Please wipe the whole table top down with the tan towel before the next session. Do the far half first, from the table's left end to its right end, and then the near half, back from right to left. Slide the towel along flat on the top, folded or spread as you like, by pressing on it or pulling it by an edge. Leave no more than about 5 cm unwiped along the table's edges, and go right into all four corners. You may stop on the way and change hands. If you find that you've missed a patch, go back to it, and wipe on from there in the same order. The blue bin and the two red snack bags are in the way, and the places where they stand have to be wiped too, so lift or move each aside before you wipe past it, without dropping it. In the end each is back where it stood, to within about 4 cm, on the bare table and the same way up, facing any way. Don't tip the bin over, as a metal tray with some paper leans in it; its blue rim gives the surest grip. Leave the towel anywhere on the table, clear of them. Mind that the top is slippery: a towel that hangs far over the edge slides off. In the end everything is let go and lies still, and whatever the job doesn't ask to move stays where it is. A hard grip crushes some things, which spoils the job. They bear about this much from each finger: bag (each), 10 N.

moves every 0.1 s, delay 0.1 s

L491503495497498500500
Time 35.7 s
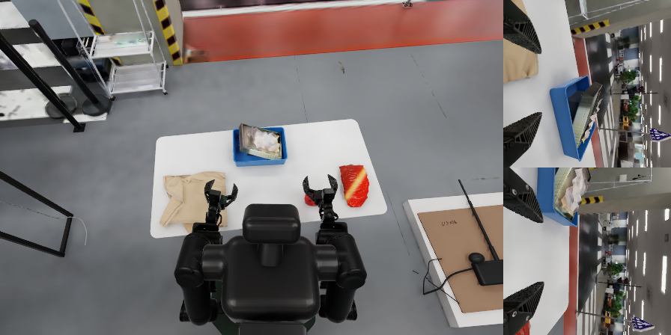C561 R578807412496517599600496505095e571784262 L466814408518528594598506479094e453784260

L482507490493496500500
L464511480487491500500e484495491
L451514473483488500500e479495492
L445515470482488501500
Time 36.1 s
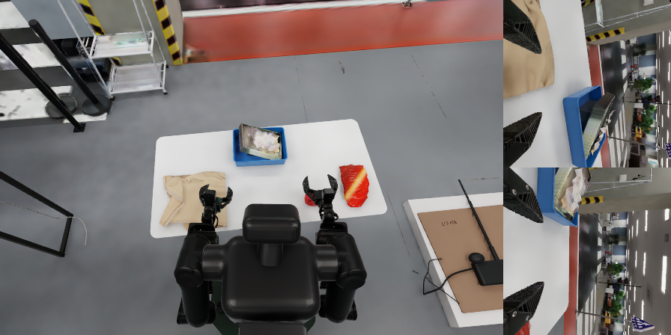C561 R578807412496517599600496505095e571784262 L453820401508545589599503490094e450783259

L444515470482487500500
L444514471482486500500e486504512
L445513473483487500500e481506519
L460521484489492502500
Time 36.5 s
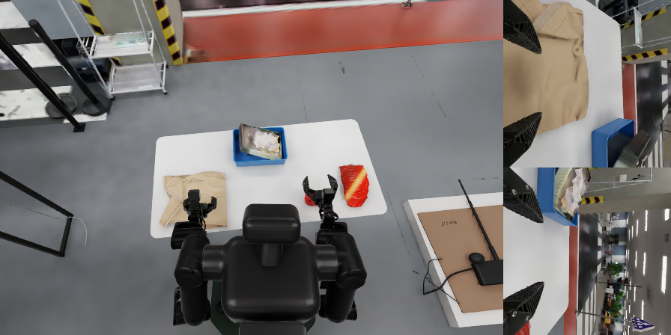C561 R578807412496517599600496505095e571784262 L431828388493569572600502507094e446784261

L476529493495495501500
L492533495497498500500
L497528497e486495495
L501520498e482495496
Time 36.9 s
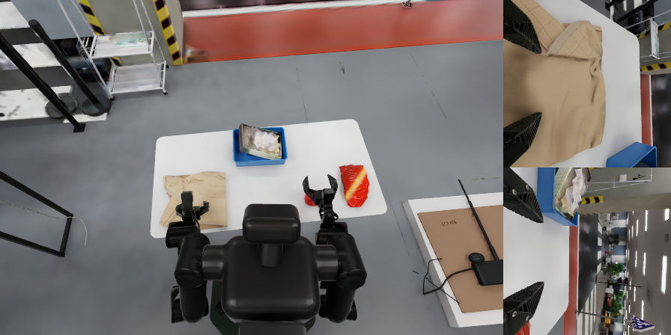C561 R578807412496517599600496505095e571784262 L425838387489570570599504512094e443784263

L501516495
L501511494
L501509494e495499500
L501508494e495499500
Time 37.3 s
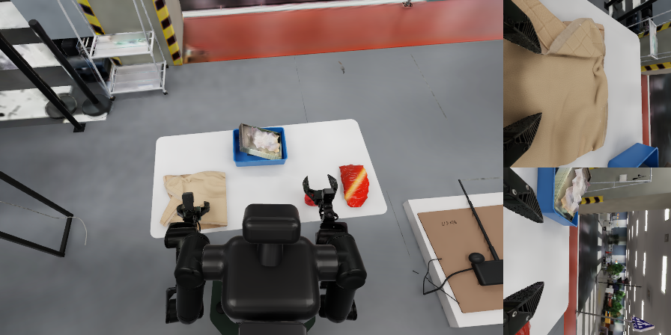C561 R578807412496517599600496505095e571784262 L425840388489570571599504512095e439783262

L501508494
L501508494
L501508494
L501508494
L501508494
L500508496
L499508497497500499500
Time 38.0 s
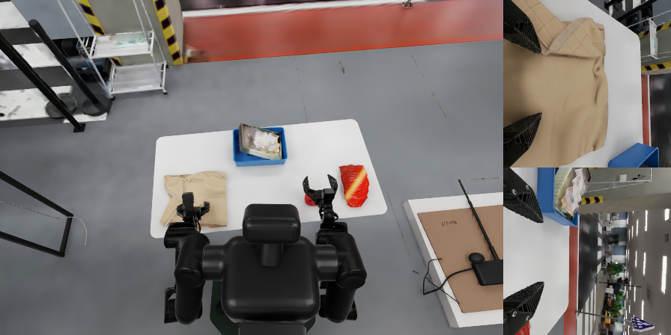C561 R578807412496517599600496505095e571784262 L425840388489570571599504512095e438783263

L492509504498500498500
L485509511e479500514
L473509522498499499500e472501527
L464509529497499500500
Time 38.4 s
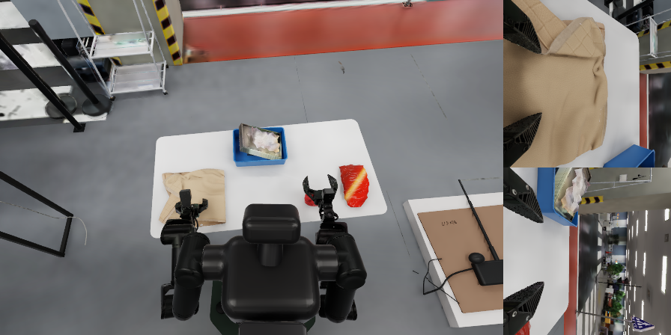C561 R578807412496517599600496505095e571784262 L420840395491570571599501511095e433783269

L461509534497498500500
L462509535497498500500
L467509537
L471509539498499500500
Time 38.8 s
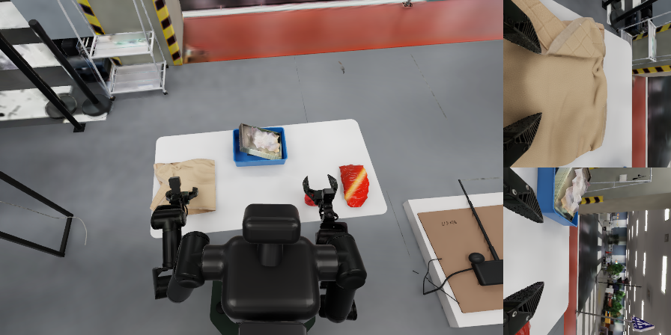C561 R578807412496517599600496505095e571784262 L406840412490570571599502513095e425783287

L477509543
L481509544499499499500
L487508547500500499500
L490509548501500500500
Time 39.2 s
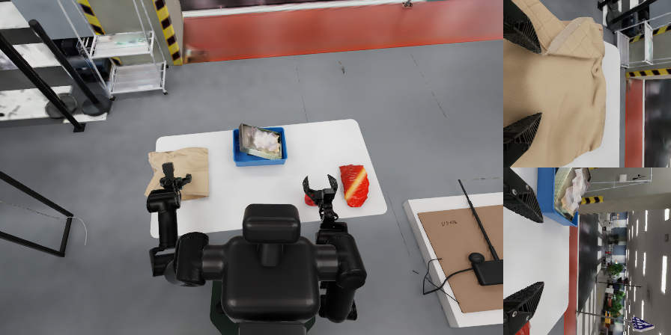C561 R578807412496517599600496505095e571784262 L397839432489568572599501514095e421780306

L493509547
L495509544500500500500
L498509531
L500509518
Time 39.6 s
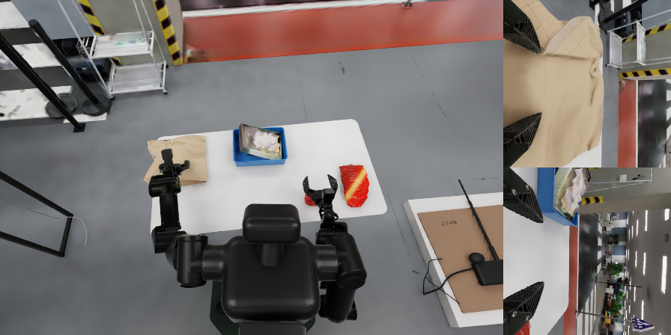C561 R578807412496517599600496505095e571784262 L394839451488565575599502514095e422775322

L503509506
L504509499
L505509496
L505508496
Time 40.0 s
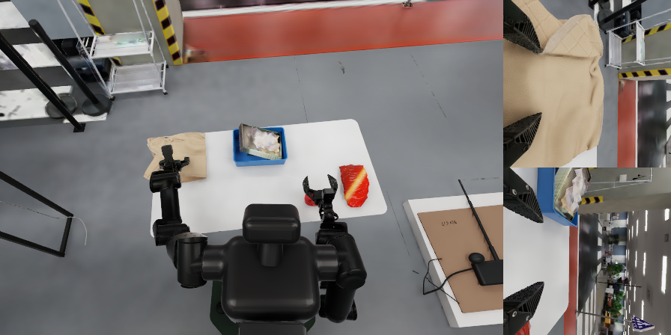C561 R578807412496517599600496505095e571784262 L394840453488566574599502514095e423773327

L504508496
L504508496
L504508496
L505508496
L505499496
L504491496
L504472497
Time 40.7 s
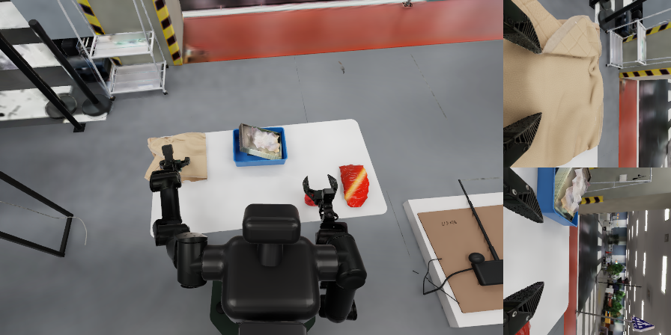C561 R578807412496517599600496505095e571784262 L395839452489567573599501513095e423773326

L501455499
L522458499502501500489
L543473495502502500489
L563487491502503499478
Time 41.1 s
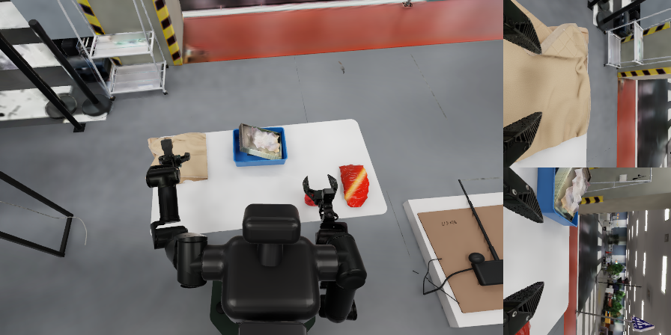C561 R578807412496517599600496505095e571784262 L403824451490567573599501513089e424775324

L567489490502503500482
L569490490501503499476
L569490490501503499483
L569489491502503499477
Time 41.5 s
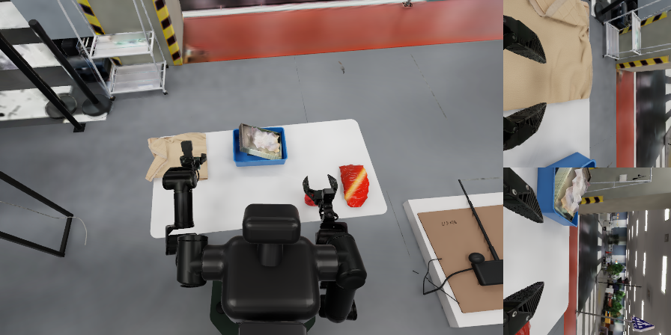C561 R578807412496517599600496505095e571784262 L430820446492566575600501510062e436782319

L569490490501503499483
L568490490501503500477
L567489490501503500483e522505495
L553492492501503499484e511502497
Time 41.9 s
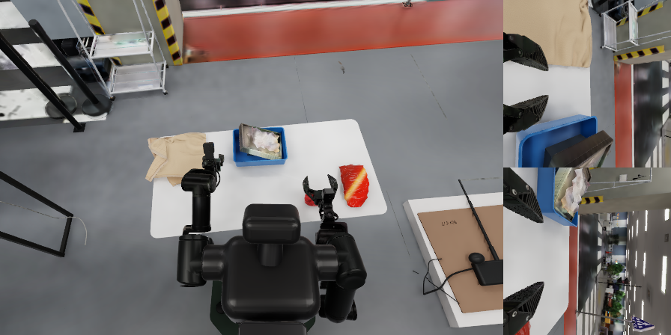C561 R578807412496517599600496505095e571784262 L457816441495565576600500507038e447785317

L535495495501502500491
L517498497500501500495
L508500498
hold
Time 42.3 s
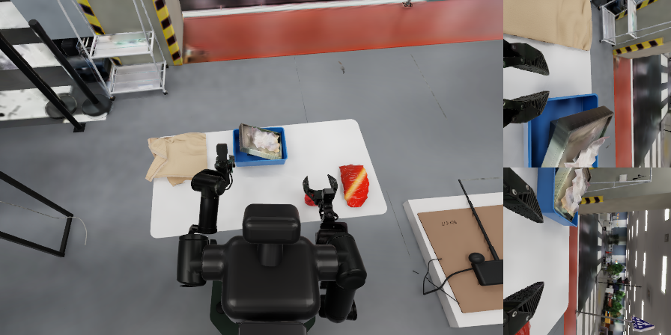C561 R578807412496517599600496505095e571784262 L465815439496565576600500504029e451786316

hold
hold
L505501502
L509504503
L519508506
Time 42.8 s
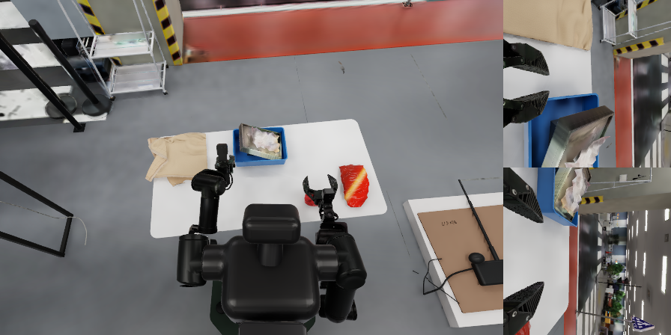C561 R578807412496517599600496505095e571784262 L467815440497565576600500504029e451786317

L526511507e499498506
L522515511e492496509
L509519515
L502520518
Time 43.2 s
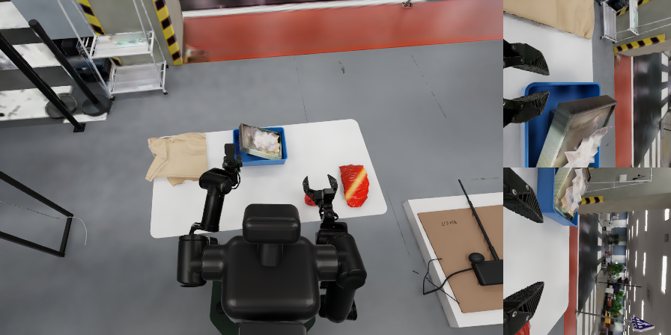C561 R578807412496517599600496505095e571784262 L474821444497564576600500505029e450785320

L501520519
L498515515e485492513
L498510510e482493511
L496504504500500502471
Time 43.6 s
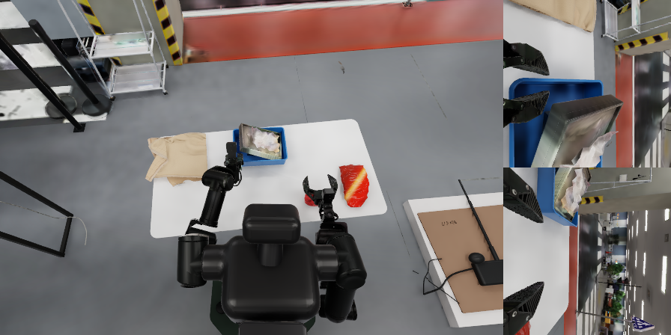C561 R578807412496517599600496505095e571784262 L474827450497565576600500505029e448783324

L500500499500500500471
L500498499500500500479
L499500499500500501494e492498501
L498501500500500501494e492498501
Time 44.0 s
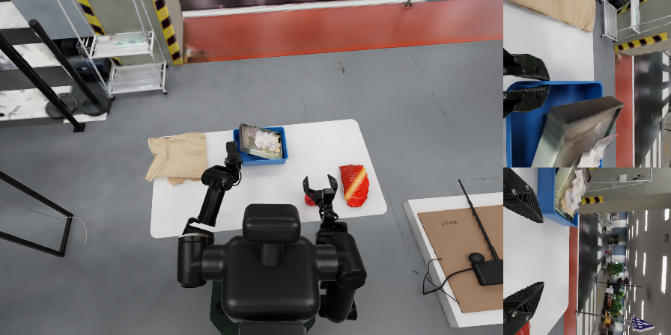C561 R578807412496517599600496505095e571784262 L475827450497565576600499504007e446782325

L498501501500500501494
L498500500
L498500500
L498500500
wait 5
L498499496
L497498492
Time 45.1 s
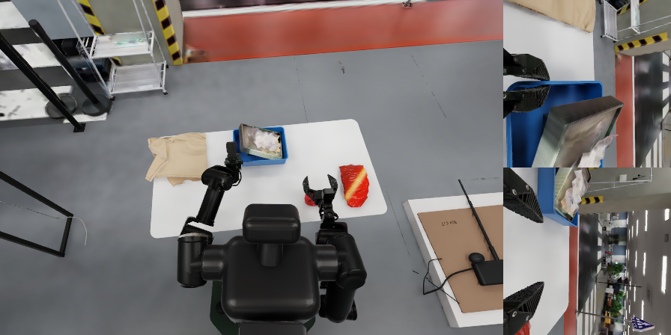C561 R578807412496517599600496505095e571784262 L475827450496564576600500504007e444782324

L494498481
L492498472e478505477
L491500463e473506469
L491501459
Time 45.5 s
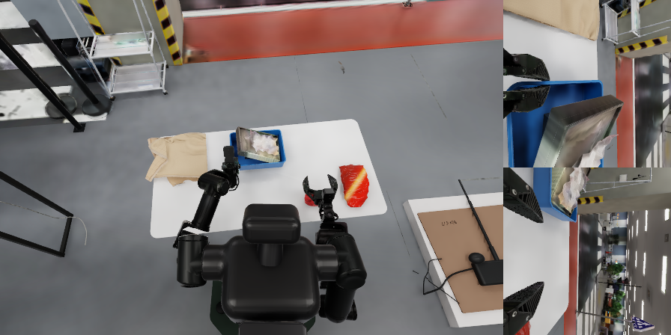C561 R578807412496517599600496505095e571784262 L470826440495564576600501506007e438784316

L492502455
L491501455
L490501455
L490501455
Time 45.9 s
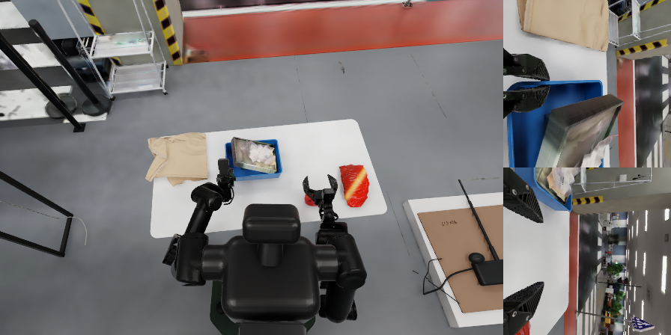C561 R578807412496517599600496505095e571784262 L465826423496564577600501505007e430785301

L490501455
L490501455
L490501455
L491501455
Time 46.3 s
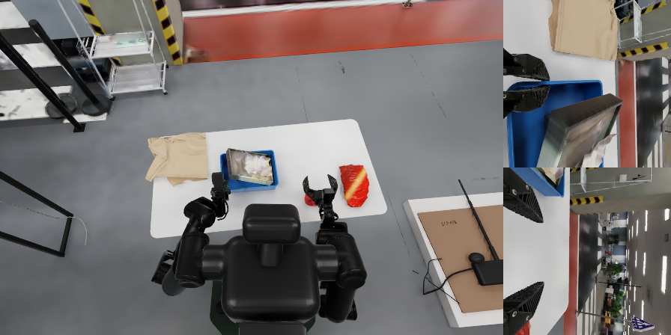C561 R578807412496517599600496505095e571784262 L459826406495564577600501505007e422782284

L490501455
L489501456
L486501458
L483502459
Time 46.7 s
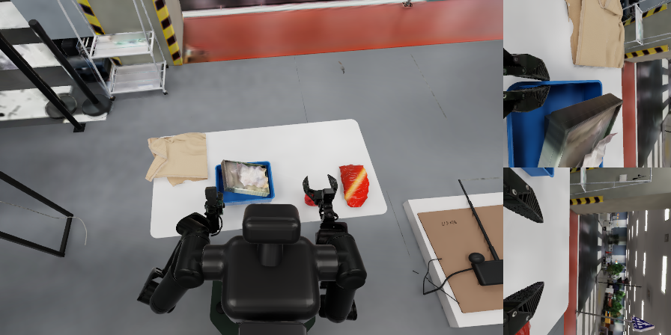C561 R578807412496517599600496505095e571784262 L453826389496564577600500505007e415774267

L479502461
L477502463499501500494e491466459
L473501466e494465462
L470501468
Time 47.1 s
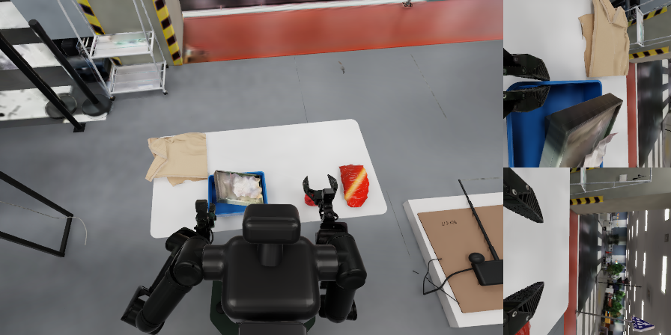C561 R578807412496517599600496505095e571784262 L443826376497564577600500504007e410761252

L465501471
L463501473
L460502474
L459502475
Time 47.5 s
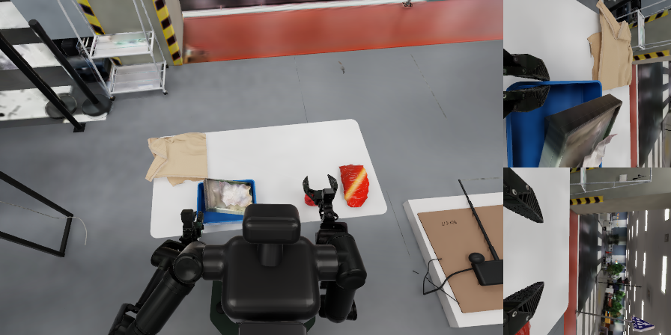C561 R578807412496517599600496505095e571784262 L429826366498564577600500503007e408748242

L461502477
L464501479
L475501484
L484501489e507493492
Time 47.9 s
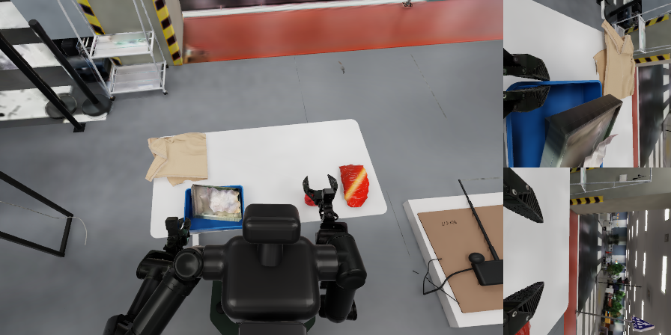C561 R578807412496517599600496505095e571784262 L416826359497564576600500504007e409740236

L493500495
L497500498
hold
hold
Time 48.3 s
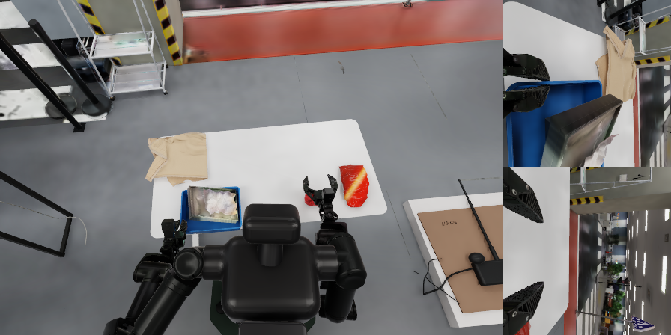C561 R578807412496517599600496505095e571784262 L414826358497564576600501504007e410738235

hold
L500500498500500499522
L500500498500500499522
L500499499500500499519
L501499500500500499508
L501494494
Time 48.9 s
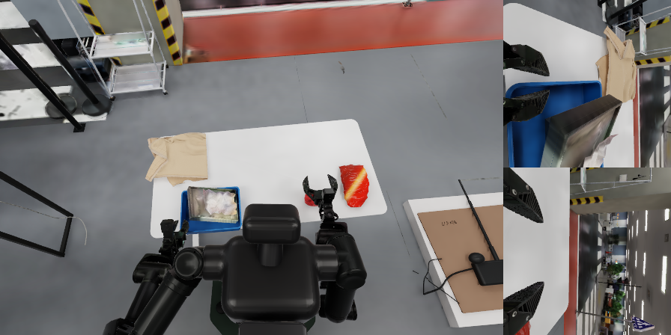C561 R578807412496517599600496505095e571784262 L413826358497565576600500504028e411737234

L503490489
L500482481
L498476477
L477483491
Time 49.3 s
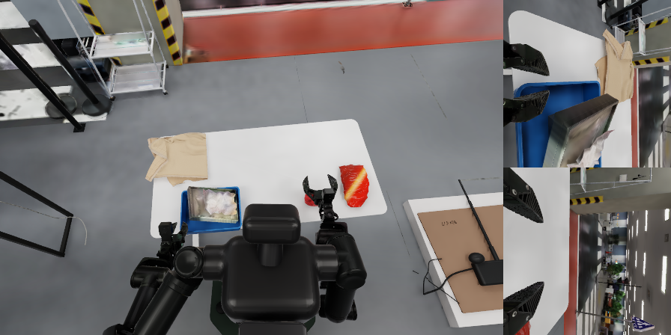C561 R578807412496517599600496505095e571784262 L413819351497564576600500504028e412732231

L460492508
L459497530500501501507
L468499544500502501507
L480498560500503501516
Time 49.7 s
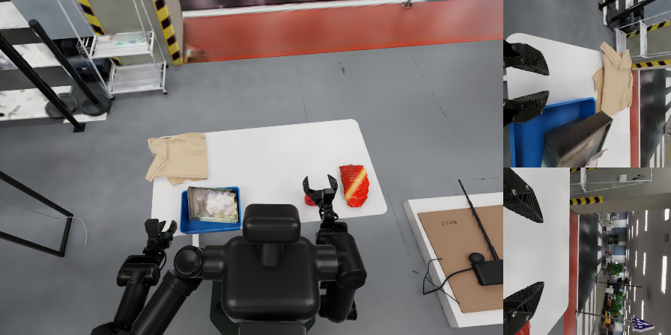C561 R578807412496517599600496505095e571784262 L399818360498566575600499503032e406733238

L486500567499503501513e462531555
L491499573499505500519e465528562
L491500572499504500513
L492501572499504500519
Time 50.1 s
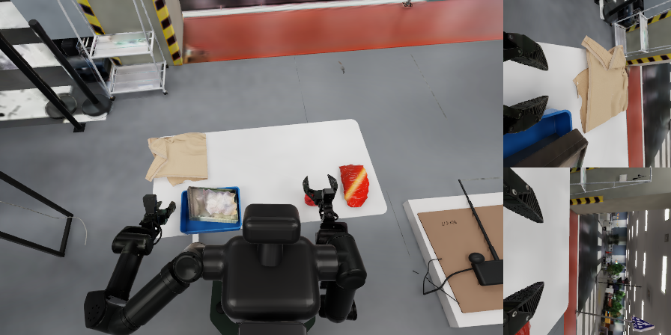C561 R578807412496517599600496505095e571784262 L394819387501568573600500499052e392741262

L496504570498504500514
L497505570497504501519
L499504563497504501514
L497501542498503501509
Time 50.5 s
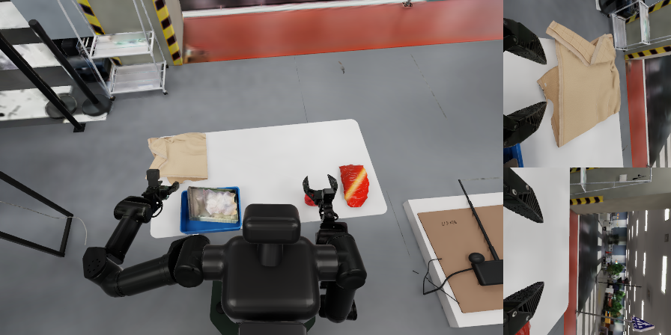C561 R578807412496517599600496505095e571784262 L394822414504571570600501493072e385742289

L499503542498503501514e511524539
L501501534499502500511e512524530
L506498549499503499508
L502506556497504501511
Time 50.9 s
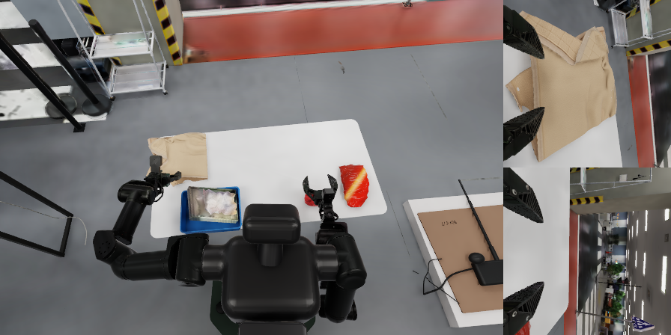C561 R578807412496517599600496505095e571784262 L393825428505574567599503489085e390748307

L506508562498503499508
L504520541499502499508
L502533521499500500505
L501537504
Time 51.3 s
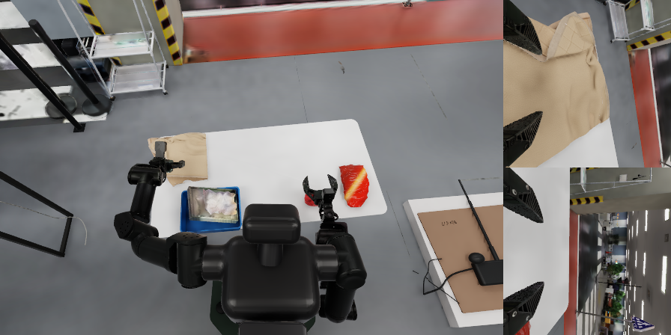C561 R578807412496517599600496505095e571784262 L394833445507575565599503486094e400754324

L503531501
L500519500
L502512499
L501509497
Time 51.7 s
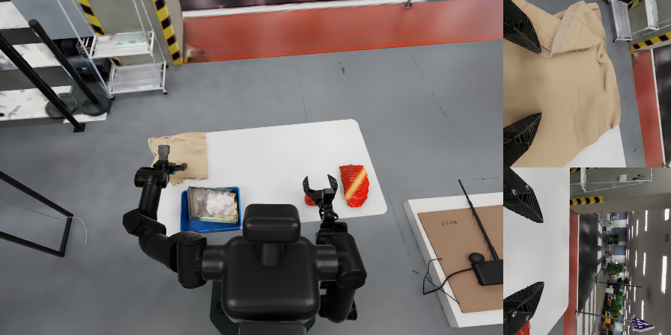C561 R578807412496517599600496505095e571784262 L395840446507575566599502487095e404757327

L502509495
L502509494
L502508494
L502508494
L502509494
L502509494
L502509494
L504508495498501499500
L506508495
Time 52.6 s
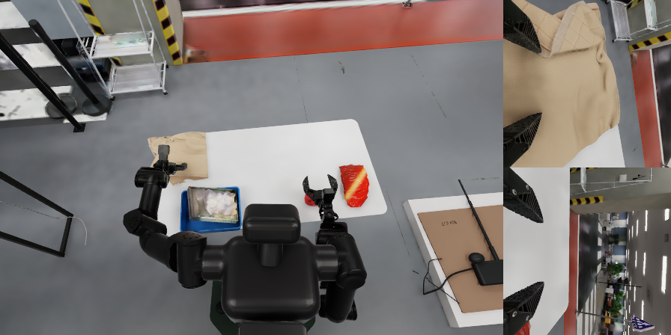C561 R578807412496517599600496505095e571784262 L395840447508574566599502487095e405757328

L520508497496501499500
L534509500494502499500
L555509503492503498500
L565509504491503499500
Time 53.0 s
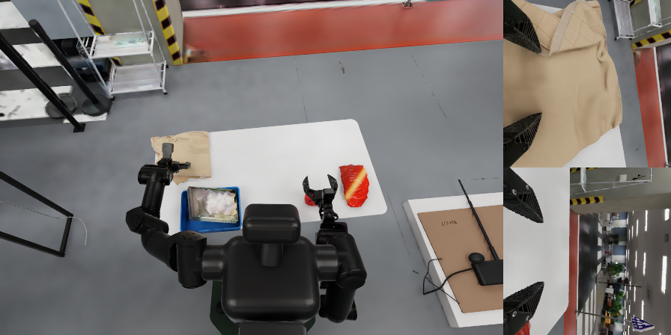C561 R578807412496517599600496505095e571784262 L404840448507578562599502487095e408758331

L572508504493504499500
L571508504495503500500
L569508502497502500500
L571508502498502499500
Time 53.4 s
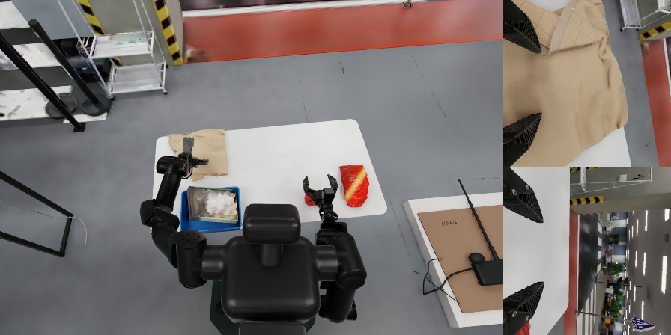C561 R578807412496517599600496505095e571784262 L430840452507581558599503485095e417761337

L569508500500502498500
L569508499502502498500e532521499
L567508499503502498500e533523495
L568508498504502497500
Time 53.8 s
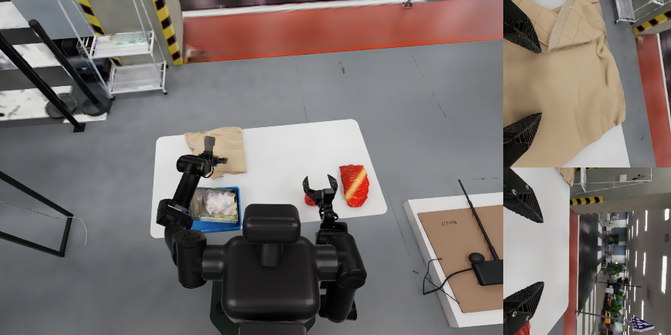C561 R578807412496517599600496505095e571784262 L455840454508578562599503484095e429767338

L566508498505502498500
L567508498505502499500
L568508498504502499500
L568508498504502498500
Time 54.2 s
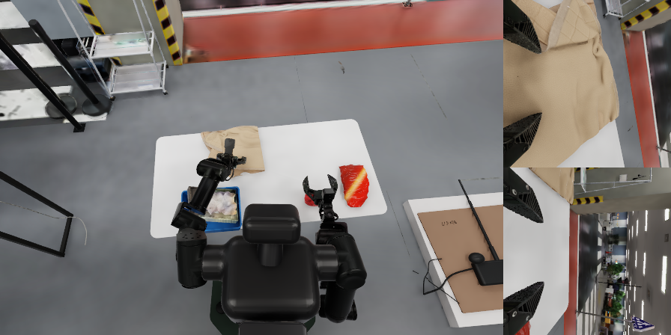C561 R578807412496517599600496505095e571784262 L481839456510571570599503483095e442773337

L565508498504502499500
L565508498504502499500
L564508498504502499500
L562508499504502499500e533491510
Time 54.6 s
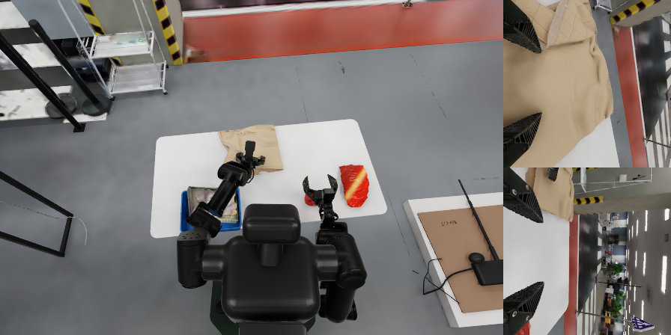C561 R578807412496517599600496505095e571784262 L506839458512564576598503483095e456773339

L546509497503502500500e519487514
L529509496
L513509496
L506508495
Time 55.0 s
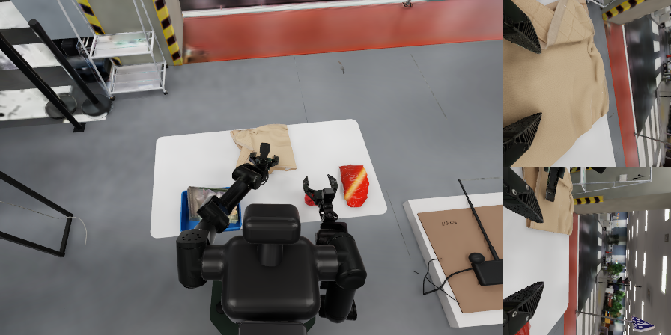C561 R578807412496517599600496505095e571784262 L519839459513560579598503482095e463770342

L501508494
L501508494
L501508494
L501508494
L501508494
L500508494
L500500494
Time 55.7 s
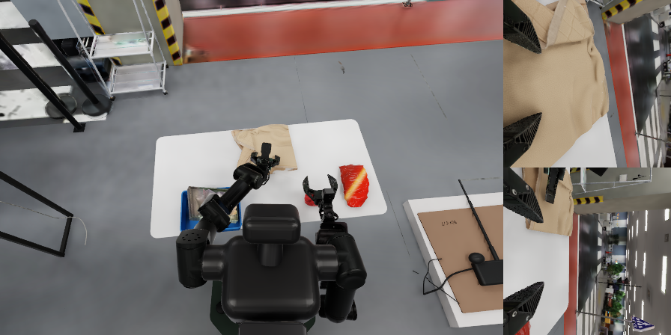C561 R578807412496517599600496505095e572784262 L519839459513560579598503482095e462769343

L500491495
Re520498499 L500473496
Re527497499 L499456499
R498501499 L488457486503500498500
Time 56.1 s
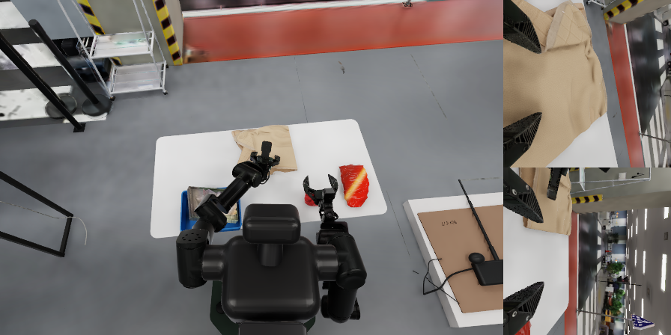C561 R578807412496516599600496504095e575784262 L519830456512563577598504481095e456770341

R499501499 L475465472503499498500e448511482
R500501500e526496501 L465479456502499498500e441514472
Re534494502 L464478453503500499500
R489504505497499499500 L464482449502500498500
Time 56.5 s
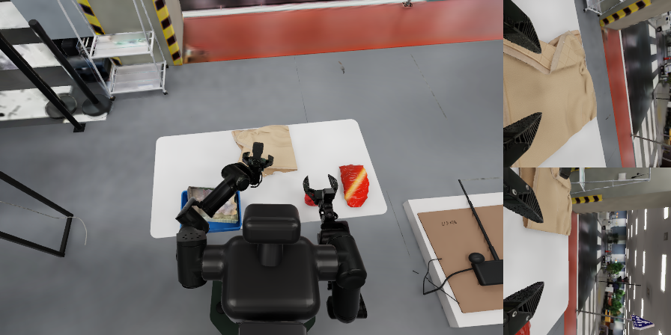C561 R578807412496516599600496505095e580784263 L505818442512559580599503484095e437773333

R480507510495500500500 L462480451503500498500
R462507523493501500500e510508532 L462481450503500499500
R448512531490502500500e506511547 L463481450503499498500
R438512534489500500500 L466483448502499498500e460492450
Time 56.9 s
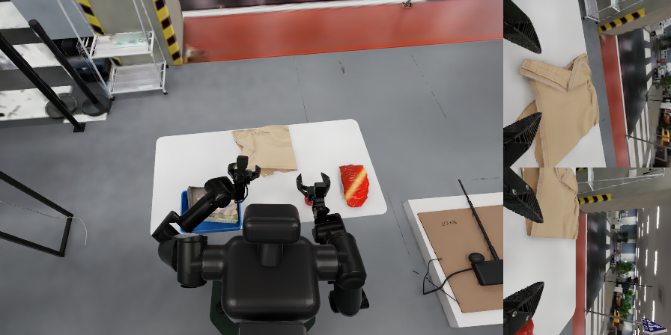C561 R565812420498528596600496503095e580786273 L489810424512555583599501485095e417773317

R439515533488500500500 L468486446502499499500e462487448
R441515533488501499500e479505562 L472490443502498499500
R442515533488501498500e478499565 L475493440502498499500
R444516533488500497500 L481497436502498499500
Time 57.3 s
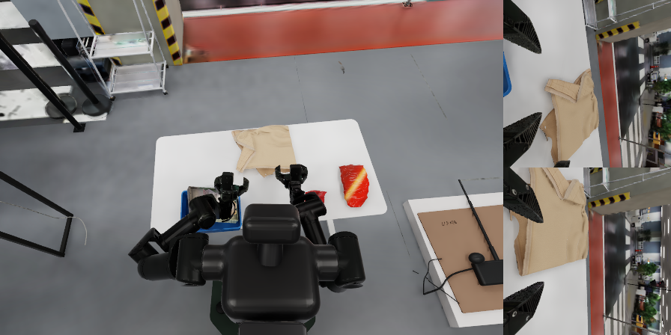C561 R541819434499545589600498502095e571787297 L475804402509551586599500489095e401766298

R445518532487501498500 L484500434502498500500
R447519532487502498500 L488503431500498500500
R446517533488501497500 L489504431500497500500e482463463
R461525524491500497500 L490505430500497499500e486463468
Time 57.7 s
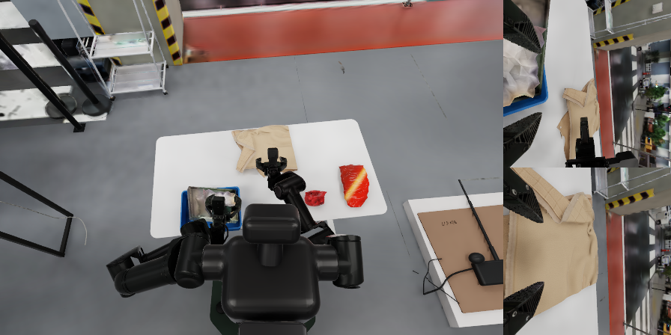C561 R516826448499560580600500502095e563780323 L467801378504545589600501494095e390752283

R482535515495501496500 L489507428499498499500
R499542502496502496500 L488510430499498499500
R509536498498502496500 L487512433499497499500
R510525497498502497500 L480526447500496500500
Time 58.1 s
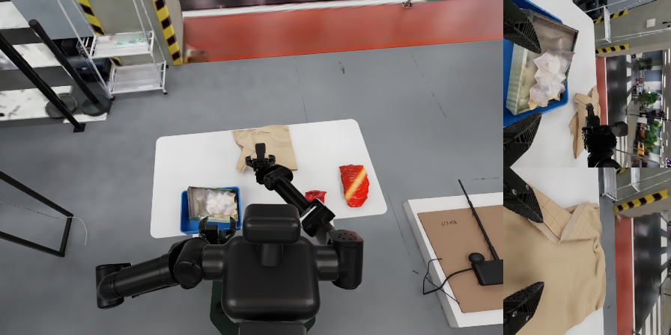C561 R509837453498563578600499503095e561771338 L461802353500542591600500500095e387741273

R510517496498502497500 L476537461501496501500
R510510497499503498500 L471548476502496501500
R511510496498503498500 L470554486503496501500
R511509495498503498500 L478552497502497501500e524526473
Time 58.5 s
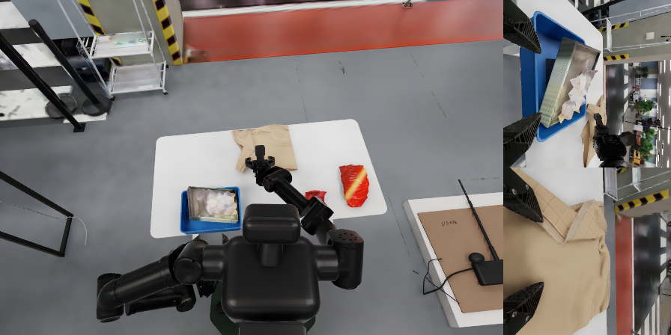C561 R509839453499562578600498503095e560770339 L450819342495538592600500506095e390743265

R511509495498503498500e508496506 L489546504e525527478
R511509495498503498500e509495506 L493531506
R520510497498502496500 L496520506
R524510500498503497500 L500509503
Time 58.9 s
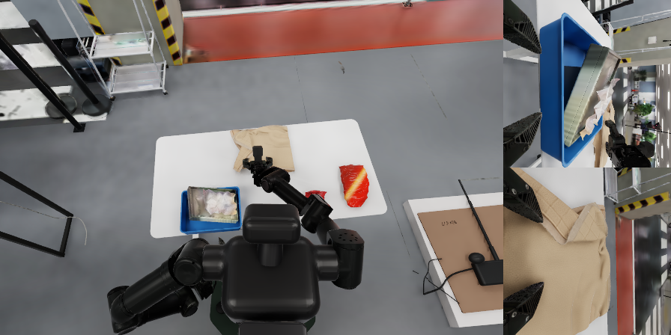C561 R508839452499563578600498504095e561768340 L447833344494538592600500507095e397751259

R516508498498503498500 L501503501
R513508498498503499500
R513508498498503499500
R513508498
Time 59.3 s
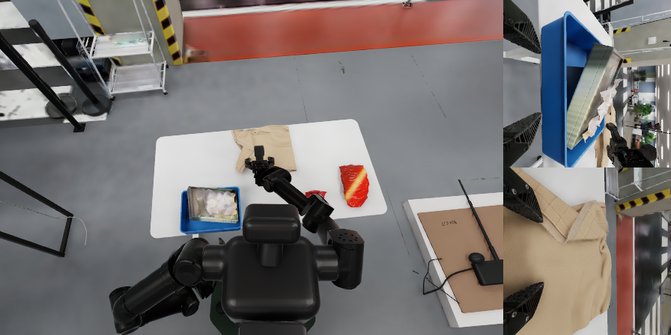C561 R509840452499563578600497503095e562769340 L447834344494538592600500507095e398752258

R512507498
R512507498
R513508498
R513508498
R514508499
R516508499499502498500
R531508501498502498500
R544509503498503498500
R562509506497504498500 L500500503
R569509506497504499500 L500500505
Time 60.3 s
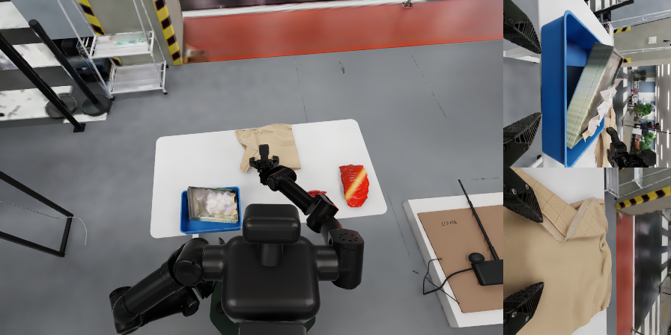C561 R519840454500564577600497503095e569769340 L447834344494538592600500507095e398752259

R578509508497505499500 L500500513
R576510507496504499500e543492501 L499500519
R575509506496504499500e540490501 L498498530
R577509506497504498500 L498498536501500501500
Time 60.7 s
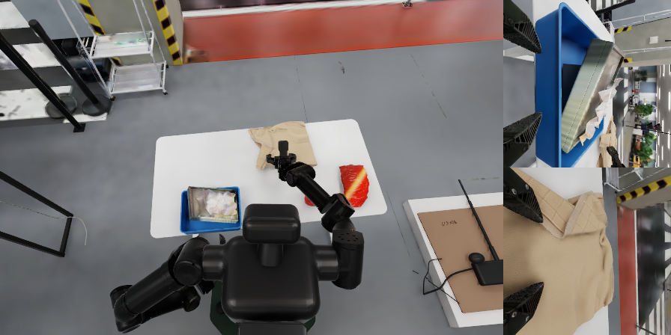C561 R544840459501565576600498501095e583767340 L447835351494539592600499507095e398754261

R576509504497504498500 L498497545
R577509504496505499500 L497496550
R578508503497505499500 L497494553
R579508502497505498500 L497494554e508517514
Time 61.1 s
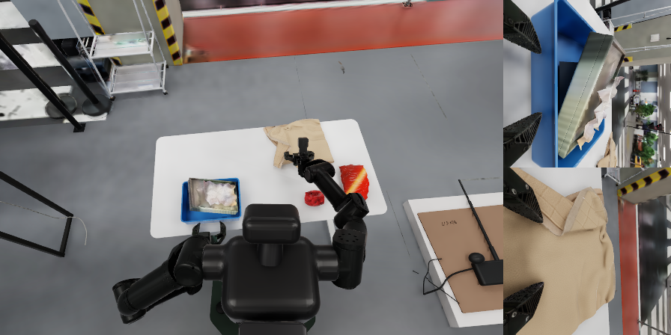C561 R568840462501566575600499500095e594763339 L447835368493539592600500507095e399759267

R579508501498505498500 L498494554e510519514
R581508501498506499500 L496494553
R581508500498506499500 L495495553502499500500
R582508499498506498500 L495495553
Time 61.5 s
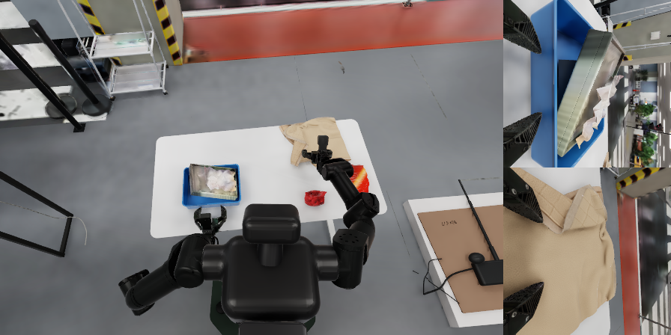C561 R592840464502566575600499498095e600759340 L447835389494539592600500507095e402766274

R580508498498506498500e505492504 L496495553
R580507497498506499500e499491508 L496495554
R563507496498507500500 L496495554
R550507494499506499500 L495495553e518518528
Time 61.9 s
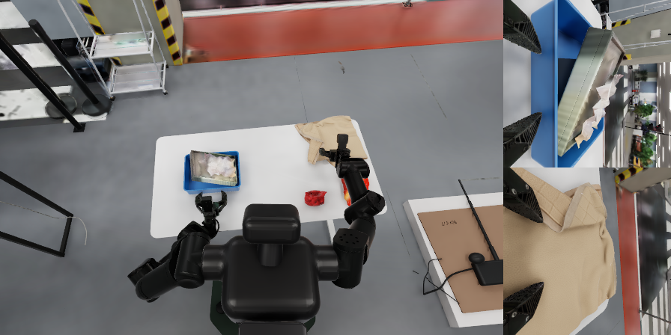C561 R615840466503566575600500496095e601756342 L447835409494539592600500507095e408773284

R531500493499504498500 L495495552e520517529
R525493491498505498500 L494495552501498501500
R518477493498504499500 L494495548
R513462498 L496495543
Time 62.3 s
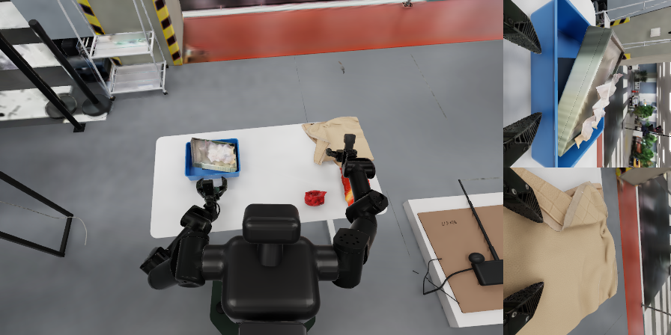C561 R620839463506569572600499493095e604754341 L446835429492538592600500508095e414778295

R511460505503502499500 L497498529
R508471504503501499500 L498498519
R508487500 L499500508
R509492501 L499499503
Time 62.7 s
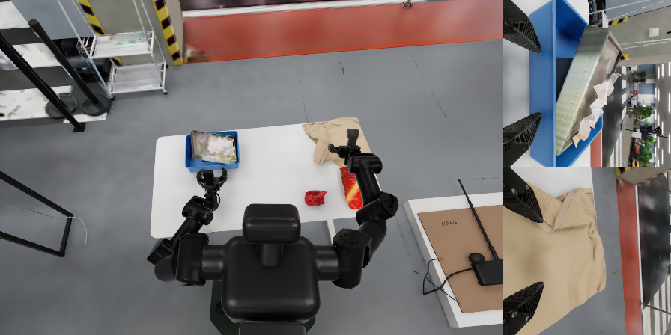C561 R621828464506567574600498494095e611753337 L446834437492538592600500509095e418780302

R509495500
R508495500
R509496500
R506497501
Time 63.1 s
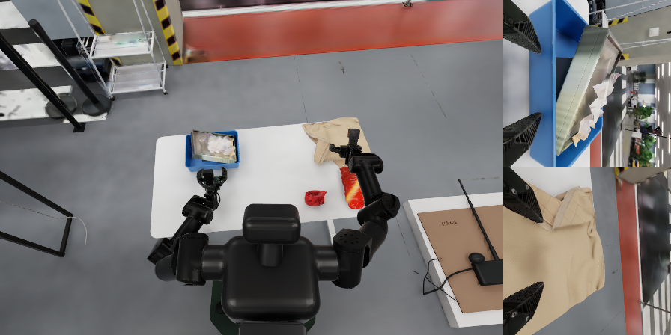C561 R622828463507567574600498493095e611752337 L446834437492538592600500509095e418780303

R503498501
R503498501
R502499500
hold
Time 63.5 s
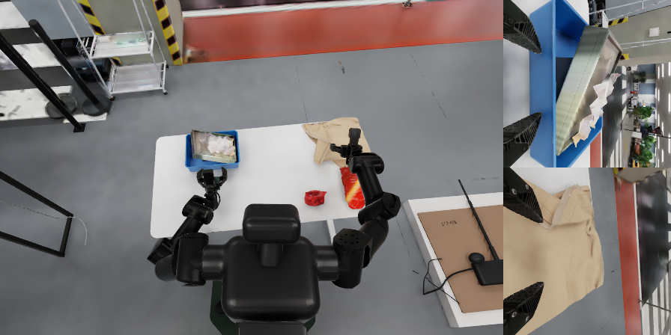C561 R623827464507567574600498492095e612752337 L446834437492538592600500509095e418780303

hold
hold
hold
R496500494499496500500 L501496492
R494499488499492500500 L502492485
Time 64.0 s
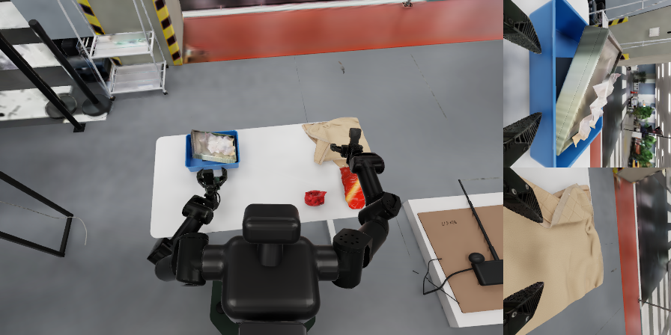C561 R622827463506567574600498494095e614751335 L445833437492537592600501509095e416779301

R491499475499485500500 L507487469498503499500
R487499465499479499500 L512483457496505499500
R487499460499476498500 L520478449493511500500
R484498460499476499500 L529477445489516501500
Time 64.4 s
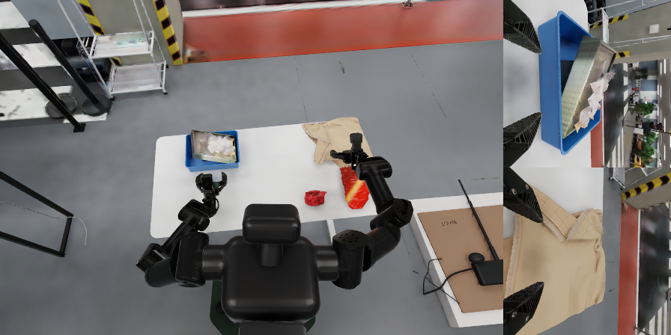C561 R616825452485567573598498522095e623748326 L450826422499543590600500500095e406771294

R485498460498476499500 L529473446489518501500
R485499460498476498500 L530473447489518500500e466457487
R486498461499476498500 L522481459492513501500e477468491
R485499460499476499500 L515486472495508500500
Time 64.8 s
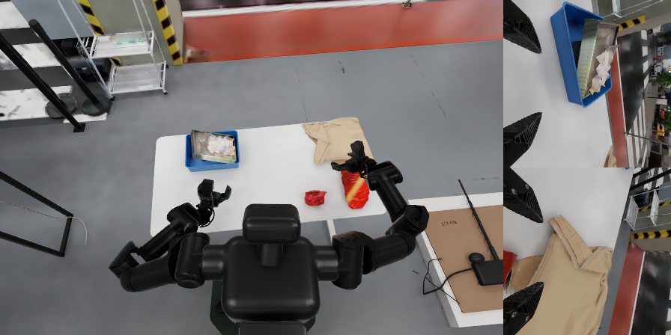C561 R609824436462568562584497555095e631743318 L460815402518555582597501478095e393757289

R486499460498476499500 L507496485497504500500
R486499460498476499500 L502500495
R486498461499477499500 L500503498
R487498461499477499500 L500502498
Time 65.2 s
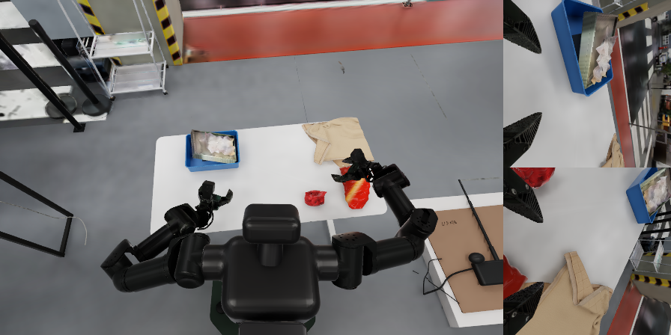C561 R601822420443570544559498580095e634740314 L461814399521557580597500474095e390753288

R486498461499476499500 L500502498
R486498462499476499500e500503496 L500502498
R487497462499477499500e500504497 L500502498
R486496464499477499500
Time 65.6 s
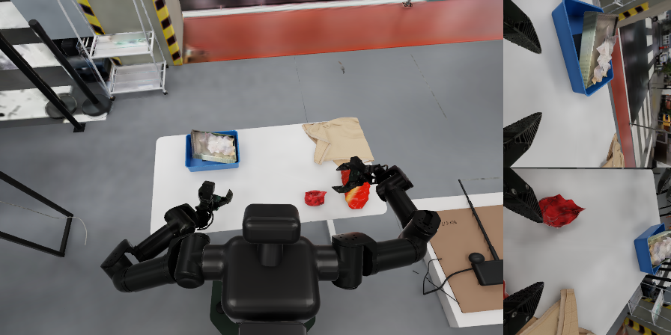C561 R594821403432571520527499596095e635739312 L461814398521557579597500474095e390752288

R486496464499477499500
R486496465499477499500
R490498474500483499500
R492498484500489500500
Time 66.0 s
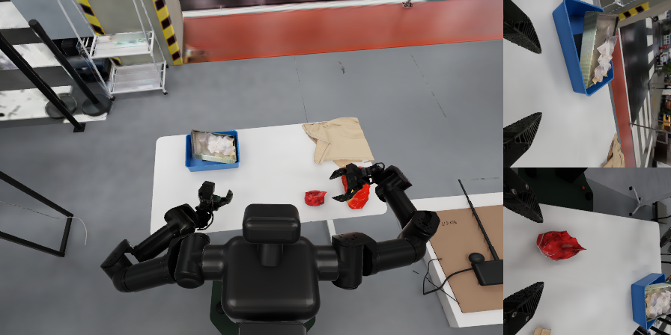C561 R589820389431572498497500600095e635740312 L461814398521557579597500474095e390752288

R496499492500494500500
R499499499
hold
hold
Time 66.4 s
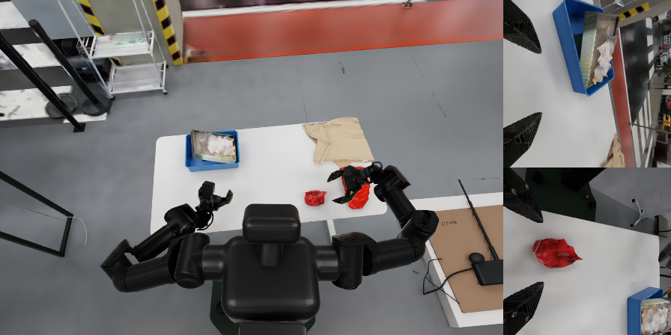C561 R588820387431572494491500600095e634741313 L461814398521557579597500474095e390752288

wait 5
R494510501
R488520502
R481526499
R480528496
R479528495499500500495
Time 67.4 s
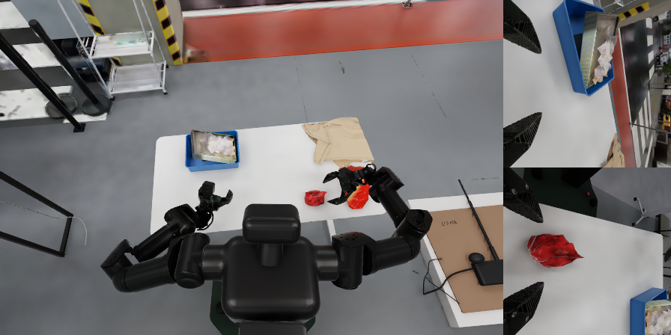C561 R581828388431572495491499600095e631745315 L461814398521557579597500474095e390752288

R479528495499500500495
R483522496499500500495
R488517496499500500495
R495509498499501500495
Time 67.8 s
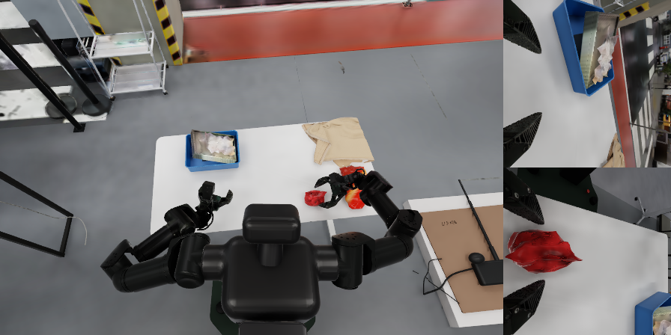C561 R574837388431572494491499600090e628750317 L461814398521557579597500474095e390752288

R498504498499501500495
R500501499500500500495
R500501499500500500495
R501501499500500500495
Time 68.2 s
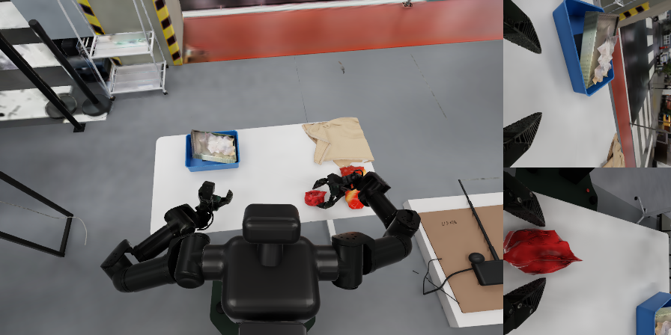C561 R574838387431572494491499600085e627750317 L461814398521557579597500474095e390752288

R501501499499500500495
R500501499500500500495
R499500500500500500495
R500500499500500500495
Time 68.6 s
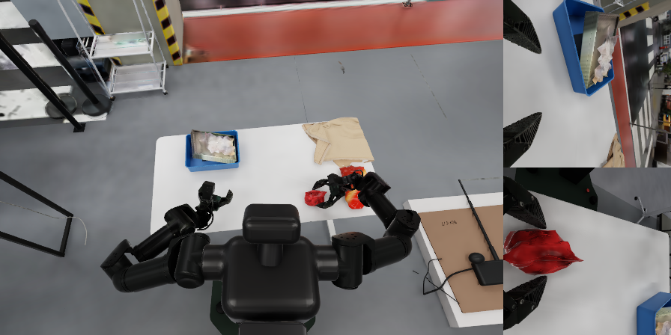C561 R574838387431572494491500600079e627750317 L461814398521557579597500474095e390752288

R501500500500500500495
R500500500500500500495
hold
hold
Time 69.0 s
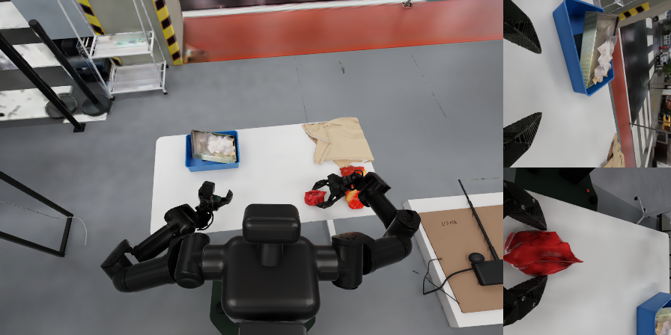C561 R574838387431572494491500600076e628750317 L461814398521557579597500474095e390752288

R500493500
R500485500
R496474505500502500500
R491466511501504500500
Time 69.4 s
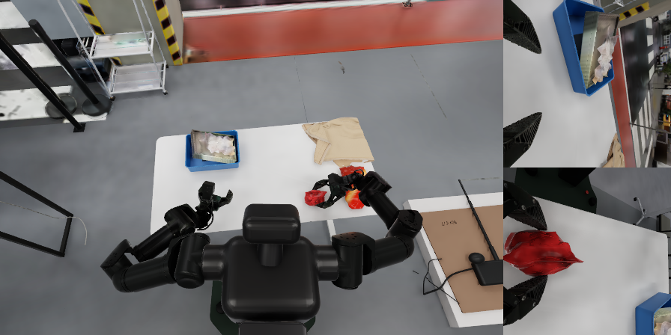C561 R574834387431572494493502600076e629748316 L461814398521557579597500474095e390752288

R475475527502512501500
R462487540501519501500
R452494542500520501500
R449494546501521501500
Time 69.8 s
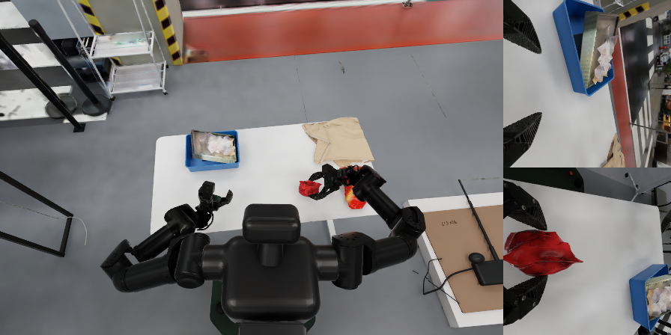C561 R562828401432573511518501598076e628748318 L461814398521557579597500474095e390752288

R449494547501522501500
R449494546501522501500
R449493547501521501500e462528522
R448493547501521501500e453530524
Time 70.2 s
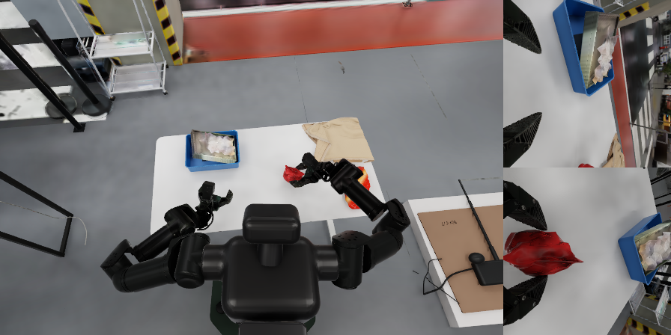C561 R544828421441573533549500587075e617756326 L461814398521557579597500474095e390752288

R448494548501523502500
R450496546501523502500
R450494547501523502500
R450495547500523501500
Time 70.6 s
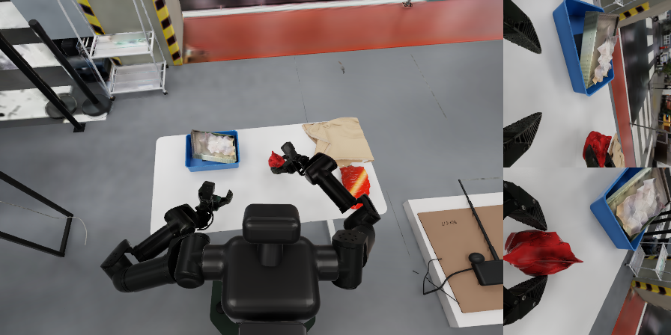C561 R525828440455572553575499566075e594764337 L461814398521557579597500474095e390752288

R454500542500520502500
R460505537500518502500
R480520521499511501500
R490528507499503501500
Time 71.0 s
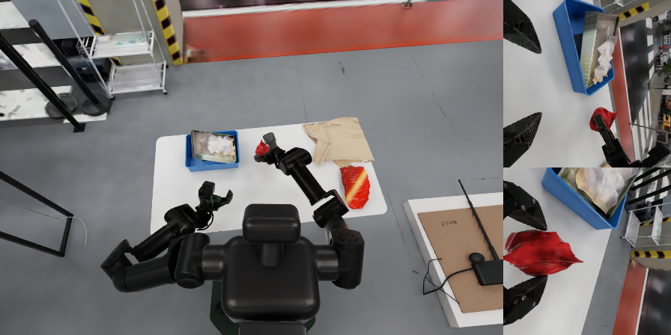C561 R509830455467571562589500546075e572765344 L461814398521557579597500474095e390752288

R503527501
R501516499e501495504
R499505501e503495504
R504501503
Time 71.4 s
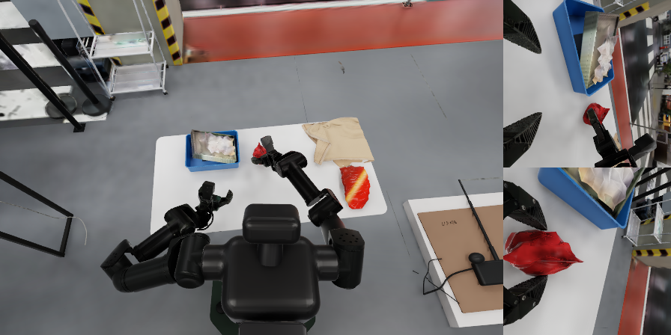C561 R510838455468572562589501546075e568764345 L461814398521557579597500474095e390752288

R502500501
hold
hold
R502500500500501499519
R501500500500501500519
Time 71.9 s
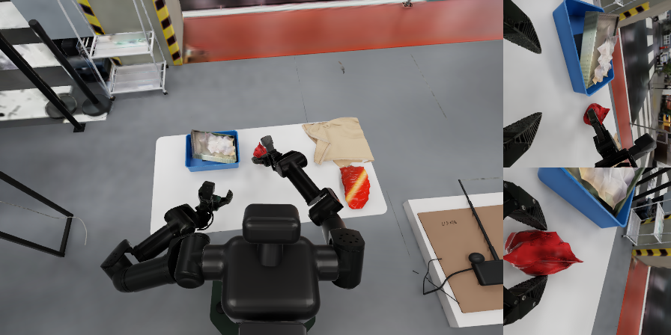C561 R511838455469572562589500545078e568764345 L461814398521557579597500474095e390752288

R499499500500500500516
R499499500500500500508
R501492498e511497503
R502485496e517497502
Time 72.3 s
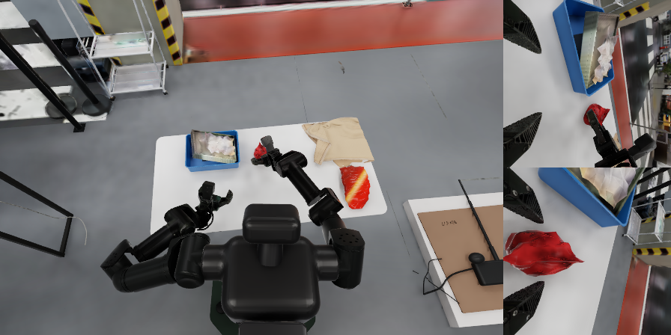C561 R510837454468572561589501545094e570764345 L461814398521557579597500474095e390752288

R507470494
R506460489
R512458488
R518463486501501501500
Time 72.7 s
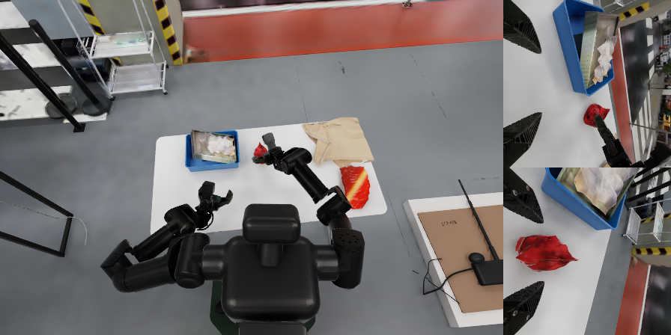C561 R513824450469572562589500545094e580764343 L461814398521557579597500474095e390752288

R538479483502503501488
R552490480503505501488
R564502477502506500481
R561500477502505501486
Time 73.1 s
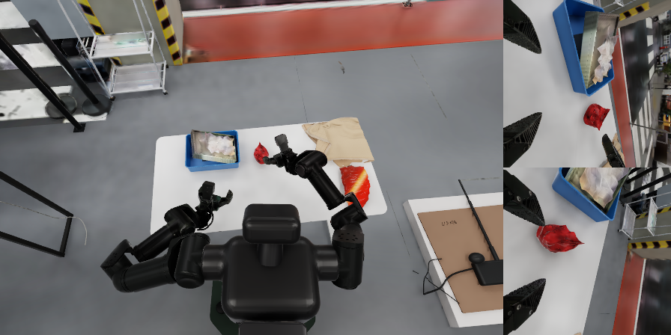C561 R531818442471570565591500540082e595767334 L461814398521557579597500474095e390752288

R563499478503506501482
R564499478503506500487
R563501477502506500482
R563500477502506500487
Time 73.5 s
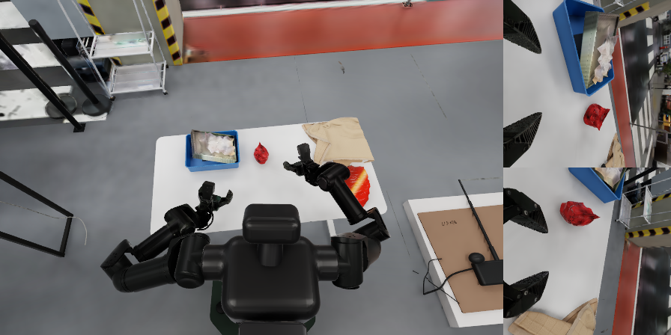C561 R556818433476567570594499533063e612767317 L461814398521557579597500474094e390752288

R563500477502506500482
R564500477502506500487
R564501476502506501482
R564501476502506500487e525480456
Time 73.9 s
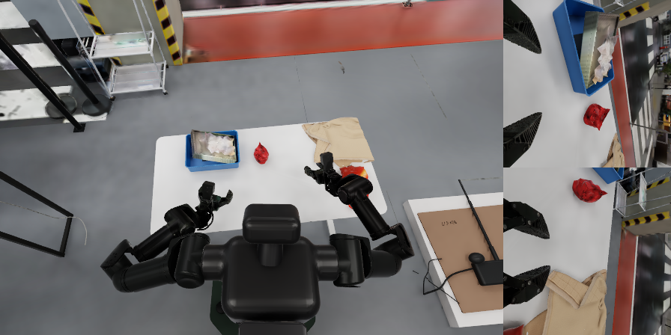C561 R581817423481564574597500525045e625761300 L461814398521557579597500474094e390752288

R564502475502506500481e521479457
R564500476503506500486
R565502476502506500482
R565502476501506500487
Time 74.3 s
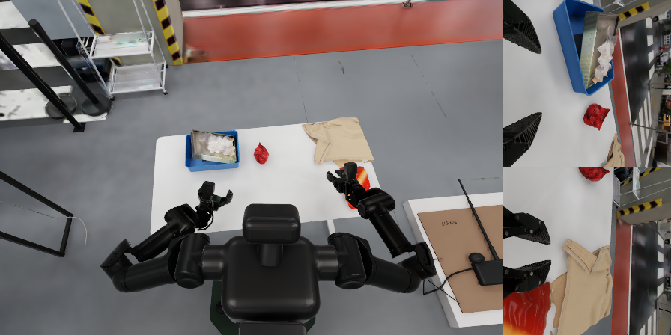C561 R605817413486561578598500518025e632752284 L461814398521557579597500474094e390752288

R566502475501507500483
R566501476502507500488
R551510481501505499491
R537518486501504499500
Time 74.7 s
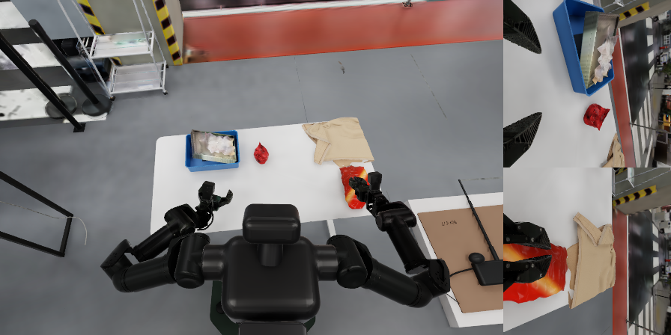C561 R629818404492559580599500510008e634747274 L461814398521557579597500474094e390752288

R517521493e492512496
R506525496
R499517500
R500511500
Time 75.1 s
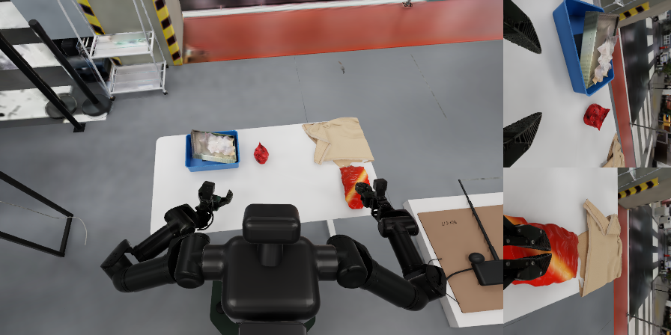C561 R633826402493559581600500509005e632750272 L461814398521557579597500474094e390752288

R500507501
R500505500
R500503500
R500503499
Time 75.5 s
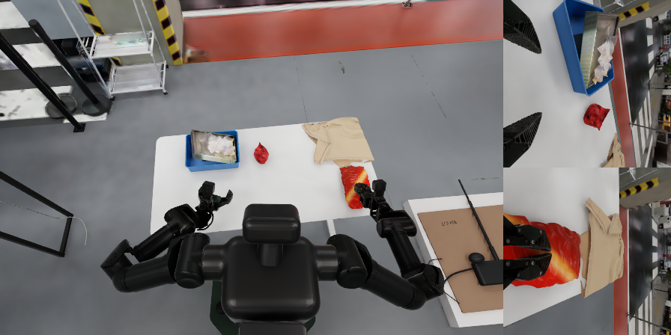C561 R633827403493558581600500509005e631751273 L461814398521557579597500474094e390752288

R500502499
R500502499
R500502499
R500502499
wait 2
R497502499
R493503498
R477504496
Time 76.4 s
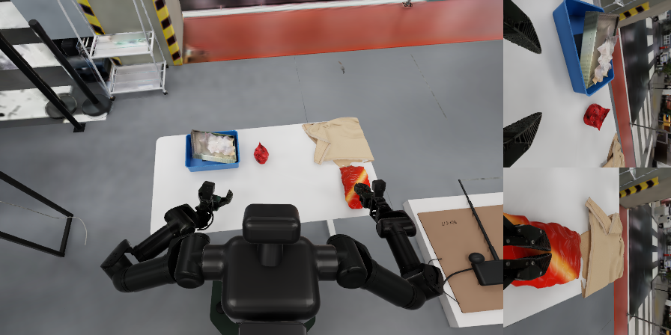C561 R632828403494558581600499508005e630752272 L461814398521557579597500474094e390752288

R463505494
R451506492
R449506491
R446505491
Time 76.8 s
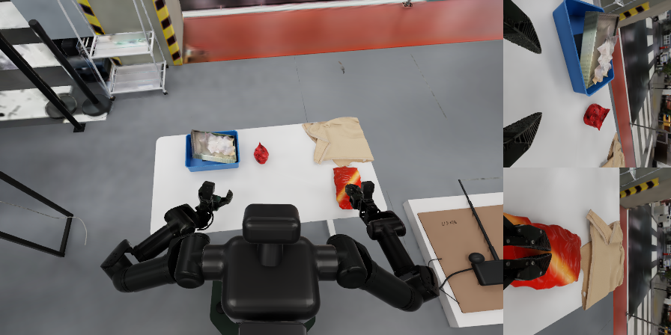C561 R617829401495558581600499508005e628755271 L461814398521557579597500474094e390752288

R447504492
R447503493
R447502493
R446501493
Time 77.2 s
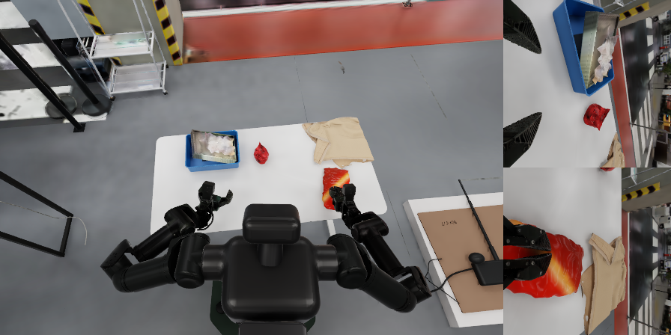C561 R597830399495558581600499508005e623761270 L461814398521557579597500474094e390752288

R447500493e481521500
R447500494e479522500
R447500494
R447500494
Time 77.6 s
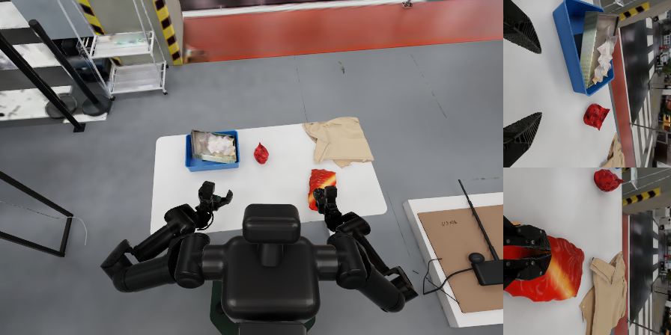C561 R577830397495558581600499508004e616768271 L461814398521557579597500474094e390752288

R447500494
R453500494
R459500495
R473500497
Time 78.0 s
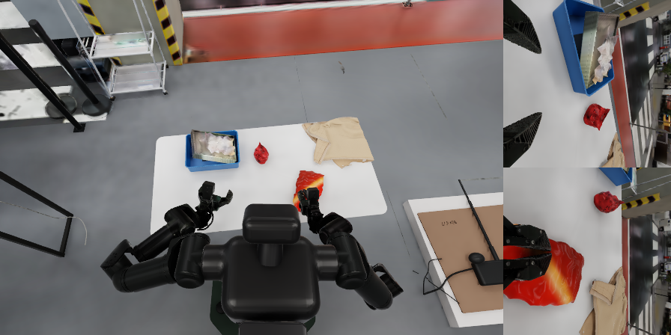C561 R559830396494558581600499508004e609775273 L461815398521557579597500474094e390752288

R481500498
R492500499
R497499499
hold
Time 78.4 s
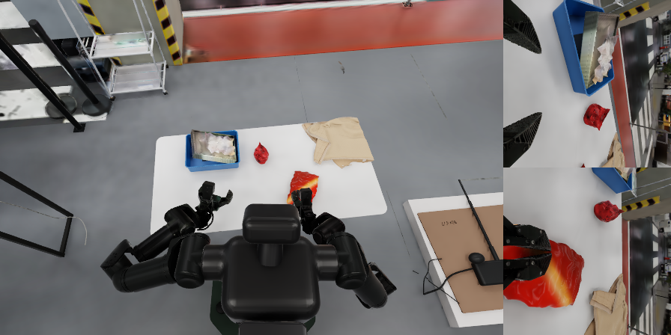C561 R554831395493558581600500509004e606777274 L461815398521557579597500474094e390752288

hold
R501492500
R501485500
R501473500500501500500
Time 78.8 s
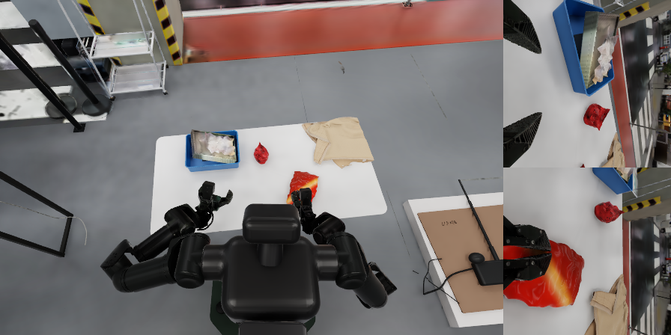C561 R554828395493559580600500509004e606777274 L461815398521557579597500474094e390752288

R501466498500502500500
R500473491499506501521
R499486484497509501522
R496496477495510501537
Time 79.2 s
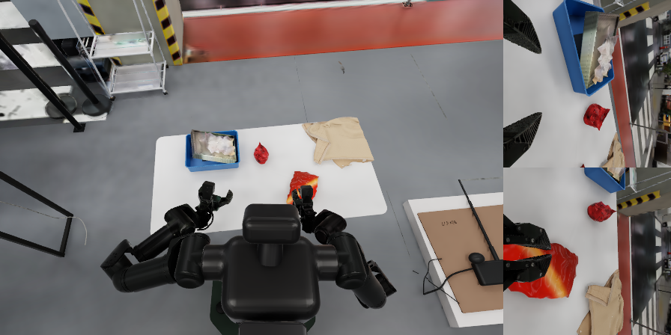C561 R554820390499562578600500501019e603778272 L461815398521557579597500474094e390752288

R496497476496511501527
R494499474495511501538
R494500473495511501527
R495507475495511502538
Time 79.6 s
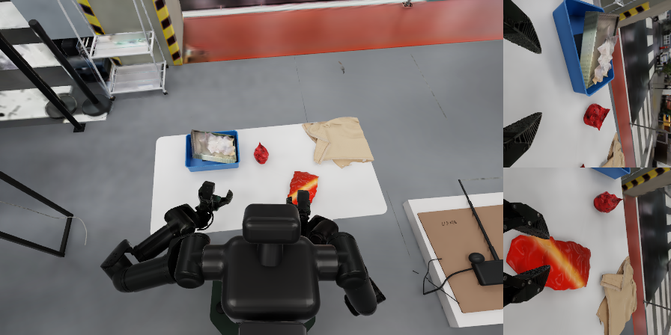C561 R553820380512567573599500485059e594781266 L461815398521557579597500474094e390752288

R495517474495511502527
R497528481496508501526
R497536488496505501516
R501538497498503500509
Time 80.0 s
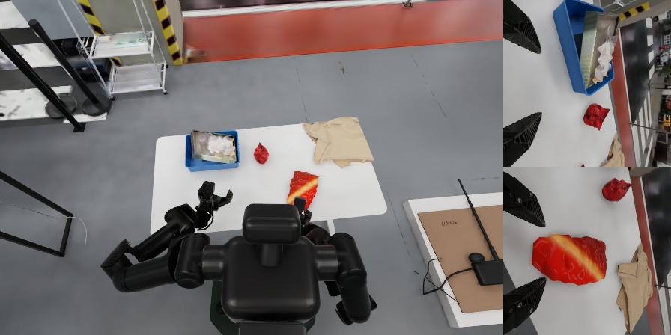C561 R551830373519572567596500473091e588781261 L461815398521557579597500474094e390752288

R502535502e506500506
R502526502e509500508
R502517504
R501507503
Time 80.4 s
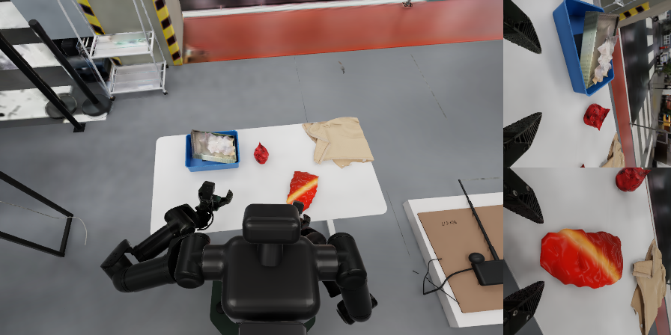C561 R552841373519572567596500472094e588781262 L461815398521557579597500474094e390752288

R502502502
R501499502
R501499502
R501498502
R501498502
R501499502
R501499501
hold
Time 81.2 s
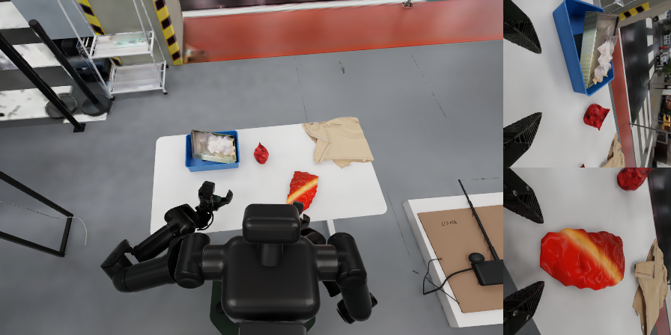C561 R552841374519572567596500472094e588781262 L461815398521557579597500474094e390752288

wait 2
R501500502
R502500505
R505500511
R507500515
R509500519500499500500e509503517
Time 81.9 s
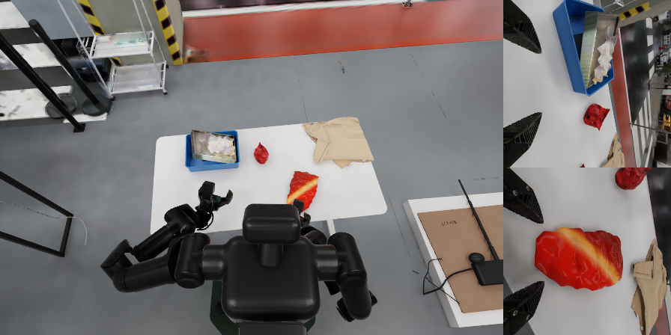C561 R553841377519572567596500472094e590782265 L461815398521557579597500474094e390752288

R510500520500497500500e512502519
R513499518500494499500
R512500514500491499500
R513500510501487499500
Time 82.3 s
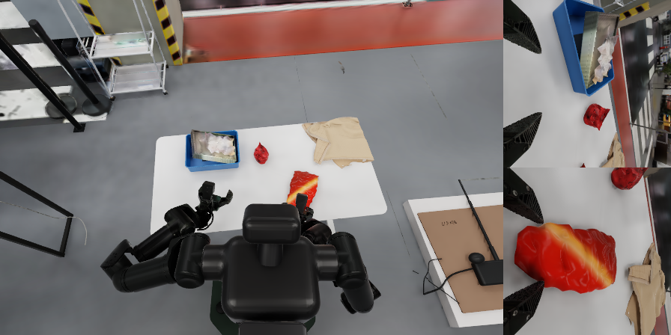C561 R557841384513572568598501481094e596781270 L461815398521557579597500474094e390752288

R513500508501485499500
R514500506500484499500
R513499505500484499500
R515499506501484499500
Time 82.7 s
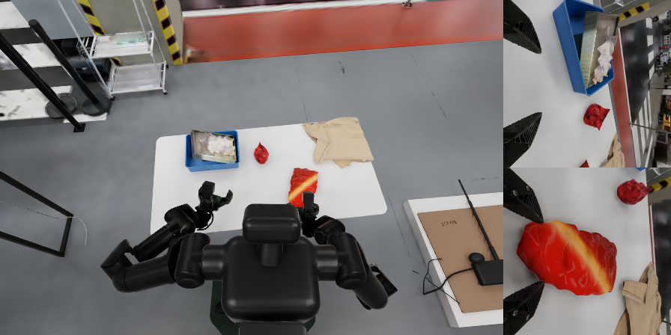C561 R561841386497571570600501504094e609775274 L461815398521557579597500474094e390752288

R513499506501484499500
R513500511501487498500
R509500515501488499500
R502500526501493500500
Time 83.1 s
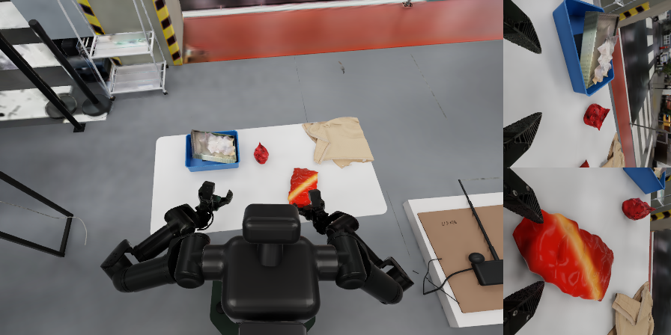C561 R564841390481570569597501525094e618769280 L461815398521557579597500474094e390752288

R498501534501497499500
R490500542
R488501546501501500500
R487501547
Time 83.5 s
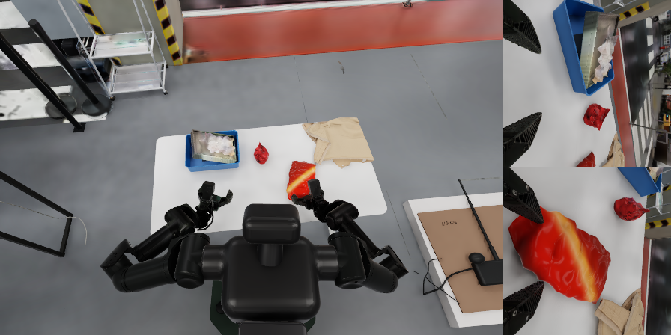C561 R562840406481569570596500527094e615772291 L461815398521557579597500474094e390752288

R486502546500502500500
R487502546e470513536
R486501546501502500500
R486502546
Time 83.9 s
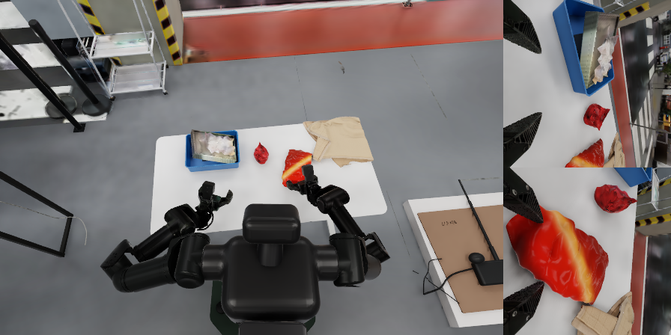C561 R557840425482568571597499525095e604777307 L461815398521557579597500474094e390752288

R486502546500502501500
R487502546
R486502546500502500500
R488502541
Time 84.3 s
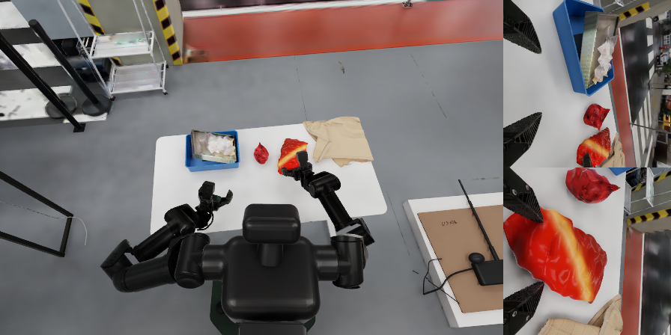C561 R553840445484567572598500522095e594776322 L461815398521557579597500474094e390752288

R488503535500501500500
R493503524
R495503514
R498503505
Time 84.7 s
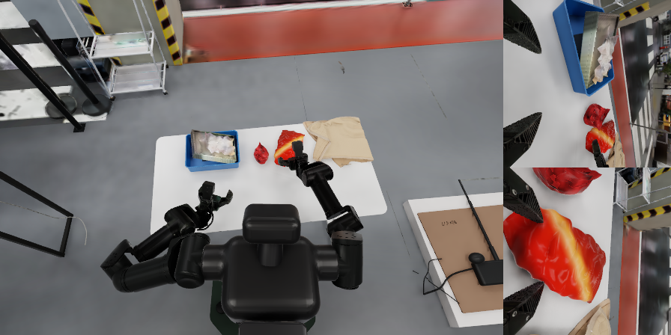C561 R550840456484567573598500521095e586773332 L461815398521557579597500474094e390752288

R499503500
R500503498
R500502498
R500502498
R500502499
R500502499
R500502499
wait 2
R501495496
R502488493
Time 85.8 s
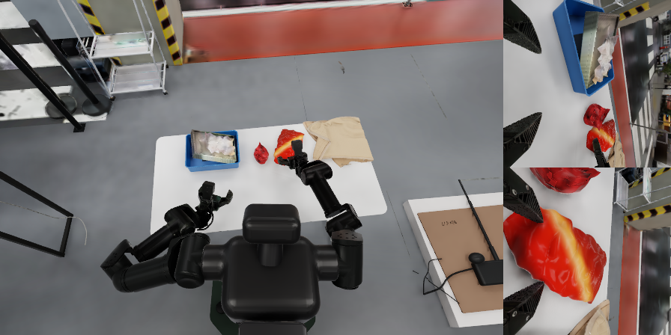C561 R549840455484568572598500521095e587773332 L461815398521557579597500474094e390752288

R504473488
R505460485
R520464492503503501500
R535475498503504501500
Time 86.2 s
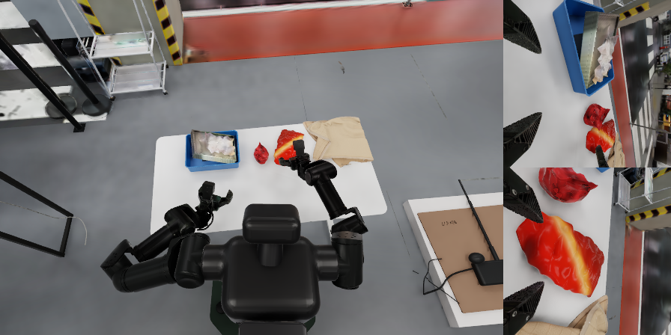C561 R552829450485567572598500520095e593773328 L461815398521557579597500474094e390752288

R553489503502506500500
R562494508502508500500
R566497510502508500500
R566498509502508500500
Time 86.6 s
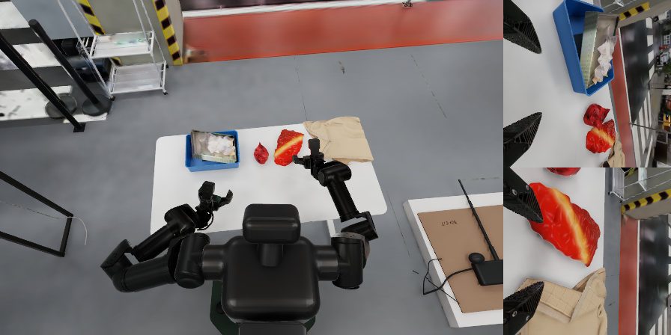C561 R575828450492567574599499512095e601772324 L461815398521557579597500474094e390752288

R567498509502508500500
R567499509501508500500
R568498510501509500500
R567495511502509500500
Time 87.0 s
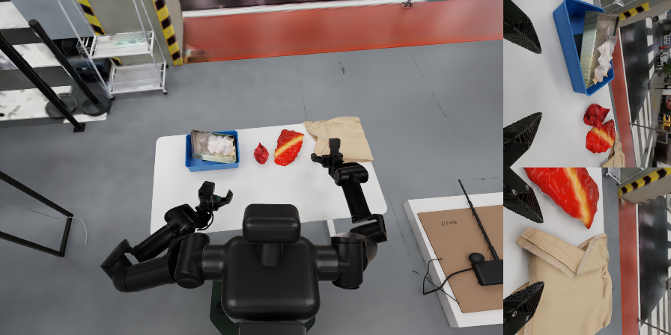C561 R601829452500566575600499501095e607768323 L461815398521557579597500474094e390752288

R564497511503508500500
R563499510502507500500
R542513507501505500500
R524523506502503500500e488502510
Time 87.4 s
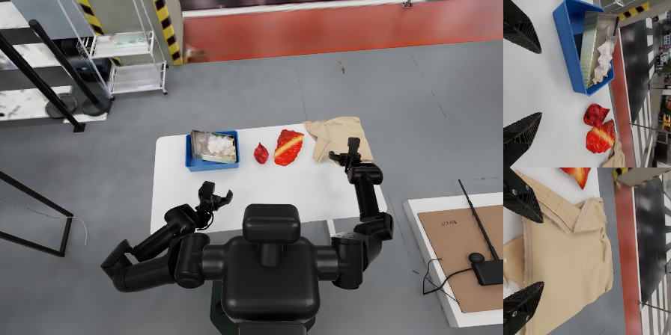C561 R625831455508565576600499491095e609765325 L461815398521557579597500474094e390752288

R504529502e484506508
R500523501
R501511503
R500509500
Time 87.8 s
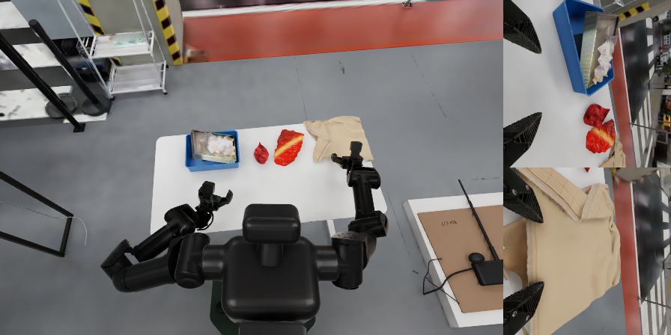C561 R626840456507564577600500491095e606766328 L461815398521557579597500474094e390752288

R499507499
R499506498
R499506497
R499506496
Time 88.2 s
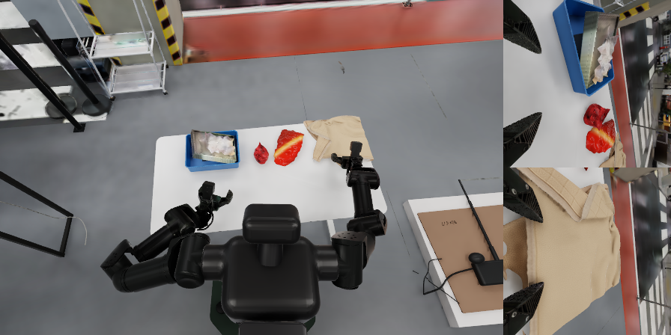C561 R626840456507563577600500491095e605766329 L461815398521557579597500474094e390752288

R499506496
R499506496
R499506496
R499506496
R499506496
R499506496
R499506495
R500507493
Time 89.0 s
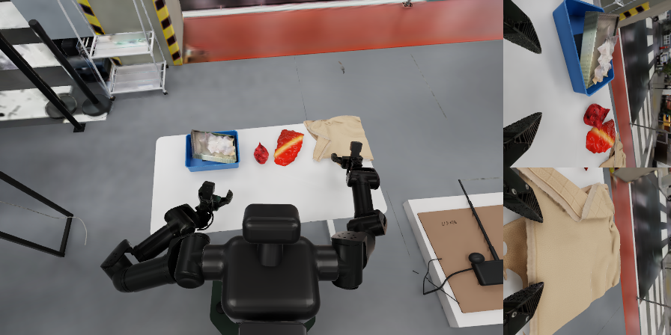C561 R626840456508563577600500491095e606766328 L461815398521557579597500474094e390752288

R504508481496500500500
R507509470493500501500
R512510453491500500500
R515510441490500500500
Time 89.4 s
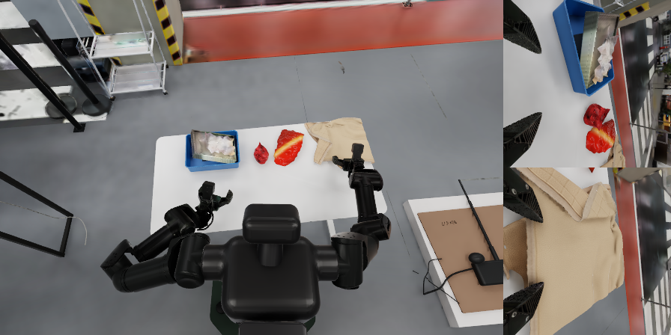C561 R628840447507567574600500491095e610767320 L461815398521557579597500474094e390752288

R513509435493500500500
R510509434497500499500
R507509433
R508509433
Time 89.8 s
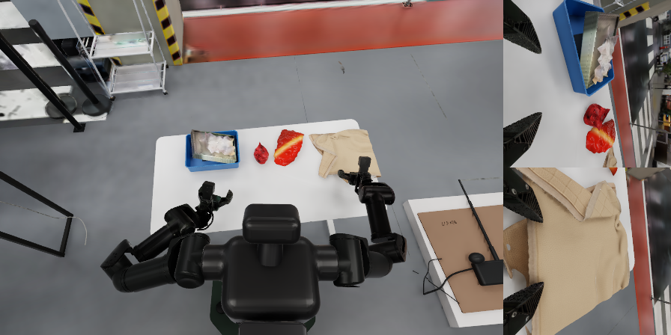C561 R632840424507570571600500491095e619767299 L461815398521557579597500474094e390752288

R508509433
R508509433e505493441
R508509432e501491442
R507509432
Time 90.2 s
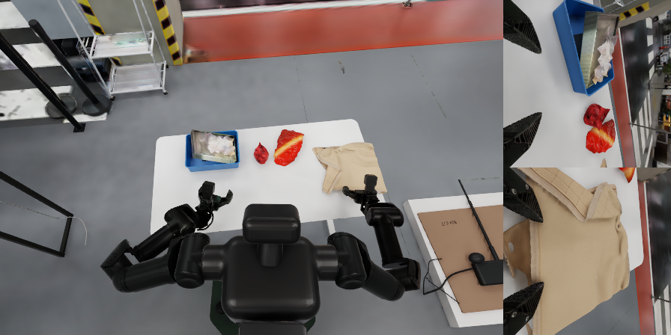C561 R634840400507570571600499491095e622764276 L461815398521557579597500474094e390752288

R503509435497500500500
R499509438497500501500
R482509452
R467509464
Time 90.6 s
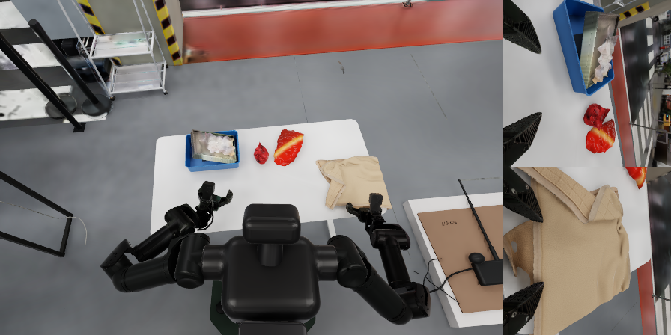C561 R633841380507570571600499491095e620759259 L461815398521557579597500474094e390752288

R448508477497499500500
R437508483497498501500
R431508487498497502500
R433508487498498501500e478515492
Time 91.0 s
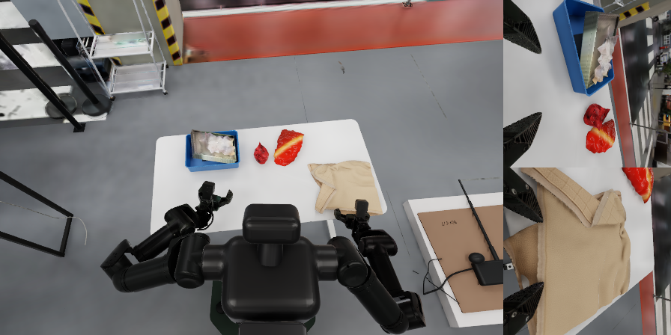C561 R613841376508570571600497491095e614761253 L461815398521557579597500474094e390752288

R432507488498498501500e476517494
R431507488498498502500
R431507488498498502500
R432507488497497502500
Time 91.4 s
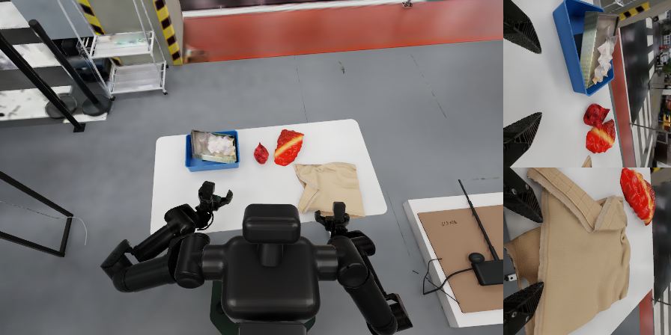C561 R589841374509570571600496491095e605767251 L461815398521557579597500474094e390752288

R432506489498497502500
R431504490498497502500
R430504489498498502500
R431504490498498502500
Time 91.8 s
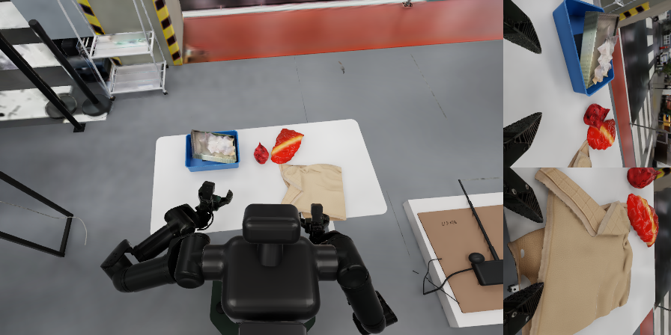C561 R566842372509570570600495493095e595774253 L461815398521557579597500474094e390752288

R431504490498497502500
R433505490499497502500
R435505490499497502500
R437505490498498502500
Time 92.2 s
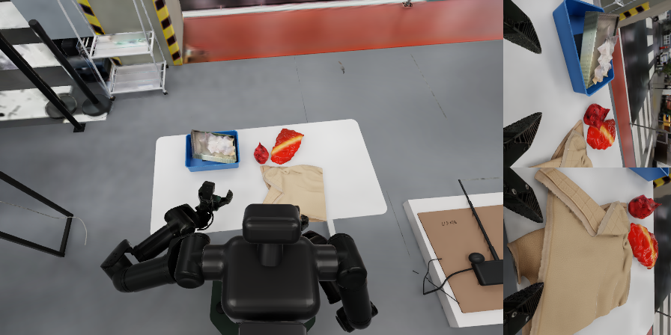C561 R541842370507570571600495494095e584780256 L461815398521557579597500474094e390752288

R452505491498498501500
R466505492498498501500e495507514
R484491494e507504513
R492477496
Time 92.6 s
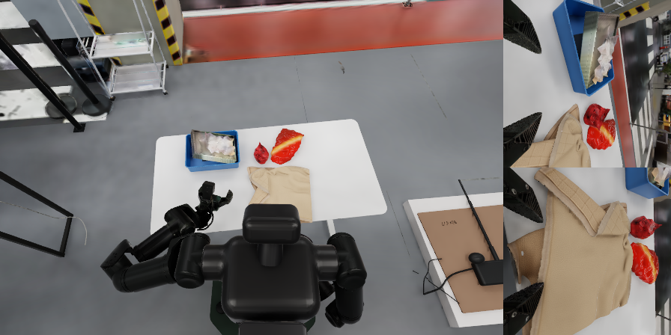C561 R528841368506572569600495496095e577783260 L461815398521557579597500474094e390752288

R498466501
R500461505
R501475505e503502507
R501489505e506502507
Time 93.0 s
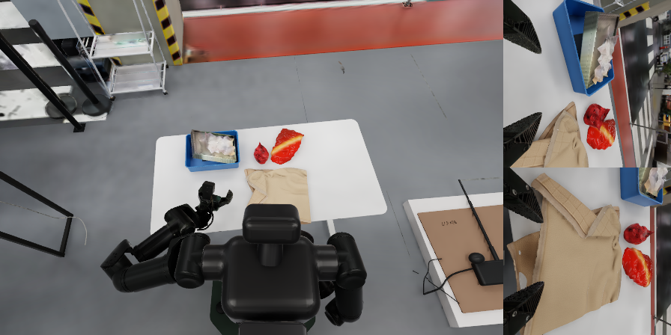C561 R527830367505572569600496497095e578783261 L461815398521557579597500474094e390752288

R501497504
R500498502
R501497503
R501497503
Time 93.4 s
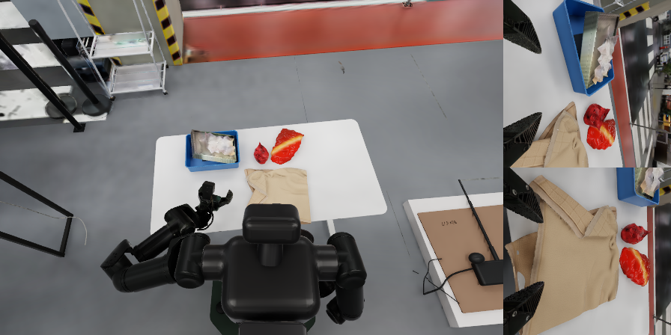C561 R527830367505572569600496497095e579783262 L461815398521557579597500474094e390752288

R501498502
R501498502
hold
hold
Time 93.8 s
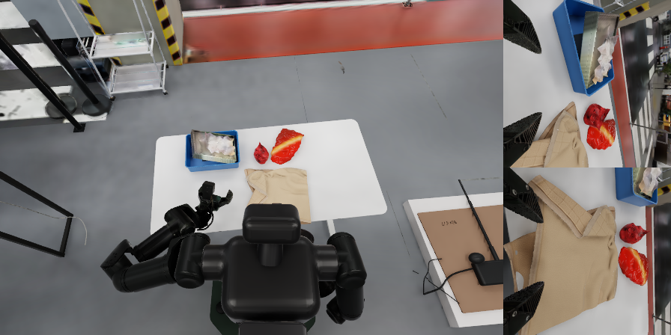C561 R527829368505572570600496496095e579784263 L461815398521557579597500474094e390752288

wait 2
R501497510500499500495
R503493520501499500495
R508484542503499501485
R510481555504498501487e505511547
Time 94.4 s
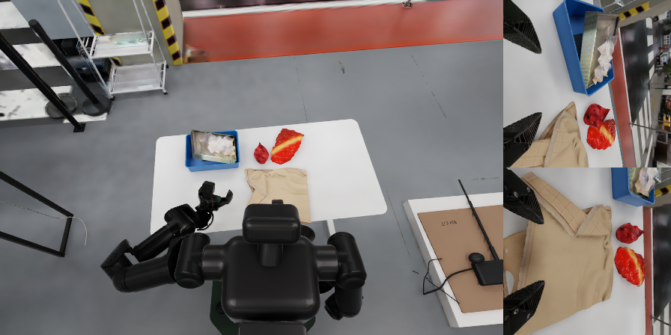C561 R528827375503572570600497499089e579785270 L461815398521557579597500474094e390753288

R515480566505498501478e510509557 L510502501499501500500
R516484566505497500484 L520504501498502501500
R516490567504498500478 L540506502497504501500
R515495566504498500484 L555508503497506501500
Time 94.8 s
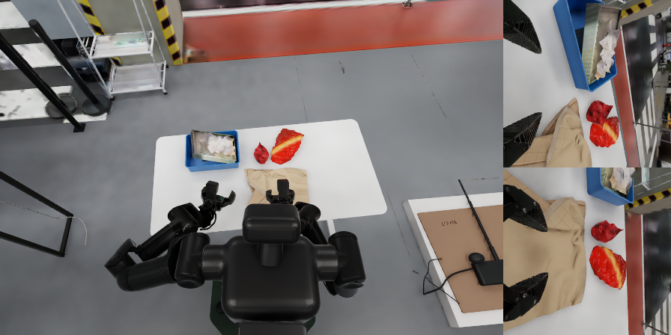C561 R533821401499567574600499503067e582787290 L469817397522561576596501471094e395759292

R515498567504498500478e515491552 L563507504497507500500
R515499567504497500484e517487552 L564508504496507500500
R514499567504497500478 L564508504496507501500
R514500565504497500484 L565509504496507501500
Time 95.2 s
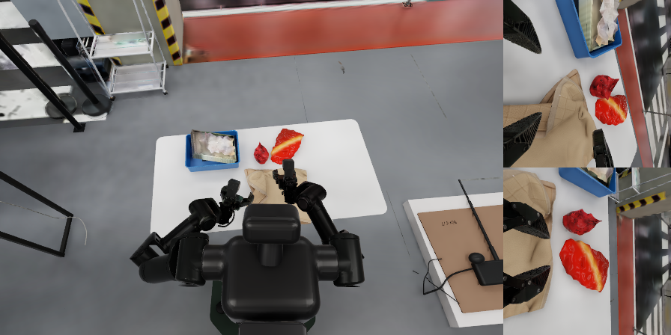C561 R539820428495563578600500507043e586783310 L494822397528566570593501462094e411774302

R513501565504497500477 L565510504496507501500e552526527
R515501566503498500483 L564510503496507501500e553522526
R513501565503498500478 L561511502496507501500
R513500566504497500484 L558513503496506501500
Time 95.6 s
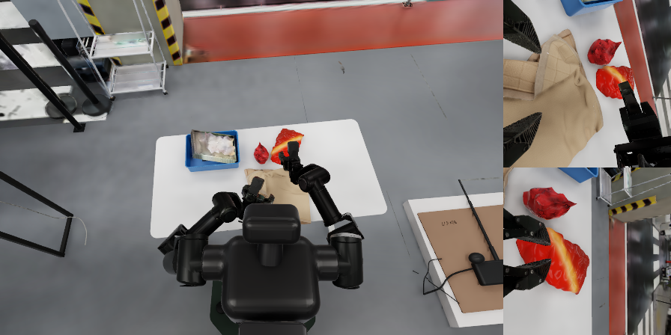C561 R545819455491558581599500511020e586776326 L519827397533570563588500453094e429782311

R510509549502498500487 L537523503498504501500
R509516535501499499494 L519532501
R502524515 L505533499
R501525504 L503526497
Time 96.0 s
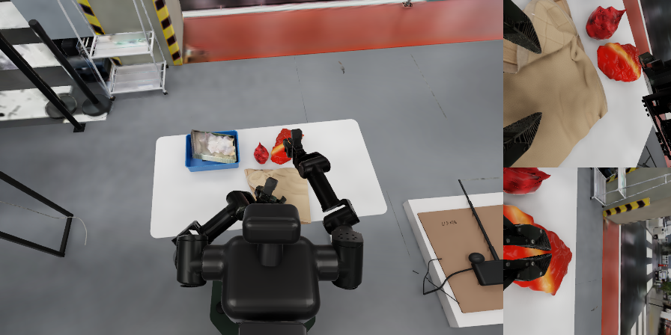C561 R548824470489555582599500514005e583769337 L529838398534572561587500450094e438784316

R499521498e500498503 L502516498
R499514498e502497503 L501511497
R502507500 L500509496
R501507499 L499509495
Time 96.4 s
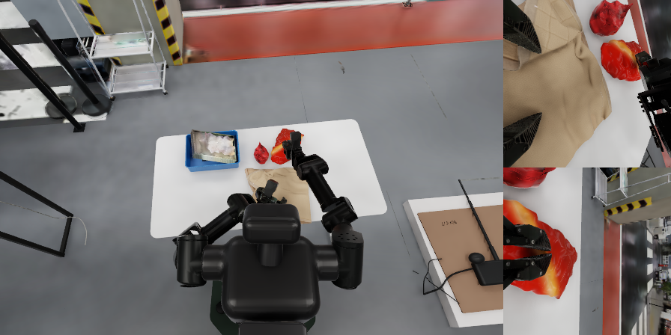C561 R548829470488555582599500514005e582769339 L530840399535570562587500451095e438784315

R501506498 L499509495
R501506498 L499508495
R501506497 L499508495
R501506497 L499508494
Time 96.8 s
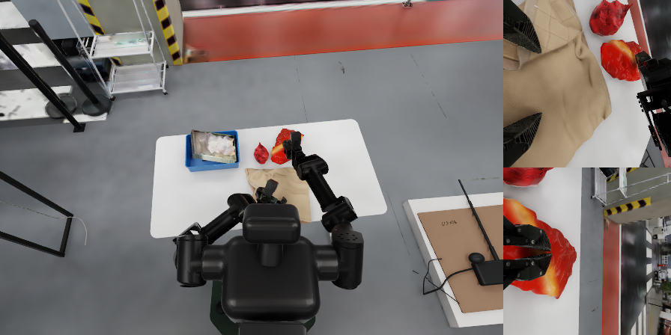C561 R548829471488555583599500514005e581768339 L530840399535570562587500451095e438784315

R501506497 L498508494
R501505497 L498508494
R501505497 L499508494
R501505497 L499508495
R501505498 L496509494
R501505498 L495509494
R501505497 L481509492
R501505497 L468509489498499502500
R501505497 L449509488498497502500
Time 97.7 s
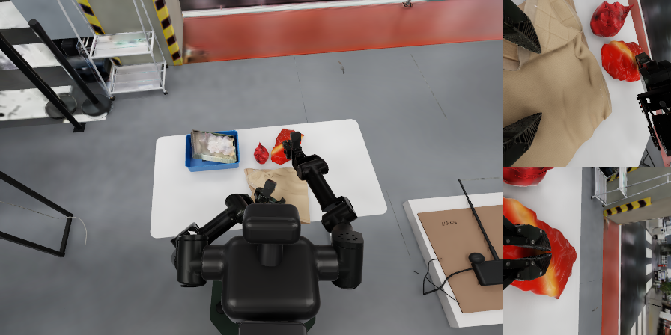C561 R548829471488555583599500514005e582768339 L525839398536570562587499451095e432783313

R501504497 L439509485498496502500
R504505495e508498500 L433510485498496502500
R507506493e512499498 L436510484498496501500
R520506485 L434510484498496502500
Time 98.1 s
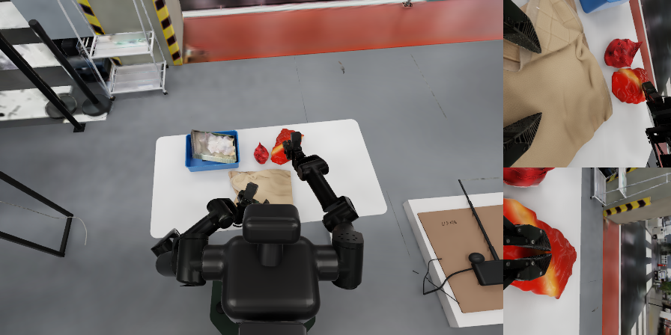C561 R548829470488555583599501514005e585769337 L501839395533570564590498456095e416777304

R533506477 L435510483497496502500e464477469
R543507471 L435510483497496502500e466474470
R545507468 L434510484497496502500
R545507467 L434510484497497502500
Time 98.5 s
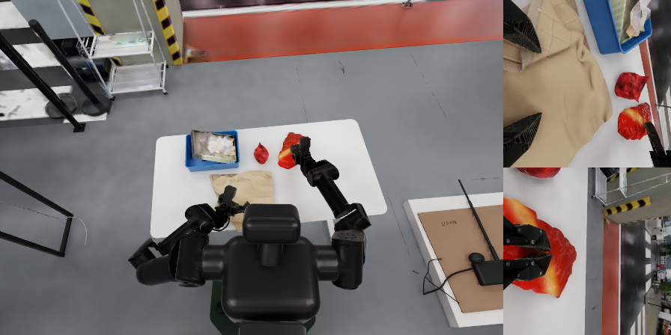C561 R562829460488554583599500514005e597770329 L477839392530570565592498460095e401766295

R545507467 L434510484498498502500
R545507467 L434510484498498502500
R546507467497500499500 L434510485497498502500
R545508467497500499500 L434510485497498502500e480460490
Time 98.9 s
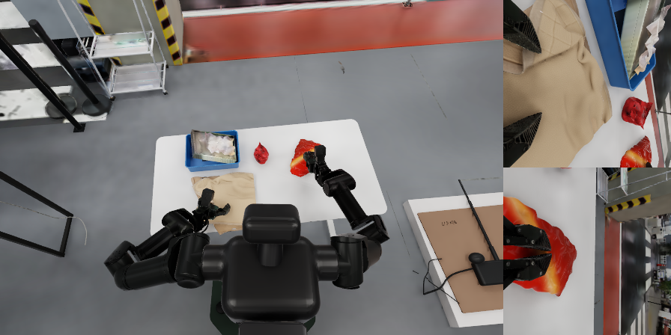C561 R578829448487555583599501515005e611769316 L453839389529570566593497462095e389750289

R545508467e526492467 L433510485497498502500e484461494
R544508466e524491467 L434510485497498501500
R545508466 L433510485497499502500
R545508466497501499500 L433510484497499502500
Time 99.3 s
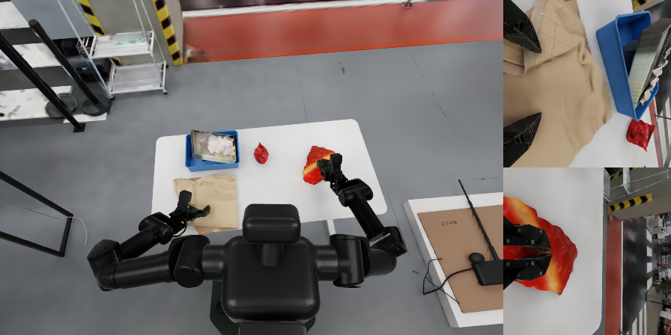C561 R595829436487555583599501515005e621764304 L428839388528570566593497464095e382733292

R545508465497501499500 L434510484497499502500
R545508465 L436511483497499502500
R544508465 L439511482496500502500
R544509466497500499500 L452510484497499502500
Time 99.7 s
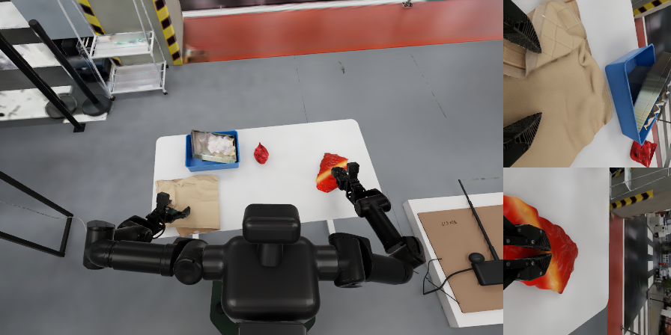C561 R612829424488556582599501514005e630756293 L405840386529569566593496464095e381720302

R543509466497500499500 L463509487497498502500
R546509465497501498500e511481478 L481509488497498501500
R545509465497501499500e509482478 L489509490497498502500
R541509468 L495509490497499501500
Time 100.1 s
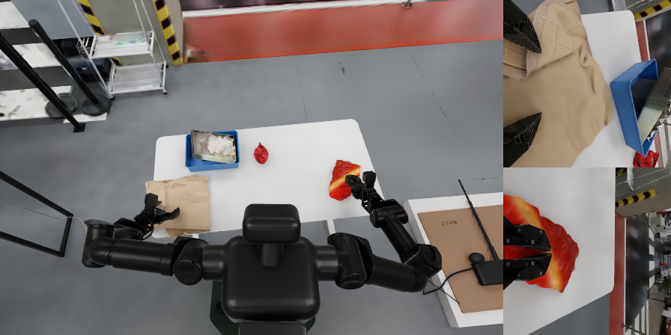C561 R627829412487556582599501515005e635748286 L396840385527570566594497465095e381719303

R538509471497501499500 L496508490
R527509478497501499500 L496508490
R518509484 L496508490
R509508489 L496508490
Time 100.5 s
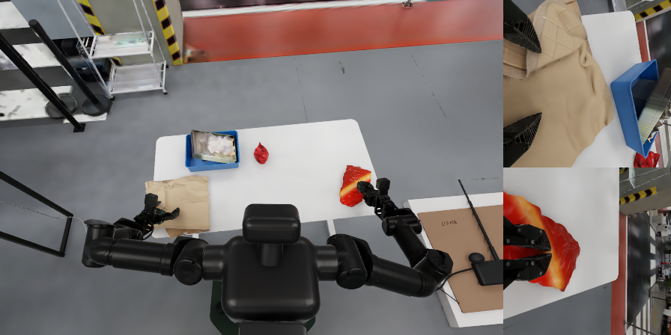C561 R637829405488557581599500515005e637743282 L396840385527570566594497465095e381719303

R504506493 L496508490
R501506495 L496508491
R501506496 L496508491
R501506496 L496508490
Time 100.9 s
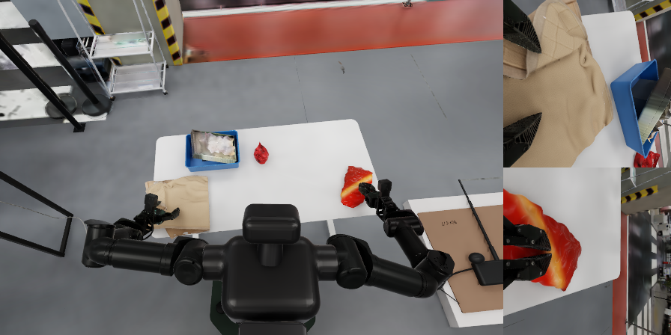C561 R638830404488558581599500514005e638741281 L396840385527570566594497465095e381719303

R501506496 L496508490
R501506496 L496508491
R501506496 L496508491
R500498496 L498508491
R500490496 L500508491
R493477500 L515508494
R487465506501499499500 L529509496497500500500
R463472515501496499510 L538509495497502498500
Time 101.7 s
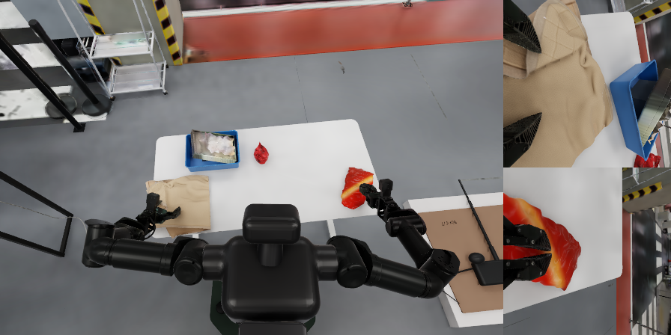C561 R637823403489560579599500513005e639737282 L401840387525570567594499466095e381719303

R444487519499495500510 L535509494497502499500
R432493521499493500517 L520501491497501499500
R432493523500493500513 L509494488497500499500
R431493523500494500518e488534517 L500480490497501502500e506460531
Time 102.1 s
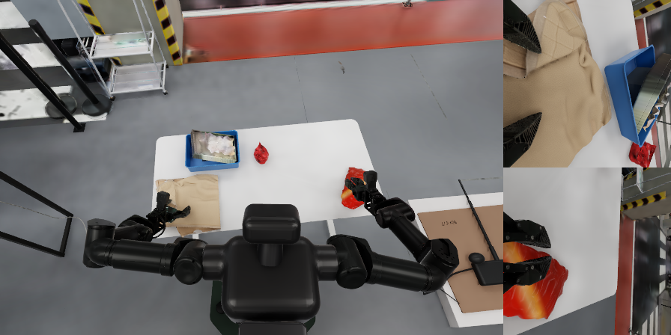C561 R615822409485563576598499520020e639738288 L410839386527571565593497465095e382715306

R430492524500495501513 L500463496
R429489526500494501518 L496460517501496501489
R431489526500494501513 L494470529502492500489
R431489526501494501518 L494477546503488500474
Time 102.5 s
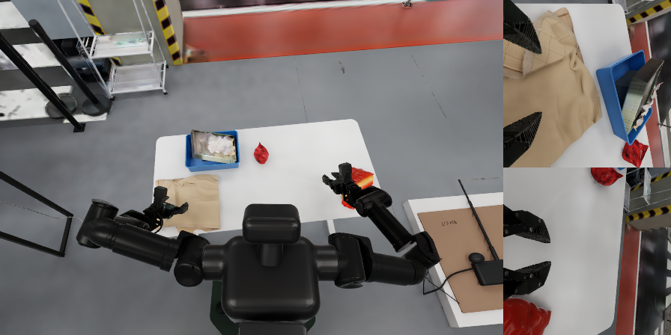C561 R589823417481566572596499527039e632752297 L408826390523571566596497471089e384704315

R431491525500495501513 L493481557504486501478
R432491524500495501519 L496481563505486500468e496519497
R433491524500494500514 L493484560505485500478e497524501
R434492523500495500519e458523538 L492482560506485500470
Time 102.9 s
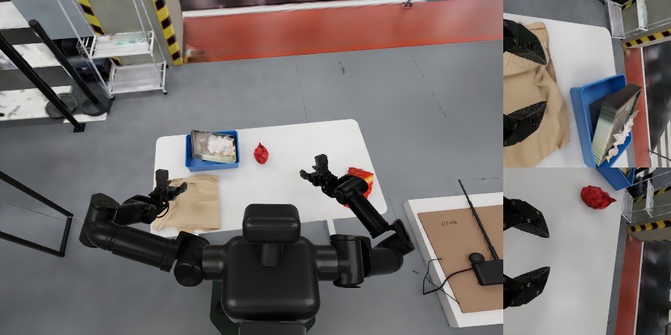C561 R564823425476569569594499534058e619763311 L405819413506568573600500492055e385705318

R433492524500495500513e454520538 L494484558505486500479
R432492523499495501518 L497490542503490500480
R433492523499495501513 L499494528502494500489
R435492523499495500518 L498499511500497501494
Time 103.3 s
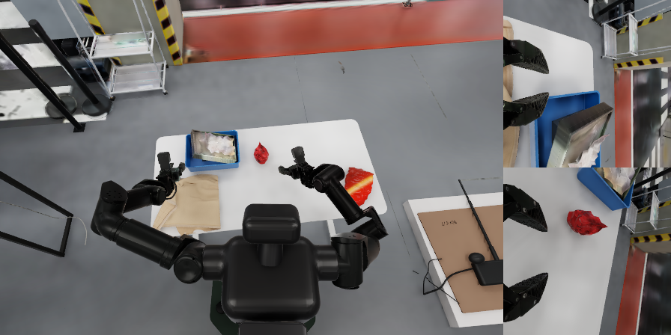C561 R538823434472571565592500540077e602769326 L403815431495564576600499508031e388708326

R436494522499495500513 L499499504
R451493518500496500512
R466494512500497500508
R485494508
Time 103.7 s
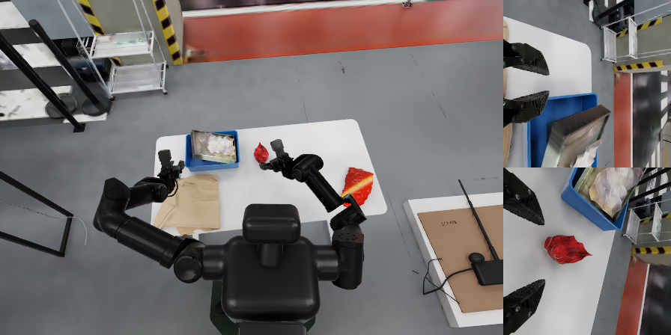C561 R519823440469573561589500545092e589768337 L403814432494564576600500508029e389708328

R493493505
R499495504
R498495504
R498494504
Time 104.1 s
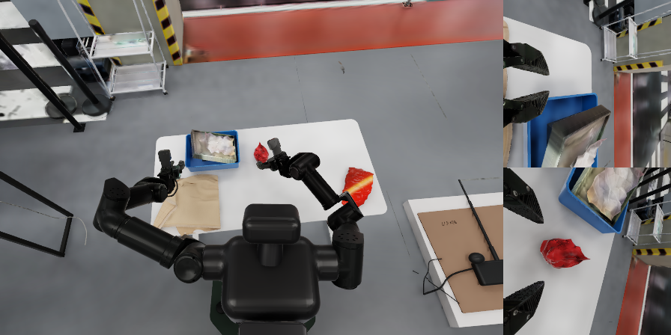C561 R517823440469573561589500546093e587767338 L403814432493564576600500508029e389708328

R498493504
R498495503
R499497502
R499498501
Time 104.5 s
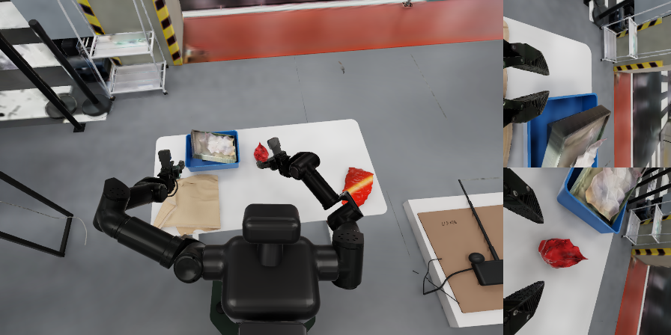C561 R517821441469572562589500546093e586767339 L403814432493564576600500508029e389708328

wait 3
R497506509
R493513517
R490523518
R490528517
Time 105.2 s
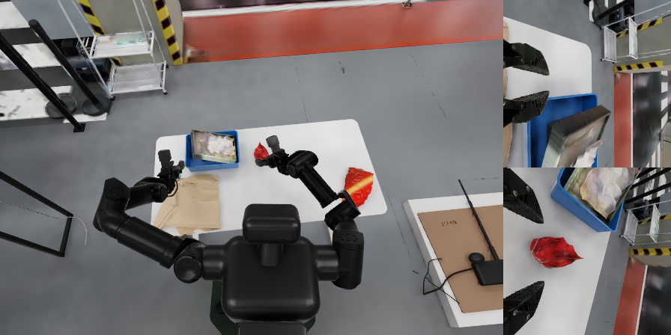C561 R514825447468571563589500546093e582766342 L403814432493564576600500508029e389708328

R491530516499500499495
R491530516499500499495
R493525512499500500495
R495519509499500500495
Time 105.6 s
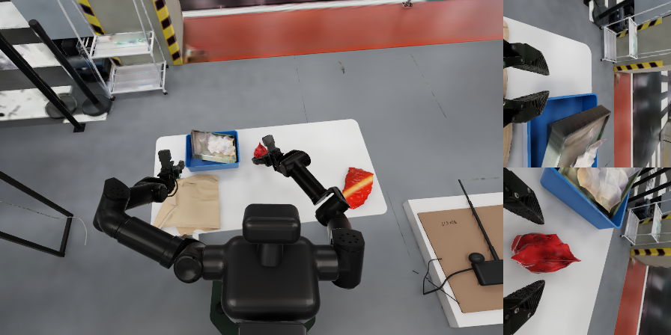C561 R510835454468571562589500546090e574763346 L403814432493564576600500508029e389708328

R499511504499501499495e493493507
R500504500499500499495e499495504
R503502500500499499495
R503503499500500499495
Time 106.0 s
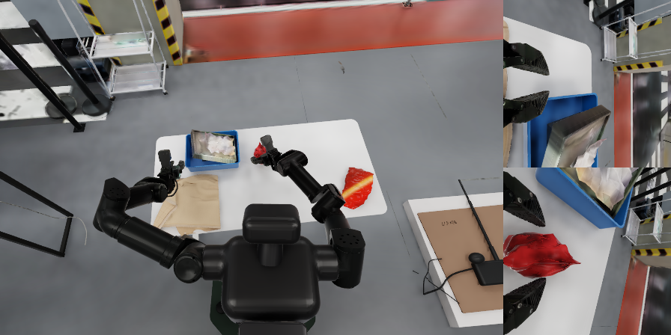C561 R510837456468572562589500546084e571761348 L403814432493564576600500508029e389708328

R502503499500501499495
R501503499500500500495
R500502498499500500495
R502501499500500500495
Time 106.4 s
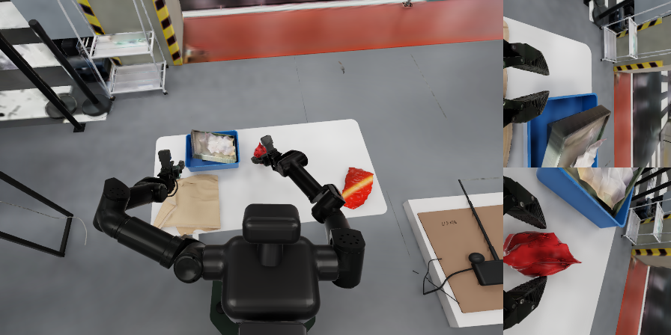C561 R510837455468572562589500546079e571761347 L403814432493564576600500508029e389708328

R501501500500500500495
R500500500500500500495
hold
hold
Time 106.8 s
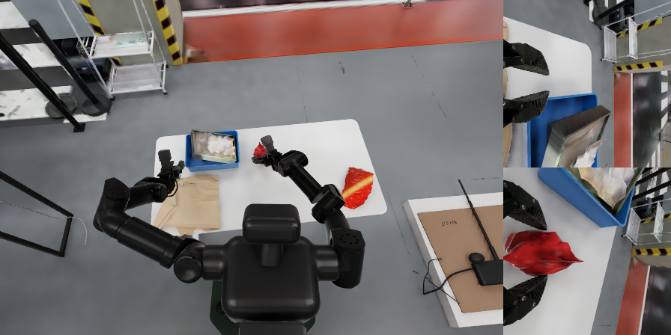C561 R510838455468572562589500546076e571761347 L403814432493564576600500508029e389708328

hold
R500493500
R500486500
R504473499
R507465496
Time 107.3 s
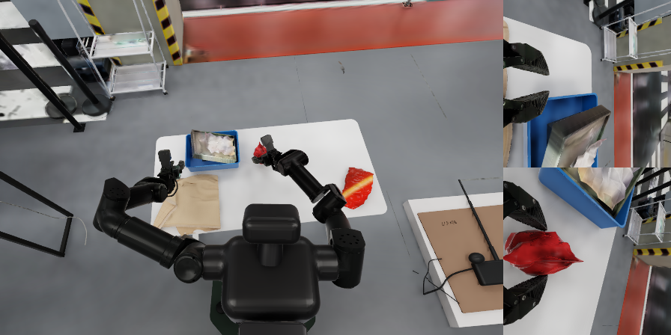C561 R511833454469573561589500546075e575762346 L403814432493564576600500508029e389708328

R523475482
R536488467
R548500457
R546499456
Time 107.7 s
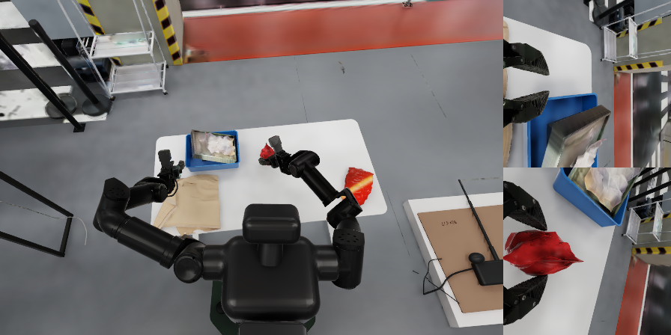C561 R524827442469572562589500545075e591765338 L403814432493564576600500508029e389708328

R547499456
R547499455
R548499456
R547499456
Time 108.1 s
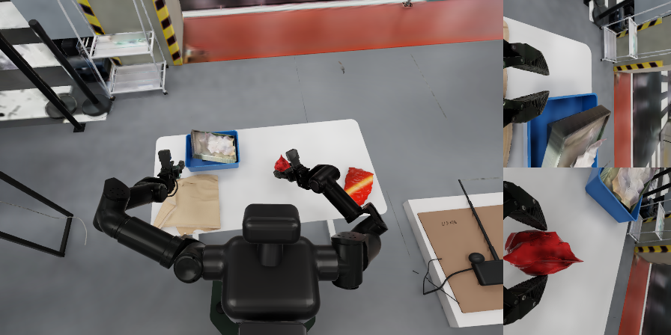C561 R542827424468572562589500546075e612765321 L403814432493564576600500508029e389708328

R548499456
R547500455
R548500455
R548500454
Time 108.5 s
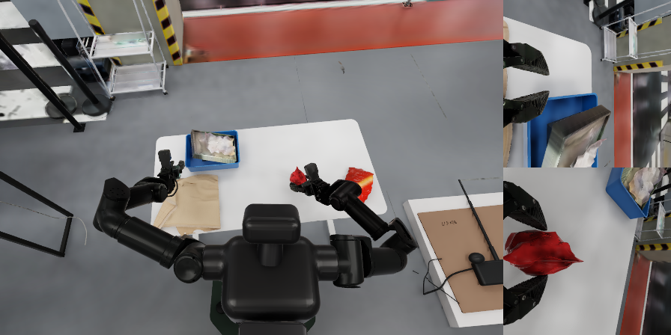C561 R561826406468572562589500545075e629754303 L403814432493564576600500508029e389708328

R543505459
R537511463
R521523476
R508532490
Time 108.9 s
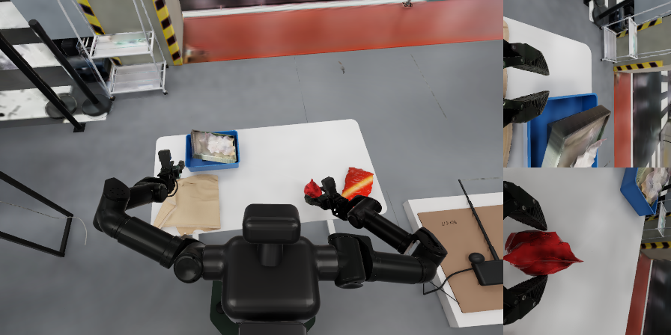C561 R575830392469572562589499546075e638742292 L403814432493564576600500508029e389708328

R500525497e491522493
R499515499e493515495
R500505501
hold
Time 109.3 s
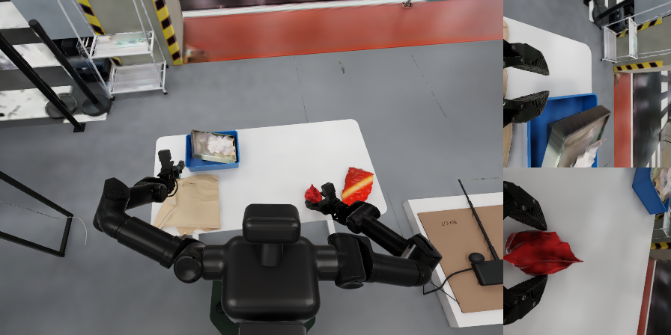C561 R575837392468572562589500546075e636746290 L403814432493564576600500508029e389708328

hold
hold
R500501500500500500519 L505503501
R500502499500500500519 L509505503
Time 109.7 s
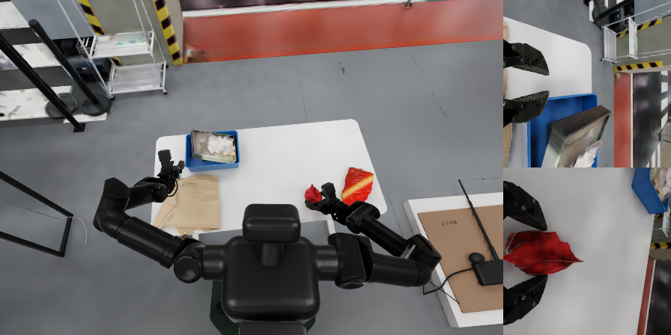C561 R575838392468572562589500546078e636746290 L403814433493564576600500508029e390709329

R499501499500500500515 L518510505
R499499500500500500507 L523514506
R500494498 L519519509
R501488496 L510521512
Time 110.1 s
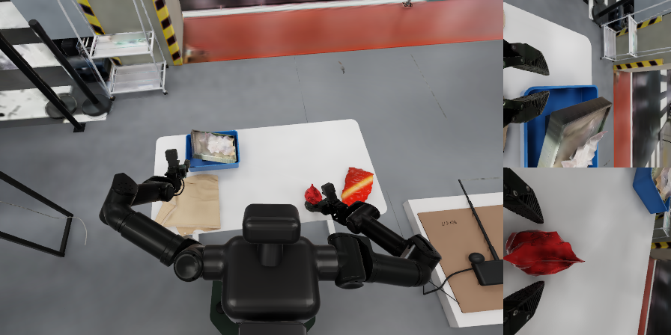C561 R575838391469572562589500545094e637744290 L411819436494564577600500508029e394711335

R504475493 L502522515
R505465491 L500522517
R506460491501500500500 L498517513
R507460490502500500500 L498512509
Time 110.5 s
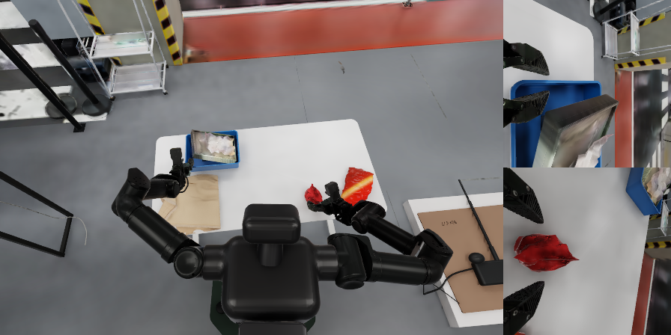C561 R577825388469571563590501544094e641728293 L412826442494564576600500508029e399716342

R514460497507503502500 L498506502500500500471
R519461504510506504500 L500502498500500500471
R519476501507506503500 L500500497500500500480
R514484503506505503500 L499501497500500500494
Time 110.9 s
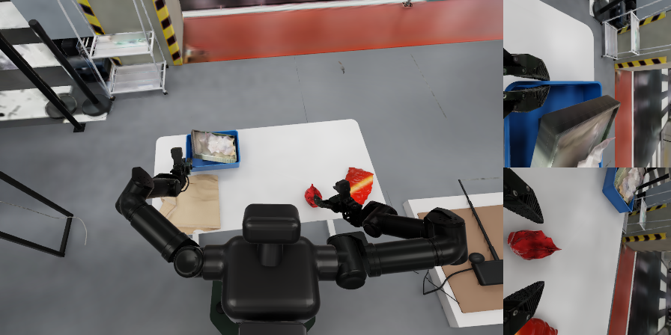C561 R584809390471562573593500538094e642706301 L412827443494564576600500508007e400718343

R506492502504502502500 L499501498500500500494
R503498500 L499501499500500500494
L498501499
L499501499
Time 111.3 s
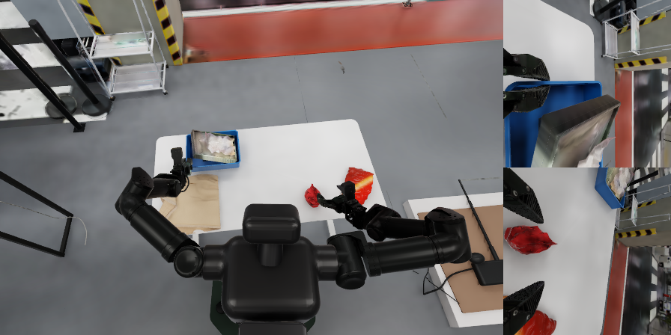C561 R585807390471559576593500536094e642703301 L412827443494564576600500508007e400717343

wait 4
L503499500
L507499500
L520498502
L531497505
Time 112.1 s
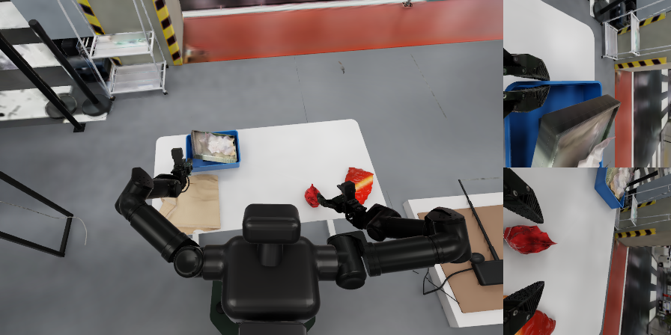C561 R585807390471558576593500536094e642703301 L413827442492564576600501510008e401717344

L545497507
L549498508500503499494
L553499508500504499494
L552498508500503499494
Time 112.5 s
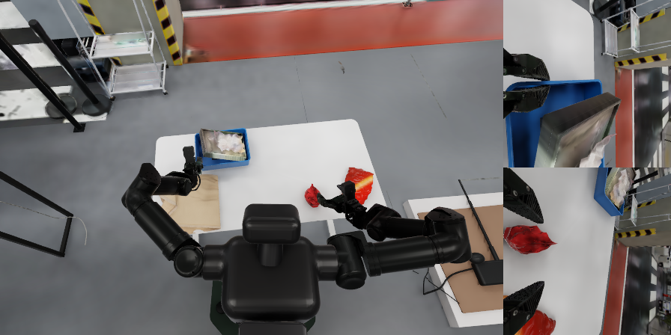C561 R585807390471558576593500536094e642703301 L429827445493564576600501508007e407718349

L551499507500503499494
L552499507500503499494e516508512
L552499506500503499494e517509512
L552499507500503498494
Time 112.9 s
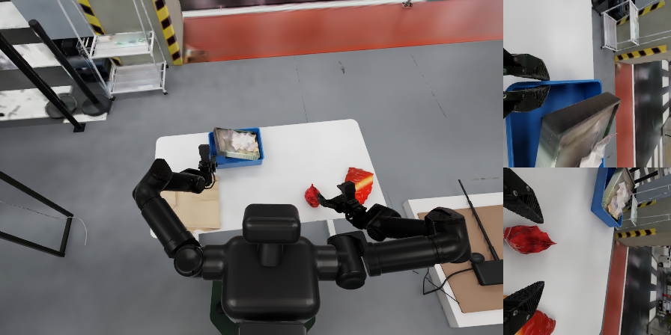C561 R585807390471558576593500536094e642703301 L447827447495564576600501506007e414720354

L551499507500503499494
L550498508501503499494
L547498507501503499494
L543499506
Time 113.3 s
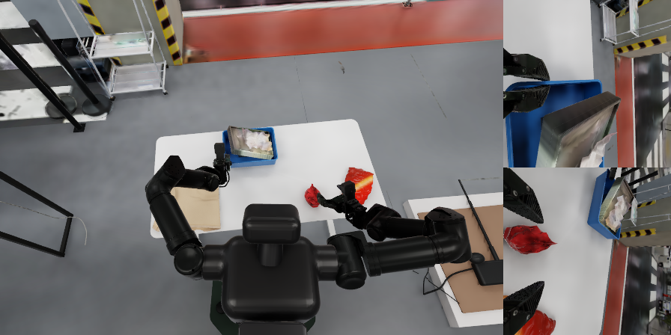C561 R585807390471558576593500536094e642703301 L466827449498564577600501503007e423722359

L531498504
L521498503500502499494
L511499502
L507499501
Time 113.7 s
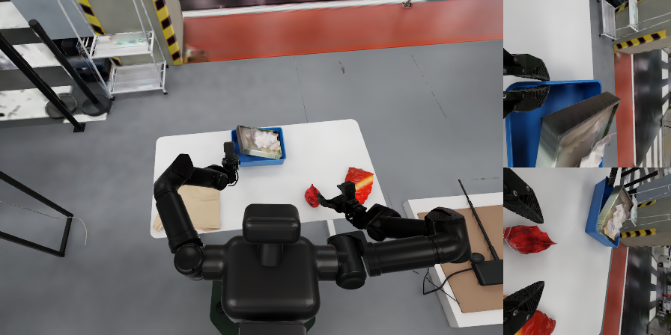C561 R585807390471558576593500536094e642703301 L473826450498564577600500502007e428724361

L506499500
L506499500
L505499500
L505499500
L505499500
L504499500
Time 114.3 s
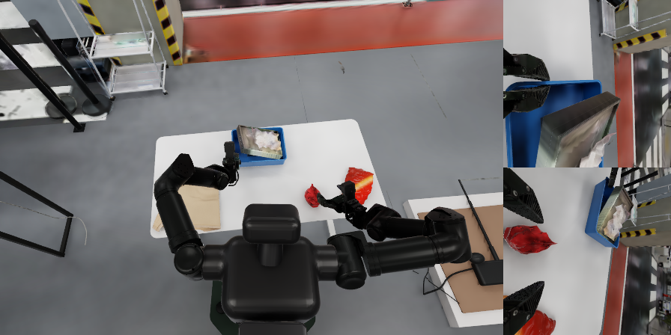C561 R585807390471558576593500536094e642703301 L474826450499564577600500501007e428724361

L502499500
hold
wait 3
L500500500500500500522
L500500500500500500522
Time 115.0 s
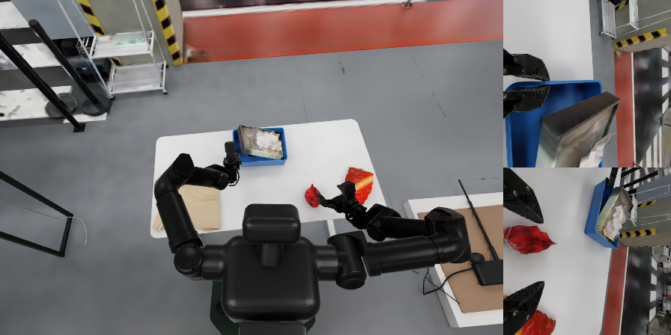C561 R585807390471558576593500536094e642703301 L474826449500564576600500501009e428724361

L499499500500500500519
L499499500500500500508
L499495495
L498492490
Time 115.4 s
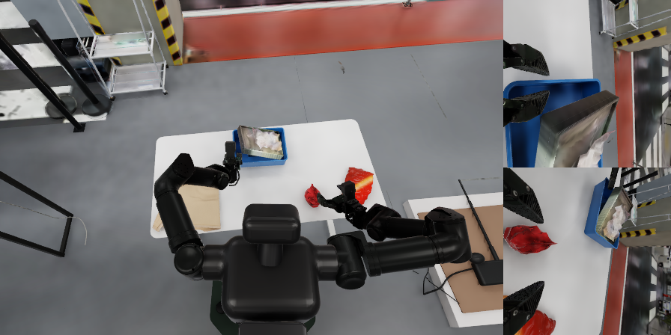C561 R585807390471558576593500536094e642703301 L475825449500564576600500500028e427722361

L498482482
L497476475
L483473482
L469474490
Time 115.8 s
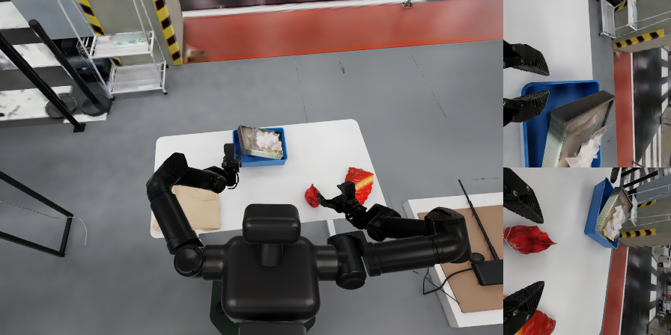C561 R585807390471558576593500536094e642703301 L473817441501565576600499500028e421716358

L467479487501498501518
L477484479501497501518
L484492471501497500535
L486493469501496500526e479501483
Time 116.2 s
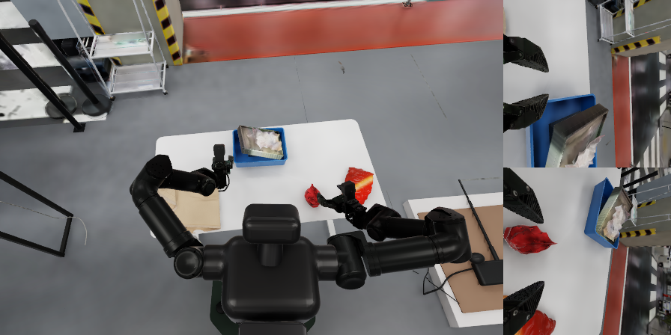C561 R585807390471558576593500536094e642703301 L462809434497562578600500503048e411711352

L488496466500496500538
L490495468501497499527
L492497475501498500526
L493499482500498500515
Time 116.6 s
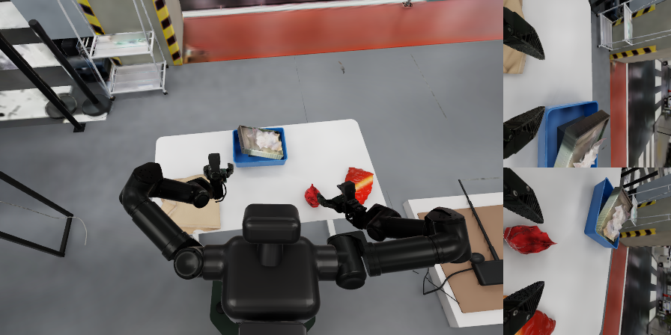C561 R585807390471558576593500536094e642703301 L458807423494561579600500508087e404711347

L496499492500499500508
L497500497
hold
hold
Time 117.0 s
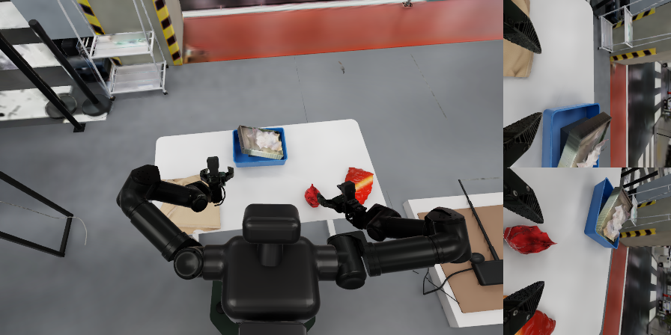C561 R585807390471558576593500536094e642703301 L457807421494561579600500508095e403711345

hold
hold
hold
hold
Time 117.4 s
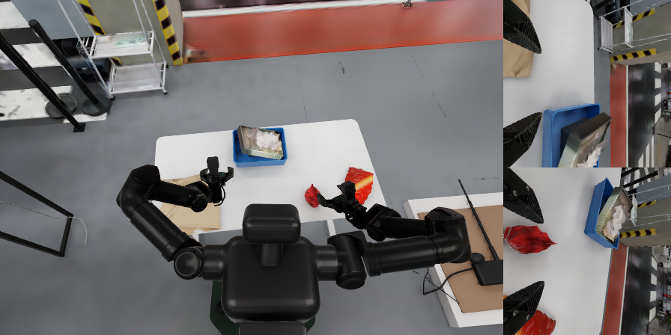C561 R585807390471558576593500536094e642703301 L457807420493561579600500508095e403711345

hold
hold
hold
hold
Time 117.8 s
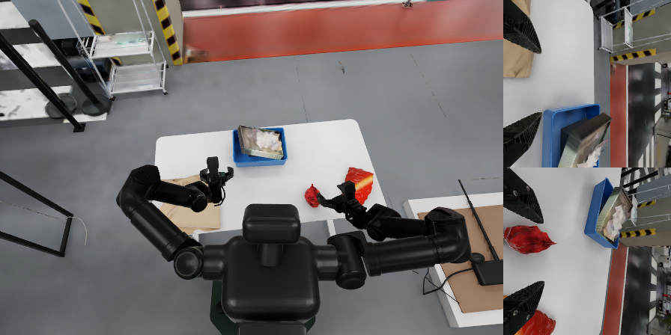C561 R585807390471558576593500536094e642703301 L457807420493561579600500508095e403711345

hold
hold
hold
hold
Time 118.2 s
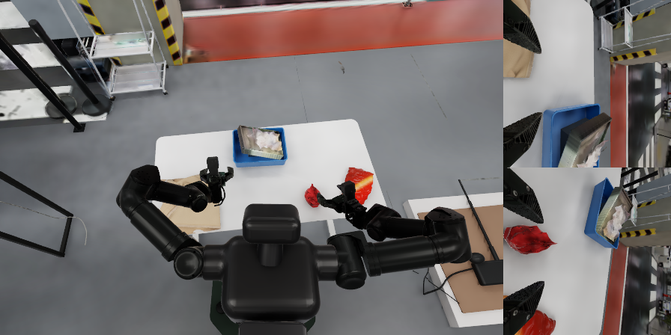C561 R585807390471558576593500536094e642703301 L457807420493561579600500508095e403711345

done
